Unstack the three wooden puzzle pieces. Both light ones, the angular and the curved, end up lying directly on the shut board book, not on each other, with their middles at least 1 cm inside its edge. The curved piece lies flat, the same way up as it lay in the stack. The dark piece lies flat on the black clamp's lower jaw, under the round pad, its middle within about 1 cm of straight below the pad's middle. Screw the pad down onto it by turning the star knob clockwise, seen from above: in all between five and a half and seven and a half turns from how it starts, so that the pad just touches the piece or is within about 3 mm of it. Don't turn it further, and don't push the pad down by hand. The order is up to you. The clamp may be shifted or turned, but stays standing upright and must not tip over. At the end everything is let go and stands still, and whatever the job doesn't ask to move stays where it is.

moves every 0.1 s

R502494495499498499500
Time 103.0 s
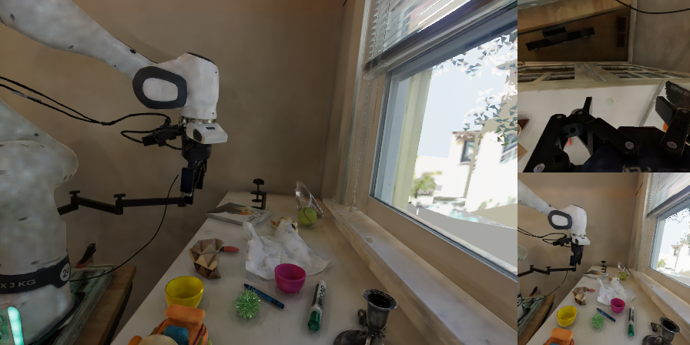C508 R457549412494597522502478598088e351455359

R504489491499497499500
R512479473496491497500
R519470455494485495500
R527470435492481495500
R532475422491479495500
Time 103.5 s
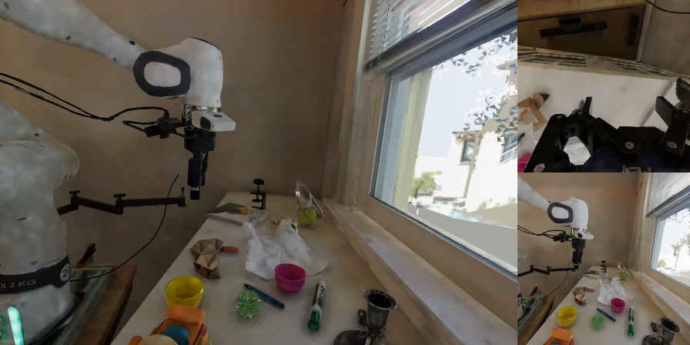C508 R463543400497599515488485598088e351455359

R534486416490478496500
R535495415490478497500
R532505426491480499500
R529511435491481499500
R524512454493485499500
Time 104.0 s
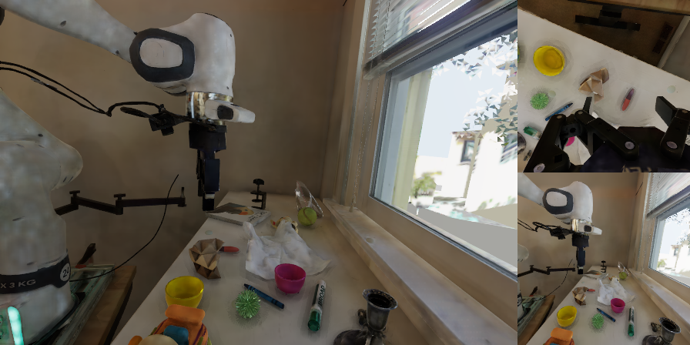C508 R473543373500600504465496594088e356452360

R519512467494489499500
R513506481496493500500
R509501488498495500500
R507498491499497499500
R506496492
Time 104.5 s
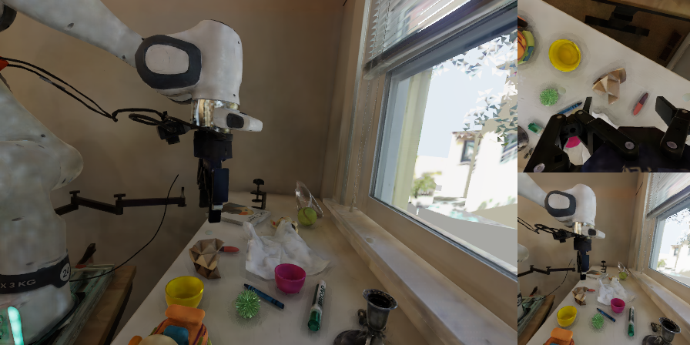C508 R476546368499600501459499591088e360451361

R505496492
R505496492
R504497493
R503498495
R501500498
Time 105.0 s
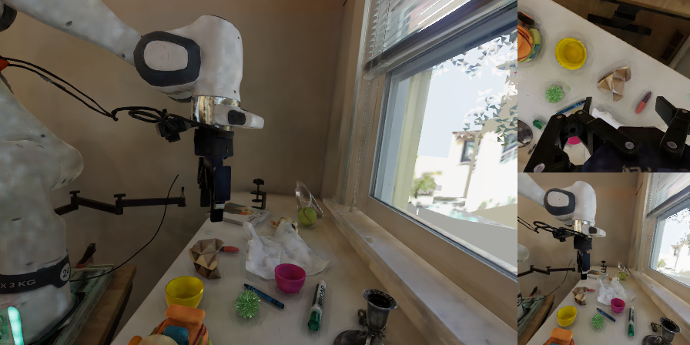C508 R477545366500600500458500591088e360451361

hold
hold
hold
R500506501500500500462
R500512501500500500462
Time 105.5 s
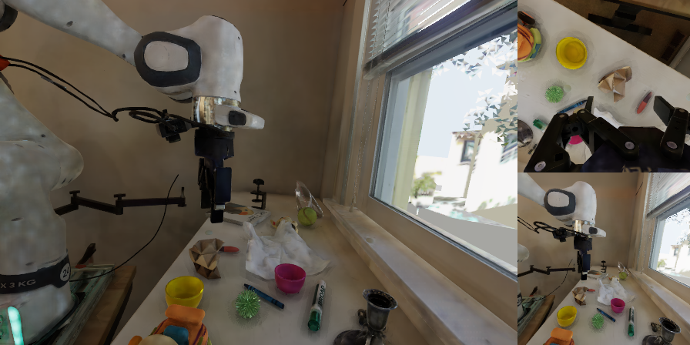C508 R478546366500600500457500590079e361451361

R499523502500499500466
R497534502500498501476
R496537502500499501485
R495536502500499501495
R496529501
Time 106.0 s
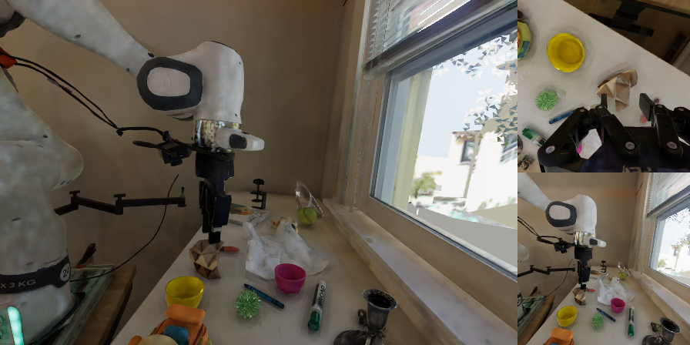C508 R478556366500600500456500590050e365449361

R496523501
R497514501
R497508501
R497503501
R496502501
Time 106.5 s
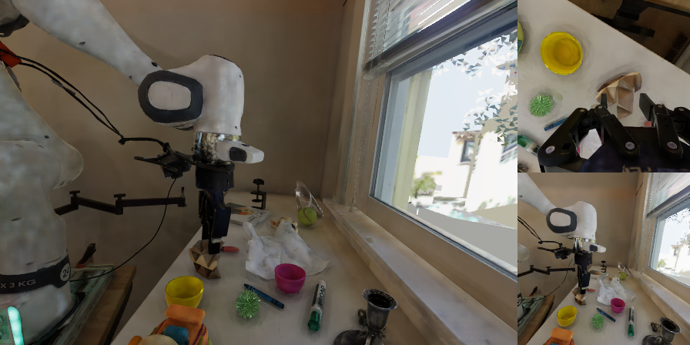C508 R478560366499600500456500590050e368449362

R496501501
R496501501
R497500502
R498499502
R498499502
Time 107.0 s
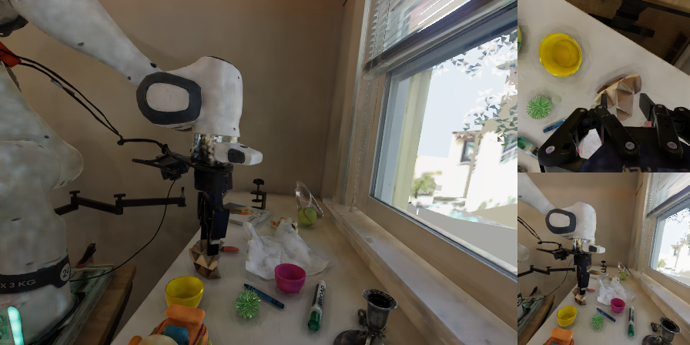C508 R477561366499600500456500590050e367449362

R499499501
hold
hold
hold
hold
hold
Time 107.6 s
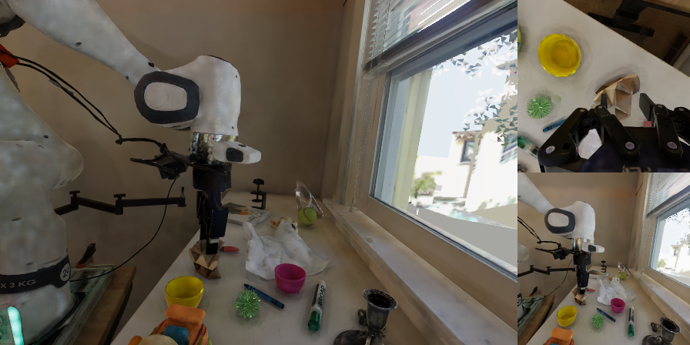C508 R477561367500600500456500590050e366449361

R500500500500501500460
R500500500500501500460
R500500500500501500460
R500500500500501500463
R500500500500501500473
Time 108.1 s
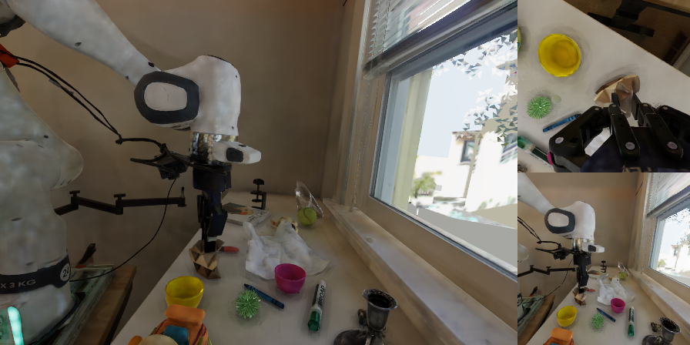C508 R477561367500600500456500590021e366449361

R500500500500500500479
R500500500500500500479
R500500500500500500479
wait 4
R500491501
R500482501
R500464506
R498448512499499501490
R497445526499496501490
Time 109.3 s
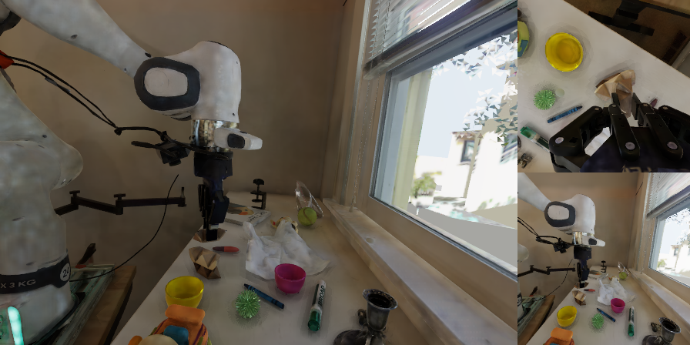C508 R477553368501600500455500589021e363450360

R495448538500494501490
R493461561500492501490
R491472579501491502490
R489483592500491503490
R489490597500491504490
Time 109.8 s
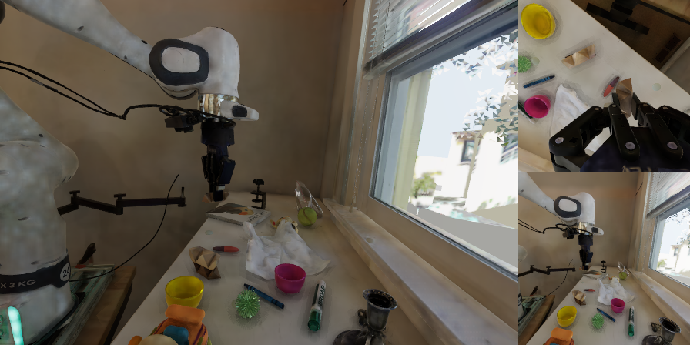C508 R476540391504600500444502583021e360451359

R490495598500491504490
R492498598500490504490
R494502598500490504490
R496504600500490504490
R497515600500490504490
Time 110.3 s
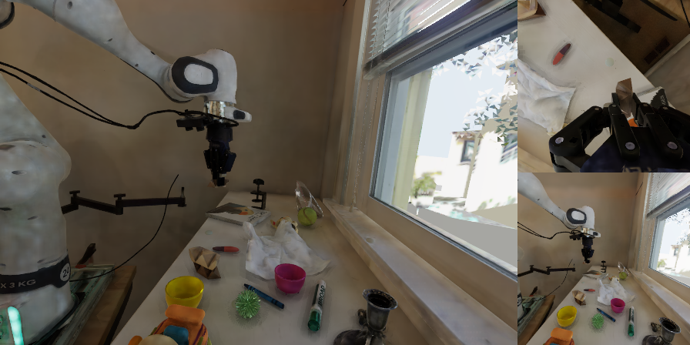C508 R471540425504600499433503574021e369448363

R498524600500490504490
R498536586501491505490
R499545573501492505490
R500541551501495505490
R500534536501497505490
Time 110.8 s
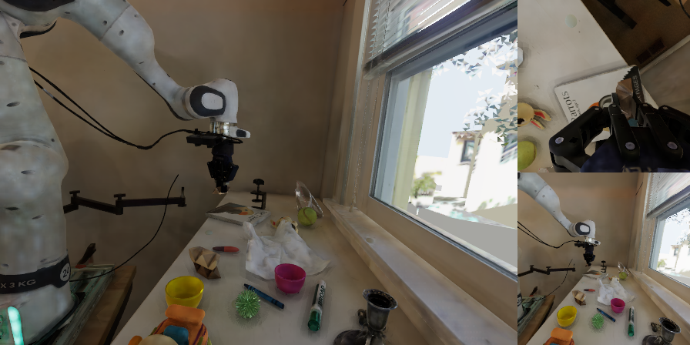C508 R470552450503600499424502565021e385446374

R500519523501499504490
R500508516
R499501512
R498499510
R497500510
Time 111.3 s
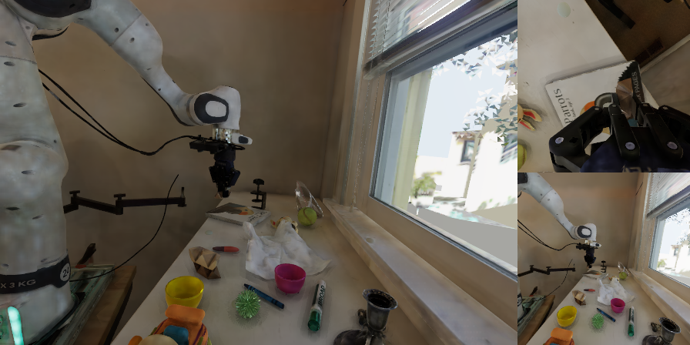C508 R471555453502600500424502565021e389446376

R497501509
R497501508
R498502506
R499501503
hold
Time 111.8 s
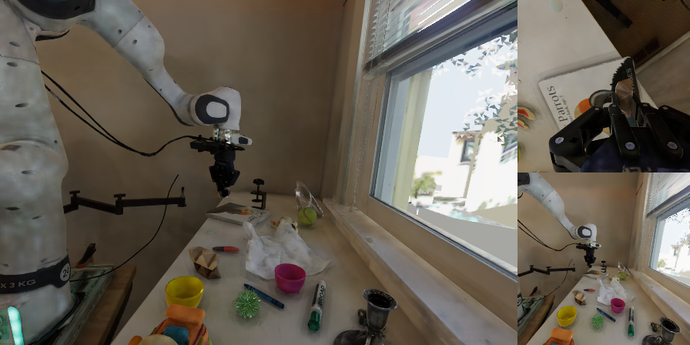C508 R470556456500600501424500565021e390446377

R500500498
R499499497
R499499497
R499499498
R499499499
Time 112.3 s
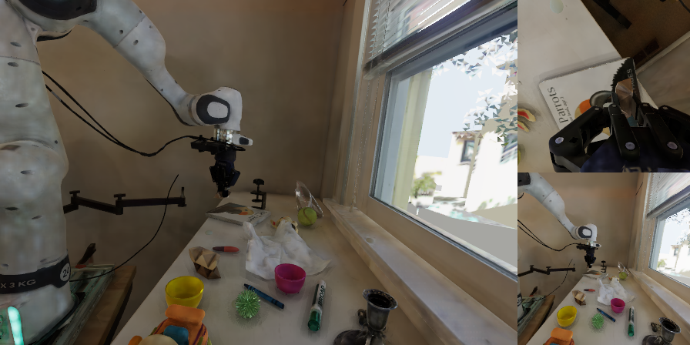C508 R471556455500600500424499565021e390447378

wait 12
R500509498
R500518498
R501530498
R502540500
R504539502
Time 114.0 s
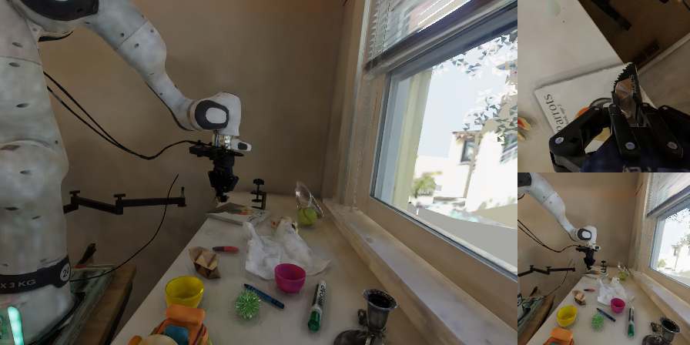C508 R469562454499600500424499565021e391447378

R504533503
R505522503
R505512503
R505507503
R505505503500499497490
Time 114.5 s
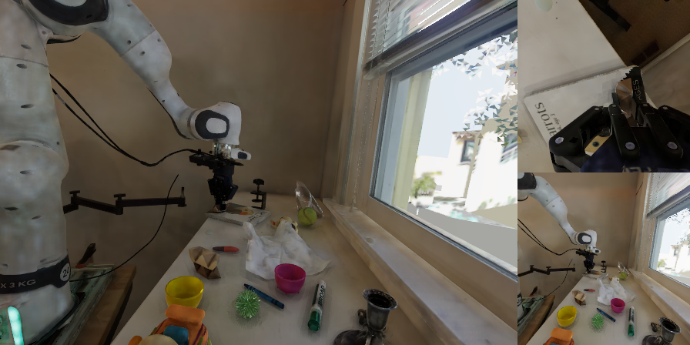C508 R469567454498600500424498565021e394447380

R505505503500499497490
R505505502
R505505501
R503504500
R502503500
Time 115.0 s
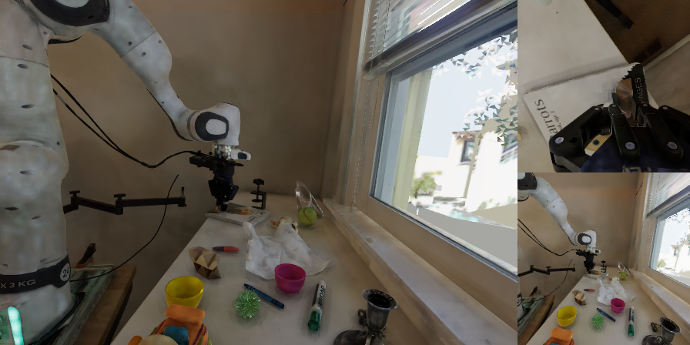C508 R470568455500600500424500565021e395447380

R501502500
hold
hold
hold
R500502500500500500522
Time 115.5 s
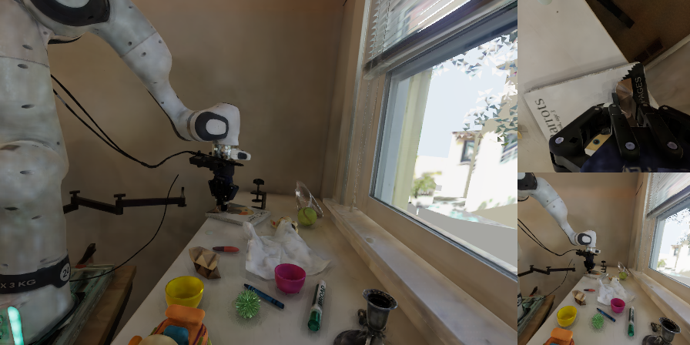C508 R470568455500600500424500565021e395447381

R500502500500500500522
R500501500500500500522
R500500500500500501514
R500497500500500500505
R500495500
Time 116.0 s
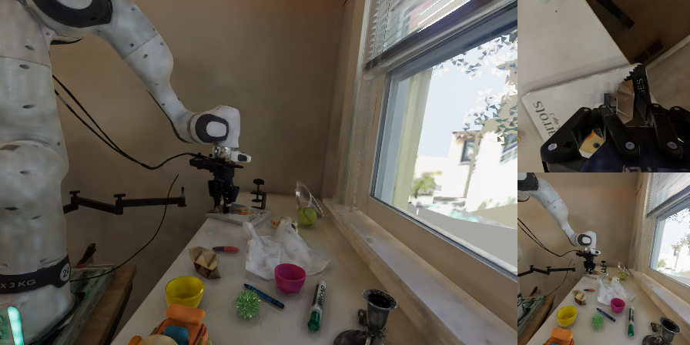C508 R471570455500600500424500565043e396447381

R500495501
R500495501
R500495501
R500496500
R499497499
R498498499
R498491499
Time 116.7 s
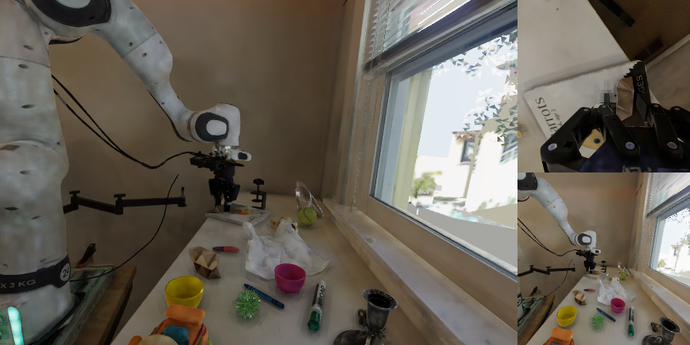C508 R471568455501600500424501565043e395447380

R498483498
R498467496500502501500
R499454494500504501500
R499450491500508501500
R499451488501511501500
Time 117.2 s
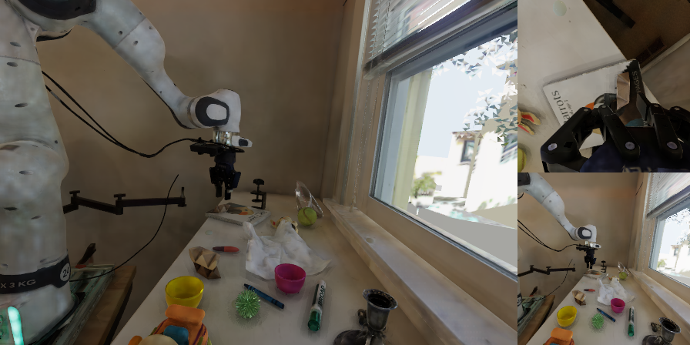C508 R471556453502600499426502568043e389447377

R498456481501518502500
R498461474502523502500
R500467453502530502500
R501471435503535502500
R501481424503534502500
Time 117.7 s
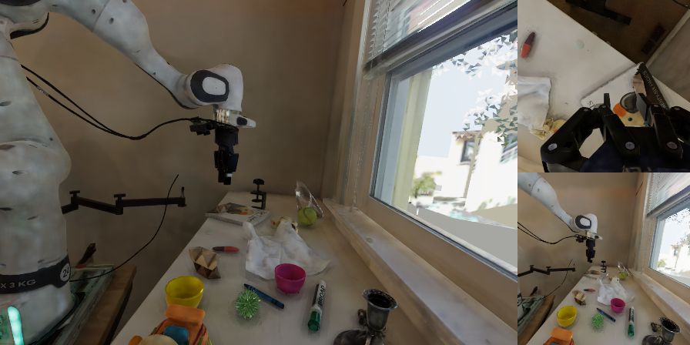C508 R474541438502600497452503588043e379447371

R498490421503531502500
R496498423503530502505
R495502426503531501505
R495504427503532501500
R496504426503533501500
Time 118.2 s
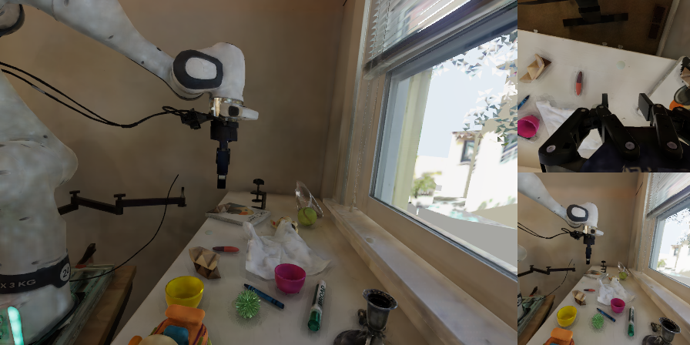C508 R475539408500600498490502600048e366449366

R497506423502532500500
R499507420502531500500
R499516418501532500500
R500524418501534500500
R501534431501531500500
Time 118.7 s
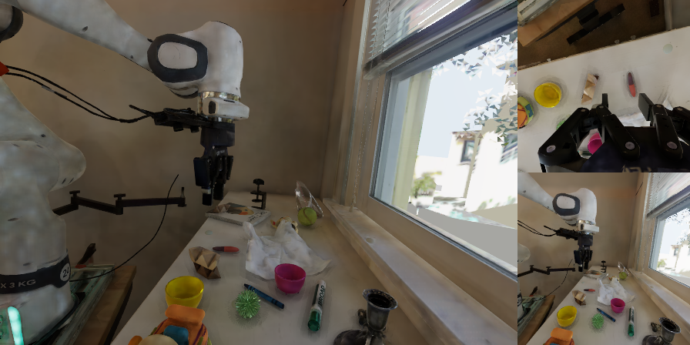C508 R476542377499600499532501595048e359451367

R503540445501528499500
R503538465501520499500
R503533479500514500500
R503522490500507500500
R504513496500504500500
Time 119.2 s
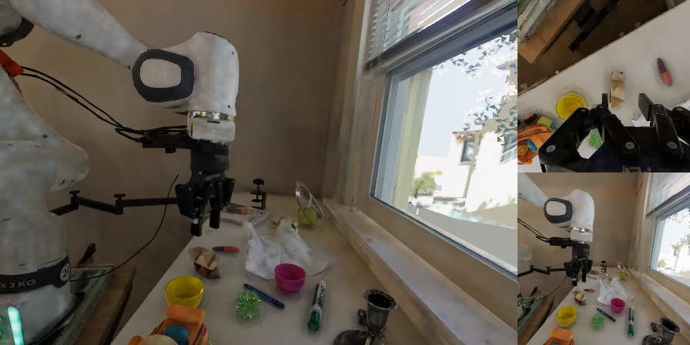C508 R475552366499600500552501586048e361450369

R504508498
R504506498
R504505498
R504505498
R503505498
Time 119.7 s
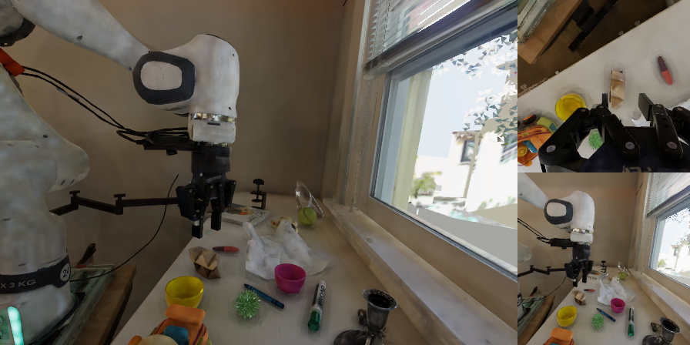C508 R476553366500600499553501585048e362450369

R502505498
R501503499
hold
hold
hold
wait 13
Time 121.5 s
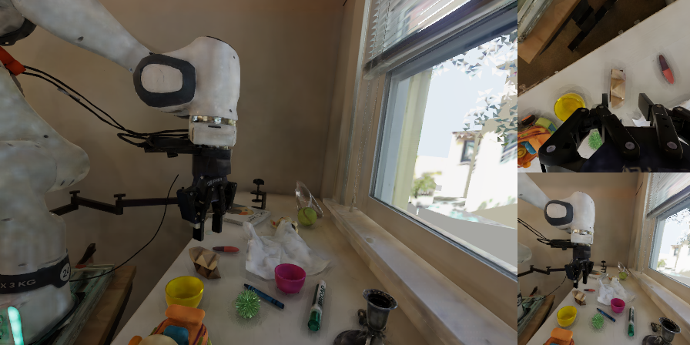C508 R477554365500600500553500585048e363449369

hold
R499509500
R499517500
R500528500
R500536500
R501536499
R501533499
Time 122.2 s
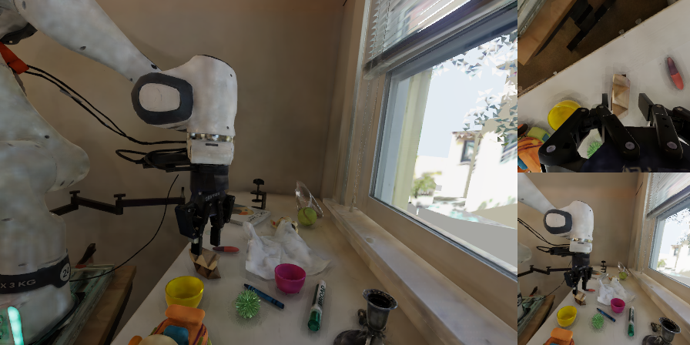C508 R476562365500600500553500585048e366449369

R502523499
R502514499
R502507499
R501504499
R501503500
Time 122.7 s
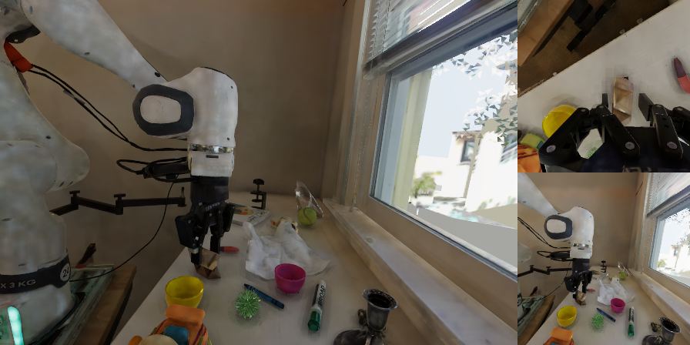C508 R476566365500600500553500585048e369448369

R501503500
R501503500
R500503500
hold
hold
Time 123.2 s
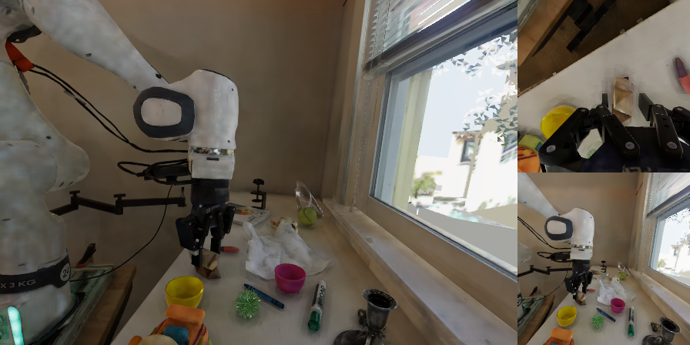C508 R477567365500600500553500585048e370448369

hold
hold
hold
R500499500500499499460
R500499500500499499460
R500499500500499500460
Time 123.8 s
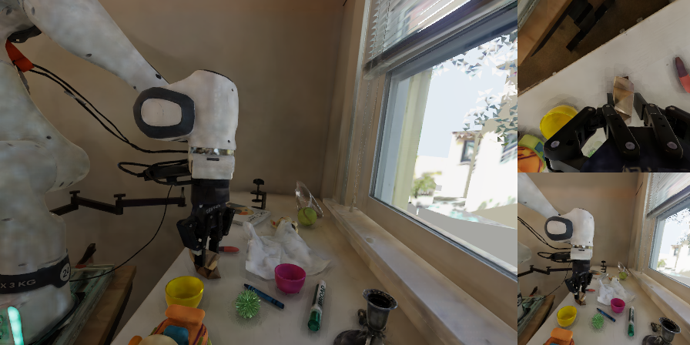C508 R477567365500600500553500585030e370448369

R499499500500499500466
R499499500500499500476
R499499500500500500477
R499499500500500500477
R499499500500500500477
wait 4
R499491500
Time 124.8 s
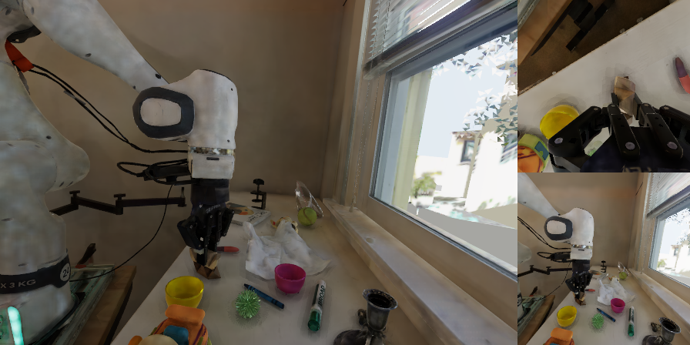C508 R477567365500600500553500585023e369448369

R499484500
R500464504
R501446508500498501490
R504438516500496500490
R506437524500495500490
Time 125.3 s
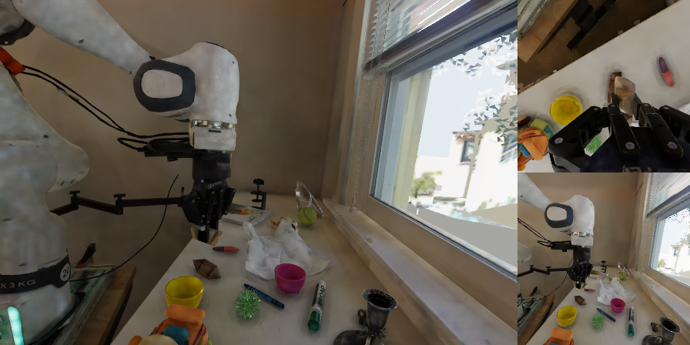C508 R477553367501600500551500586023e363449368

R509448544500493501490
R512459562500492502490
R517474580501493502490
R519485590501494503490
R521494594501495504490
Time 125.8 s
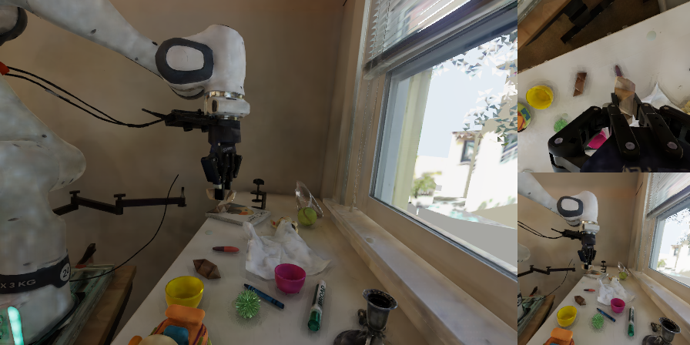C508 R480539390504600498539500592023e362450368

R523500595501495505490
R525505595502495505490
R526509596502495505490
R527520595502495504490
R528529595502495504490
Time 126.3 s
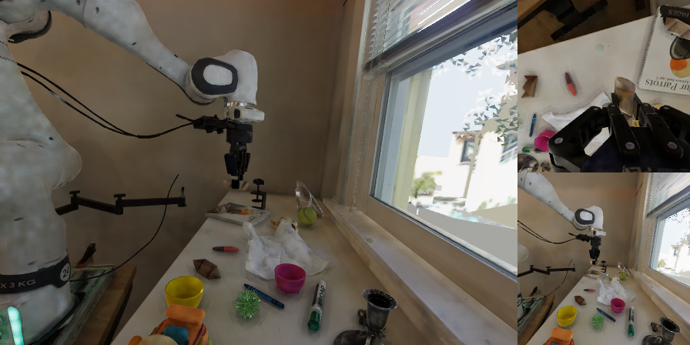C508 R486540421503600498528501596023e378447373

R525540582503495504490
R522547568502496504490
R518543546501498503490
R515535531
R511521520
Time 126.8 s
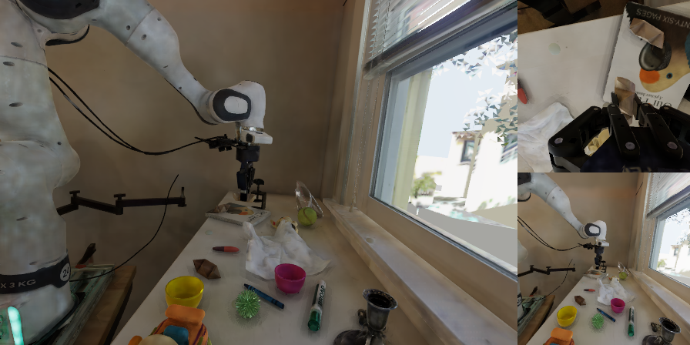C508 R491554439501600499521501598023e395447379

R508510514
R506504512
R505502511
R504503509
R503504506
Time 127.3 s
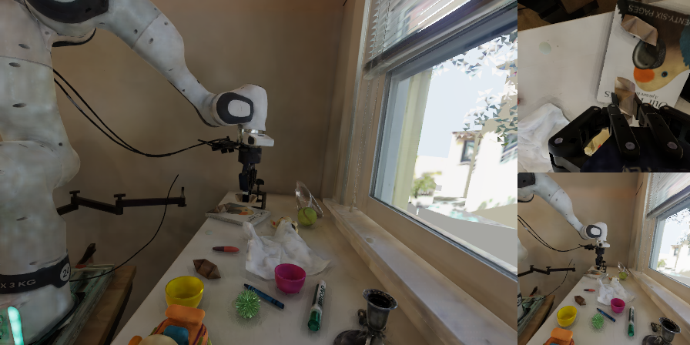C508 R492555442501600499523501597023e398448380

R502504503
R501502500
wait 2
R499498498
R499499498
R499499498
R499499498
R499499498
R499499498
R499499498
R499499498
R499499498
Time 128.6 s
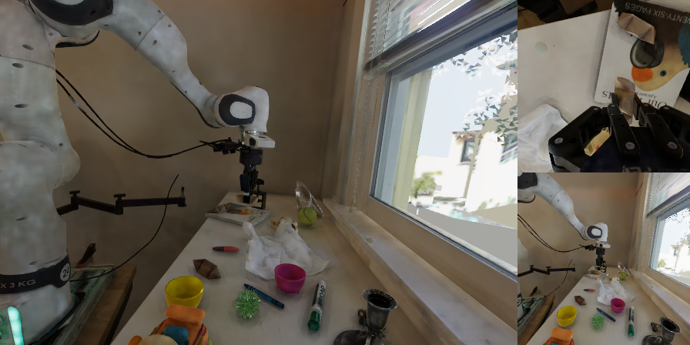C508 R493556443500600499524500597023e399448380

R499500499
R498500499
R498501499
R498501499
hold
hold
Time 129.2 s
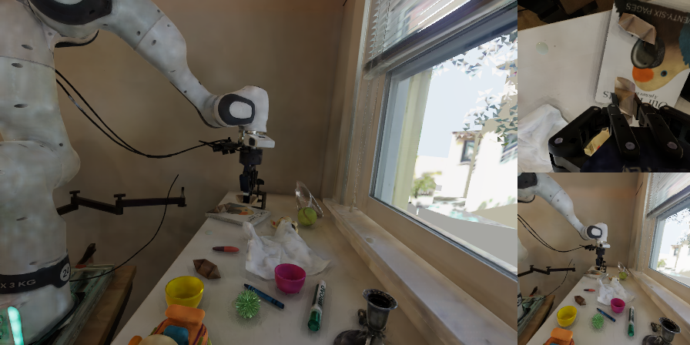C508 R493556443500600499524501597023e399448380

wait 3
R500508501
R501517502
R502529502
R503539503
R504538504
R504532505
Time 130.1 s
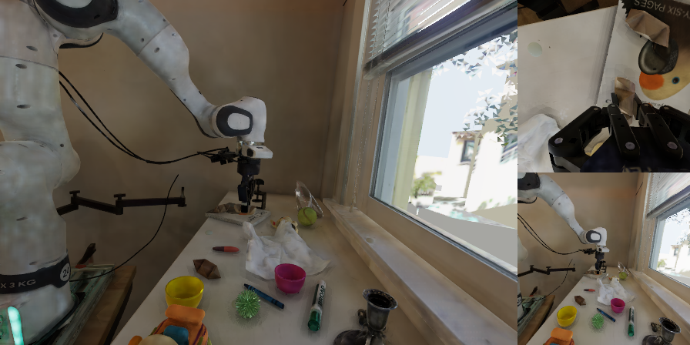C508 R492565442500600499522501598023e402448381

R504520505
R504511505
R504505505
R504503504
R504503504
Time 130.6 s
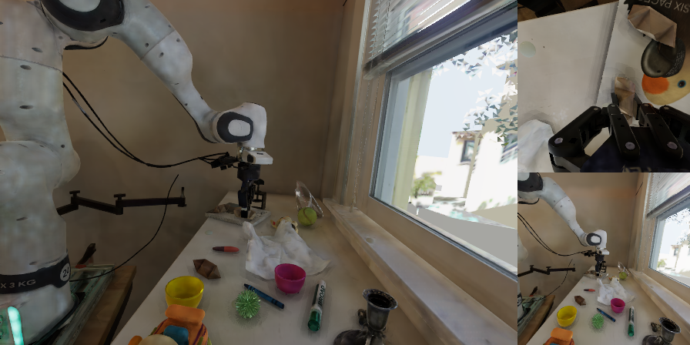C508 R492568442500600499522501598023e404449382

R504503504
R503503504
R503503503
R502502503
R502501502
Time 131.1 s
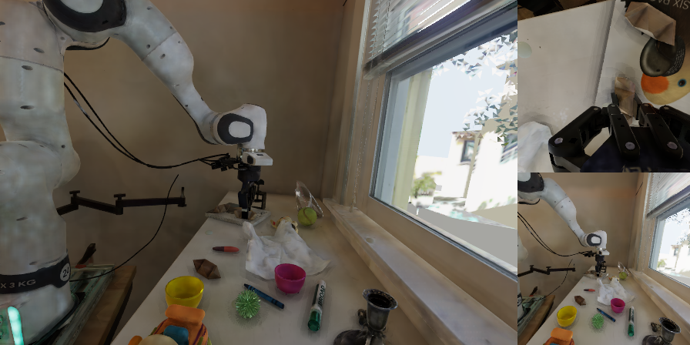C508 R493569443500600499523501597023e405449382

R502499502
hold
hold
hold
hold
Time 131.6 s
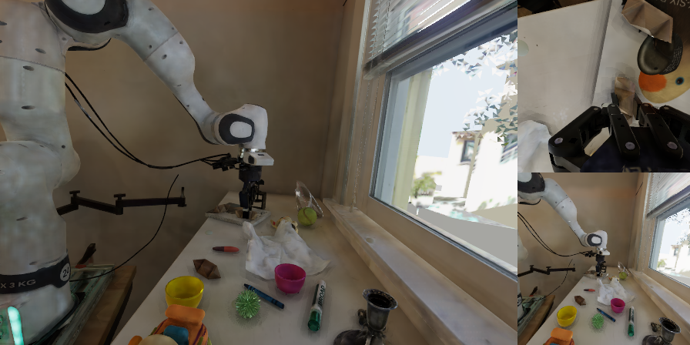C508 R493569443500600500523500597023e406449382

hold
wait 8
R499499499500500500522
R499499499500500500522
R500499499500500500522
R500499499500500500514
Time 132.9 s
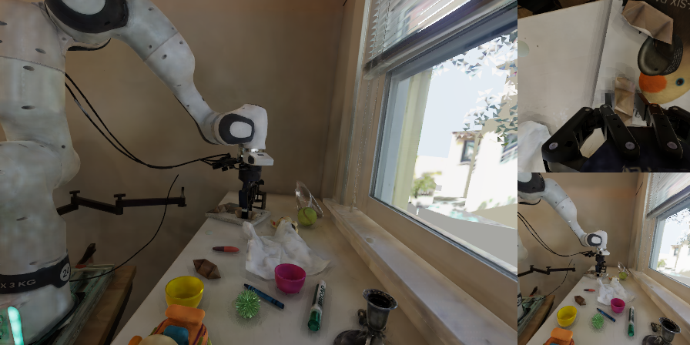C508 R493569443500600499523501597043e405449382

R500499499500500500505
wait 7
R499493500
R499485501
R500470503501498500500
R501457506501496500500
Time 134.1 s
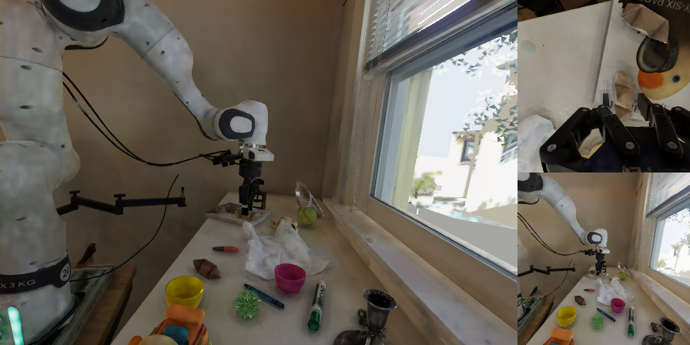C508 R493564443500600498523501597045e403449382

R501451509501491500506
R500450512502487501506
R500457515502482501509
R501465518502479502500
R505469533502471503512
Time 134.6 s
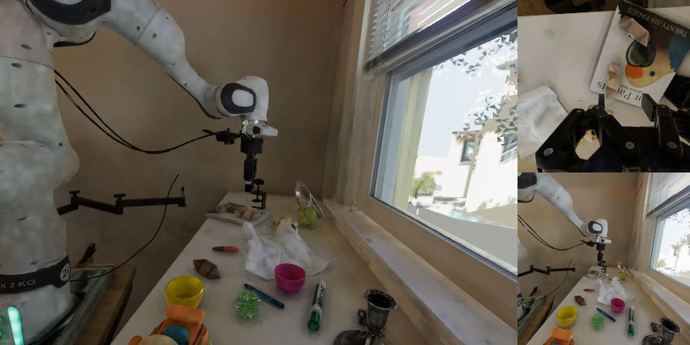C508 R494546446502600497506503600057e399448381

R509470549502463503508
R514477568502461503512
R519485582502462503506
R522497580501469503509
R523505575501475503500
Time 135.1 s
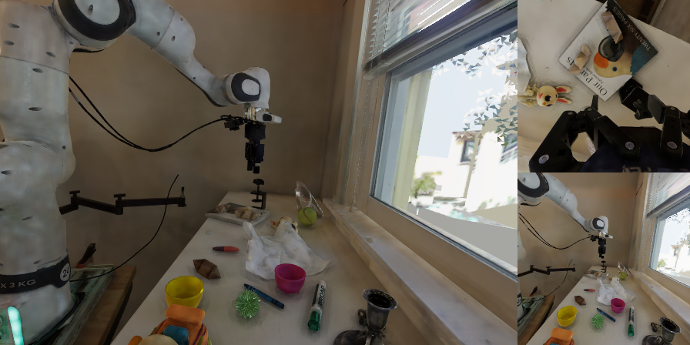C508 R496536468503600499465502594073e407451386

R522509558501482503500
R519509543501487503500
R515506527501492503500
R511504517501494502500
R507503511501496501500
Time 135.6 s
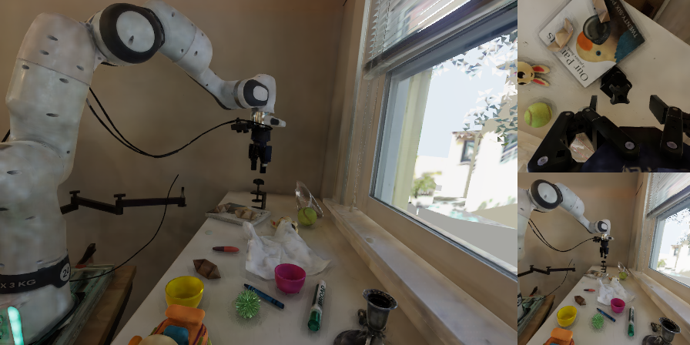C508 R500537480501600499455501589075e418456393

R505503508501496501500
R503503507501496501500
R503504507501496501500
R503505506
R503504504
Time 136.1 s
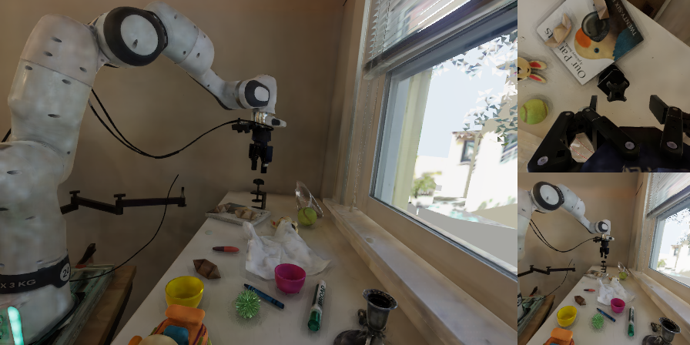C508 R500538481500600500452500588075e419457393

R502502501
R502500500
hold
hold
hold
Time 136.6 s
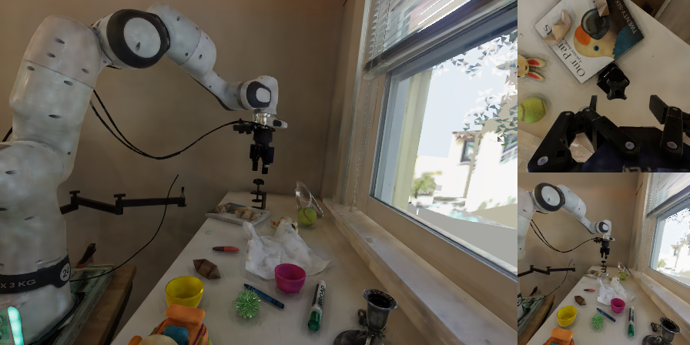C508 R501538482500600500452500587075e421458394

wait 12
R499507498
R499513497499501500500
R500525496
R502534497500502499500
R503534499
R504530501
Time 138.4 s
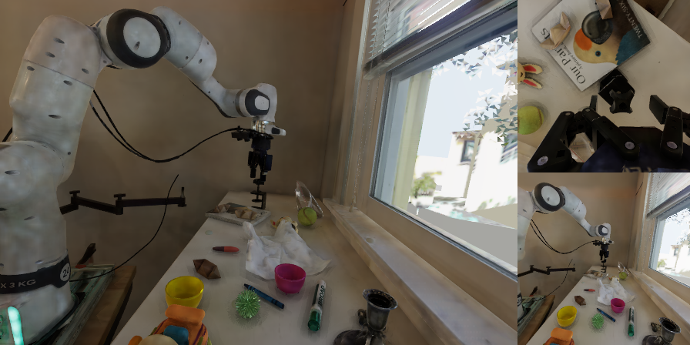C508 R500546480499600499451501587075e421458393

R505520503
R505511504501502498500
R506506505501502498500
R506504505502503498500
R506504505502503499500
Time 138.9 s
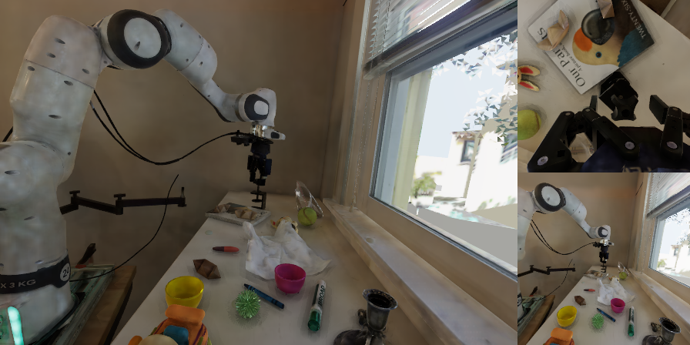C508 R500549480499600499451501587075e421458394

R505504505502503499500
R504504504
R503504503
R501503503
R500501502
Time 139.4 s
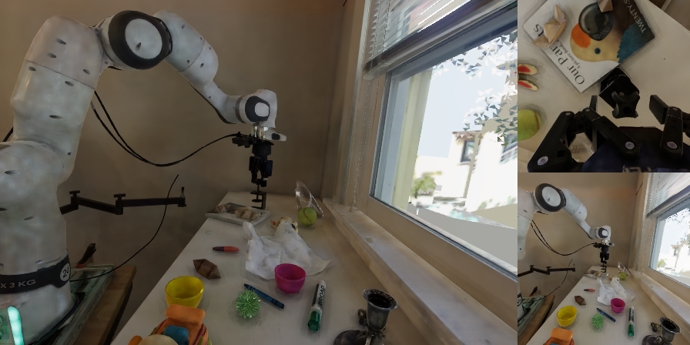C508 R501550480500600500453500589075e422458394

hold
R499499501
hold
hold
hold
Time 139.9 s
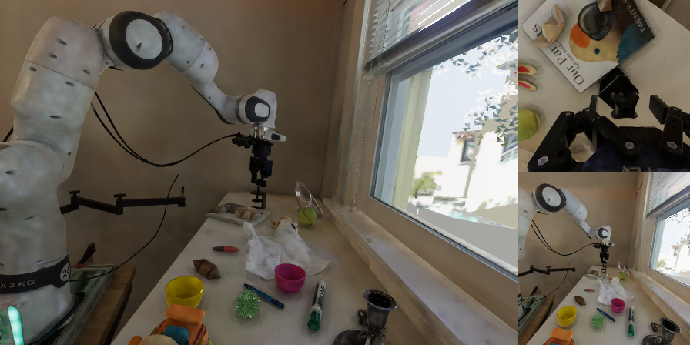C508 R501550480500600500453500588075e422458394

hold
R500499501500500500460
R500499501500500500460
R500499501500500500460
R500499500500500500460
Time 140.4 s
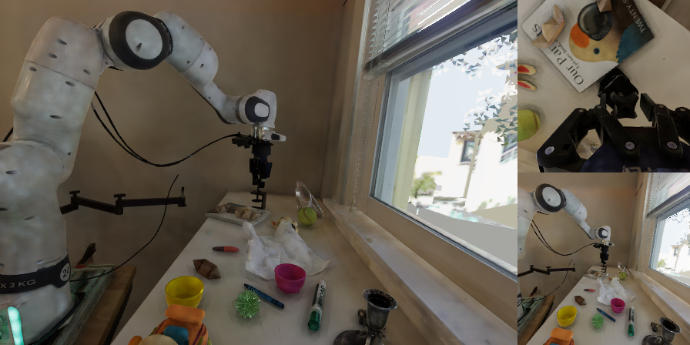C508 R501550481500600500453500588047e422458394

R500499500500500500460
R500499500500500500460
R500499500500500500467
R499499500500500500469
R500499500500500500469
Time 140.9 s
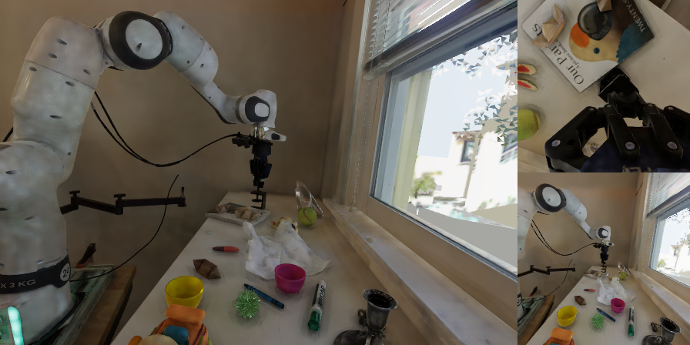C508 R501550481500600500453500588032e422458394

R500499500500500500469
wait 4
R500494500
R500489501
R502488511
R504488521
R507491533
R511496542
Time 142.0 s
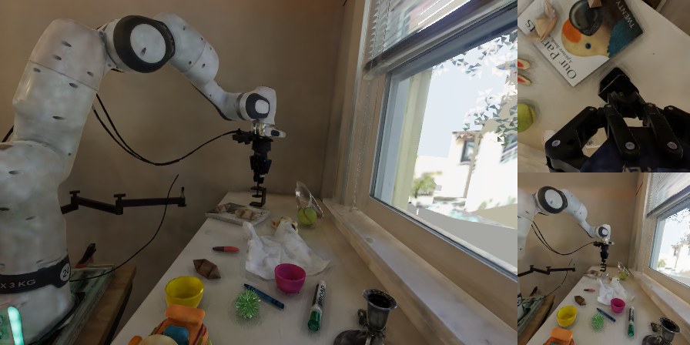C508 R501547487500600501453499588032e423460396

R516500546
R519502547
R519507538
R517511528
R514512515
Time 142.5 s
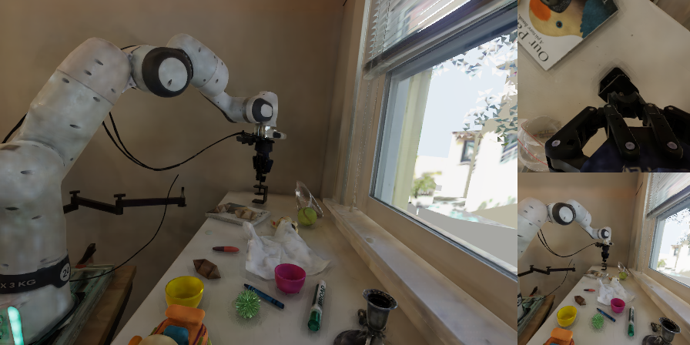C508 R504549501500600502453498588032e430469405

R511510506
R509504501
R507501498
R505501498
R505501498
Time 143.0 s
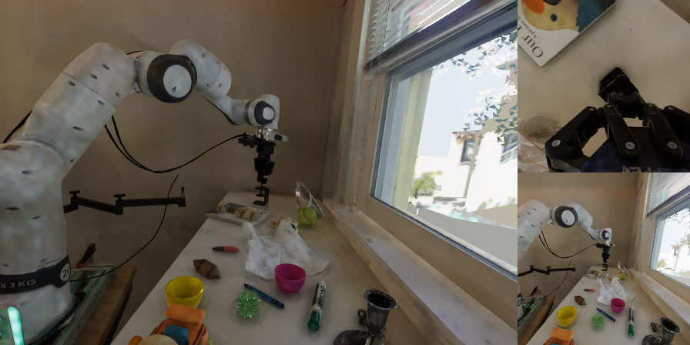C508 R505550503499600502453498588032e432471407

R505501497
R505501497
R504501498
R503501499
hold
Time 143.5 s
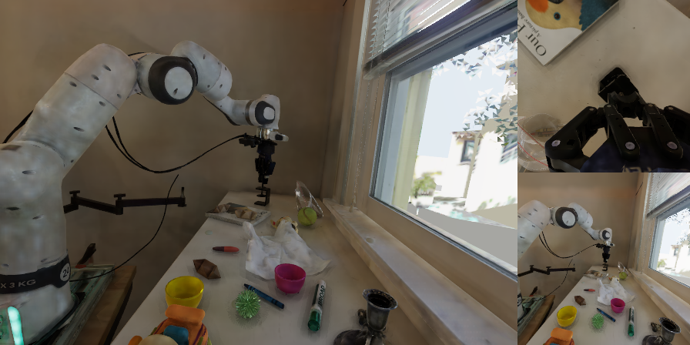C508 R506550502500600500453500589032e432472407

hold
hold
hold
hold
R499501500500500500540
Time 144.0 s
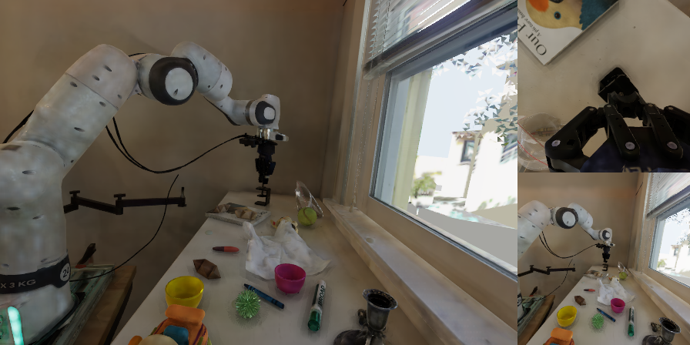C508 R506550502500600500453500589032e433472408

R499501500500500500540
R500501500500500500540
R499501500500500500536
R499501500500500500526
R499501500500500500518
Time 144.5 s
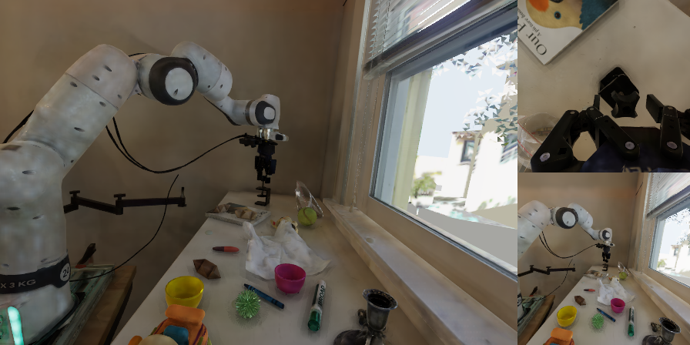C508 R507550502500600500453500589072e433472408

R499501500500500500509
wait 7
R500493499
R500484499
R499469497
R499456494
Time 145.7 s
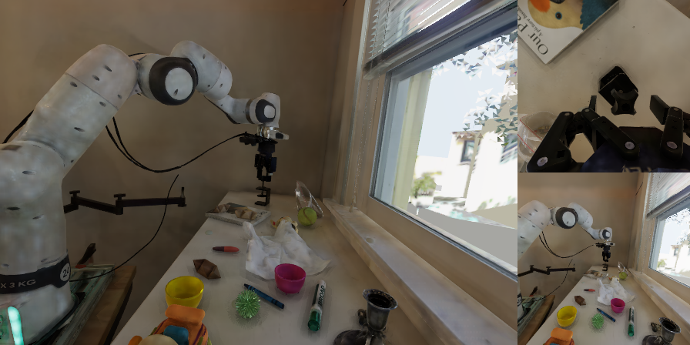C508 R507547502501600500454500589076e432472407

R496458479501502502500
R494466466502504503500
R489480443503508506494
R485491424504511508494
R482497410505513509492
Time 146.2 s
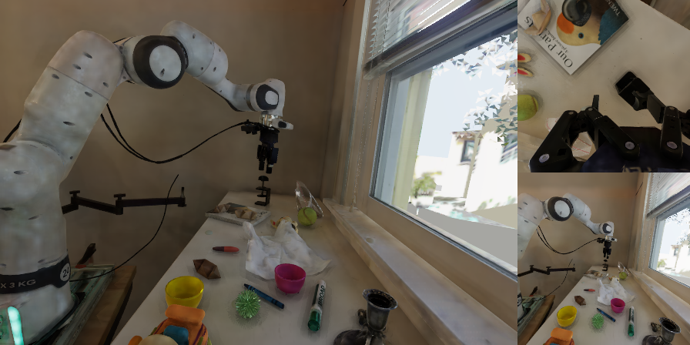C508 R507538488496600501463497593070e427464399

R481499404506514508500
R478499402507515508494
R476499402507517508500
R475499404507518509494
R476499407507518509500
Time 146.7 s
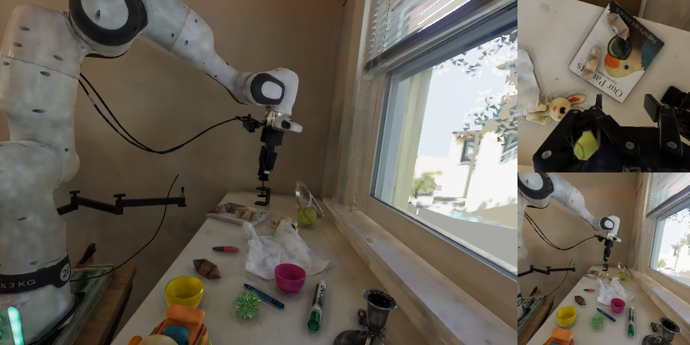C508 R503538452485598508486490599061e414452384

R477499410507519510494
R476499412507519511500
R476498413507519512494
R477498415507519513500
R478497416506519513493
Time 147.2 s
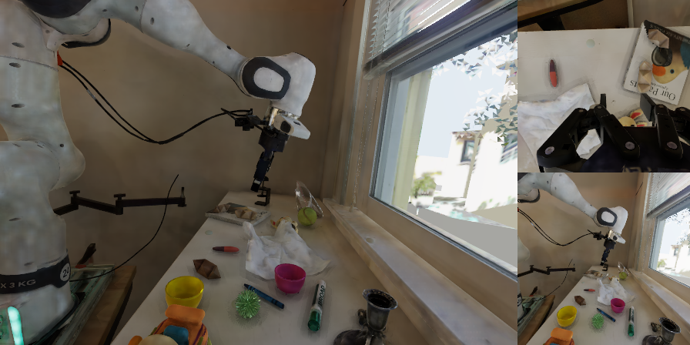C508 R498539416473595517516487598052e403448375

R480497418506519513500
R481497420506518513493
R482496421506517513500
R484501423505516513494
R486506423505516513500
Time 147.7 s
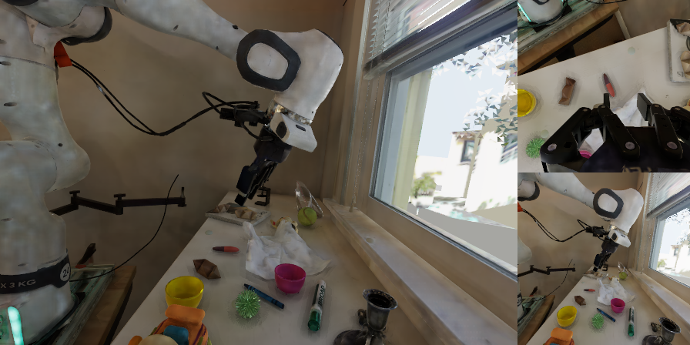C508 R491540383462589527543491590043e403448369

R489520427503515513493
R491533429502514514495
R495542443501511513494
R498547456501509512500
R501538473502505508500
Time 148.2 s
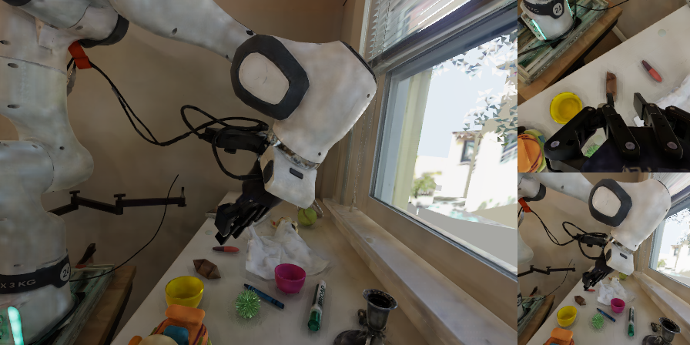C508 R486553359454581536561499580034e411450364

R505528484501502505500
R508515491
R509504495
R509499496501499497500
R508497496501499497500
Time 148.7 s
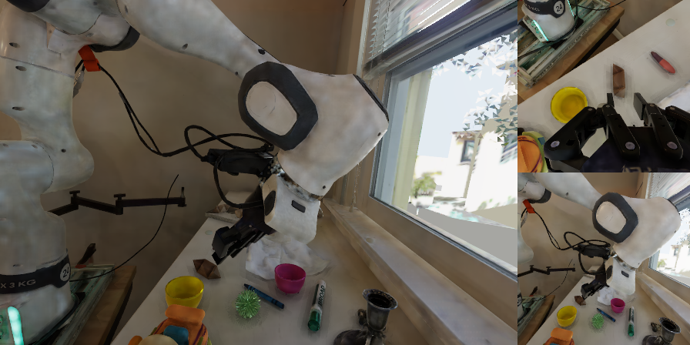C508 R486559357451579537562502578034e417453363

R507497497501499497500
R506497497501499497500
R505498497
R503499498
hold
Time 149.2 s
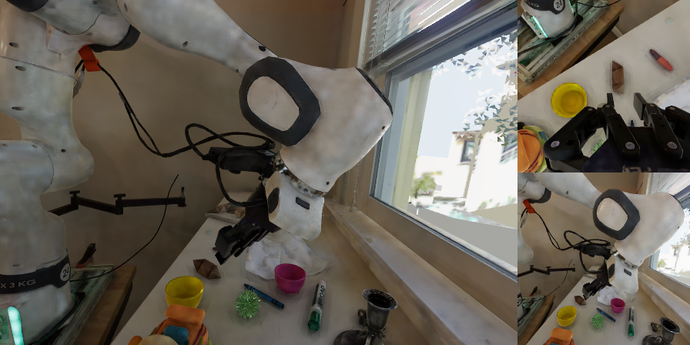C508 R488558356452580536561501579034e417453363

hold
hold
R500500502
R500500502
R500500502
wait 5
R496506504
R493512507
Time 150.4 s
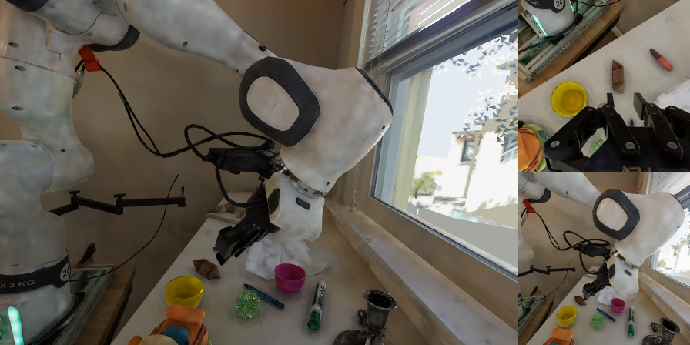C508 R488559356453580536561500579034e417453363

R488520511
R484525514
R484522513
R486516511
R489511509
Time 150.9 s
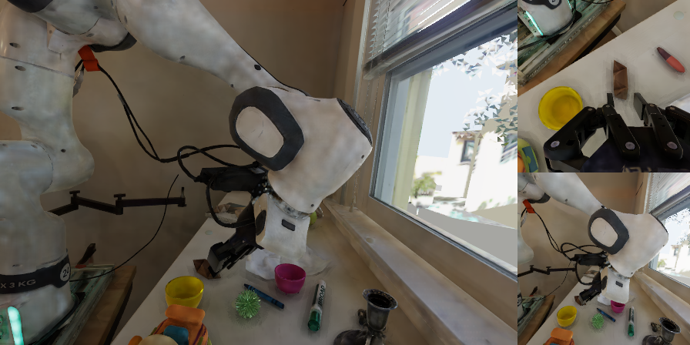C508 R484567359452580536561501579034e417453363

R491508508
R491507508
R491507508
R491506509
R491506509
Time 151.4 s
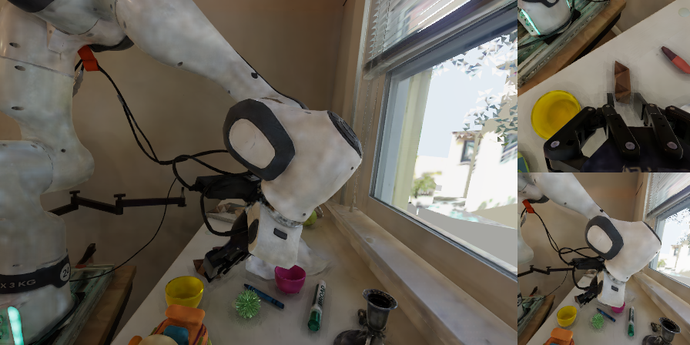C508 R482570360452580537562501579034e417452363

R492503507
R494501506
R495499505
R496498504
R497498504
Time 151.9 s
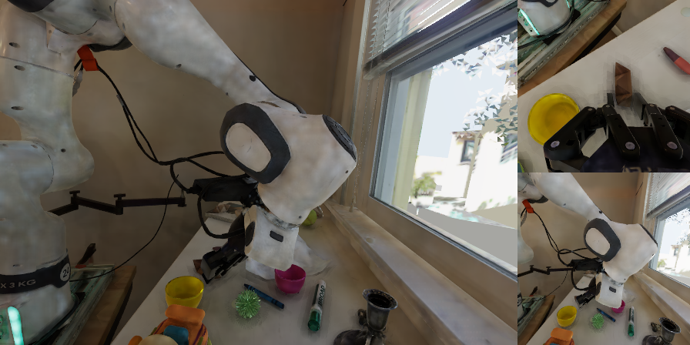C508 R481571361452580537562501579034e416452363

R497498504
R497499504
R497499502
hold
hold
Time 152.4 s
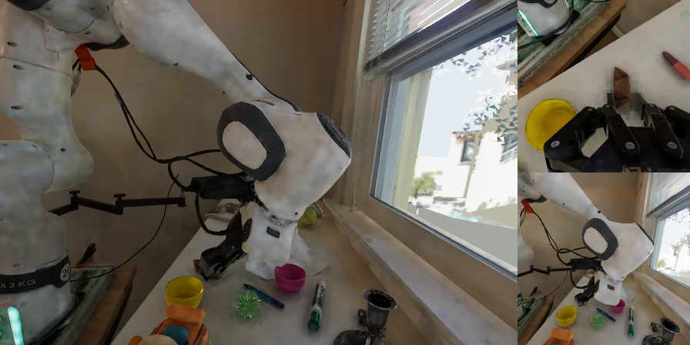C508 R480571362453580537561500579034e415452364

hold
hold
hold
hold
hold
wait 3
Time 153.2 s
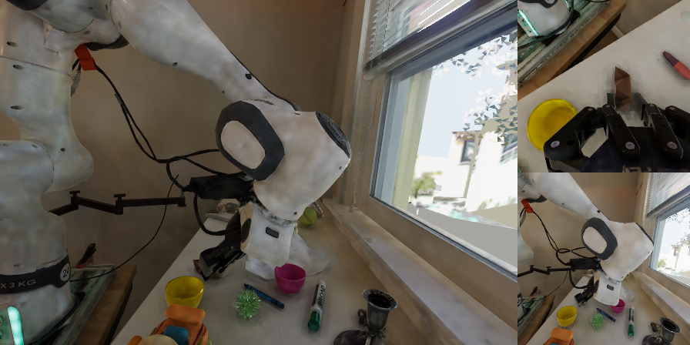C508 R480571362453580537561500579034e415451364

R501501500500500501466
R501501500500500501466
R501501500500500501469
R501501500500500501479
R501501500500500501480
R501501500500500501480
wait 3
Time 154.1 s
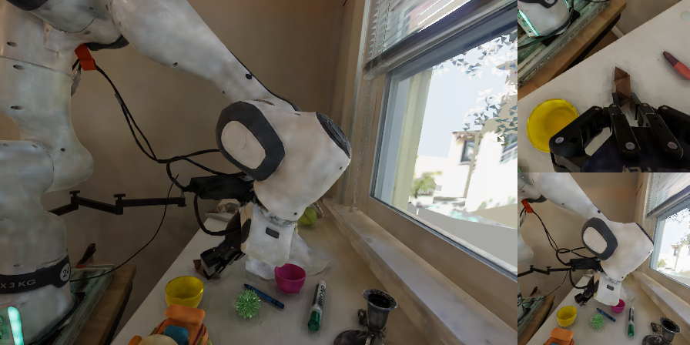C508 R480571362453580537561500579020e415452364

hold
hold
hold
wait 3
R501492500
R501483500
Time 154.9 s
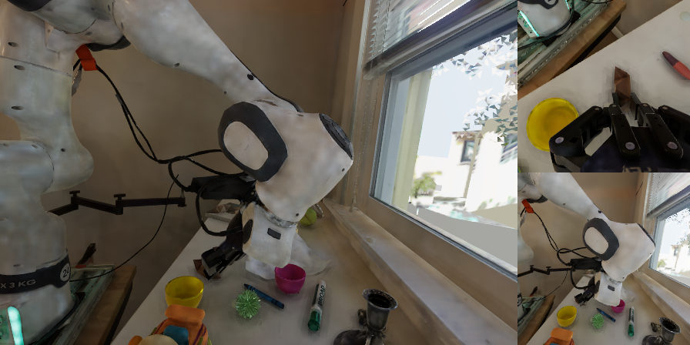C508 R480571362452580537561500579020e415452364

R501463504499503499490
R500445507498506499490
R499435511496510498490
R497431514494513497490
R497434530492519497490
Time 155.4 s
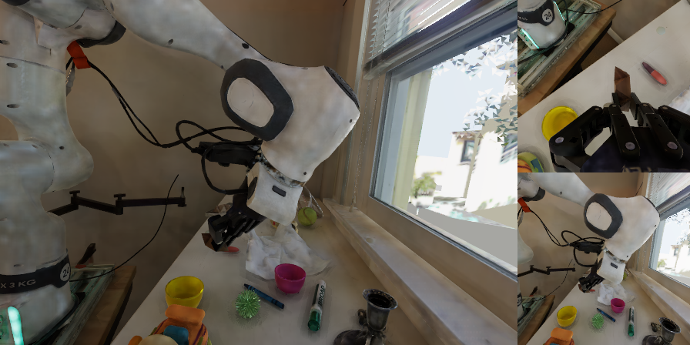C508 R483555365456581538568502574020e408449365

R497439544491524496490
R497451565491528497490
R496463580491529497490
R495479582491528497490
R495490578492526496490
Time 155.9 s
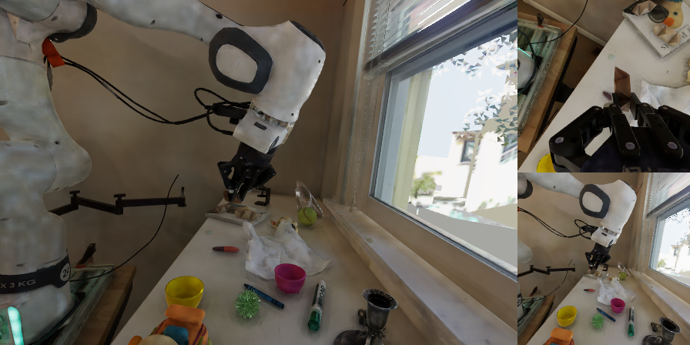C508 R487539390471586542587505549020e392446369

R496496577493528496490
R498498578494531496490
R499498582494534496490
R499497584495535496490
R499497585496535497490
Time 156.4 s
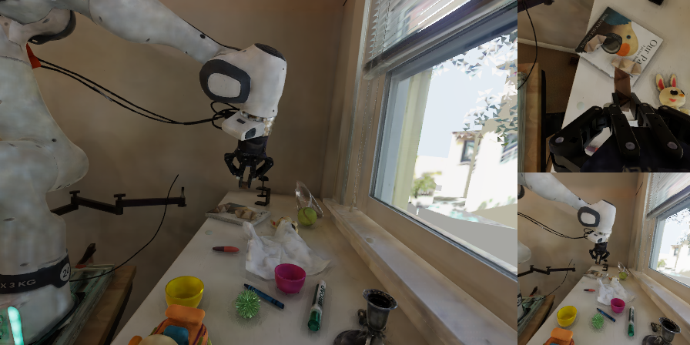C508 R490538424490589544599504514020e383446374

R500497583498535497490
R502497582499534497490
R505497581500534497490
R506497581501531497490
R509498583503529497490
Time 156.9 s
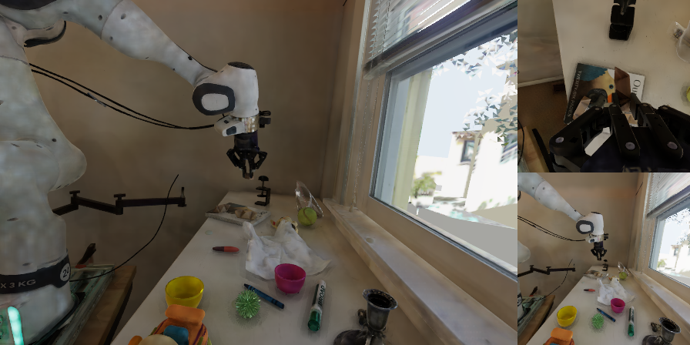C508 R491537459511589544597501474020e382447379

R511498577503524498490
R513498569502520498490
R514498550502515499490
R514498534501511499490
R513497516501507499490
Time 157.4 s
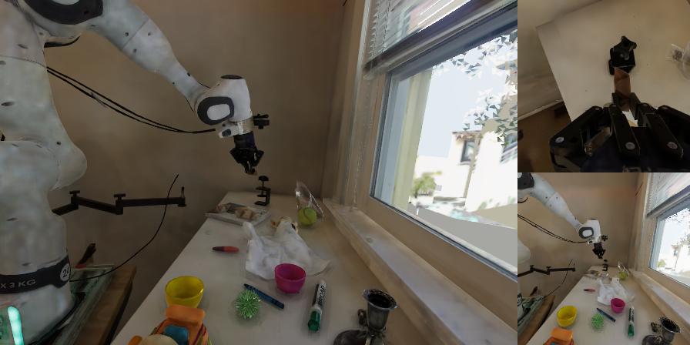C508 R493537482520588544589502455020e391447383

R511497506500504499490
R508496500499503498490
R505496498499502498490
R503496498498502497490
R502496497498501497490
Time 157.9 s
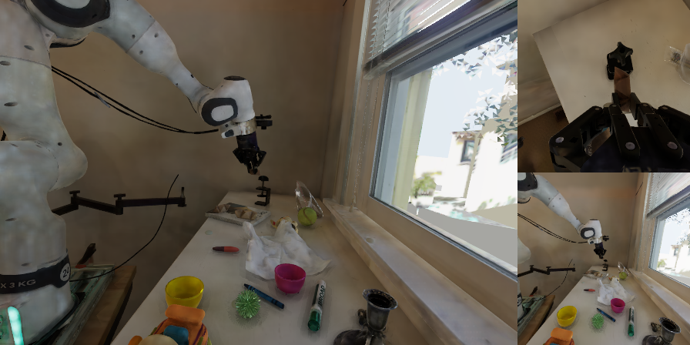C508 R495537483521587544588502453020e393448384

R501497497498501497490
R500497497
R500498496
R499498496
R499499497
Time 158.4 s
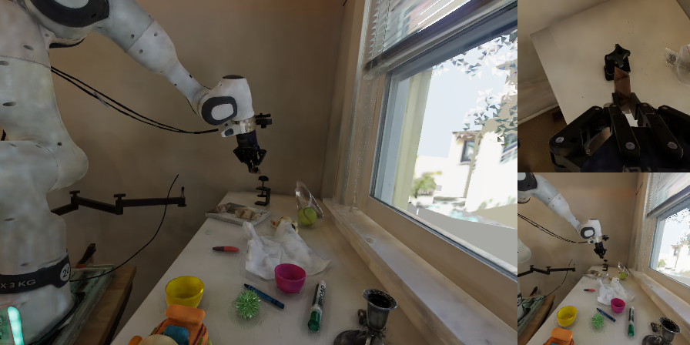C508 R496536483523587543588500452020e393448384

R498501497
R498502497
R498503498
R499502499
hold
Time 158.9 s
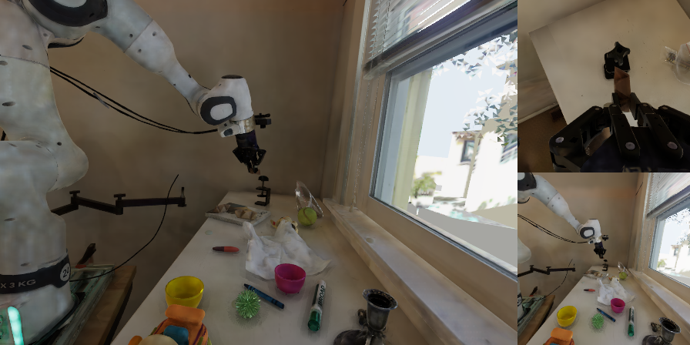C508 R495536482523588542588500452020e392447384

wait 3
R499508501
R499516501
R498535503501501500490
R497550505
R498560508502501500490
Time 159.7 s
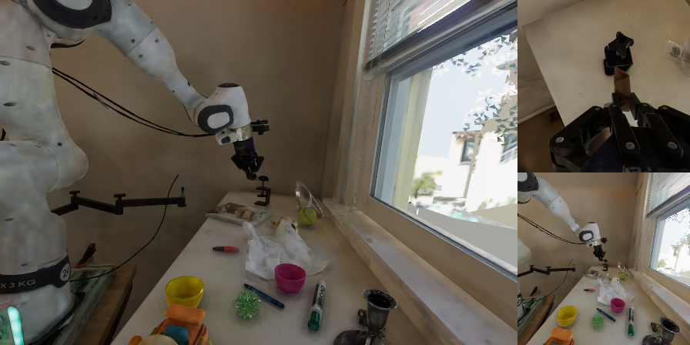C508 R494545482525587542587498451020e395448384

R499563510
R501556512505500500490
R502550514506500500490
R503539514506499500490
R503532514505498499490
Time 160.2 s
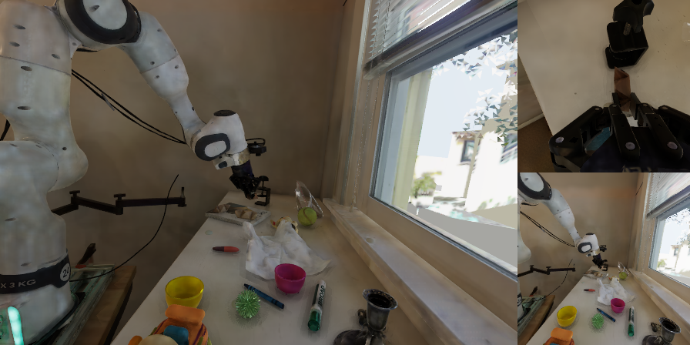C508 R494563484527585545586500449020e408451386

R503520511503498499490
R502512509502497499490
R502507506
R502504505
R502504505
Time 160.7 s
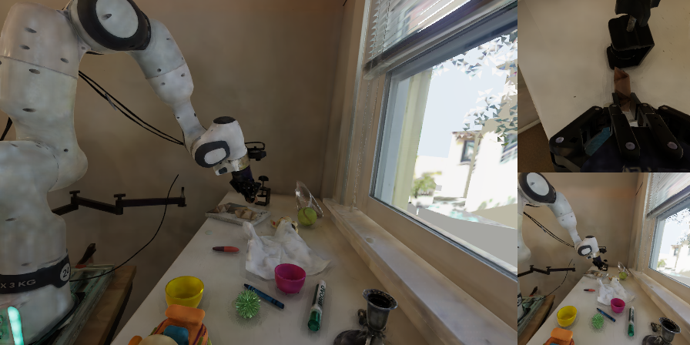C508 R494566485527584547586500449020e412452386

R502504505
R502504504
R502503504
R503501503
R502500502
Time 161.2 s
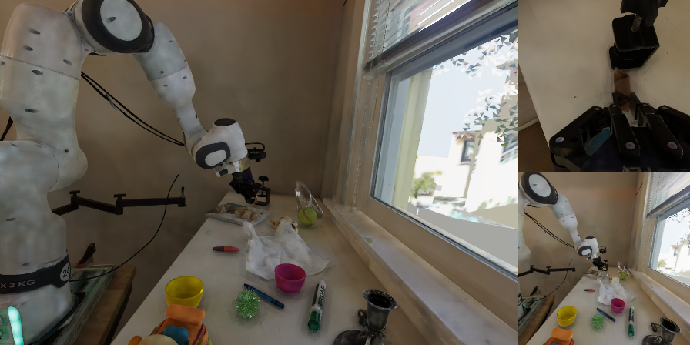C508 R495567486527584548587500452020e414453386

hold
hold
hold
hold
hold
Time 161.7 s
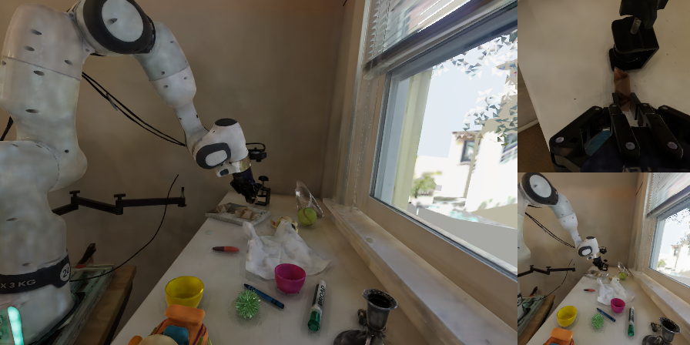C508 R495567487526584548587500451020e414453387

hold
R501501501
R503502504
R504503506
R505504509
R505506509501501500490
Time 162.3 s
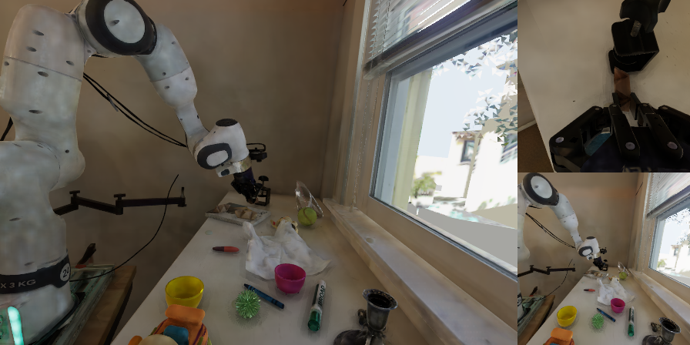C508 R496567488527584548588499452020e415454388

R505507510502501500490
R507507511503501500490
R508506512
R511504513502501499490e512508509
R512503514e511508510
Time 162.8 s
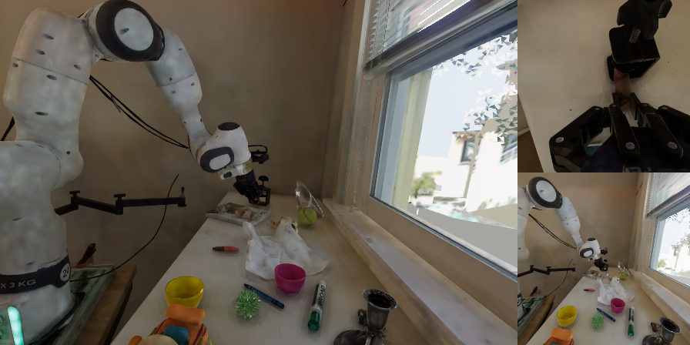C508 R498569490528582549587500451020e419455389

R511502515502501499490
R510502516
R510503516503501500490
R510503516
R509503516503501499490
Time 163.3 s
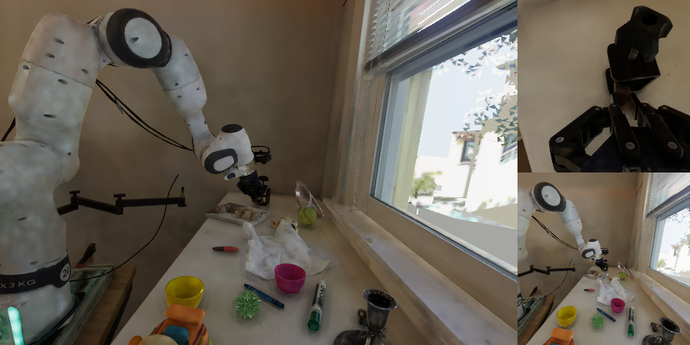C508 R502569495529581551587500451020e422458392

R509503515
R506503511
R504503508
R503502505
R502501503
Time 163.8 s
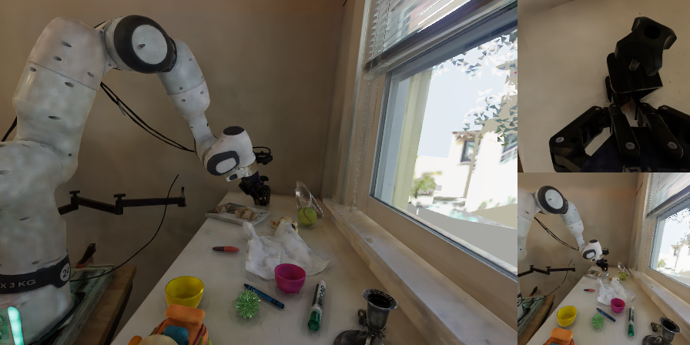C508 R503570498529580552587500451020e424459394

R501501503
R501501502
R500501502
hold
hold
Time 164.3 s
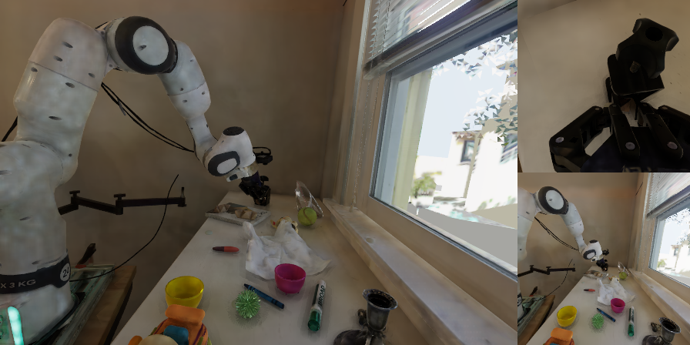C508 R503570498530580552587500451020e424460394

hold
hold
hold
R501500500500499500514
R501500500500499500509
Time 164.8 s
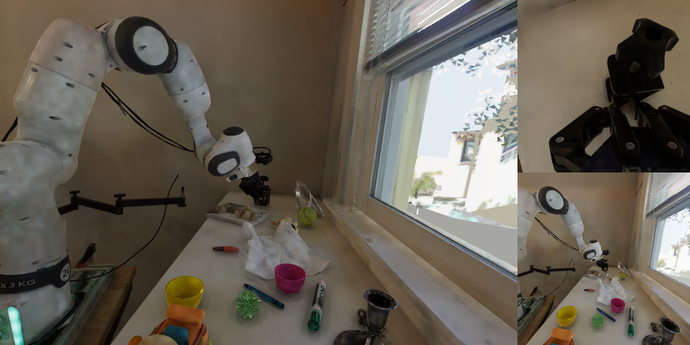C508 R503570498530580552587500450024e424460394

R501500500500499500509
hold
hold
hold
hold
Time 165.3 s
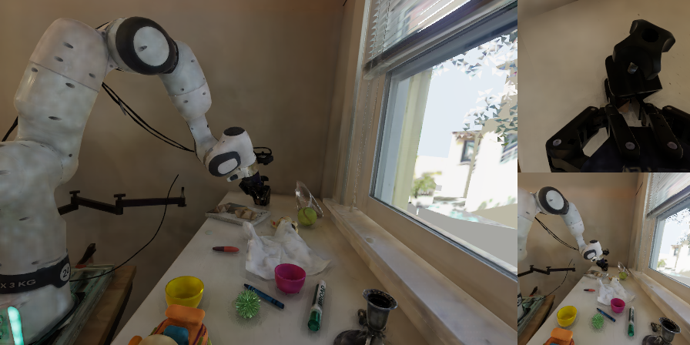C508 R504570498530580553587500450029e425460393

hold
hold
hold
hold
R497498495
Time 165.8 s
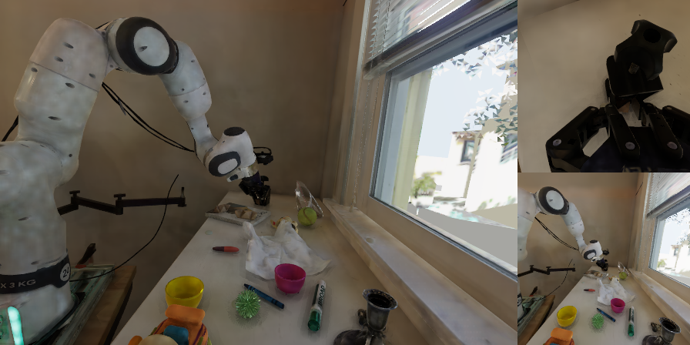C508 R504570498530580553587500451029e425460393

R494496490
R491494484
R487492478
R485485474
R484479472
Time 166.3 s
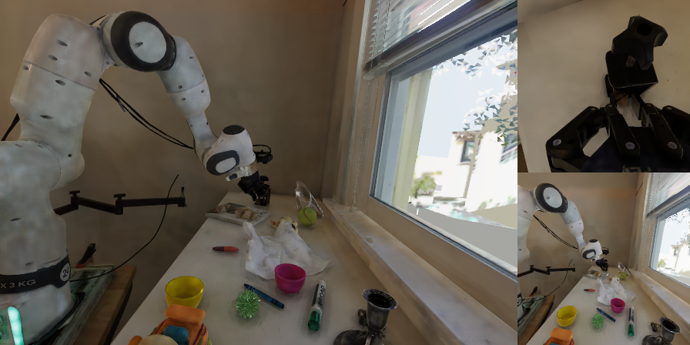C508 R502567496528579554588501452029e424458389

R483470473
R483465473497502500500
R485459476497502500514
R487455479497502500514
R489463483495498498514
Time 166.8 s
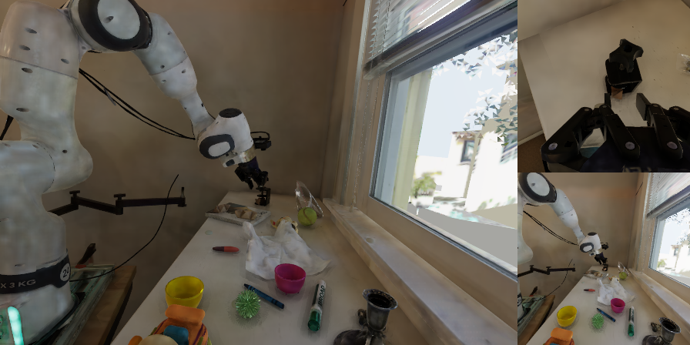C508 R499554491528579555588501452042e413452384

R491472486493494495505
R494479490488483489506
R496482492484473485500
R499482494480464481500
R501481495478459479500
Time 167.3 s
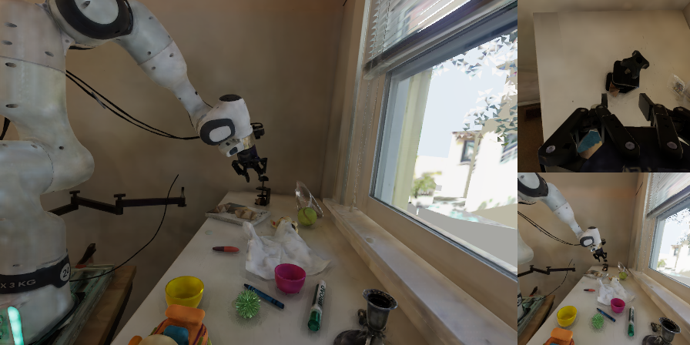C508 R497546490526583550596480482049e404449385

R503480496478456479500
R503481496478454479500
R504482496478453480506
R504483497479452480506
R504485499479451482506
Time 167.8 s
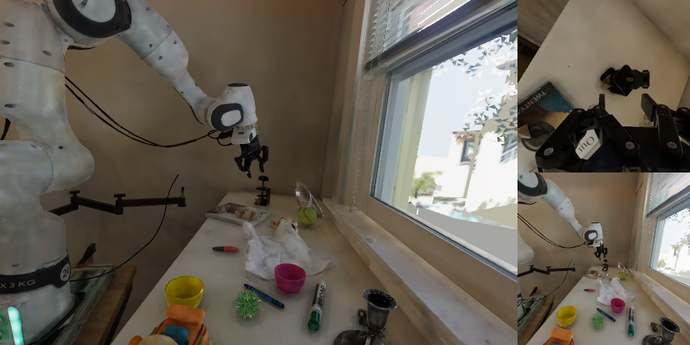C508 R498540490523589540578459547055e404449385

R504487500480451483500
R504489502481450485500
R504491504482449486500
R504493507483448488500
R503494510483447489500
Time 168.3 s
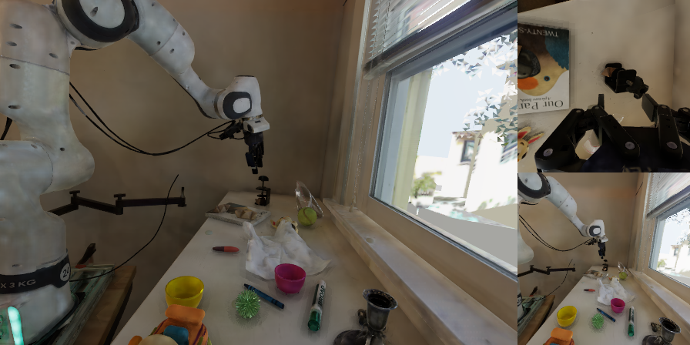C508 R500536489519593530523466591057e409451384

R502495511484447490506e527510506
R502496513485446491506e527511508
R503497512485446492505
R504498512485445492500
R505499512485445494500
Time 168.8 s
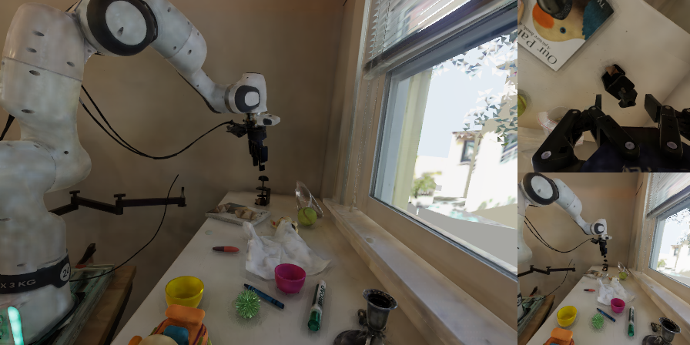C508 R501534492513597521454487588063e418454386

R506500513486445495500
R507501515487445496505
R507502517488444497505
R506503519489444499505
R505504520489444500500
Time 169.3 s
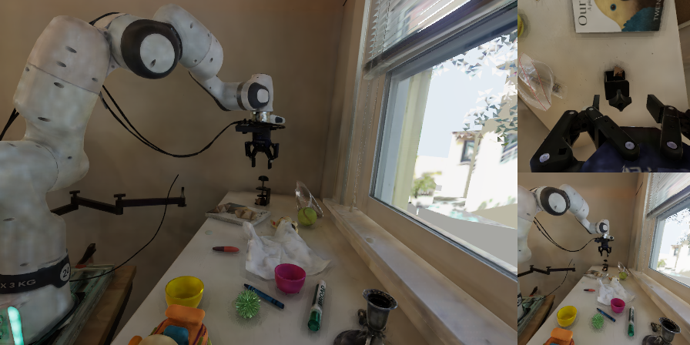C508 R504535494508599511407503538070e429461389

R505505521490443501500
R506506521491443502500
R505508521492446503505
R505509521493449503505e520534534
R503508519495461503500e514529531
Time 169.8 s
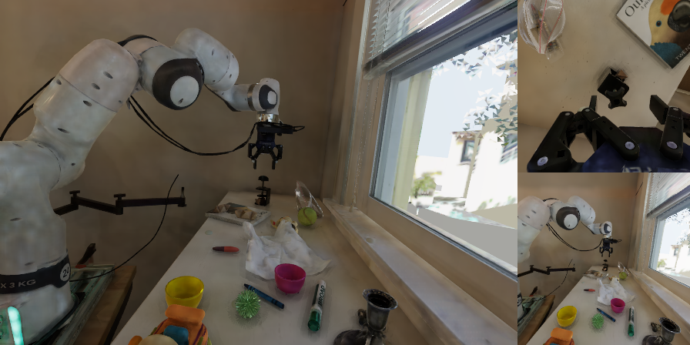C508 R506537498502600503404502471076e439471396

R502507517496471502500
R501503513497482501500
R499501510498490500500
R498499508499495500500
R498499507499497499500
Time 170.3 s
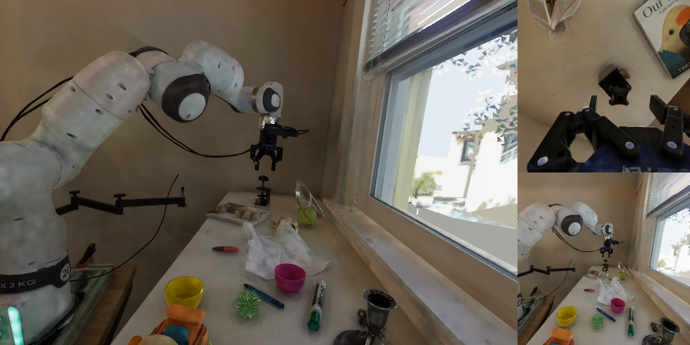C508 R507539500499600501411500453076e442476400

R497499506
R496500506
R496500505
R498500503
hold
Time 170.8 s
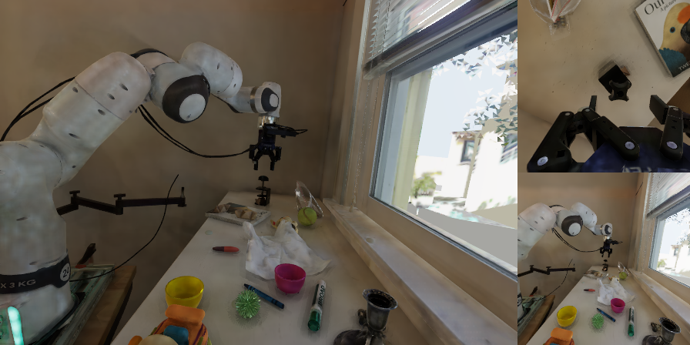C508 R506538502500600500412500452076e441477402

R502500499
R502500498
hold
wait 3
R498506500
R498513500500501500500
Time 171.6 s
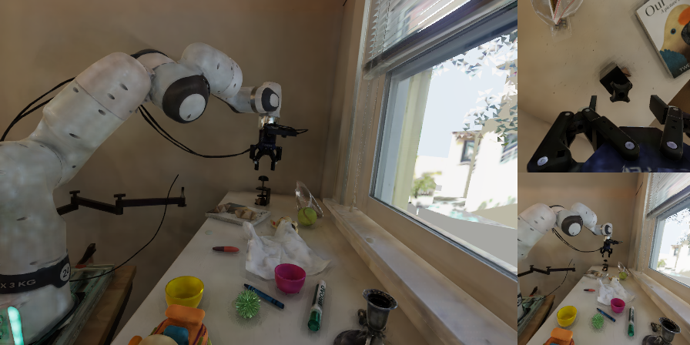C508 R507539502500600500412500452076e441477402

R497525500
R498536501500502500500
R499536501
R500531501501503499500
R500520501501503499500
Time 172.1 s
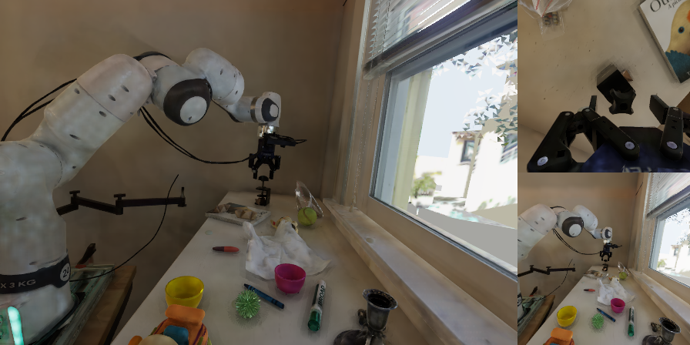C508 R506549502498600499413498451076e443478402

R500510501502503498500
R500504502502503498500
R500502502501503498500
R500502501501503498500
R499502501501503498500
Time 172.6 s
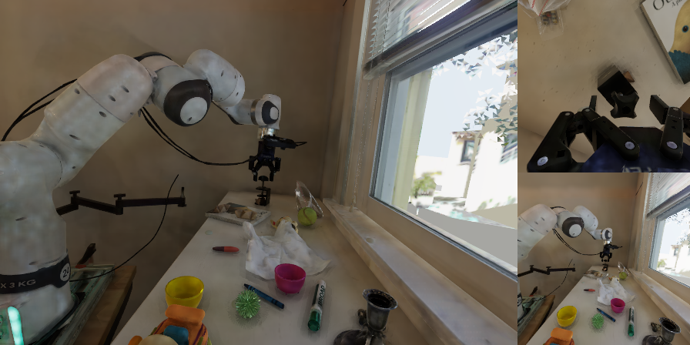C508 R506550502499600499413499451076e443478401

R499501501501503498500
hold
R499498498
R499497498
R499498499
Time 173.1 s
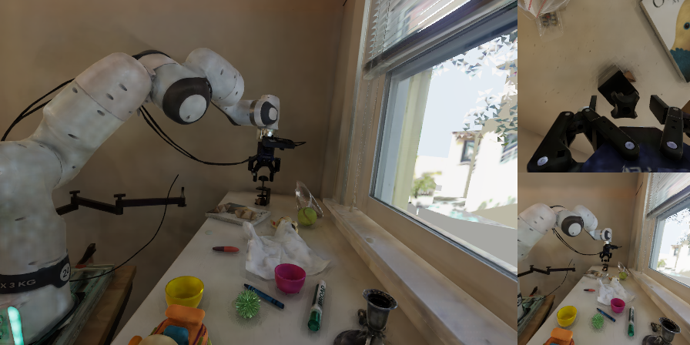C508 R506550502500600500411500454076e443478400

hold
hold
hold
hold
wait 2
R501500501500500501460
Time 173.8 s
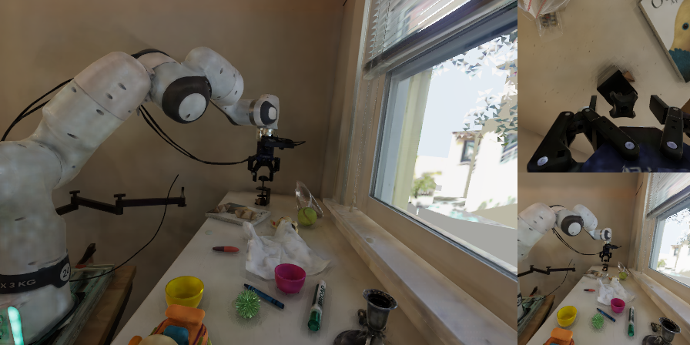C508 R506550502500600500411500454074e443477400

R501500501500500501460
R501500501500500501460
R501500501500500501460
R501500501500500501460
R501500501500500501460
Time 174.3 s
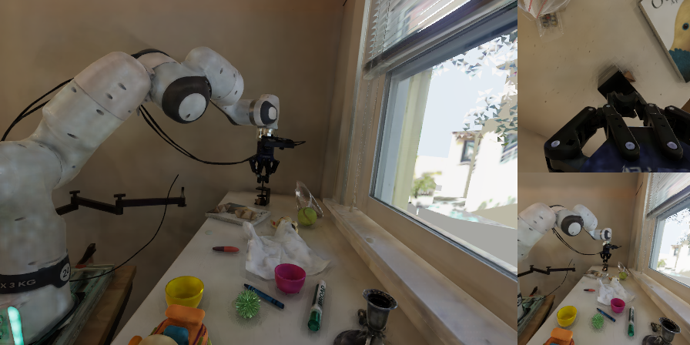C508 R506550502500600500411500454033e443477400

R500501501500500501467
R500501501500500501469
R500501501500500501469
R499501501500500501469
hold
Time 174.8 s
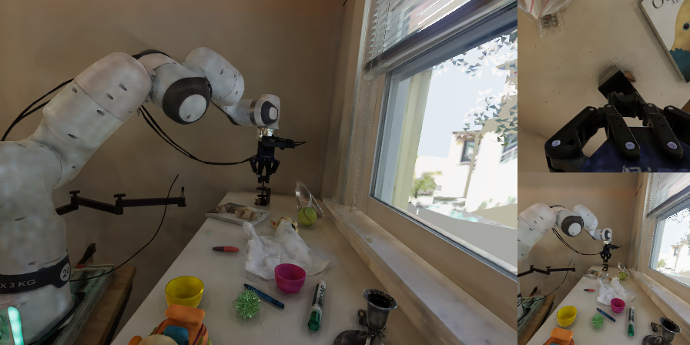C508 R506550502500600500411500454032e443478400

hold
R498501501
R498501501
R498505501500511500490
R498508501500523500490
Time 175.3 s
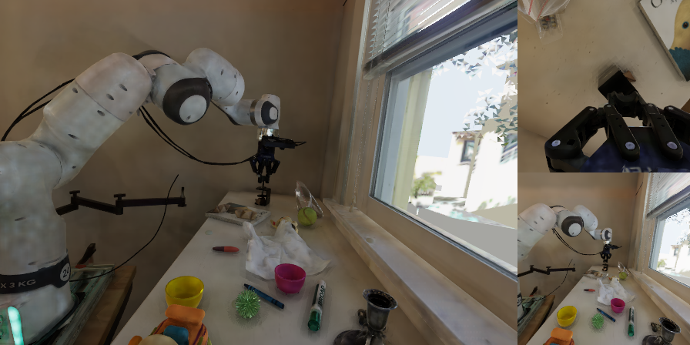C508 R507550502500600500409500458032e443478401

R498508501500542500490
R498508501500555500490
R498508500500568500490
R498508500500575500490
R498508499500580500490
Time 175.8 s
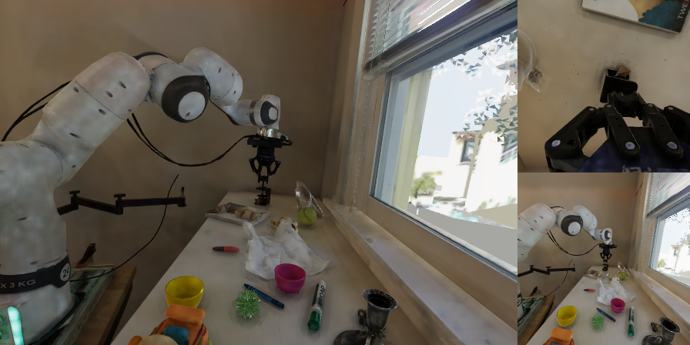C508 R507550503500600500405500530032e441477403

R499508498500582500490
R499508497500584500490e483488508
R499508497500584500490e483488508
R499508497500584500490
R499508496500584499490
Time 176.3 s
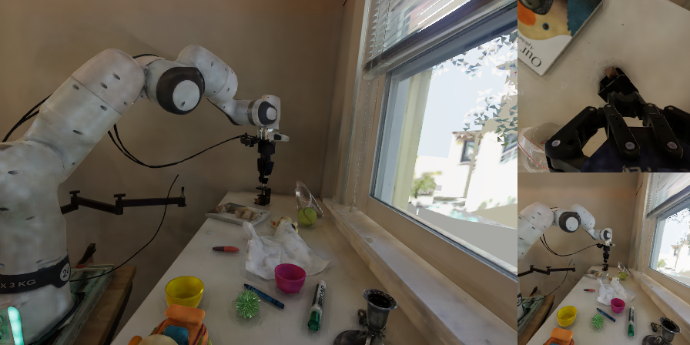C508 R506550504499600500478500598032e437475406

R499508495500582500490
R499508494500561500490
R499508493500561500490
R499508492500567500490
R499508492500576500490
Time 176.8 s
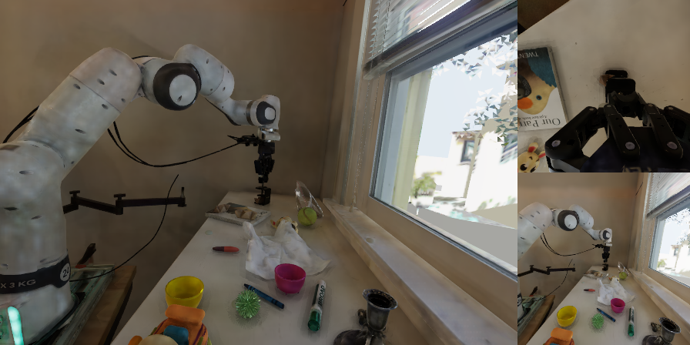C508 R506550504499600499560501580032e434474408

R499508492500577500490
R499508492500576500490
R499508492500566500490
R499508492500556500490
R499508492501537500490
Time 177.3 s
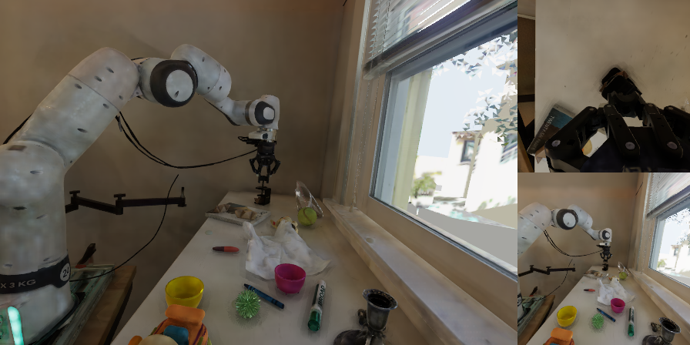C508 R506550504499600499599501511032e432474411

R499508492501522500490e490491499
R499508492501512500490
R499508492501507500490
R499508492501505500490
R499508492501504500490
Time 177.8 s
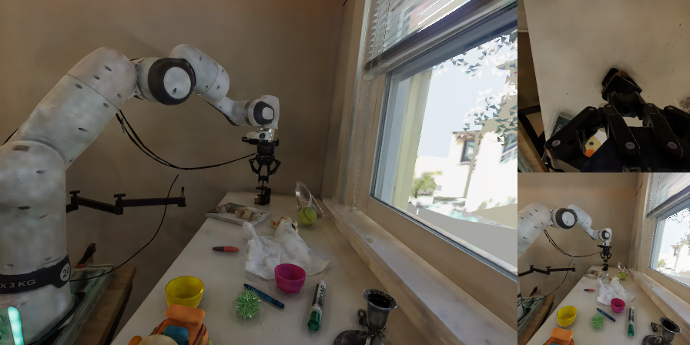C508 R506550504500600499600500499032e430473411

R499508492501504500490
R499508492501503500490
R499504495501503500540
R499501498501503500540
R499501498501503500540
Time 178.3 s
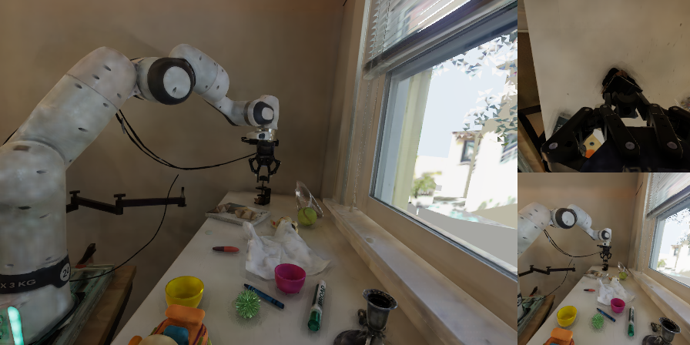C508 R506551504500600499600500499045e430473411

R500500498501503500536
R502500497501492500526
R503500495501481500518
R504500495501462500508
R504500495501449501500
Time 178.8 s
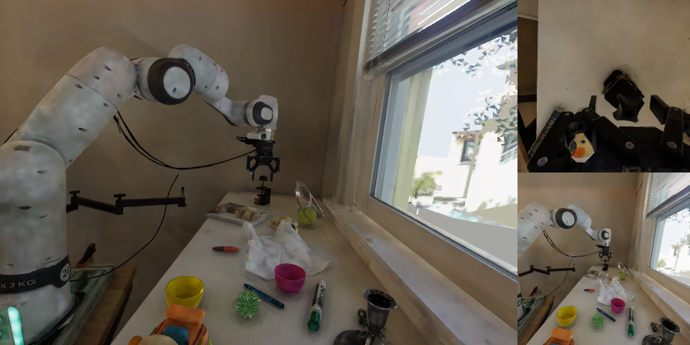C508 R505551505500600499598500522076e430473412

R505500494501437501500
R506500493500429500500
R506500493500425500500
R506499493500423500500
R505499493500423500500
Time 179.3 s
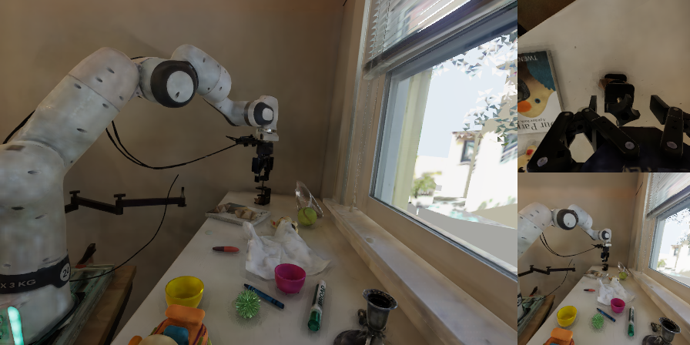C508 R505551505500600500542500591076e432474410

R505499493500422500500
R505499493500422500500
R505499493500422500500
R505498493500422500500
R505498494500422500500e506502495
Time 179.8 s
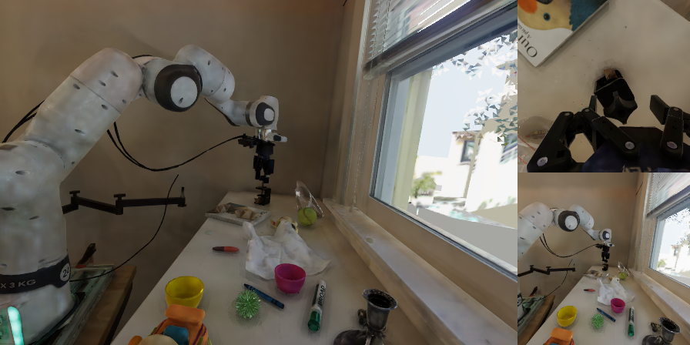C508 R505551505500600500447499585076e435475408

R506498494500421500500e505502496
R506498494500421499500
R505498495500420499500
R505498494500420499500
R505498494500420499500
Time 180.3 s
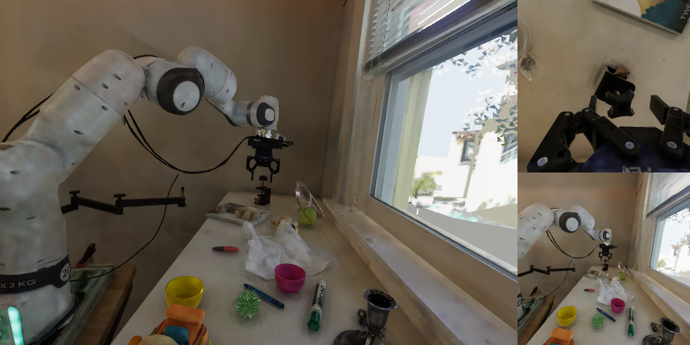C508 R505551505499600500400499501076e437476406

R506498494500420499500
R506498495500421499500
R505498495500421500500
R505498496500425500500
R505497497500428500500
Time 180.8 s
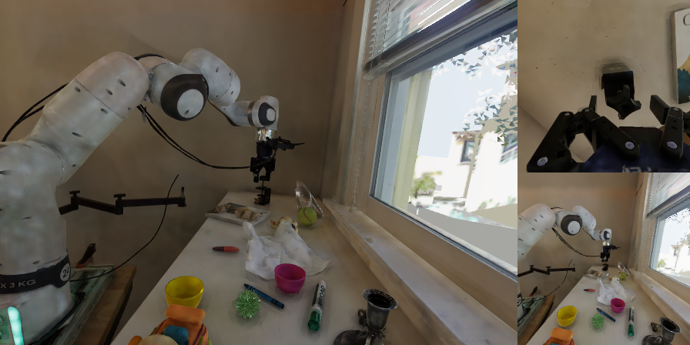C508 R505551504499600500445499417076e440477404

R505497497501439500500
R505497497501448500500
R504497497501466499500e501498496
R504497497500480499500e499497497
R504497497500490499500
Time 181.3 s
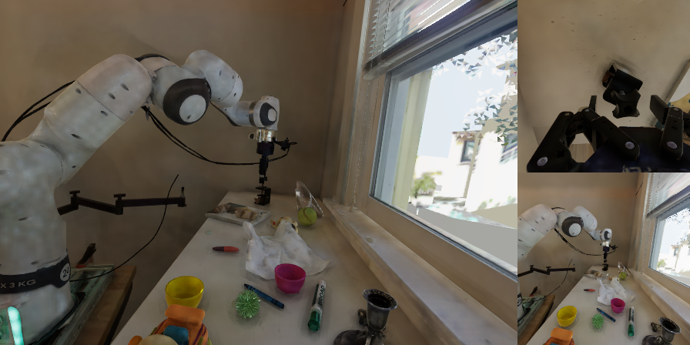C508 R505551504499600500492500400076e442478403

R503497497500494499500
R503497497500497499500
R503497497
R503497497
R503497497
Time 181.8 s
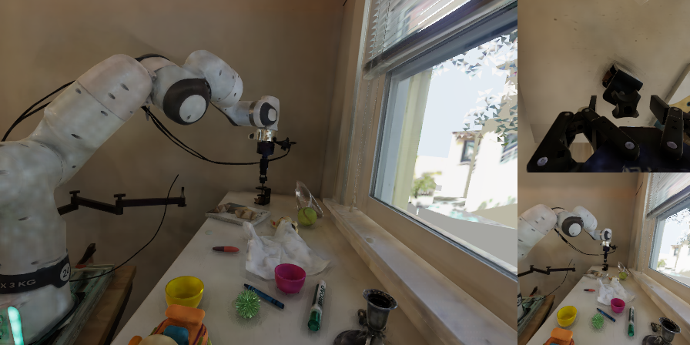C508 R506551504499600500496500400076e442478403

R502498497
R501498498
R500498499
hold
hold
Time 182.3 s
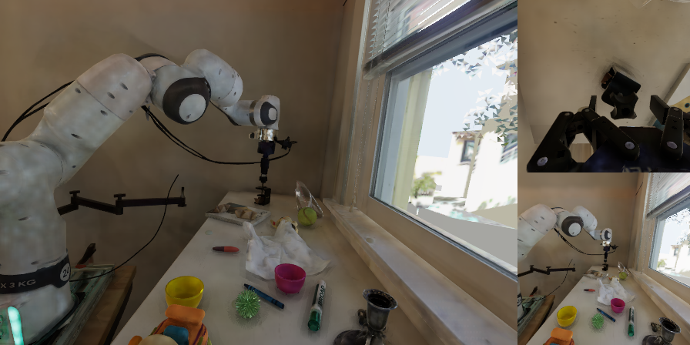C508 R506550504500600500496500400076e442478403

hold
hold
R498502500
R498502500
R498501500
hold
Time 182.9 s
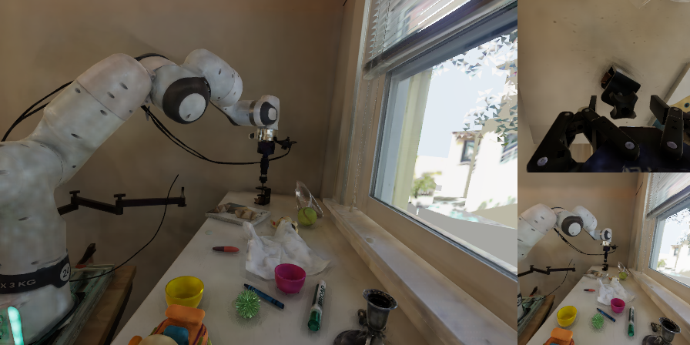C508 R506551504500600499496499400076e441478403

hold
hold
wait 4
R501501500501500500460
R500500500500500500460
R500500500500500500460
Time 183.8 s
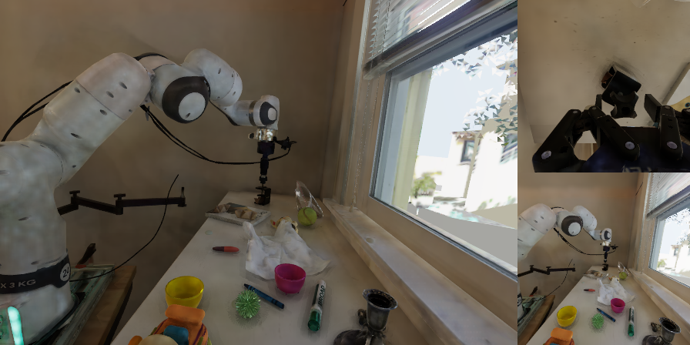C508 R506551504500600500496500400058e441478403

R500500499500500500460
R500500499500500500460
R500500499500500500460
R500500499500500500466
R500500499500500500469
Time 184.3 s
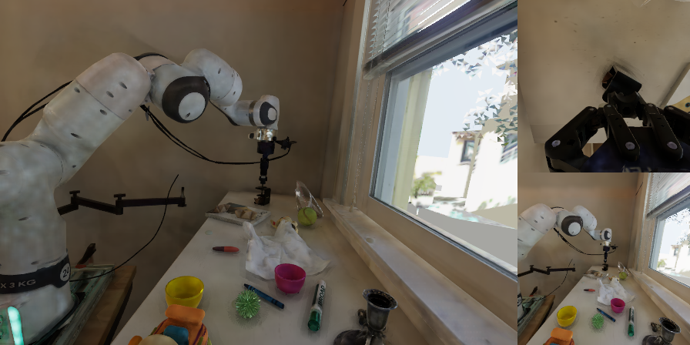C508 R506551504500600500496500400032e441478403

R500500499500500500469
R500500499500500500469
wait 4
R500503500500511500490
R500507500500523500490
R500507499500541500490
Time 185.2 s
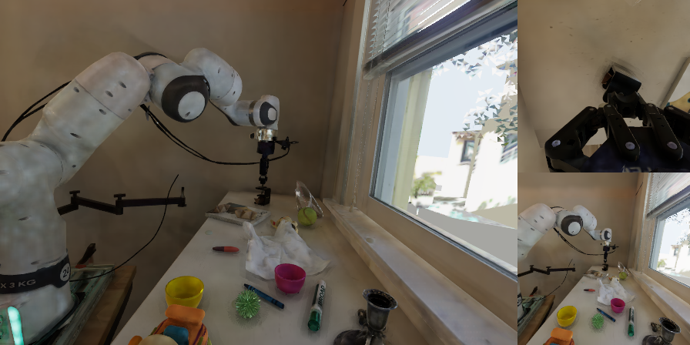C508 R506551503500600500483500401032e441477403

R500507499500553500490
R500507499499565500490
R499507499499572500490
R499507499498576500490
R499507498498577500490
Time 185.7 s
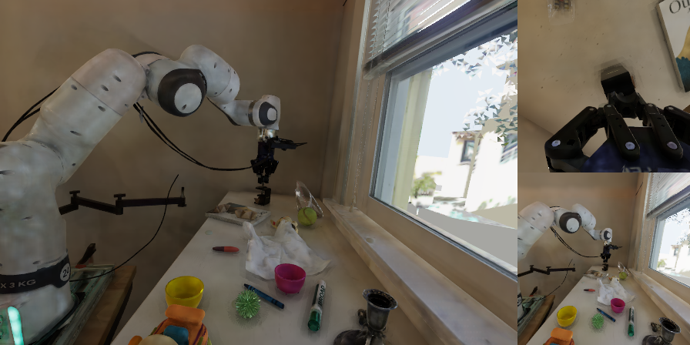C508 R506551503499600502415500447032e439475404

R499507498498578500490
R499507498498578500490
R499507497498579500490
R499507497497579500490
R498507497497579500490
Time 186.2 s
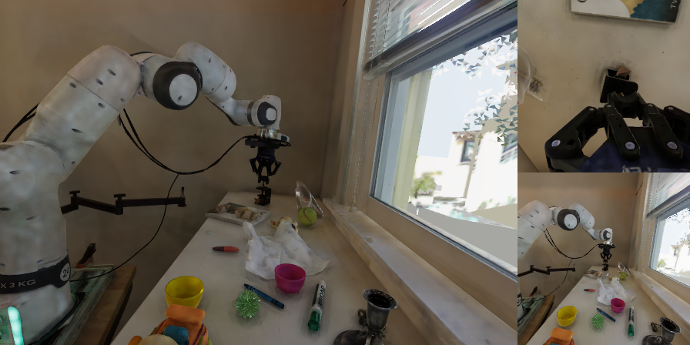C508 R507551502499600502410499543032e435473405

R498507498497578500490
R497507499498578500490
R497507500498578500490e486497512
R496507500498578500490e486497513
R496507501497578500490
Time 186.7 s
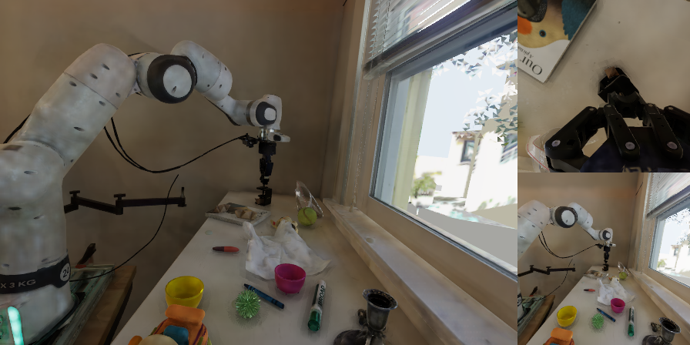C508 R508551502499600502488498599032e432472408

R495507502497578501490
R494507502498578501490
R494507502498577501490
R494507503498577501490
R493507503498574501490
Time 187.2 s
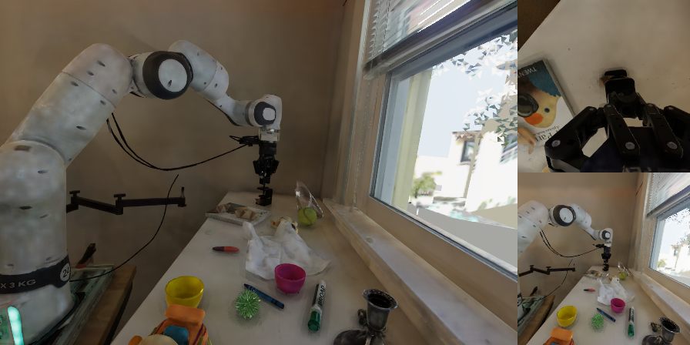C508 R508551501499600502578499563032e429471410

R493507504498571501490
R492507504498560500490
R492507504498550500490
R491507505498532500490
R491507505498518501490
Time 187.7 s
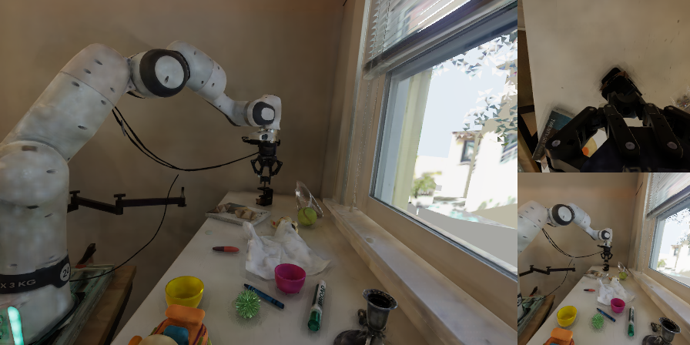C508 R508551501500600502600500501032e427470411

R491507505498508501490
R491507505498504501490
R491507505
R491507505
R491507505
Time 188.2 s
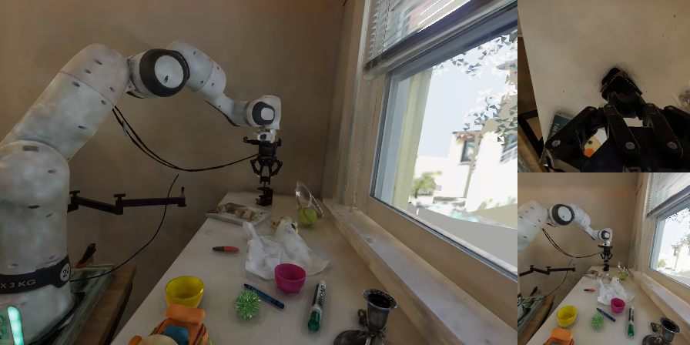C508 R508551501501600501600500495032e426470412

R492507505
R494506504
R495506503
R496506502
R496506502
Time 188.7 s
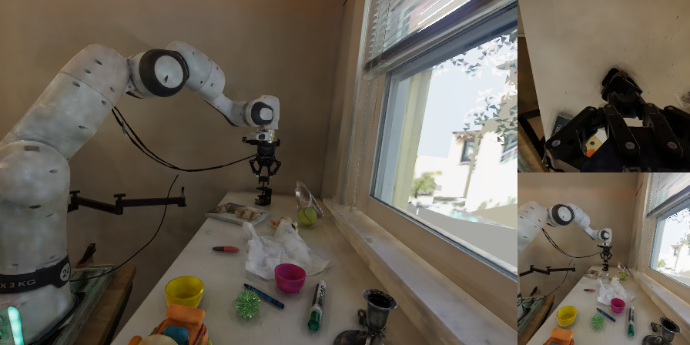C508 R507551502500600501600500495032e426470412

R497506502
R498506501
R498506501
R498506501
R499503500499499501540
R500500499499499501540
R500500499499499501540
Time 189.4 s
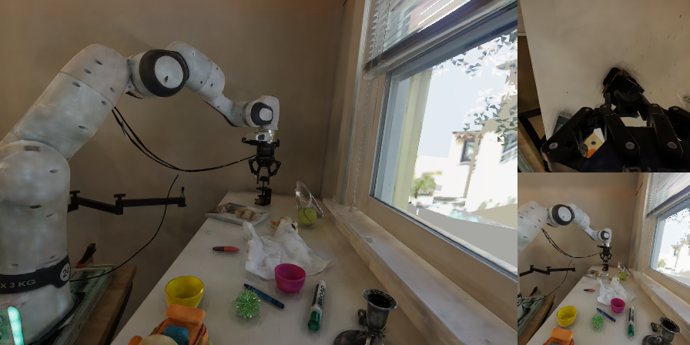C508 R506552501500600500600500496045e426470412

R502498500499499500536
R503495501500488500526
R504494501500476500518
R505494501500458500509
R505494501501445499500
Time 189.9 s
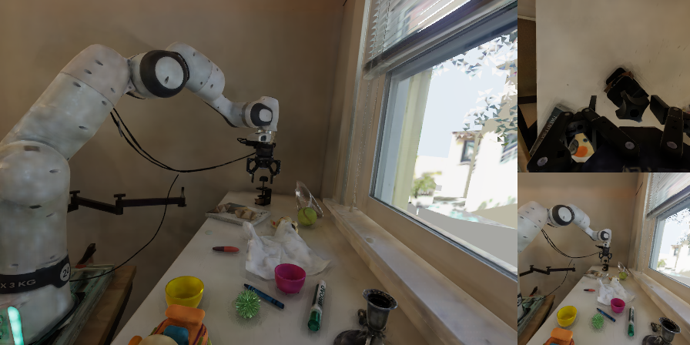C508 R505552502499600500598501520076e426471412

R507493500501434499500
R509494499501427499500
R509494498501422499500
R509494498500420498500
R509494498500419498500
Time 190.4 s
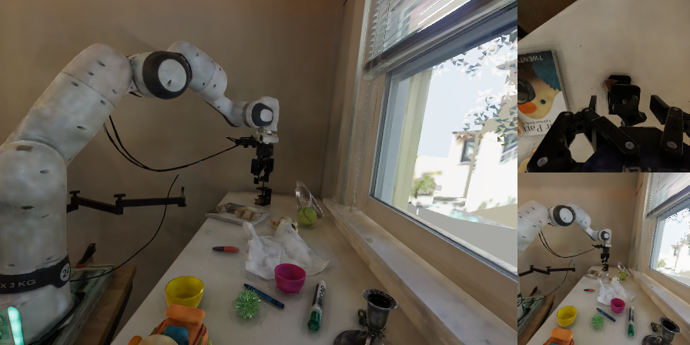C508 R504552502499600500545501590076e428471410

R509494499500419498500
R509494499500419499500
R510494499500419499500
R511494499501419499500
R512493499501419499500
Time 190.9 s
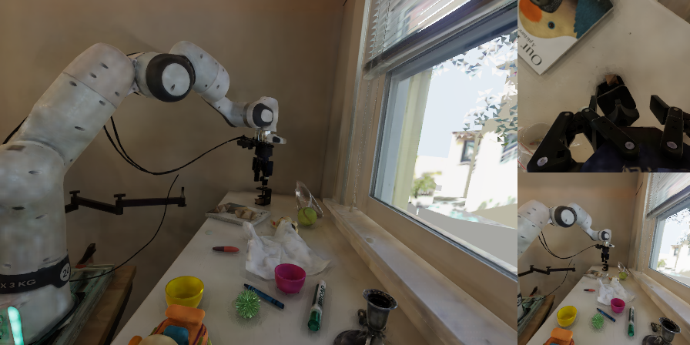C508 R503553502498600499448500585076e431471408

R513492499501419499500
R513492499501420498500
R514491500501420498500
R514491500501420498500
R514491500501419499500
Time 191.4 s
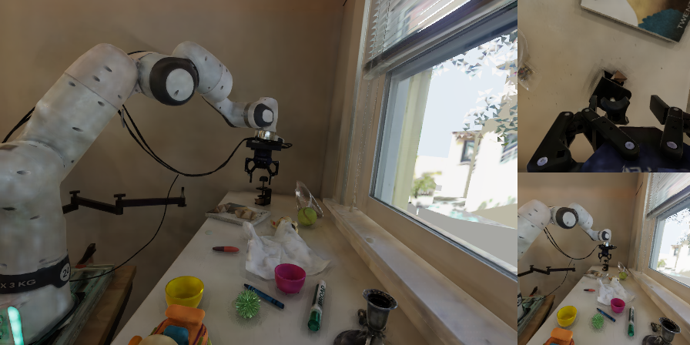C508 R503553502499600499400499502076e433472406

R514491500502419499500
R514491501502419499500e510507497
R515491501502420499500e509506496
R515491500502423498500
R514490501502426498500
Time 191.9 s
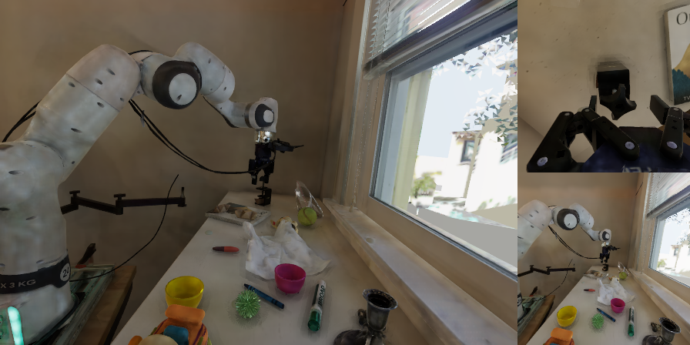C508 R503553502498600499443498418076e436473405

R514490501502437498500
R514491500502446499500
R514491500501464499500
R514491500501479498500
R515490501501489498500
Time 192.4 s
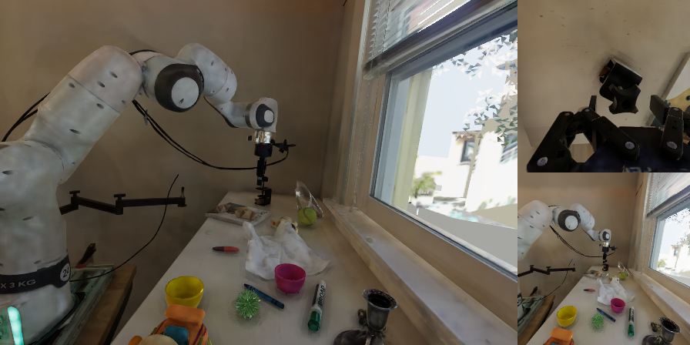C508 R503553501498600499491498400076e437474404

R514490501502493498500
R514489501502495498500
R515489500502496498500
R513491500502498499500
R509495500
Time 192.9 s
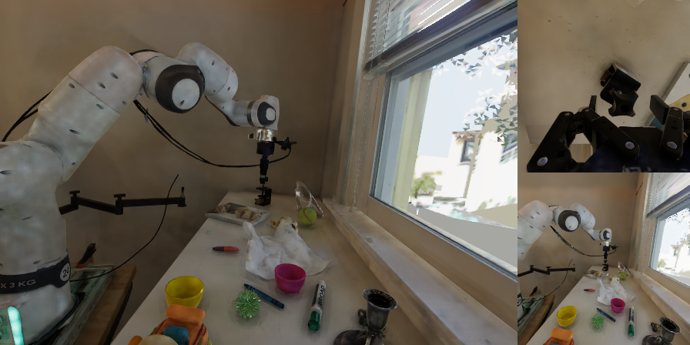C508 R506551501500600500496500400076e438474403

R504498501
hold
R498501502
R498501501
hold
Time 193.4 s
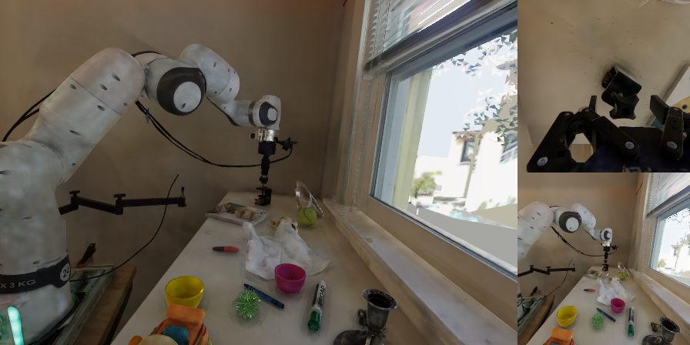C508 R507551502499600501496501400076e439475403

hold
hold
R499499499499500499460
R499499499499500499460
R499499499499500499460
R500499499500501500460
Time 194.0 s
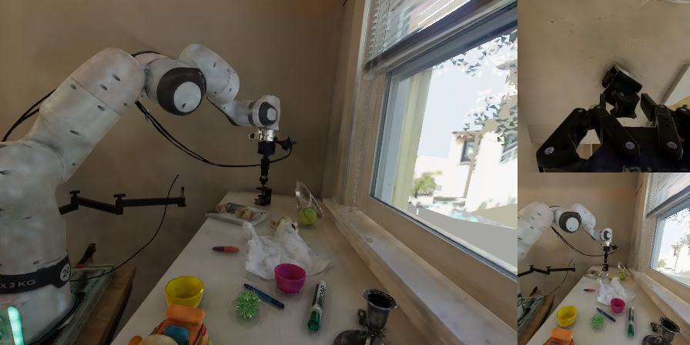C508 R506551502499600500497500400048e439475403

R501499499500501500460
R501499498500501500460
R501499498500501500466
R500500499500501500468
R500500499500501500469
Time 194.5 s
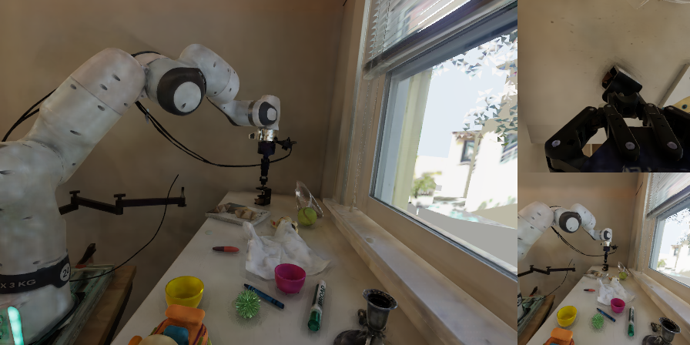C508 R507551502499600500497500400032e439475403

R500499499500501500469
R500499499
hold
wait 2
R499503500500512500490
R498507500500523500490
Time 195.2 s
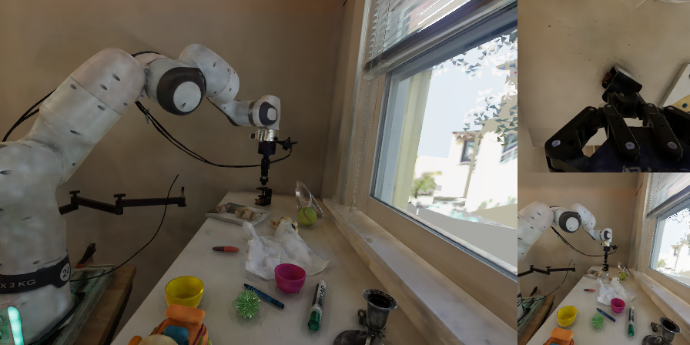C508 R507551501500600500490500400032e438475404

R498507501500540500490
R498507501500551500490
R498507501500563500490
R497507501500570500490
R497507502501574500490
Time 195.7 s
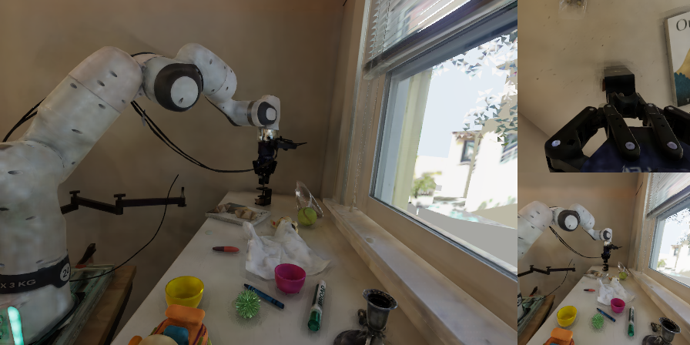C508 R507551501500600500426500432032e436474405

R497507502501575500490
R497507502501576500490
R497507502501577500490
R497507502501577500490
R497507503500577500490
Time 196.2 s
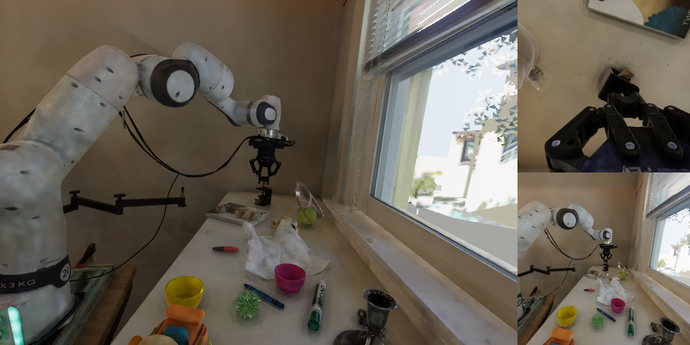C508 R507551501500600499403500525032e433473408

R496507503500577500490
R496507503500577500490
R496507503501576500490
R497507503501577500490
R497507503501577500490
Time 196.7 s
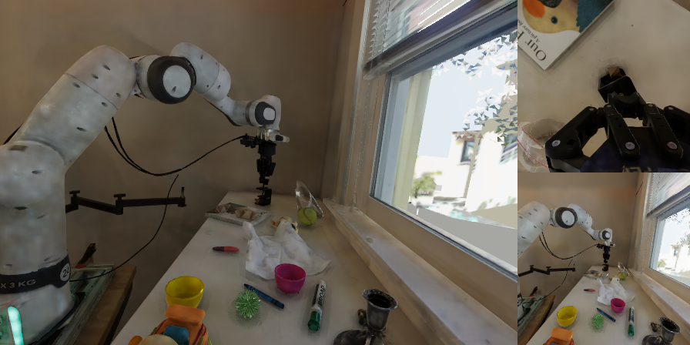C508 R507551502500600499470501595032e431472410

R496507502501577500490
R496507502500577500490
R496507501500577500490
R496507501500577500490
R496507501501577500490
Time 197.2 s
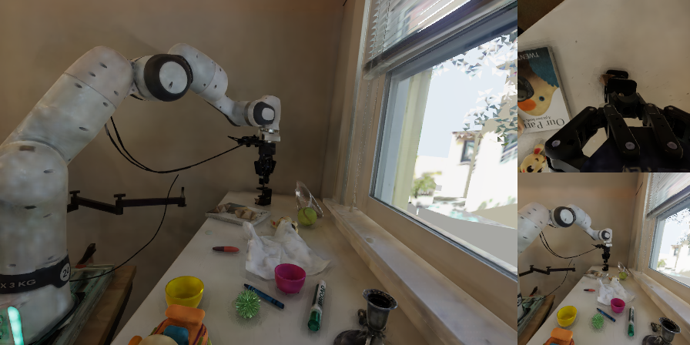C508 R507551502500600499564501577032e428472412

R496507501501573500490
R496507501501570500490
R495506501501559500490
R495506501500550500490
R495506501501532500490
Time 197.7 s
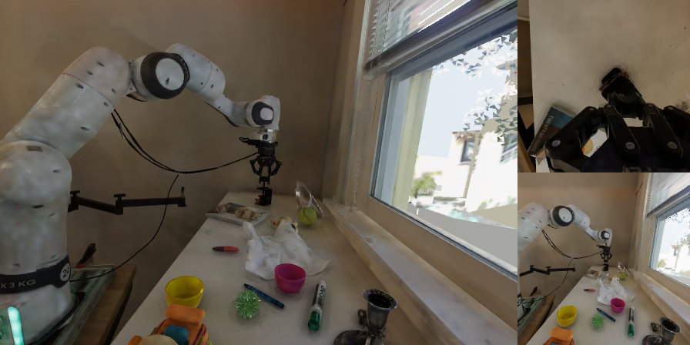C508 R507551502500600499600500507032e426472414

R495507501501517501490
R495507501501507501490
R495507501501503501490
R495506501
R494506502
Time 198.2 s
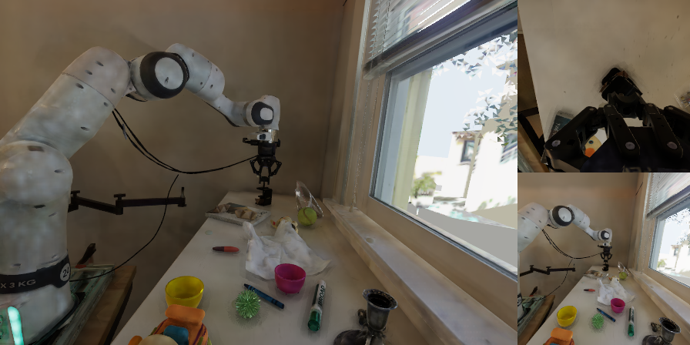C508 R507551502500600499600500496032e425471414

R495506502
R495506502
R495506501
R496506501
R496506501
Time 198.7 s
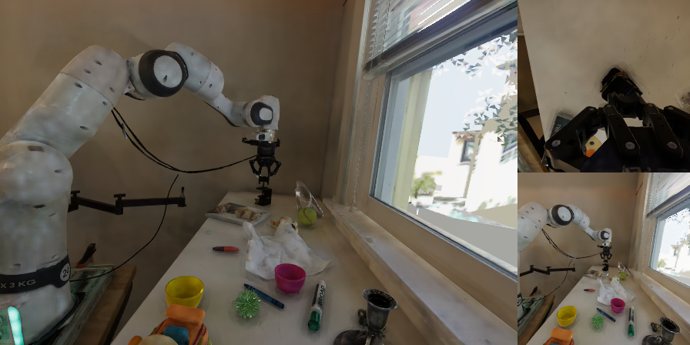C508 R507551502501600500600499496032e425471414

R496506501
R497506501
R498506501
R498506500
R498506500
R500502500499500501540
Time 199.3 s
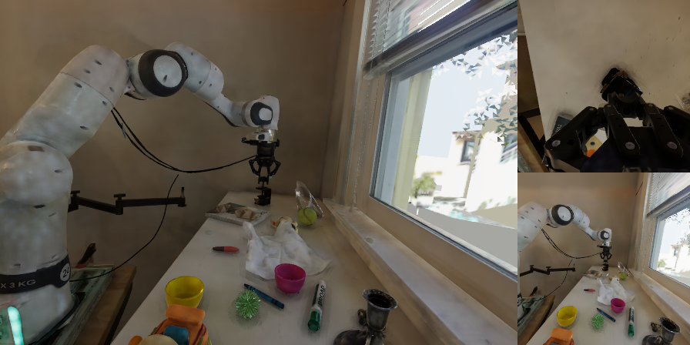C508 R506551502500600500600500496032e425471413

R501499499499500501540
R501499499499500501540
R503497499499500500536
R504495499500489500526
R505495499500477500518
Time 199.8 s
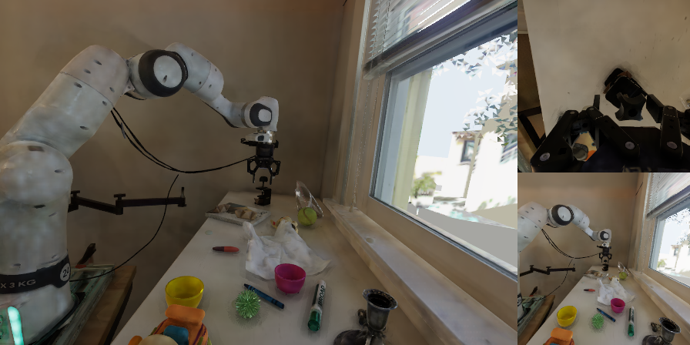C508 R505553502499600500600501500072e425471413

R506494499500459500508
R508494497500446499500
R510494496500434499500
R512494494499427498500
R512494494499423497500
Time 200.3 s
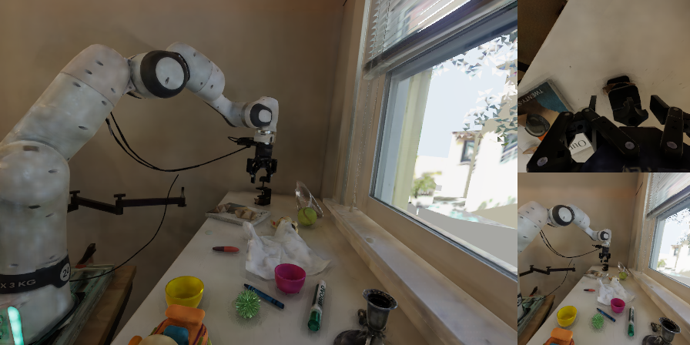C508 R504553503498600501575501566076e426471412

R512494494499421497500
R512494494499420497500
R513495493499419497500
R513495493499419498500
R514496493498420498500
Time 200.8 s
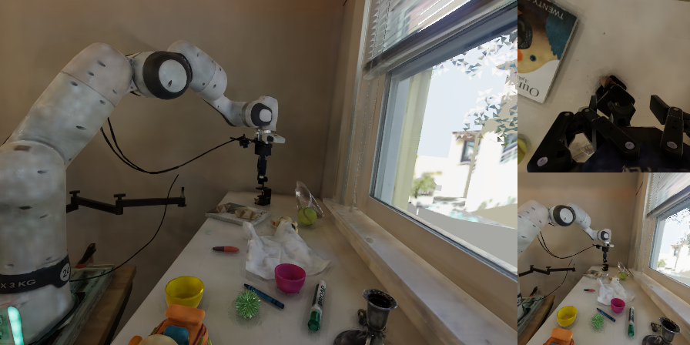C508 R503552504498600502485498599076e429471410

R514496493498420497500
R515496493499420497500
R516496493499420498500
R516496493499420498500
R517496493499420498500
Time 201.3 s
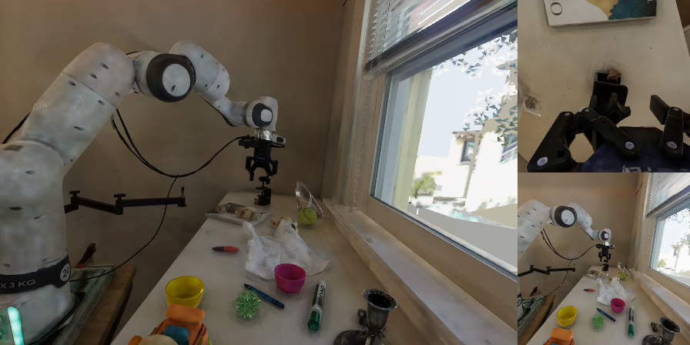C508 R502552503498600501409498540076e431471408

R517496494499420498500
R516495495499420497500
R517495495499420498500
R517495495499420498500
R518495494499420498500
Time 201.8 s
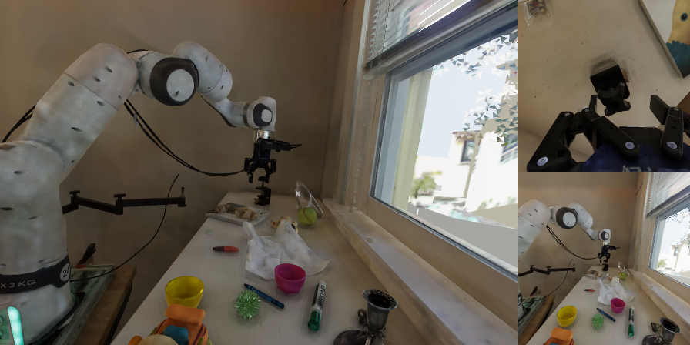C508 R502553503498600501417499444076e434472406

R520494494500424498500
R520494494500428498500
R521494494500439498500e510508498
R520494494500448498500e508507499
R520495494499466498500
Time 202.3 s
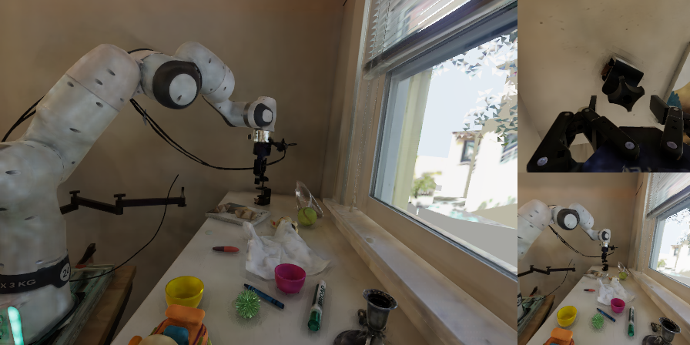C508 R502552503498600501483501401076e436473404

R519494494499480498500
R519494494499490498500
R519494494499495498500
R520494494499497498500
R520494493499497498500
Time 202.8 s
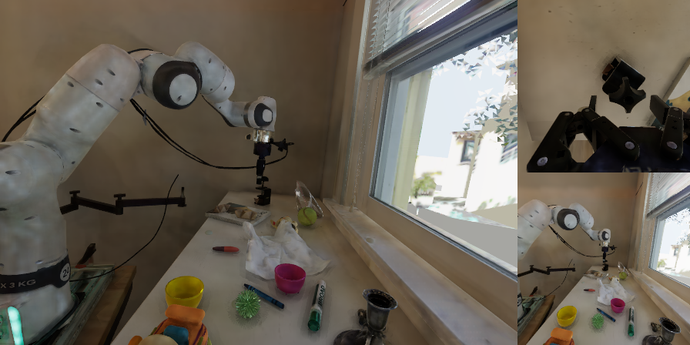C508 R503552503499600500495500400076e436473404

R518495495
R513496498
R507497501
R502498502
R499499502
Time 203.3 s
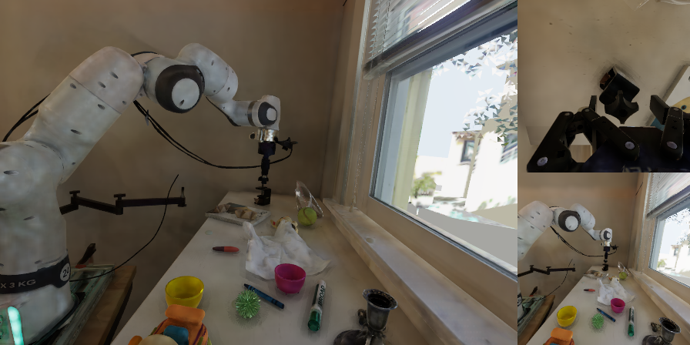C508 R507551502500600500496500400076e437474404

R498500501
hold
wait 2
R499500500500507500500
R499500500500513500500
R498500500500528500500
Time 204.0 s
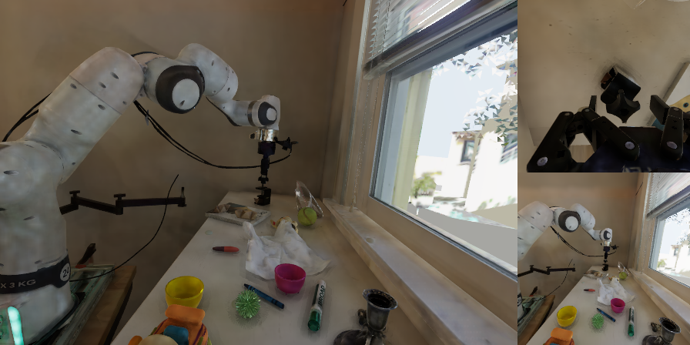C508 R507551502500600500490500400076e437474404

R498500501500541500500
R498500501500547500500
R497499502500549500500
R497497502501541500500
R497496502501532500500
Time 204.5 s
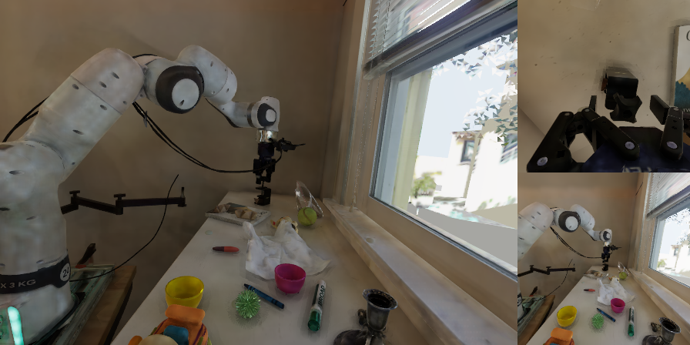C508 R507552503500600499444499417076e437475406

R498495501501520500500
R498495500501513500500
R498495499501508500500
R498495499501506500500
R498495499501505500460
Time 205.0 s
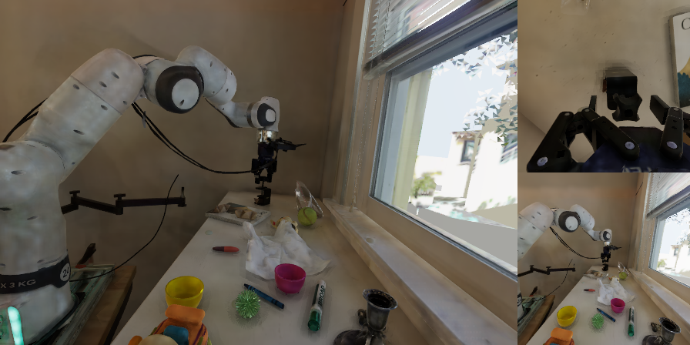C508 R507552503500600499435499424074e436475407

R498495499501504500460
R498496499501503500460
R498497499501502500460
R498499499500501500460
R499502499500500500460
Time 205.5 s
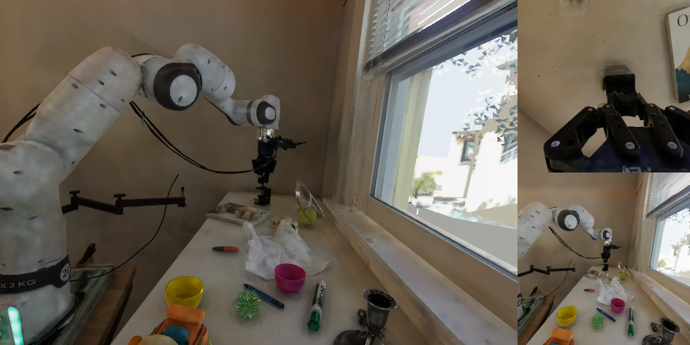C508 R506550503500600500433500426033e435474407

R499503499500500500466
R499503499500500500469
R499503499500500500469
R499503499500500500469
R499503499
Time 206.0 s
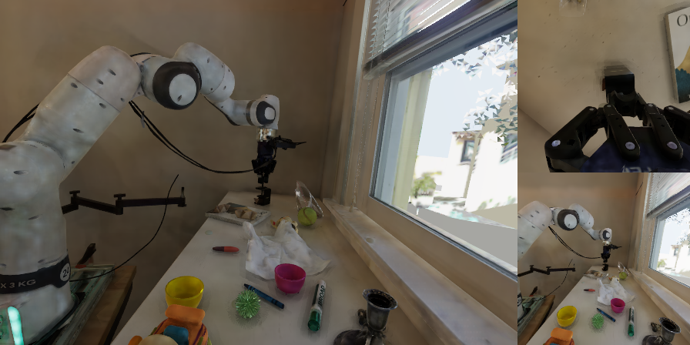C508 R506550503500600500432500426032e435473406

R499503499
R500503499
R500503499
R500507499500512501490
R500510499500523501490
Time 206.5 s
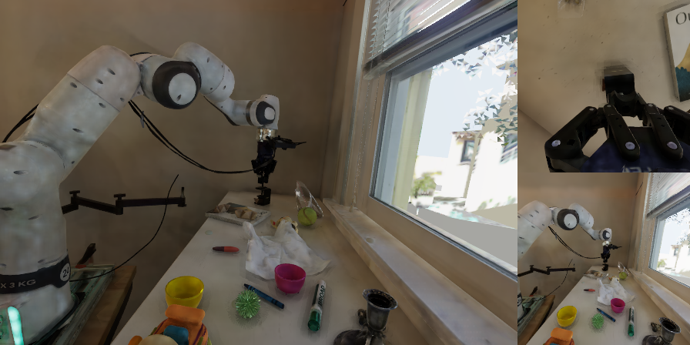C508 R506550503500600501428501430032e435473406

R500510499500541501490
R499510499499553501490
R499510499499564501490
R499510499499571501490
R499510499499576501490
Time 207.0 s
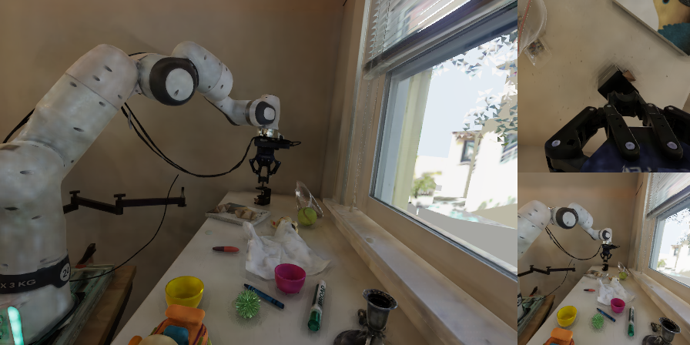C508 R506550503500600501400500498032e433472407

R499510499499578501490
R499510499498579501490
R499510499498579501490
R499510499498579501490
R499510499498580501490
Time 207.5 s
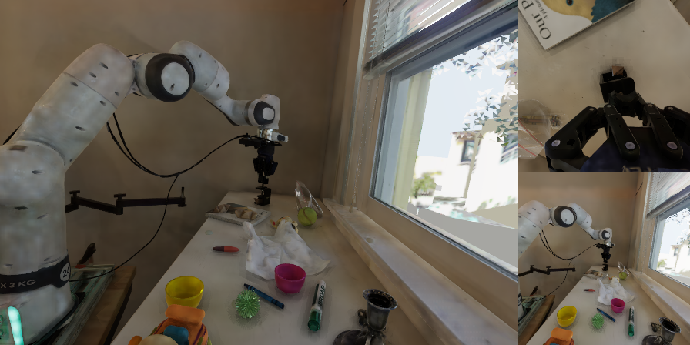C508 R506550502500600501445499584032e430471409

R499510499498580501490
R499510499498580501490
R499510499498580501490
R499510499498580501490
R499510499498580501490
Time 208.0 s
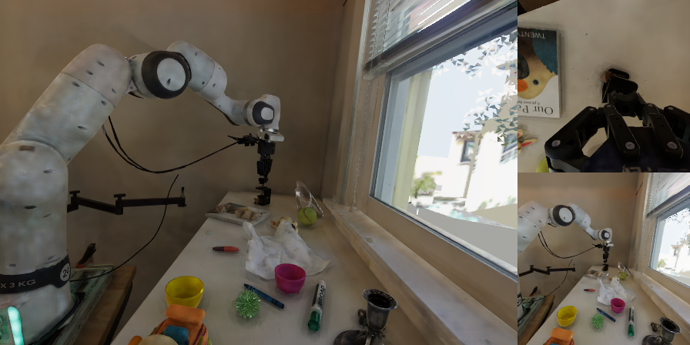C508 R507550502500600502543499590032e427471411

R499510499498578500490
R498510500498557500490
R498510500498554500490
R497510500498556501490
R498510500498553501490
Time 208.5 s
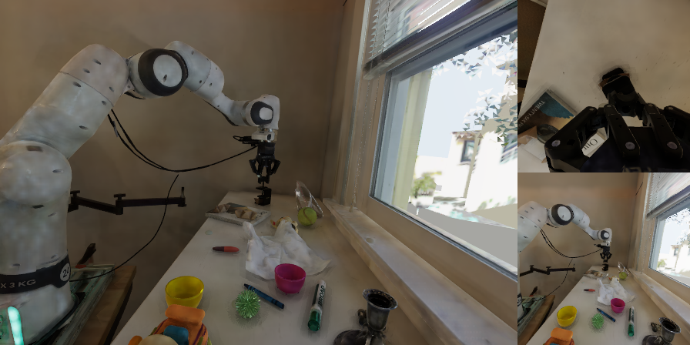C508 R507550502500600502596499530032e425470413

R498510500498547501490
R497510500498530501490
R497510501498516501490
R497510501498507501490
R497510501498502501490
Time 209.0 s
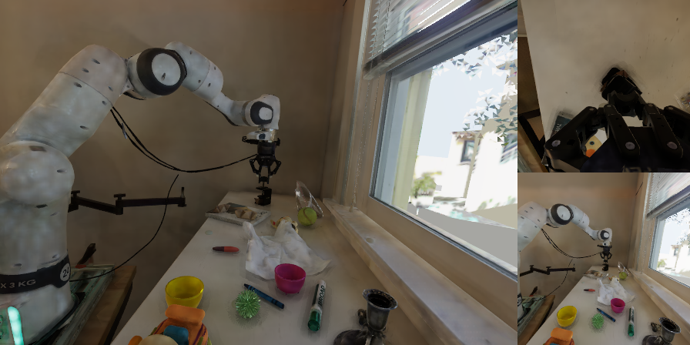C508 R507550502500600502600500496032e424470414

R497510501
R497510501
R497510501
R497510501
R498507501498499500540
R499503500498499500540
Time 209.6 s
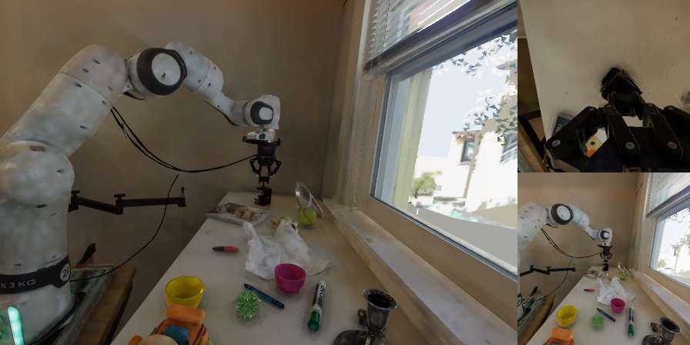C508 R507551501500600502600500495036e424470413

R499504500498499500540
R498501503498498500536
R497499506499486500526
R496498508499475500518
R497498508499456500509
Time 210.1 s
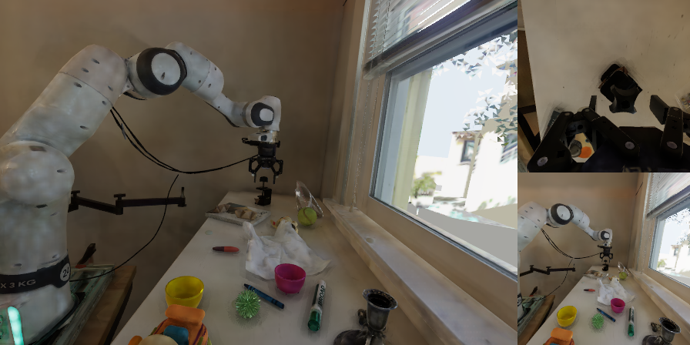C508 R507552500499600501600500506076e424470413

R497498508499443500500
R498497506499432499500
R499497505499425499500
R500497505499420499500
R500496505499418499500
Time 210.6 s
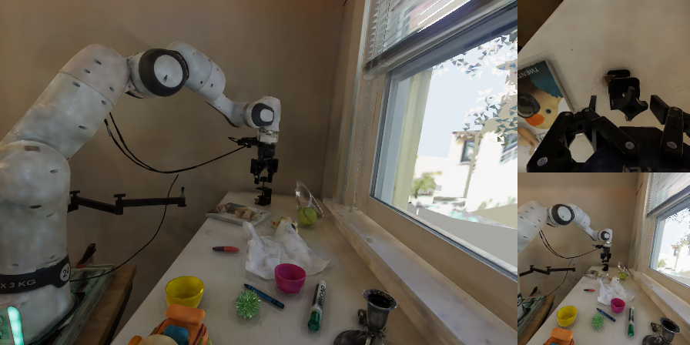C508 R506552501499600501563500578076e426470412

R500496505499418499500
R501496504499417499500
R501497504499417499500
R502497503499417499500
R502498503498417499500
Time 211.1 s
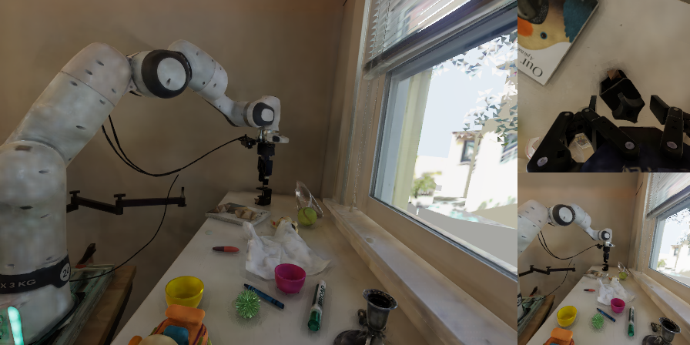C508 R506552501500600502468498595076e428470409

R502498503498417499500
R502498503498418499500
R503498503498418499500
R504497503499418499500
R504497503499418499500
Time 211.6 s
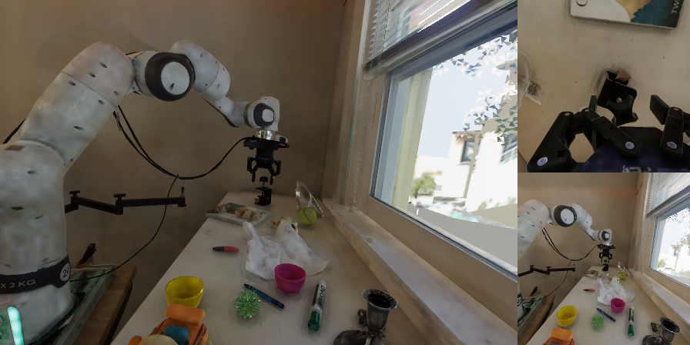C508 R505552501500600501403499523076e431471407

R505496503499418499500
R505496503499418499500
R505496503499418499500
R505496503499419499500
R506495503499422499500
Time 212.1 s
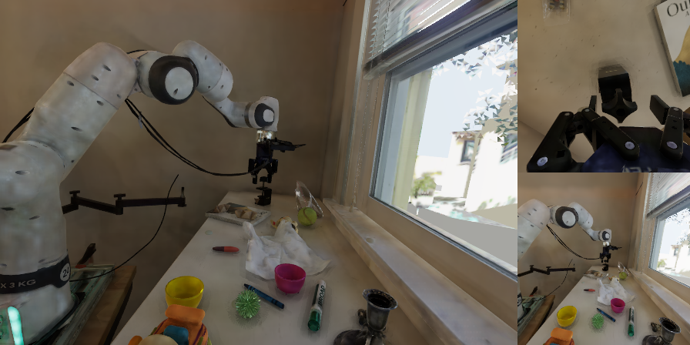C508 R505553501500600501429500430076e434472405

R506495502499426499500
R506495502499436500500
R507495502499446500500
R507495503500464500500
R508494503500478500500
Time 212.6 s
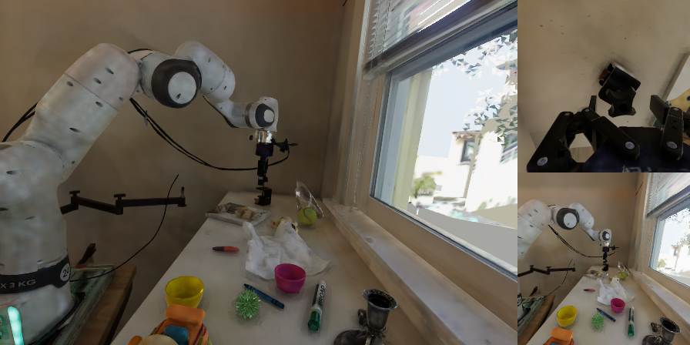C508 R505553501499600500488500401076e436472404

R508494503500488500500
R508493503500492499500
R508493503500495499500
R507493503500496499500
R507494503500497500500
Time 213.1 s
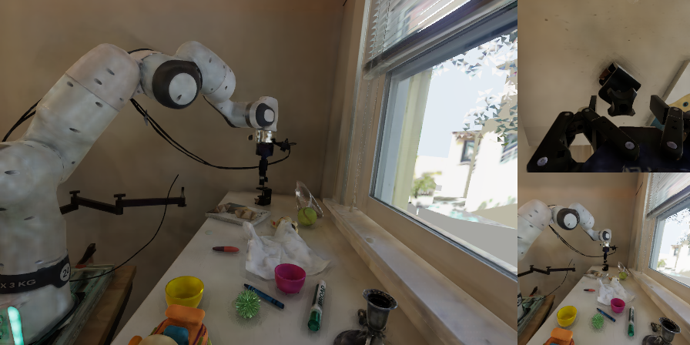C508 R505552501500600500495500400076e436473404

R506495503
R505497503
R503499503
hold
hold
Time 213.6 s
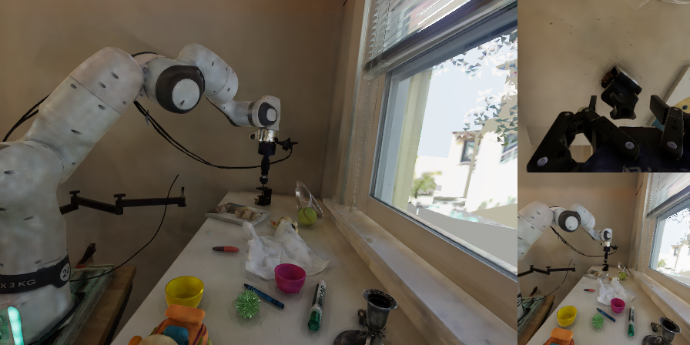C508 R507552502499600500496500400076e438475404

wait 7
R500499498
R500499498
R500499498
R500499498
R500499498
R500499498
R500499498500500499460
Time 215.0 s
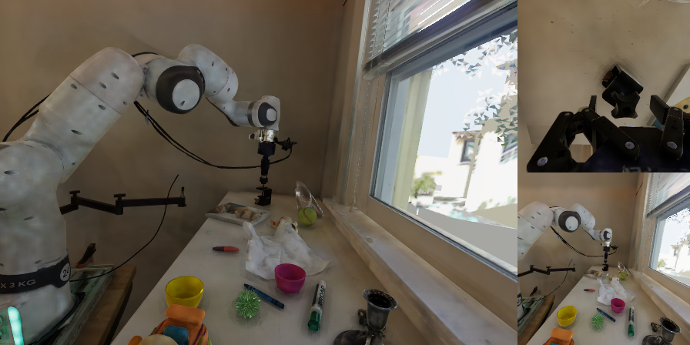C508 R507551502499600500497500400074e438475404

R500500498500500500460
R500500498500500500460
R499501499500500500460
R499501499500500500460
R499501500500500500460
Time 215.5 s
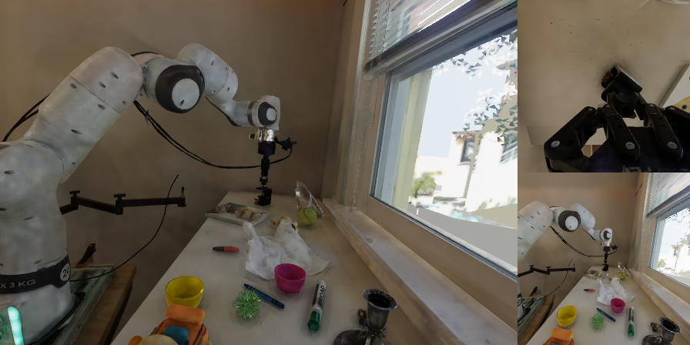C508 R507551502500600500496500400033e437474404

R499501500500500500466
R499501500500500500469
R499501500500500500469
R500501500500500500469
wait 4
R500504501500512500490
R500508501500523500490
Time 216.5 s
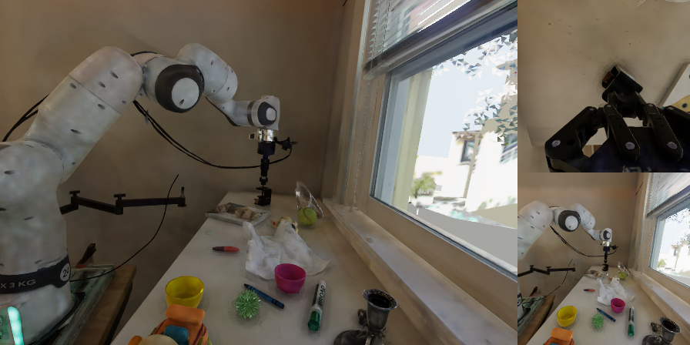C508 R507551502500600500491500400032e437474404

R500508501500541500490
R500508501501553500490
R500508501501565500490
R499508501501572500490
R499508501501576501490
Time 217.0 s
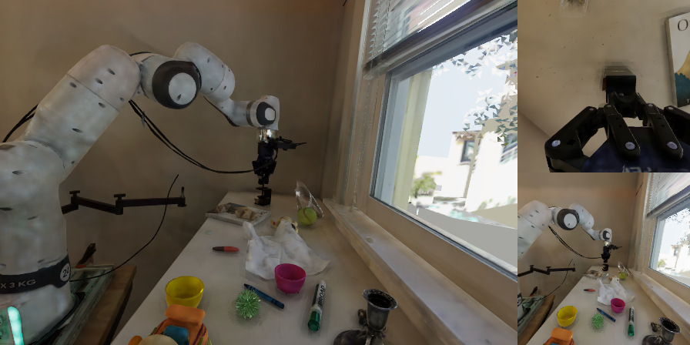C508 R507551502501600500427500431032e435473406

R499508501501577501490
R499508501501578501490
R499508502500578501490
R498508502500578500490
R498507502500578500490
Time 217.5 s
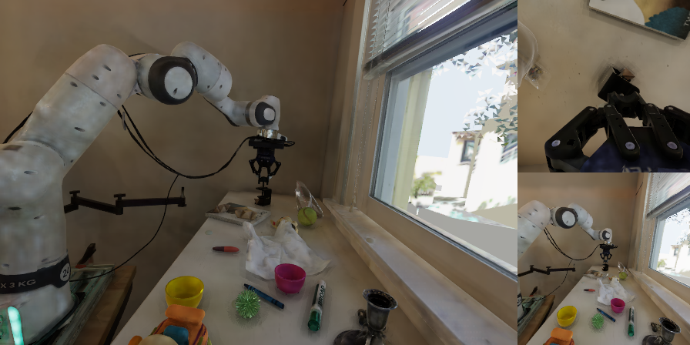C508 R507551501500600500403500524032e432472408

R498508502500579500490
R498508502500579501490
R498508503501579501490
R498508503501578501490
R497507503500578500490
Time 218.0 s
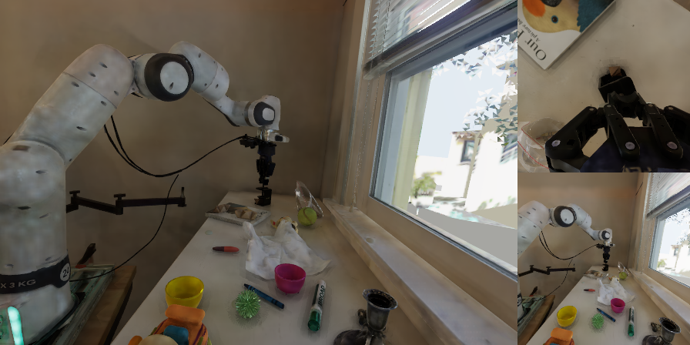C508 R507551501500600500468500595032e429471410

R497507503500578500490
R497507504500578500490
R497508504501578501490
R497508504501578501490
R496507504501578501490
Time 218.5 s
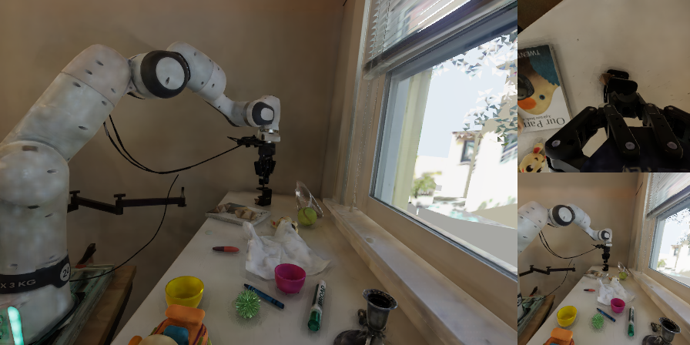C508 R507551501500600500563500577032e427471412

R496507505500575500490
R495507505500571500490
R495507506500560501490
R495508506501551501490
R495508506501533501490
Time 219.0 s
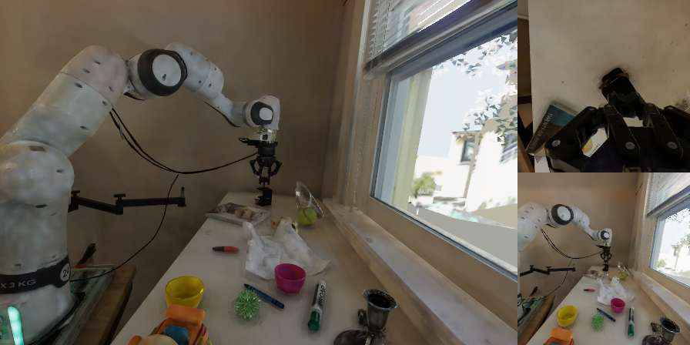C508 R507551500501600499600499508032e424471414

R495508507501518501490
R495507507501508501490
R495507507501504501490
R495507507
R494507507
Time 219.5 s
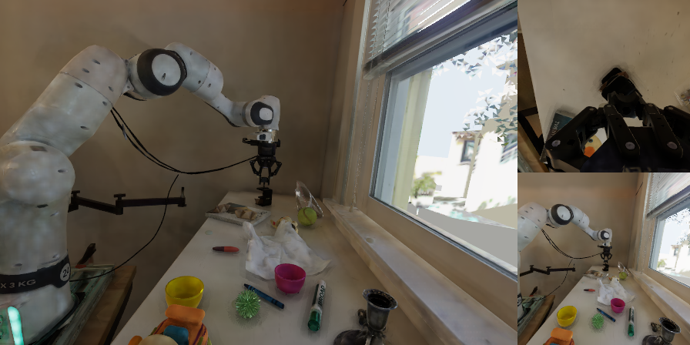C508 R507551500501600499600499496032e424471414

R494507507
R494507506
R495507505
R495507504
R495507503
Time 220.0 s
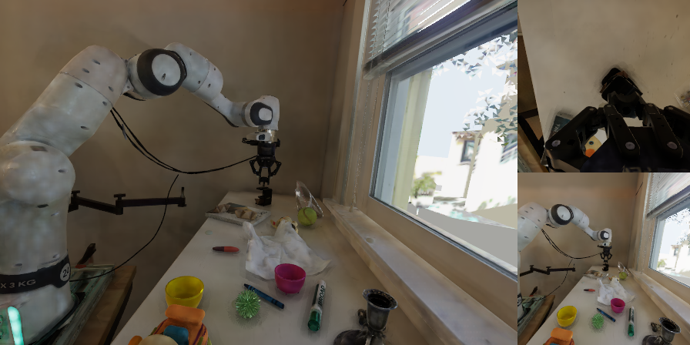C508 R507551501501600500600499496032e424471414

R495507503
R495507503
R497504501500499502540
R499501500500499502540
R498501500500499502540
R500499500500499501536
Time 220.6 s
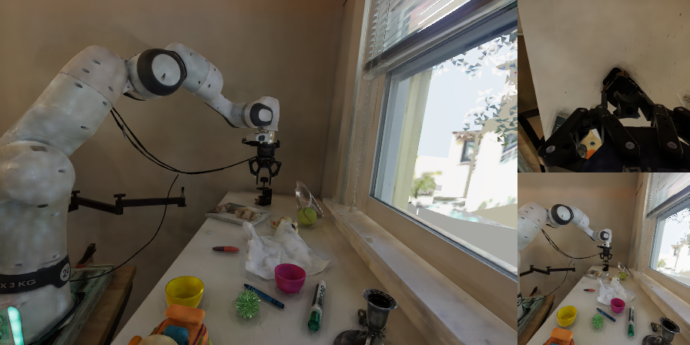C508 R507552501500600500600500495054e424471414

R501497501500488501526
R501496501500476500518
R501496501500458500508
R502496501500445500500
R503496500500433500500
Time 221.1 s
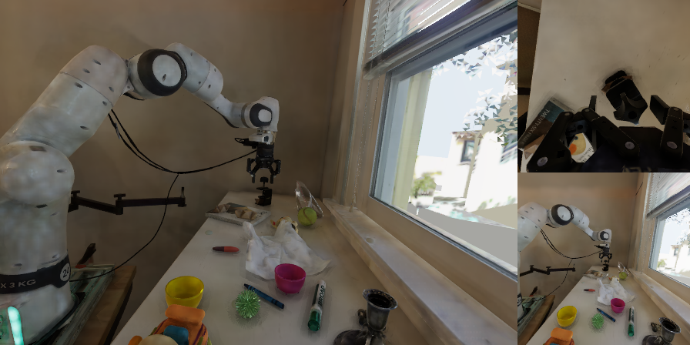C508 R505553502499600501594500534076e424471414

R505496498499426499500
R506495497499422499500
R506495497499420499500
R506495497499419499500
R506495497499419499500
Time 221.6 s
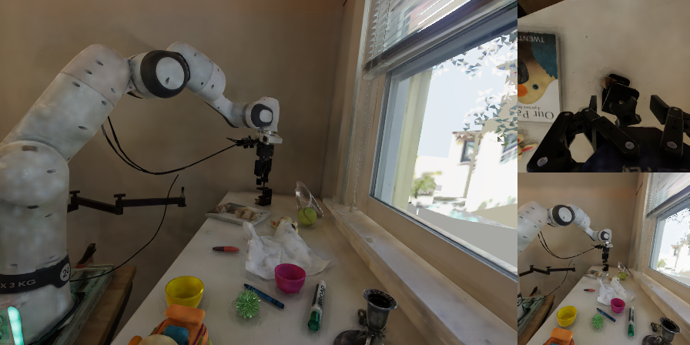C508 R505553502499600501526499597076e427471412

R507495497499419499500
R507496496499419499500
R507496496498419499500
R507496496498419499500
R507496496498419499500
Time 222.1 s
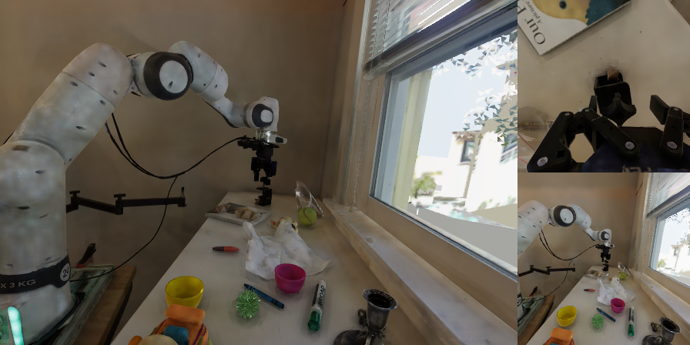C508 R505553503500600501432499574076e429471409

R508496495498419499500
R509495495498419499500
R509494494498419499500
R509494494498419499500
R509494494498419499500
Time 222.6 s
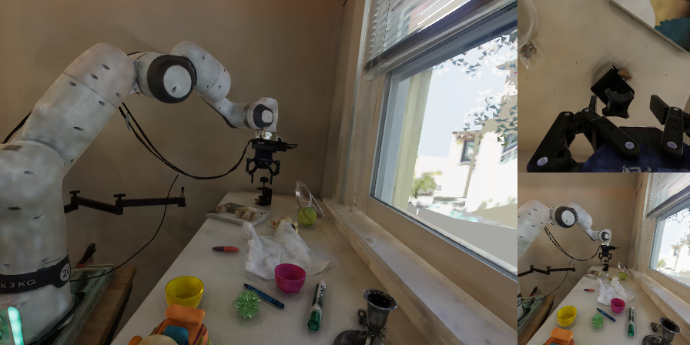C508 R504553503500600501402500481076e432472407

R510494495498419499500
R510494495498420500500
R510494495499423500500
R511493495499427500500
R512492495499438500500
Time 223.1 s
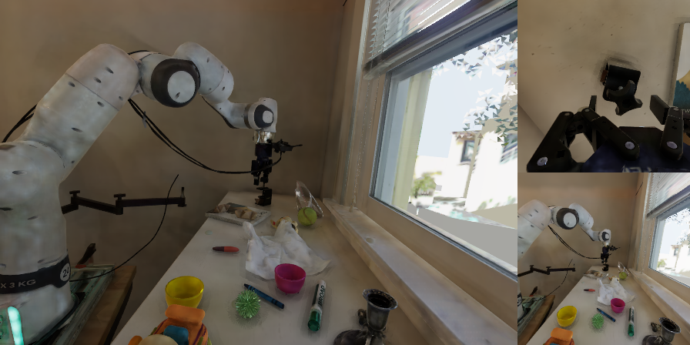C508 R504554503499600501459500409076e434472405

R512492495499447499500
R512492495499465499500
R512492496499479500500
R511492495499489500500
R512492495499494500500e503504501
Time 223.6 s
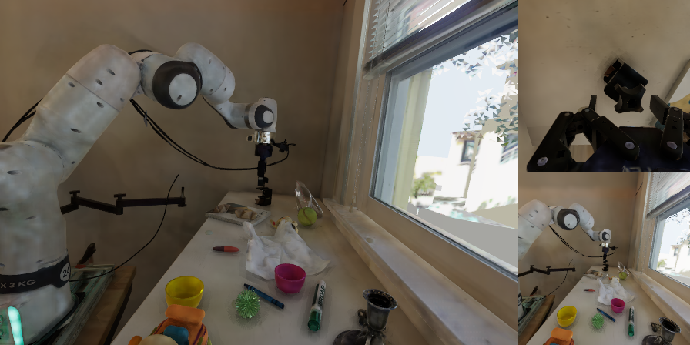C508 R504554503499600500493500400076e436473405

R512492495499496500500
R512492495499497500500
R511492497
R509495499
R506498500
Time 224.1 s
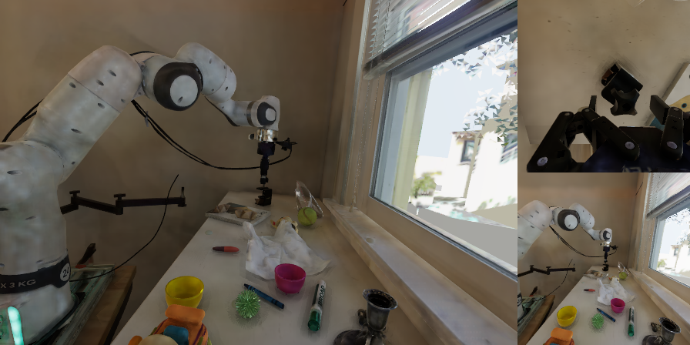C508 R506551501499600500496500400076e436474405

R503500500
hold
hold
hold
hold
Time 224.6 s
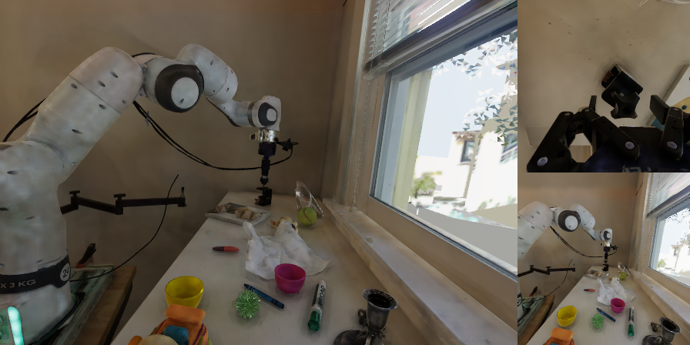C508 R507552502499600500496500400076e437474405

hold
hold
hold
hold
hold
R500499499500500499460
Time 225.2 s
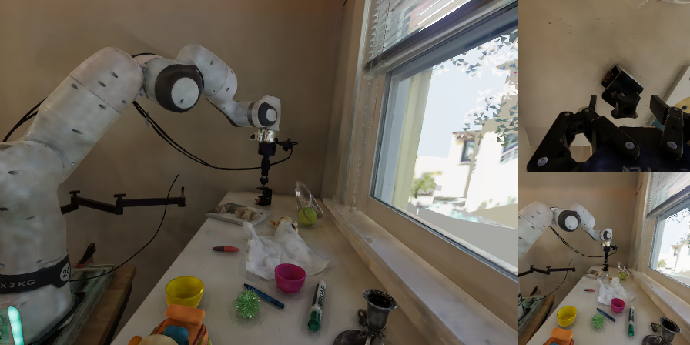C508 R507552502499600500496500400074e437474405

R499499499500500499460
R499499499500500499460
R499499499501500499460
R499500499500500500460
R499501499500500500460
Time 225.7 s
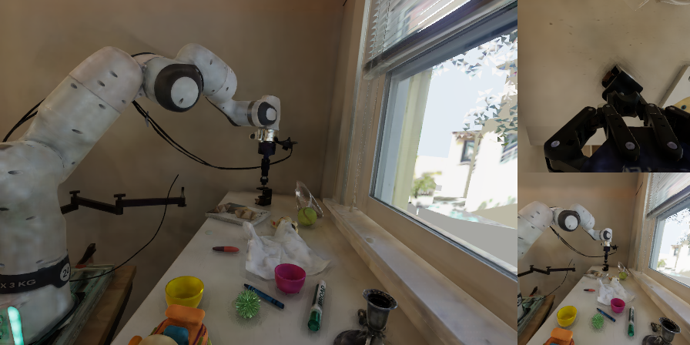C508 R507551502500600500496500400033e437474405

R499502499500500500466
R499502499500500500469
R499502499500500500469
R499502499500500500469
hold
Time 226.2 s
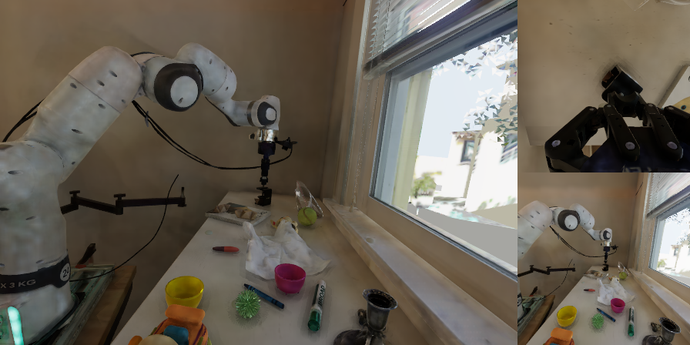C508 R507551502500600500497500400032e436474405

hold
hold
hold
R500505500500512500490
R500509500500524500490
R499508500501541500490
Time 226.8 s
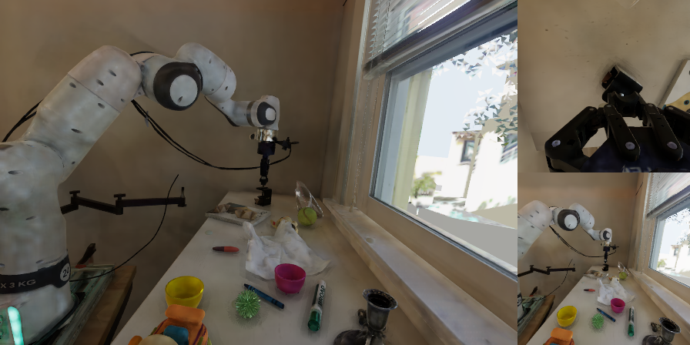C508 R507551501501600500483500401032e436473405

R499508501501553501490
R499508501501564501490
R499508502500571501490
R498508502500576501490
R498508502500578501490
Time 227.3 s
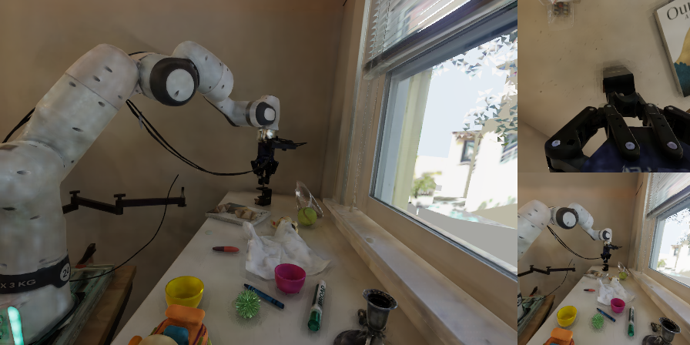C508 R507551501501600500416501446032e433472407

R498508502500578501490
R498508503500578501490
R497508503500579501490
R497508504500579501490
R497508504500579501490
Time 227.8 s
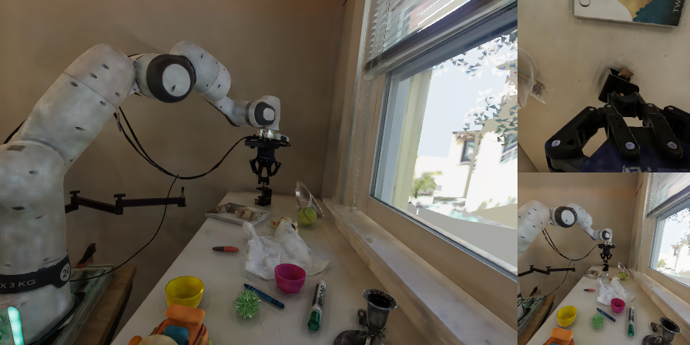C508 R507551501500600500410500543032e431472409

R497508504500578501490
R497508504500578501490
R497508504500578500490
R497508504500578500490
R497508504500578500490
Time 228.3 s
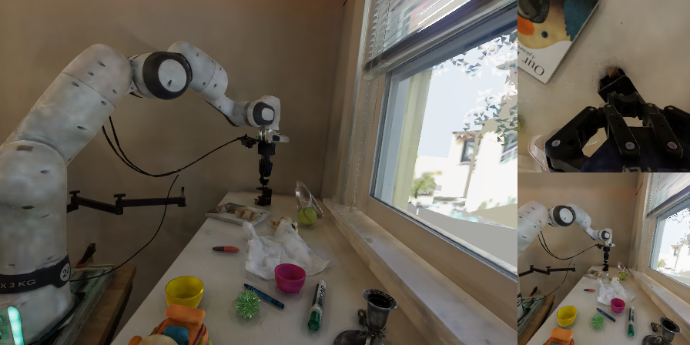C508 R507551501500600500488500599032e428471411

R497508504500578501490
R497508504500578501490
R497508504500578501490
R496508504500578501490
R496508505500574500490
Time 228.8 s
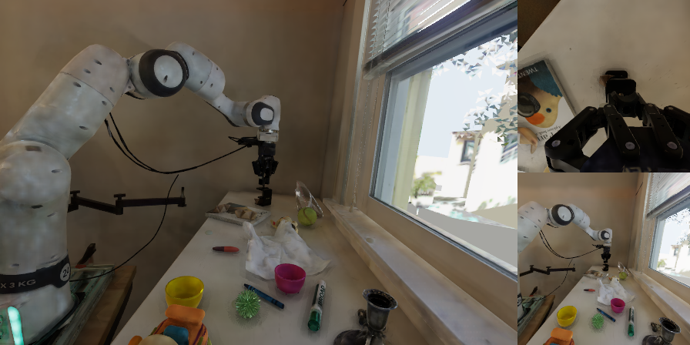C508 R507551501500600500578500563032e425470413

R495508505500570500490
R495508506500560501490
R495508506500551501490
R495508506500532501490
R495508507500518501490
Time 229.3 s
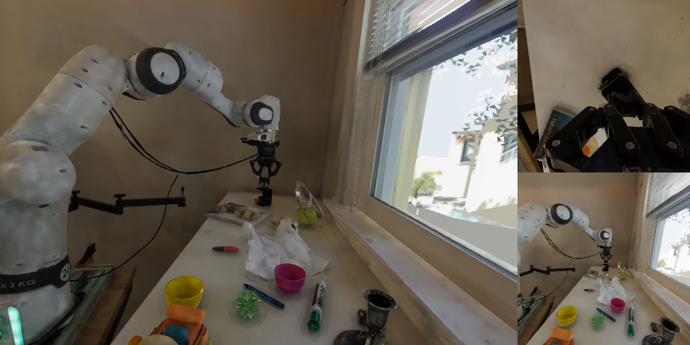C508 R507551500501600500600499501032e424470414

R495508507500508501490
R495508507500504501490
R495508508
R495508508
R495508508
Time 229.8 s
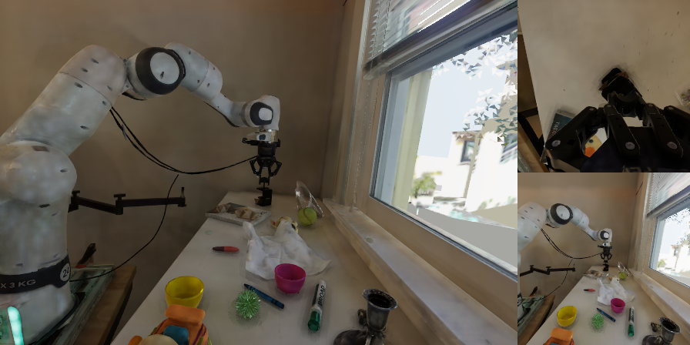C508 R507551500501600500600499496032e423470414

R495508508
R495508508
R495508507
R497504504500499501540
R499501501500499501540
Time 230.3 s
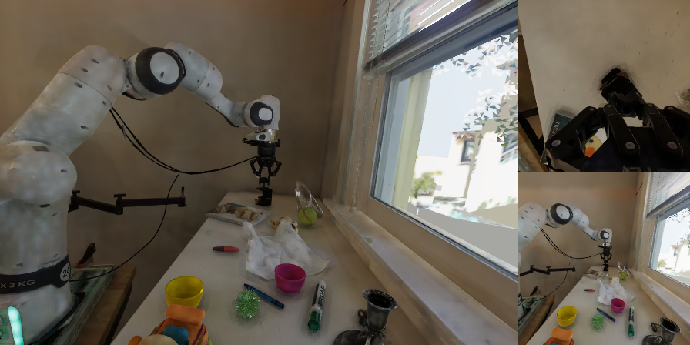C508 R507552500501600500600499495036e423470414

R499501501500499501540
R499499503500499501536
R498497506501487501527
R498496507501476501518
R498496507501458501509
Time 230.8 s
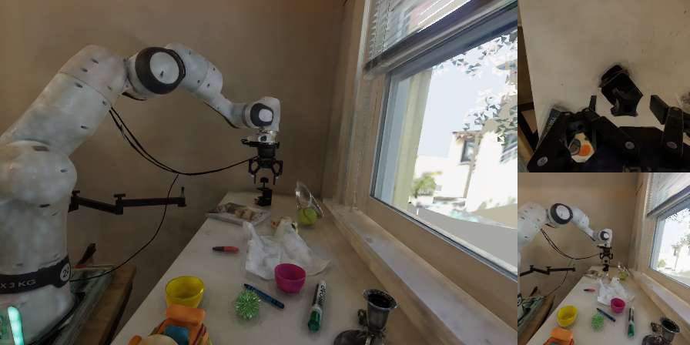C508 R507553499500600499600500507076e423470414

R498496507501445501500
R499496506501433501500
R501495504501425500500
R502494504501421500500
R502494504501420499500
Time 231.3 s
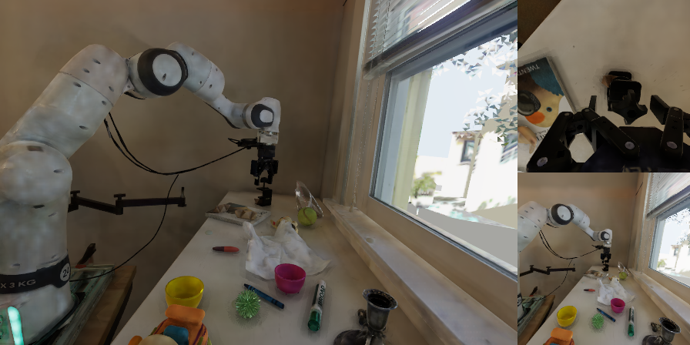C508 R507554499499600499562501579077e425470413

R502493504501419499500
R502493504500419499500
R502493504500418499500
R502493504500418500500
R502493503500418500500
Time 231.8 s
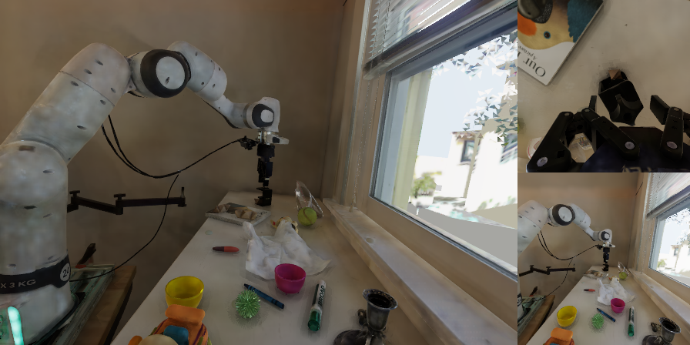C508 R506553500500600500467500594077e428470410

R503494503500419500500
R503494502500419500500
R503494502500419500500
R503494501499419500500
R504494501499419500500
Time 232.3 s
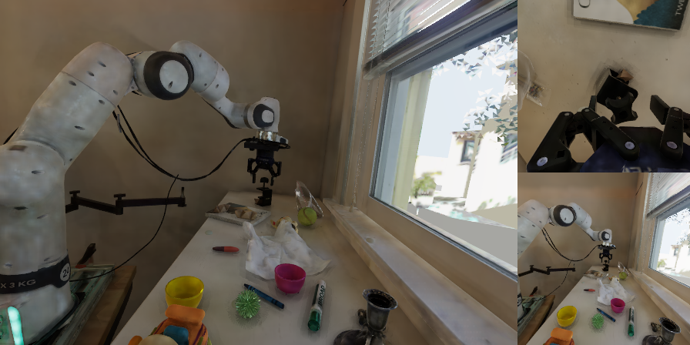C508 R506553500500600500402500522077e430471408

R504494501499419500500
R504493501500419500500
R505493501500419500500
R505492501500419500500
R505492501500423500500
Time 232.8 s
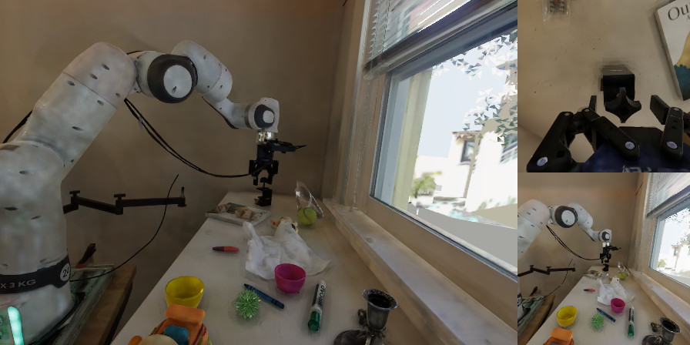C508 R506554500500600500429500429077e433471406

R504492501500426500500
R504492501500437500500
R505492500500446500500
R505492500500465500500
R505492500500479500500
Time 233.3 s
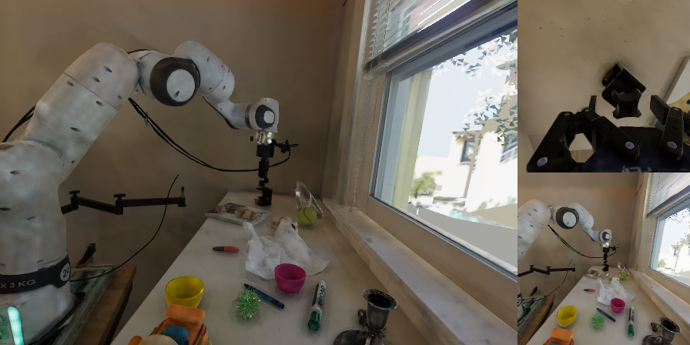C508 R506554500500600500488500401077e435472404

R505492500500489500500
R505491500500493500500
R505491500500495500500
R505491500500496500500
R505492500
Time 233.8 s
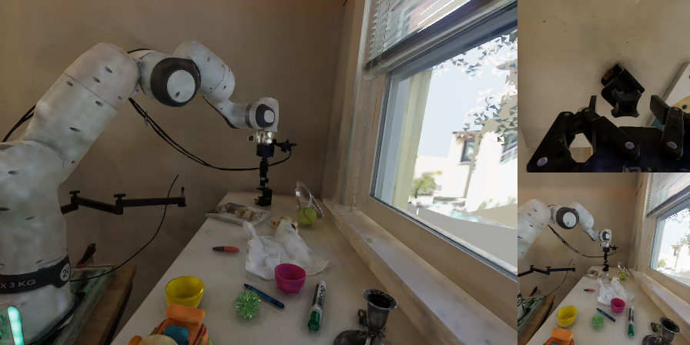C508 R506553500500600500495500400077e435472404

R505494501
R503497502
R502499503
R500501502
hold
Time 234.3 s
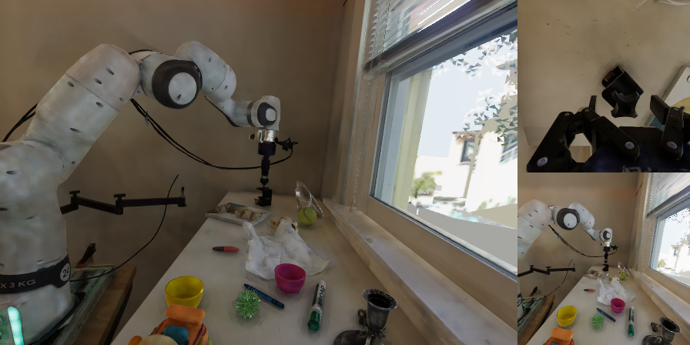C508 R507552500500600500497500400077e436473404

hold
hold
hold
hold
R500499500500500500460
R500499500500500500460
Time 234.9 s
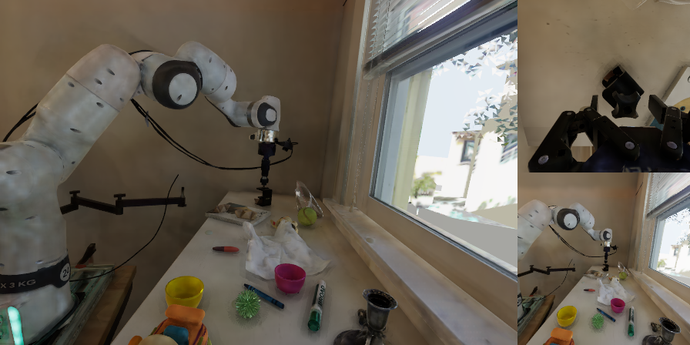C508 R507552500500600500497500400068e436473404

R499499500500500500460
R499500500500500500460
R499500500500500500460
R499500500500500500460
R500500499500501500466
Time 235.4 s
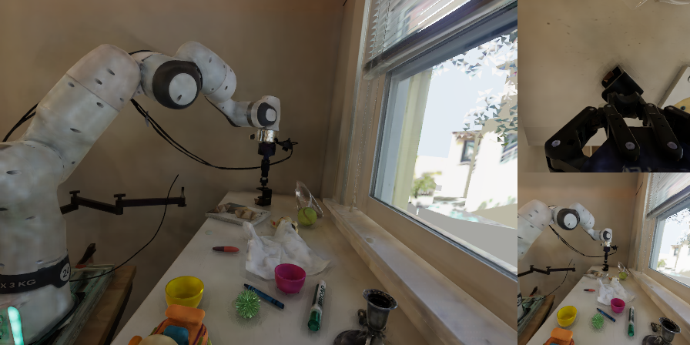C508 R507552501500600500497500400032e436473404

R500500499500501500468
R500500499500501500469
R500500499500501500469
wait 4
R500503500500512500490
R499507500500524500490
R499507501500541500490
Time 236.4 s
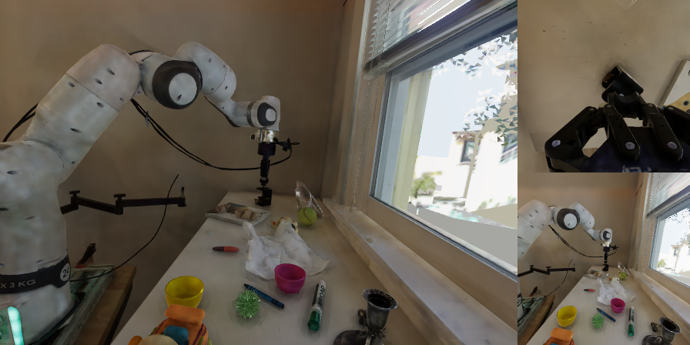C508 R507552500500600500483500402032e436473405

R499507501500553500490
R498507502500564500490
R498507503500570500490
R498507503500575500490
R498507503501577500490
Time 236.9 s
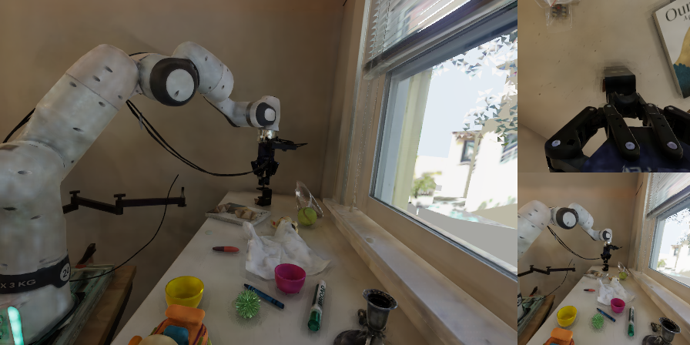C508 R507552501500600499415500447032e433472407

R497507504501578500490
R497507504501578500490
R497507505501578500490
R496507505501578500490
R496507506501578500490
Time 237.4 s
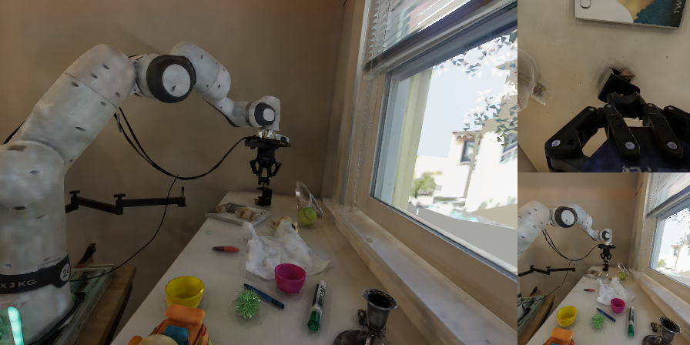C508 R507552501501600499410501543032e431472409

R496507506501578500490
R496507506502578500490
R497507505502578500490
R497507505502578500490
R497507504501578500490
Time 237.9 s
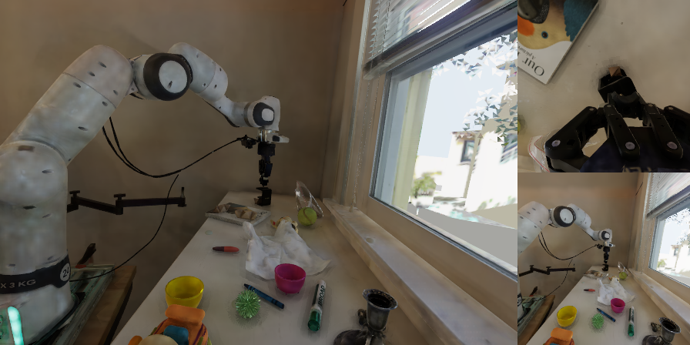C508 R507552501500600499488501599032e428472412

R497507503501578500490
R497507503501578500490
R497507503501578500490
R497507503501578500490
R497507503501574500490
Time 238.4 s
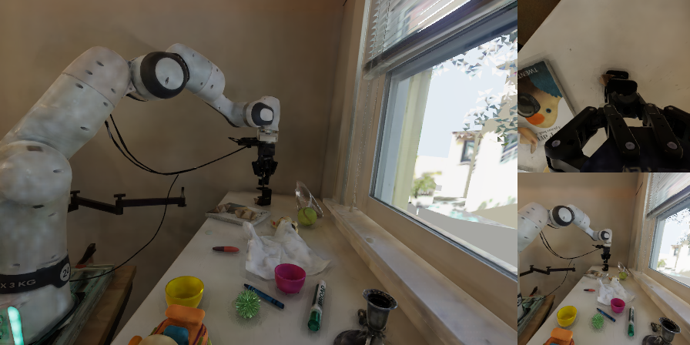C508 R507552501500600499577501563032e426471414

R497507503501571500490
R497507503501561500490
R497507503501551500490
R497507503501533500490
R498507503501519500490
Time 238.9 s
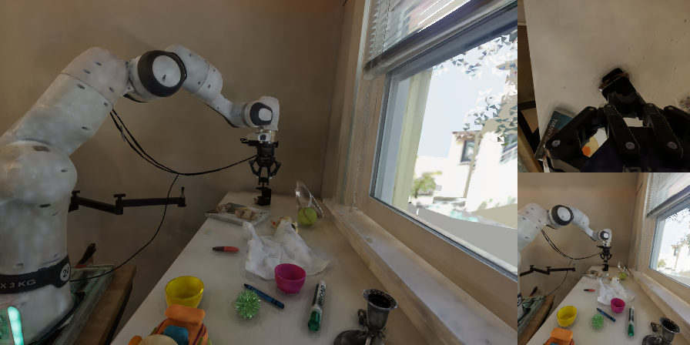C508 R507552501500600498600500502032e424471415

R498507503502509501490
R498507503502505501490
R498507503502503501490
R498507503
R497506503
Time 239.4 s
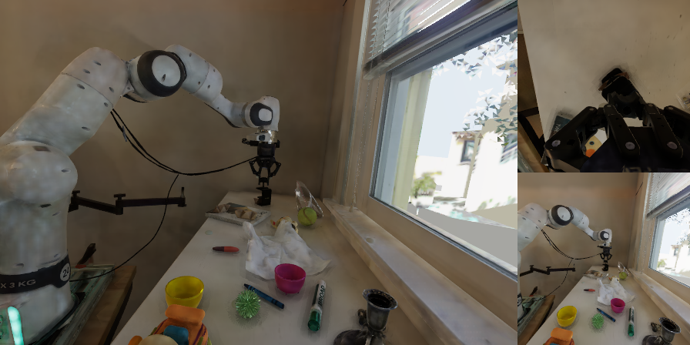C508 R507552502500600500600500496032e424471416

R497506502
R497506501
R497506500
R497506500
R498503500500500500540
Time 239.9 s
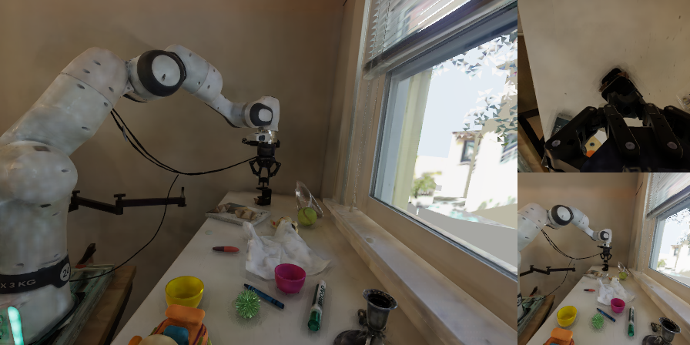C508 R507552502500600500600500496032e423471415

R499499500500500500540
R499500500500499500540
R499498499499499501536
R500497500499488500526
R500497500499476500518
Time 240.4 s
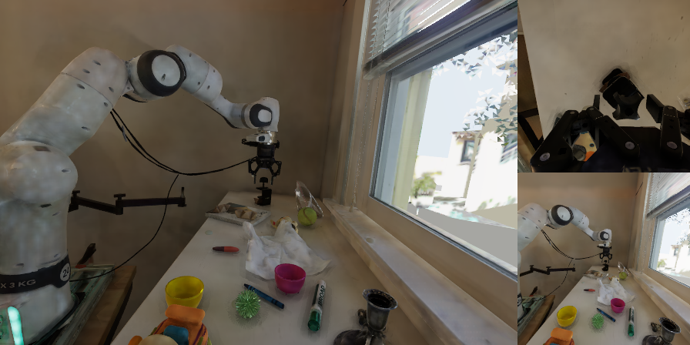C508 R506553502500600500600500500072e423471415

R500497499499458500508
R501497499499445500500
R503496497499433500500
R505496496499426499500
R505495495499422499500
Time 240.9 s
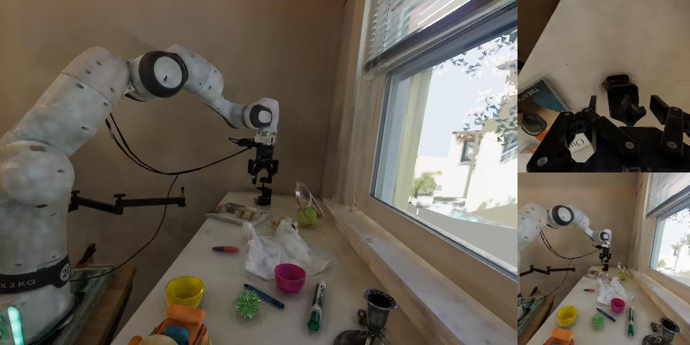C508 R505553503499600501576500565076e425471414

R505494495499420499500
R505494496499419499500
R505494496499419499500
R506494496499419498500
R506494495499419498500
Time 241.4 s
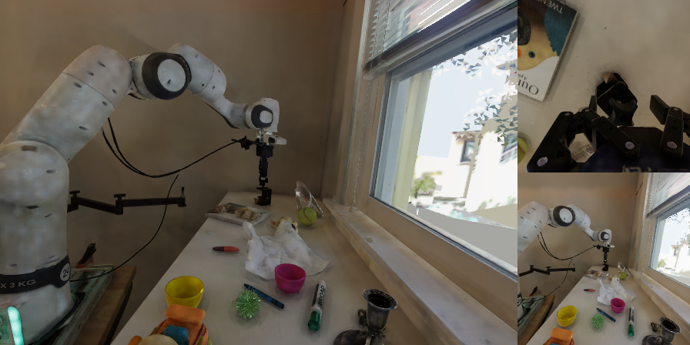C508 R505553503499600501486499599076e427471412

R507494495499419498500
R507495494498419498500
R507496494498419498500
R507497494498419499500
R506497494498419499500
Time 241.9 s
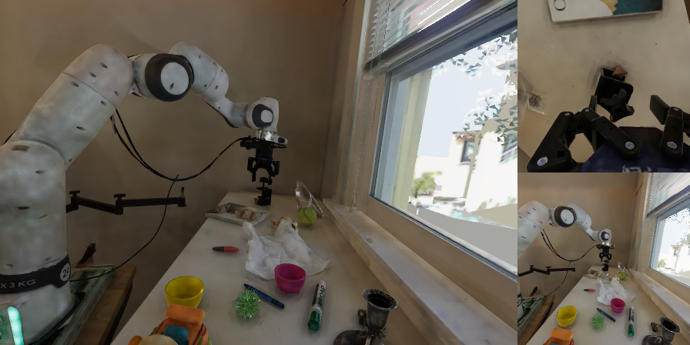C508 R505553504500600502409499541076e430471410

R507497493498419499500
R508496493498419499500
R508496493498419498500
R508495494498419498500
R508495494498419498500
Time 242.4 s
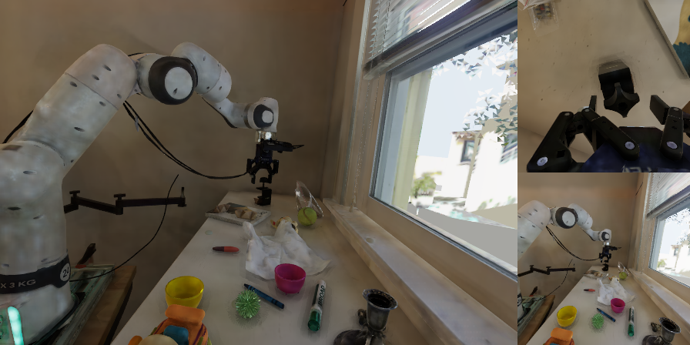C508 R504553504500600502416501445076e432472408

R508495494498422499500
R509496493498426499500
R509496493498437499500
R510495494499446499500
R509495494499464499500
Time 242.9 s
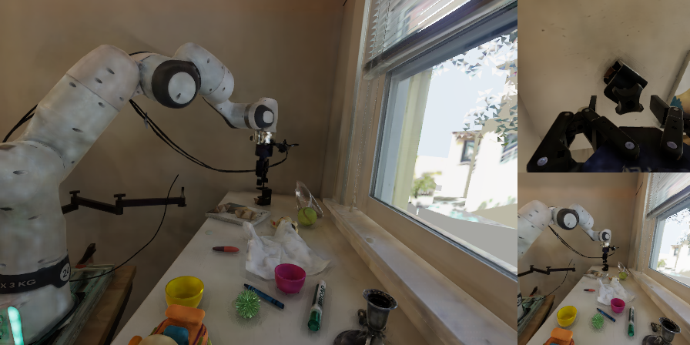C508 R504553504499600501482501402076e435473406

R509494494498479499500
R509494494498489499500
R509494494498493499500
R509494494498495499500
R510494494498496499500
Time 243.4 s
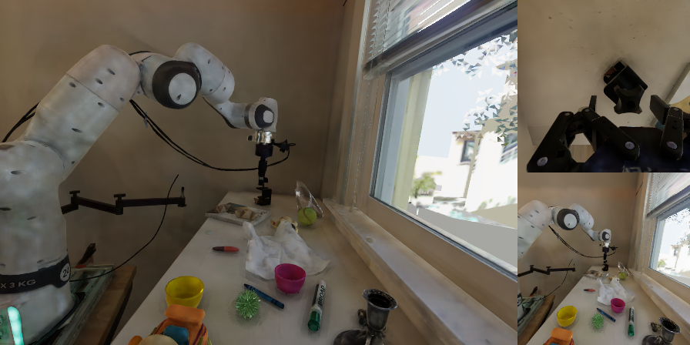C508 R505553503500600500494500400076e435473405

R509495495
R507496498
R504498500
R501500502
R499501502
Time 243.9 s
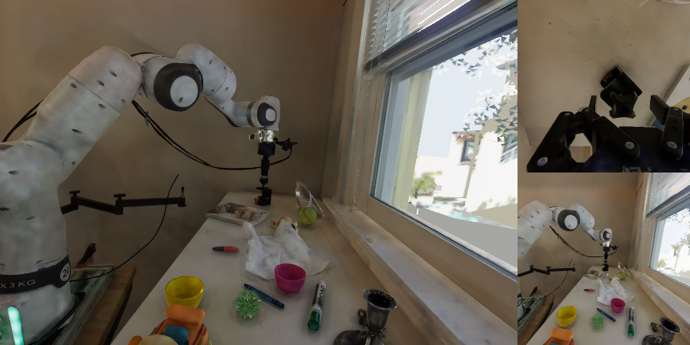C508 R507552502500600500496500400076e436474405

hold
hold
hold
hold
R500499500500500500460
R500499500500500500460
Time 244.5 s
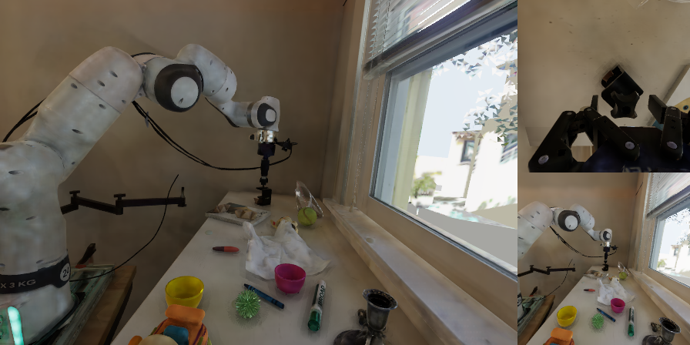C508 R507552502500600500496500400068e436474405

R500499500500500500460
R500499500500500500460
R499500500500500500460
R499500499500500500460
R499500499500500500466
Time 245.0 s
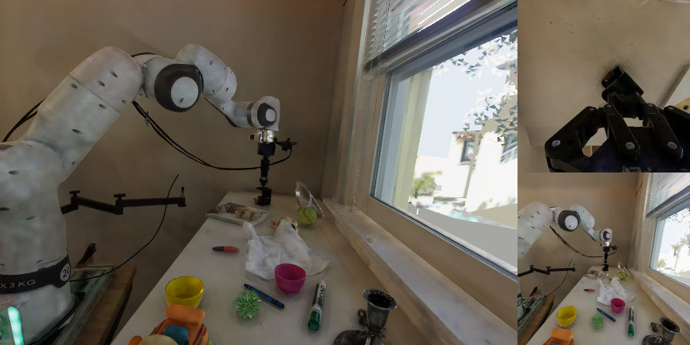C508 R507552502500600500496500400032e436474405

R500500499500500500468
R500500499500500500469
R500500499500500500469
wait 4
R499504499500512500490
R499507499500523500490
R499507500500542500490
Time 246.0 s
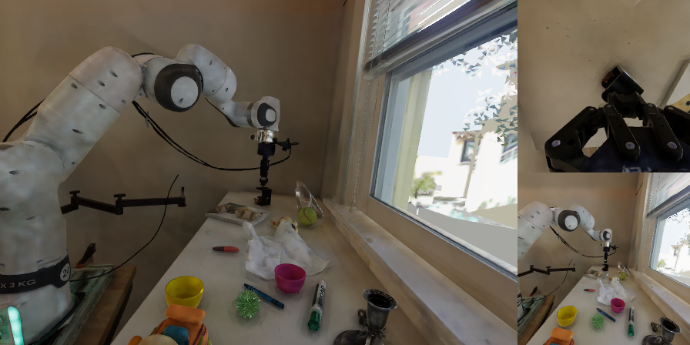C508 R507552502500600500484500401032e436474406

R499507500500555500490
R499507500500566500490
R499507500500573500490
R498507500500577500490
R498507500500579500490
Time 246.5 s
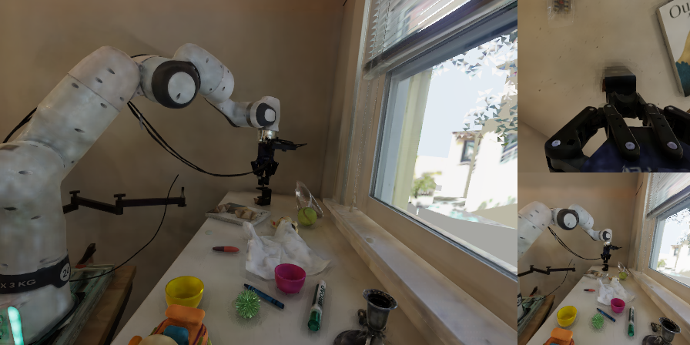C508 R507552502500600500416500445032e434473408

R498507500500580500490
R498507500500580500490
R498507500500580500490
R498507500500581500490
R498507500500581500490
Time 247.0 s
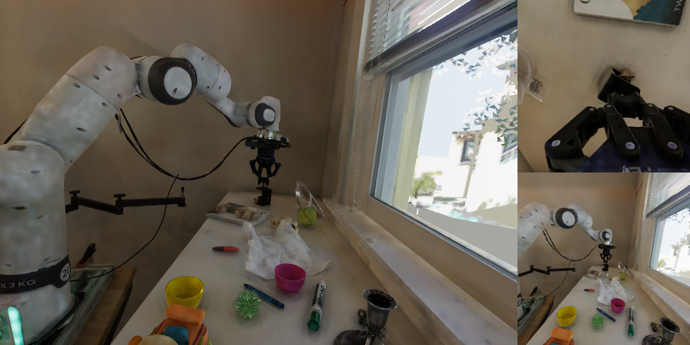C508 R507552502500600500409500541032e431473410

R497507500500581500490
R497507500500581500490
R497507500500580500490
R497507500500580500490
R497507500501580500490
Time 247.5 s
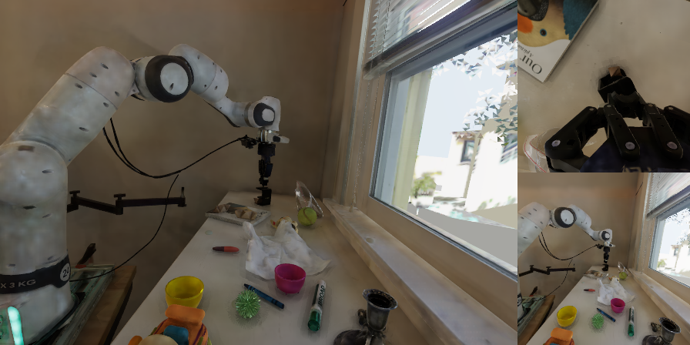C508 R507552502500600499486501599032e429472412

R497507499501581499490
R497507499501581499490
R497507499500581500490
R497507499501581500490
R497507499501578500490
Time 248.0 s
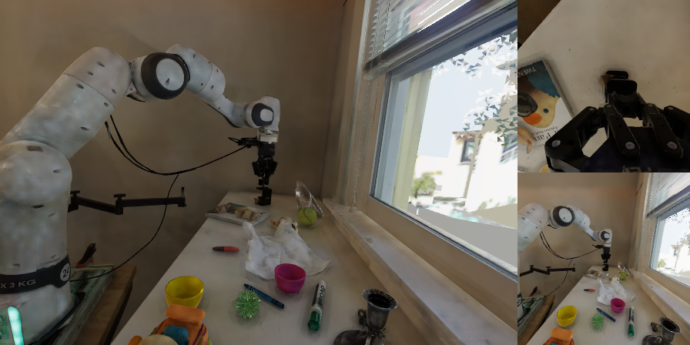C508 R507552502500600499576500565032e426472414

R496507499501574500490
R496507499501563500490
R496507499501554500490
R497507499501536501490
R497507499501521501490
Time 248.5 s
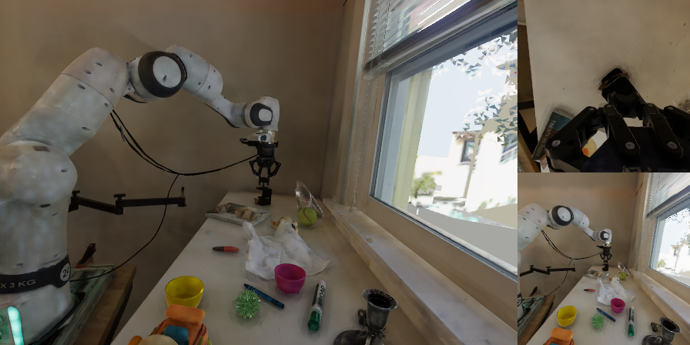C508 R507552502501600499600499504032e424472416

R497507499501511501490
R497507500501507501490
R497507500500505501490
R496507500500504501490
R496506500500503500490
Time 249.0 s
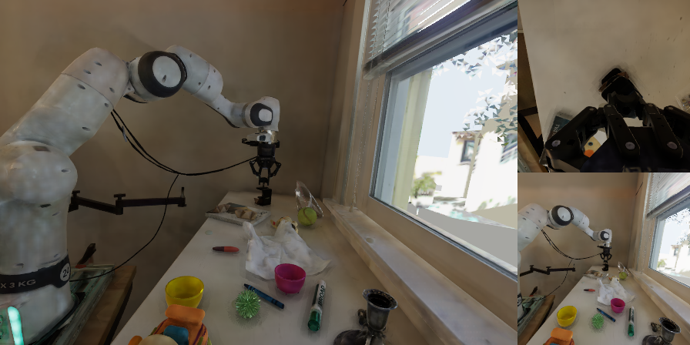C508 R507552502500600500600500498032e424472416

R496506500
R497506500
R497506500
R497506500
R497506500
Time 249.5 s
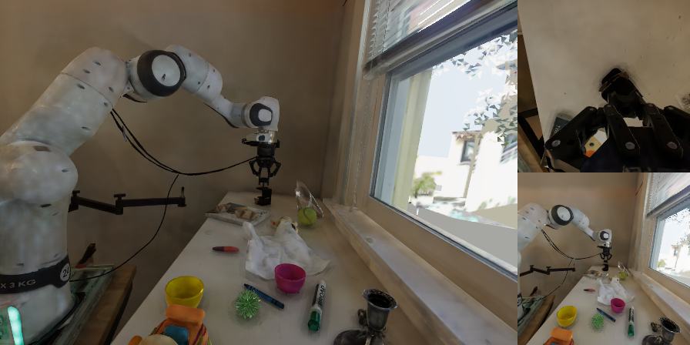C508 R507552502501600500600499496032e423471416

R498503500500500501540
R499500500500500501540
R499491500500500501540
R500481501500500501536
R501462501500500500526
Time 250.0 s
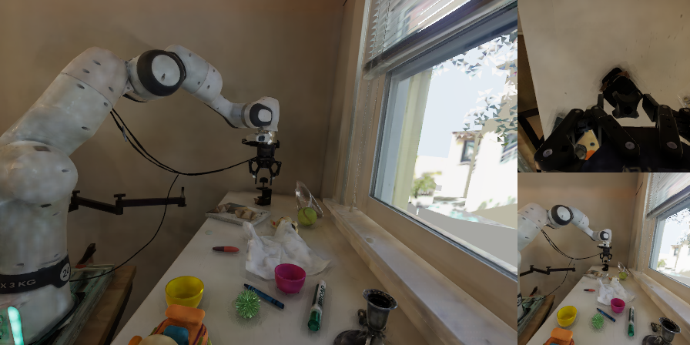C508 R507552502500600500600500496063e423471415

R501446501500500501518
R500446501500500501509
R501454501
R501471501
R502485501
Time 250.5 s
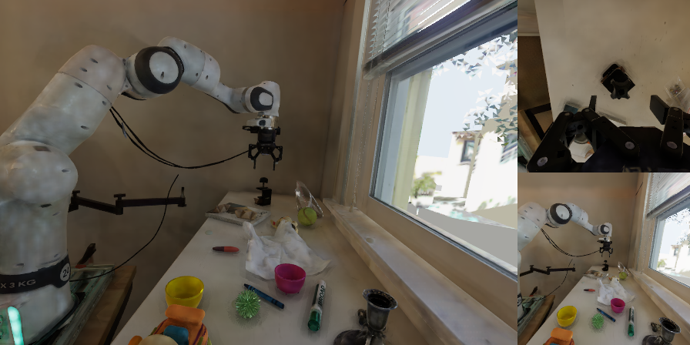C508 R506538502500600500600500496076e423470414

R502493500
R502495500
R503495501
R503495501
R503495501
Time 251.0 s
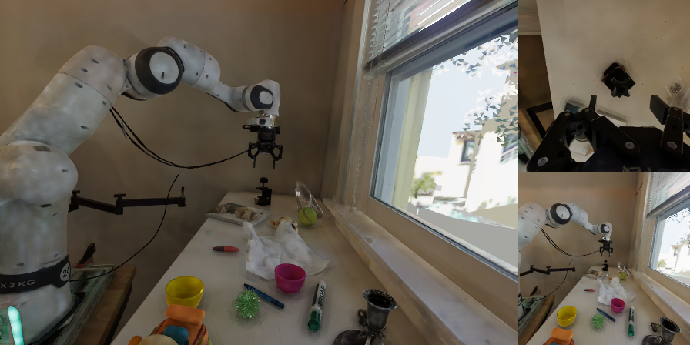C508 R506536502500600500600500496076e423470415

R504497502
R503499502
R502500502
hold
hold
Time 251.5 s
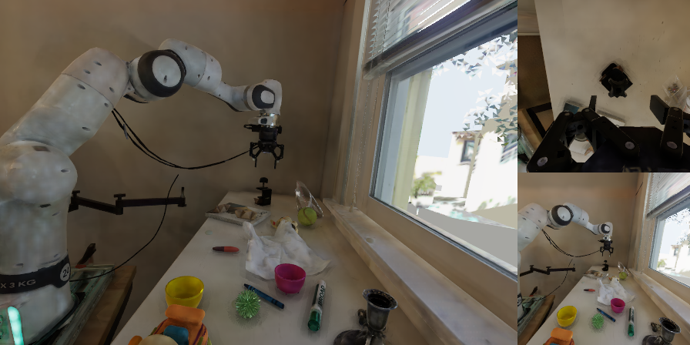C508 R507536502500600499600500495076e424472415

hold
R498499500
R498499500
hold
hold
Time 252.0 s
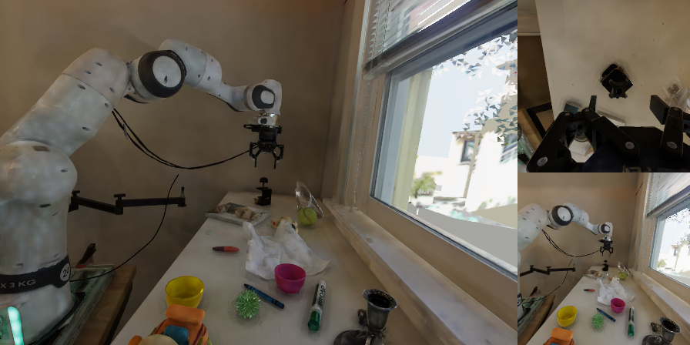C508 R507536502499600500600501496076e424472416

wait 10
R499501498
R499501498
R499501498
R500503499500488499500
R500505499500476499500
R501508499500459499500
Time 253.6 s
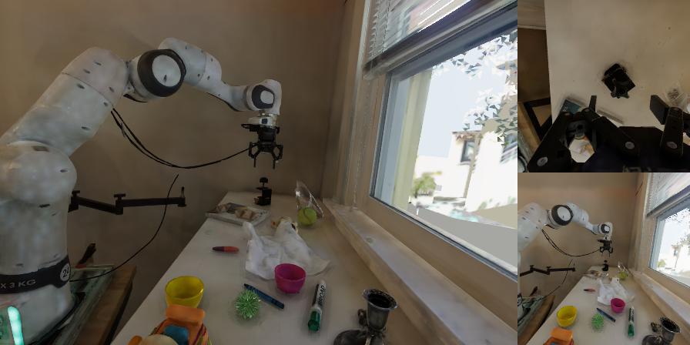C508 R506536502498600500600502509076e424471415

R504510499500446499500
R506513499501435498500
R507514499501428497500
R507515499501424497500
R506515499501422497500
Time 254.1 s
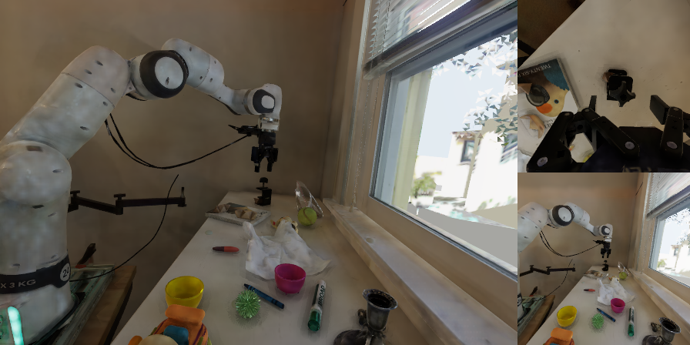C508 R505541502497600500559502581076e426471413

R506515499501421497500
R506515499501420497500
R507515499501420497500
R507515499501420497500
R508516499501420497500
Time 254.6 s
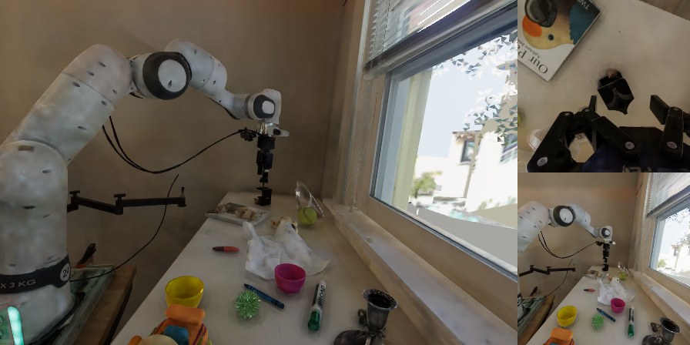C508 R505546502497600500463499593076e428471411

R509517499501420497500
R510517500501424497500
R510517501501427497500
R511516502501438497500
R511515503501448497500
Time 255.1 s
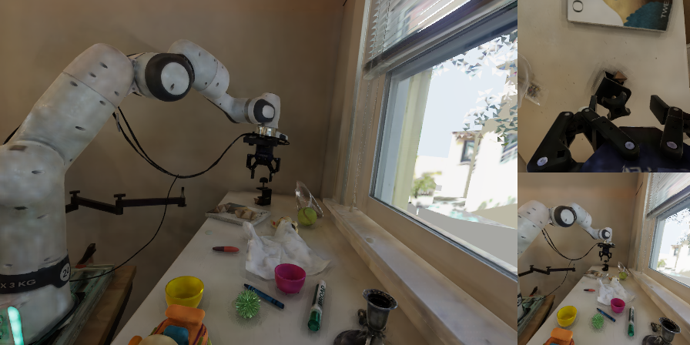C508 R504550501497600499404497528076e430471409

R512512503501466497500
R512509503501481497500
R512507503501491496500
R512506503501495496500
R512506503500497496500
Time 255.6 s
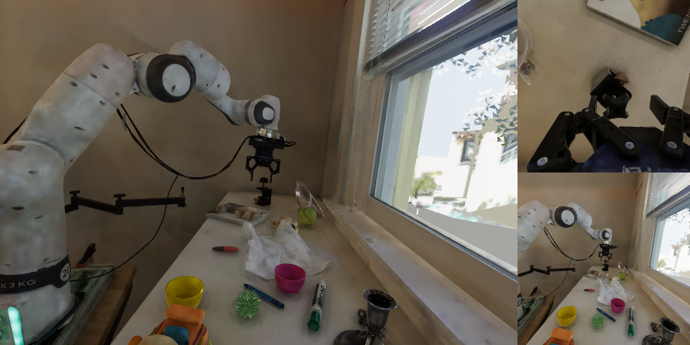C508 R504551501498600500400498506076e431472409

R512505502500498497500
R510504502
R507504502
R505502502
R503500502
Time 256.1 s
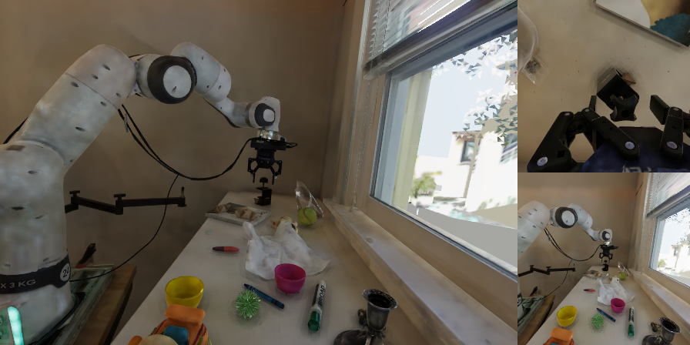C508 R507553501500600500400500505076e432472409

R502499502
R501498502
R500499501
R500499501
hold
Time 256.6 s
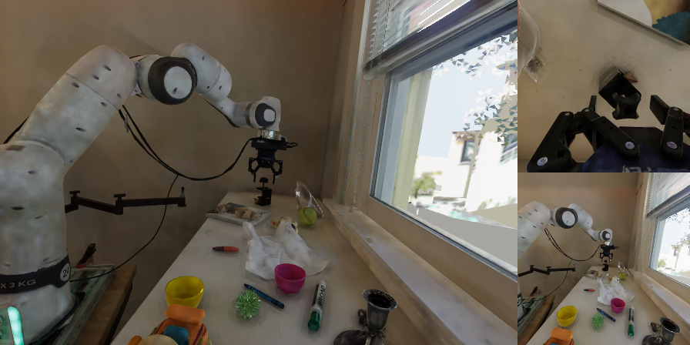C508 R507552502500600500400500505076e432473409

hold
R498500500
R498500499
R498500499
R498500499
hold
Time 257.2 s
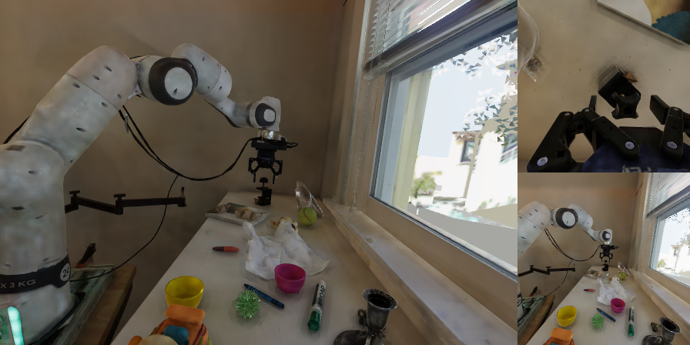C508 R507552502500600500400500505076e432473409

hold
hold
hold
hold
R500499499500500500460
R500499499500500500460
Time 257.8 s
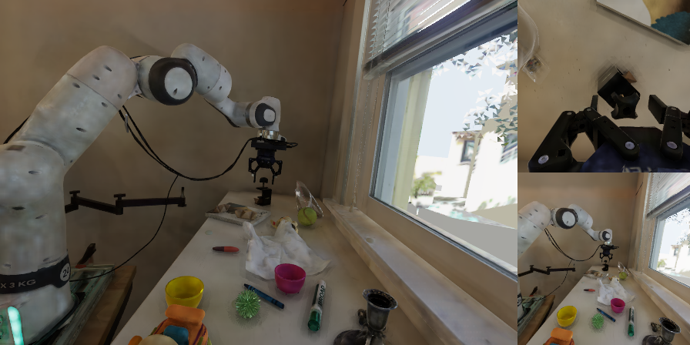C508 R507552502500600500400500505068e432473409

R500500499500500500460
R500500499500500500460
R500500499500500500460
R500500499500500500460
R500500499500500500466
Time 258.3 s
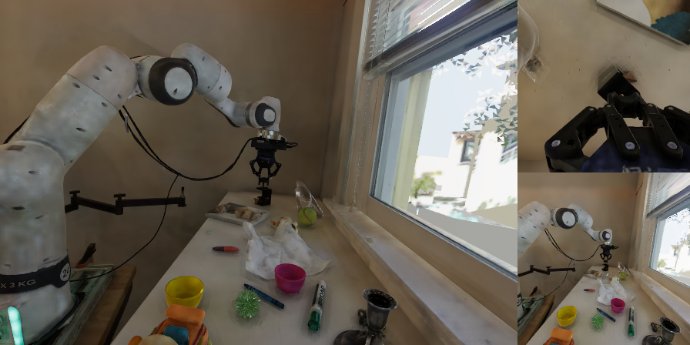C508 R507552502500600500400500505032e432473409

R500500499500500500468
R500500499500500500469
R500500499500500500469
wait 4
R500503499500512500490
R500507500500523500490
R499507500500542500490
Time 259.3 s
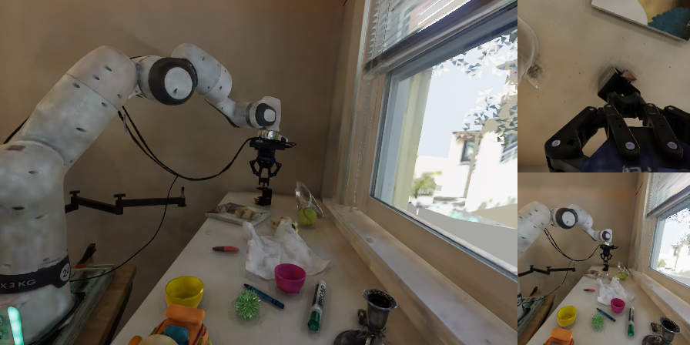C508 R507552502500600500401500517032e432473409

R498506501500555500490
R498506501500567500490
R498506501500574500490
R498506501501578500490
R498506501501580500490
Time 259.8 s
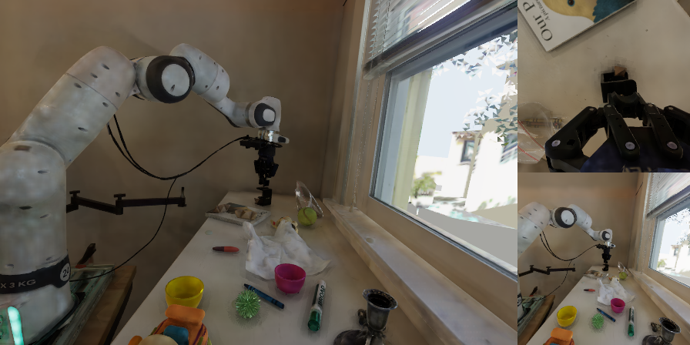C508 R507552502500600499447501585032e430473411

R498507501501581500490
R498507501501582500490
R497507501501582500490
R497506501501582500490
R496506501501582500490
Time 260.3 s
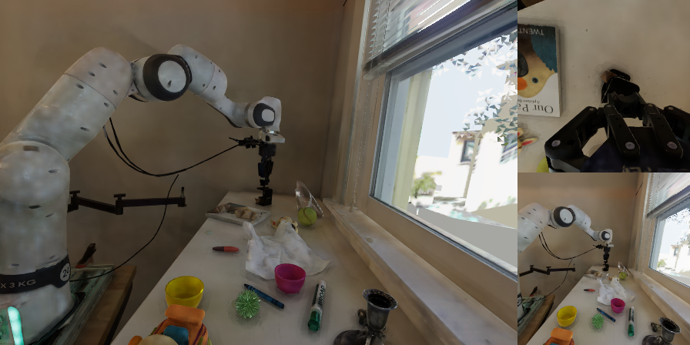C508 R508552502500600499544501590032e427472413

R496507501501582500490
R496507501501578500490
R496507501501575500490
R496507501501564500490
R496507501501555500490
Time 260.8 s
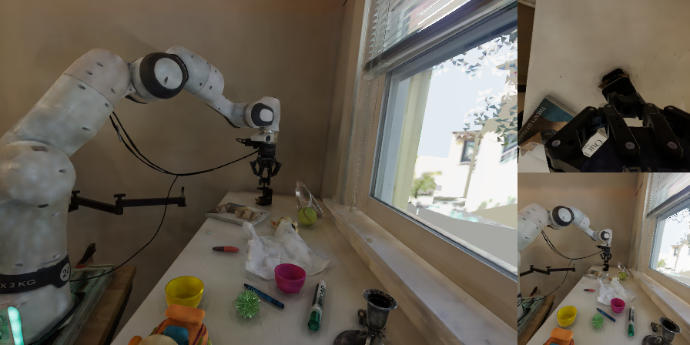C508 R508552502500600499598500520032e425472416

R496507501501537500490
R496507501501522501490
R496507501501512501490
R496507501502507501490
R496507501502505501490
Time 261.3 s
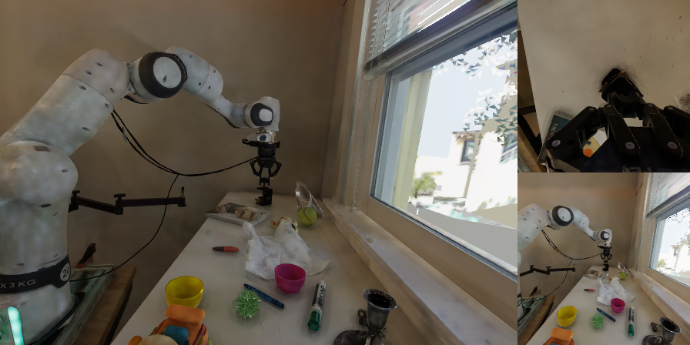C508 R508552502501600499600499498032e424472416

R496507501501504501490
R496506501501503501490
R496506501
R496506501
R496506501
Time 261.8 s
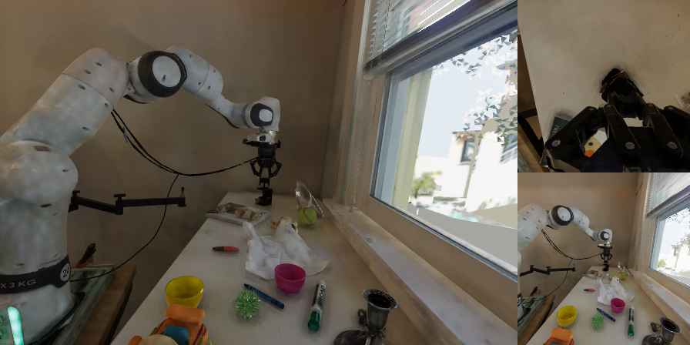C508 R508552502501600499600499495032e424472416

R496506501
R496506502
R497503501500500501540
R499499500500500501540
R499491500500500501540
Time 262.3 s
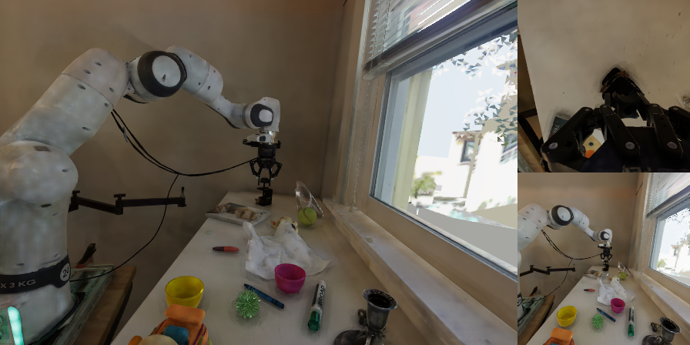C508 R507553501500600499600500495045e424472416

R499481501501500501536
R499463502501500500526
R498446502501500501518
R498446502500500501508
R498453502
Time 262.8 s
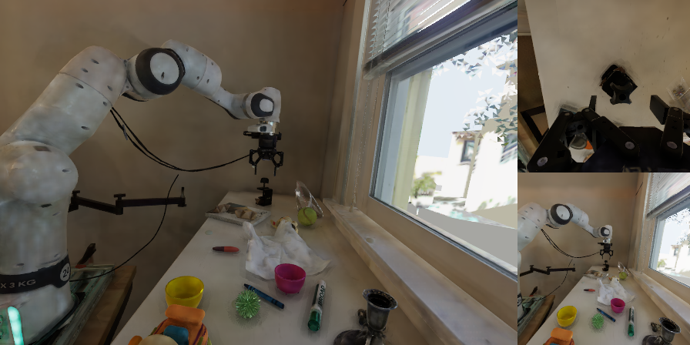C508 R507542501501600500600499495076e423471415

R499470502
R500485502
R501493502
R501495502
R501495502
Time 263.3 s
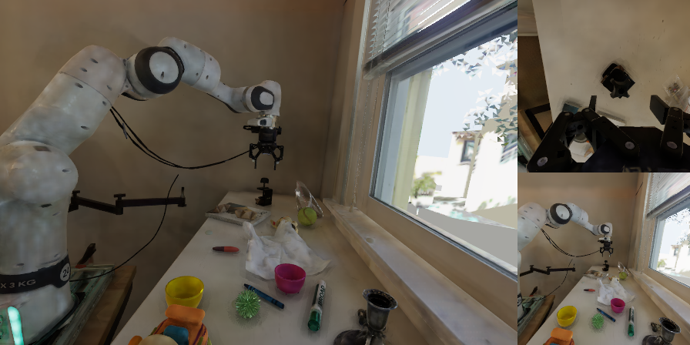C508 R507537501500600500600500495076e423470415

R501495502
R502495502
R502497502
R502499502
R501500501
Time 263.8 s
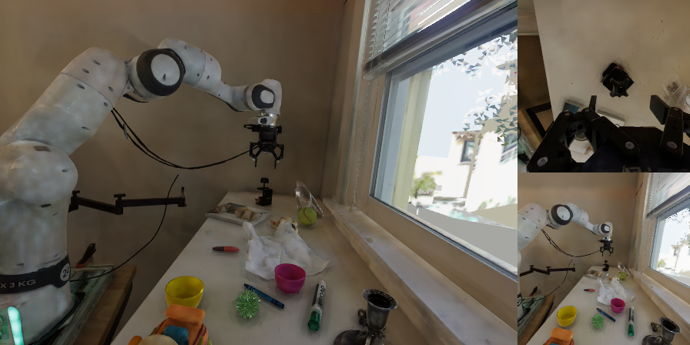C508 R507536501500600499600500495076e424471415

hold
hold
hold
hold
hold
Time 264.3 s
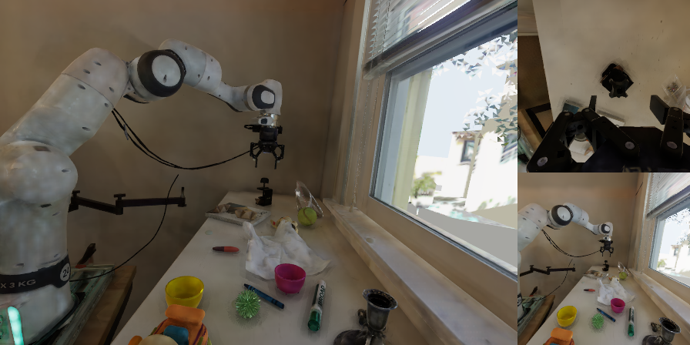C508 R508536502500600499600500495076e424472416

hold
hold
hold
hold
hold
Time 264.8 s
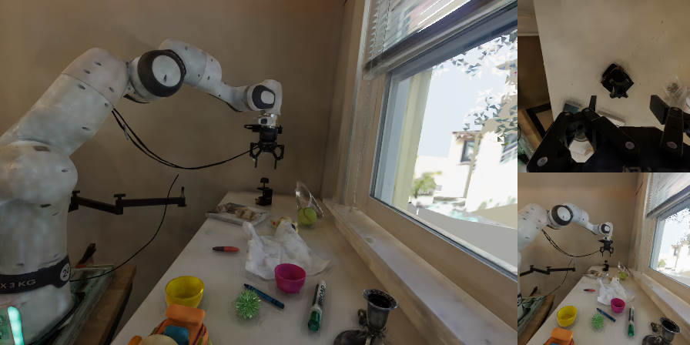C508 R507536502500600499600500495076e424472416

hold
hold
hold
hold
hold
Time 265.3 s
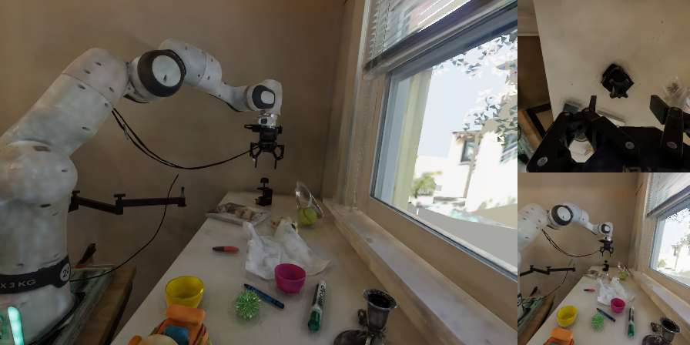C508 R507536502500600500600500495076e424472416

done
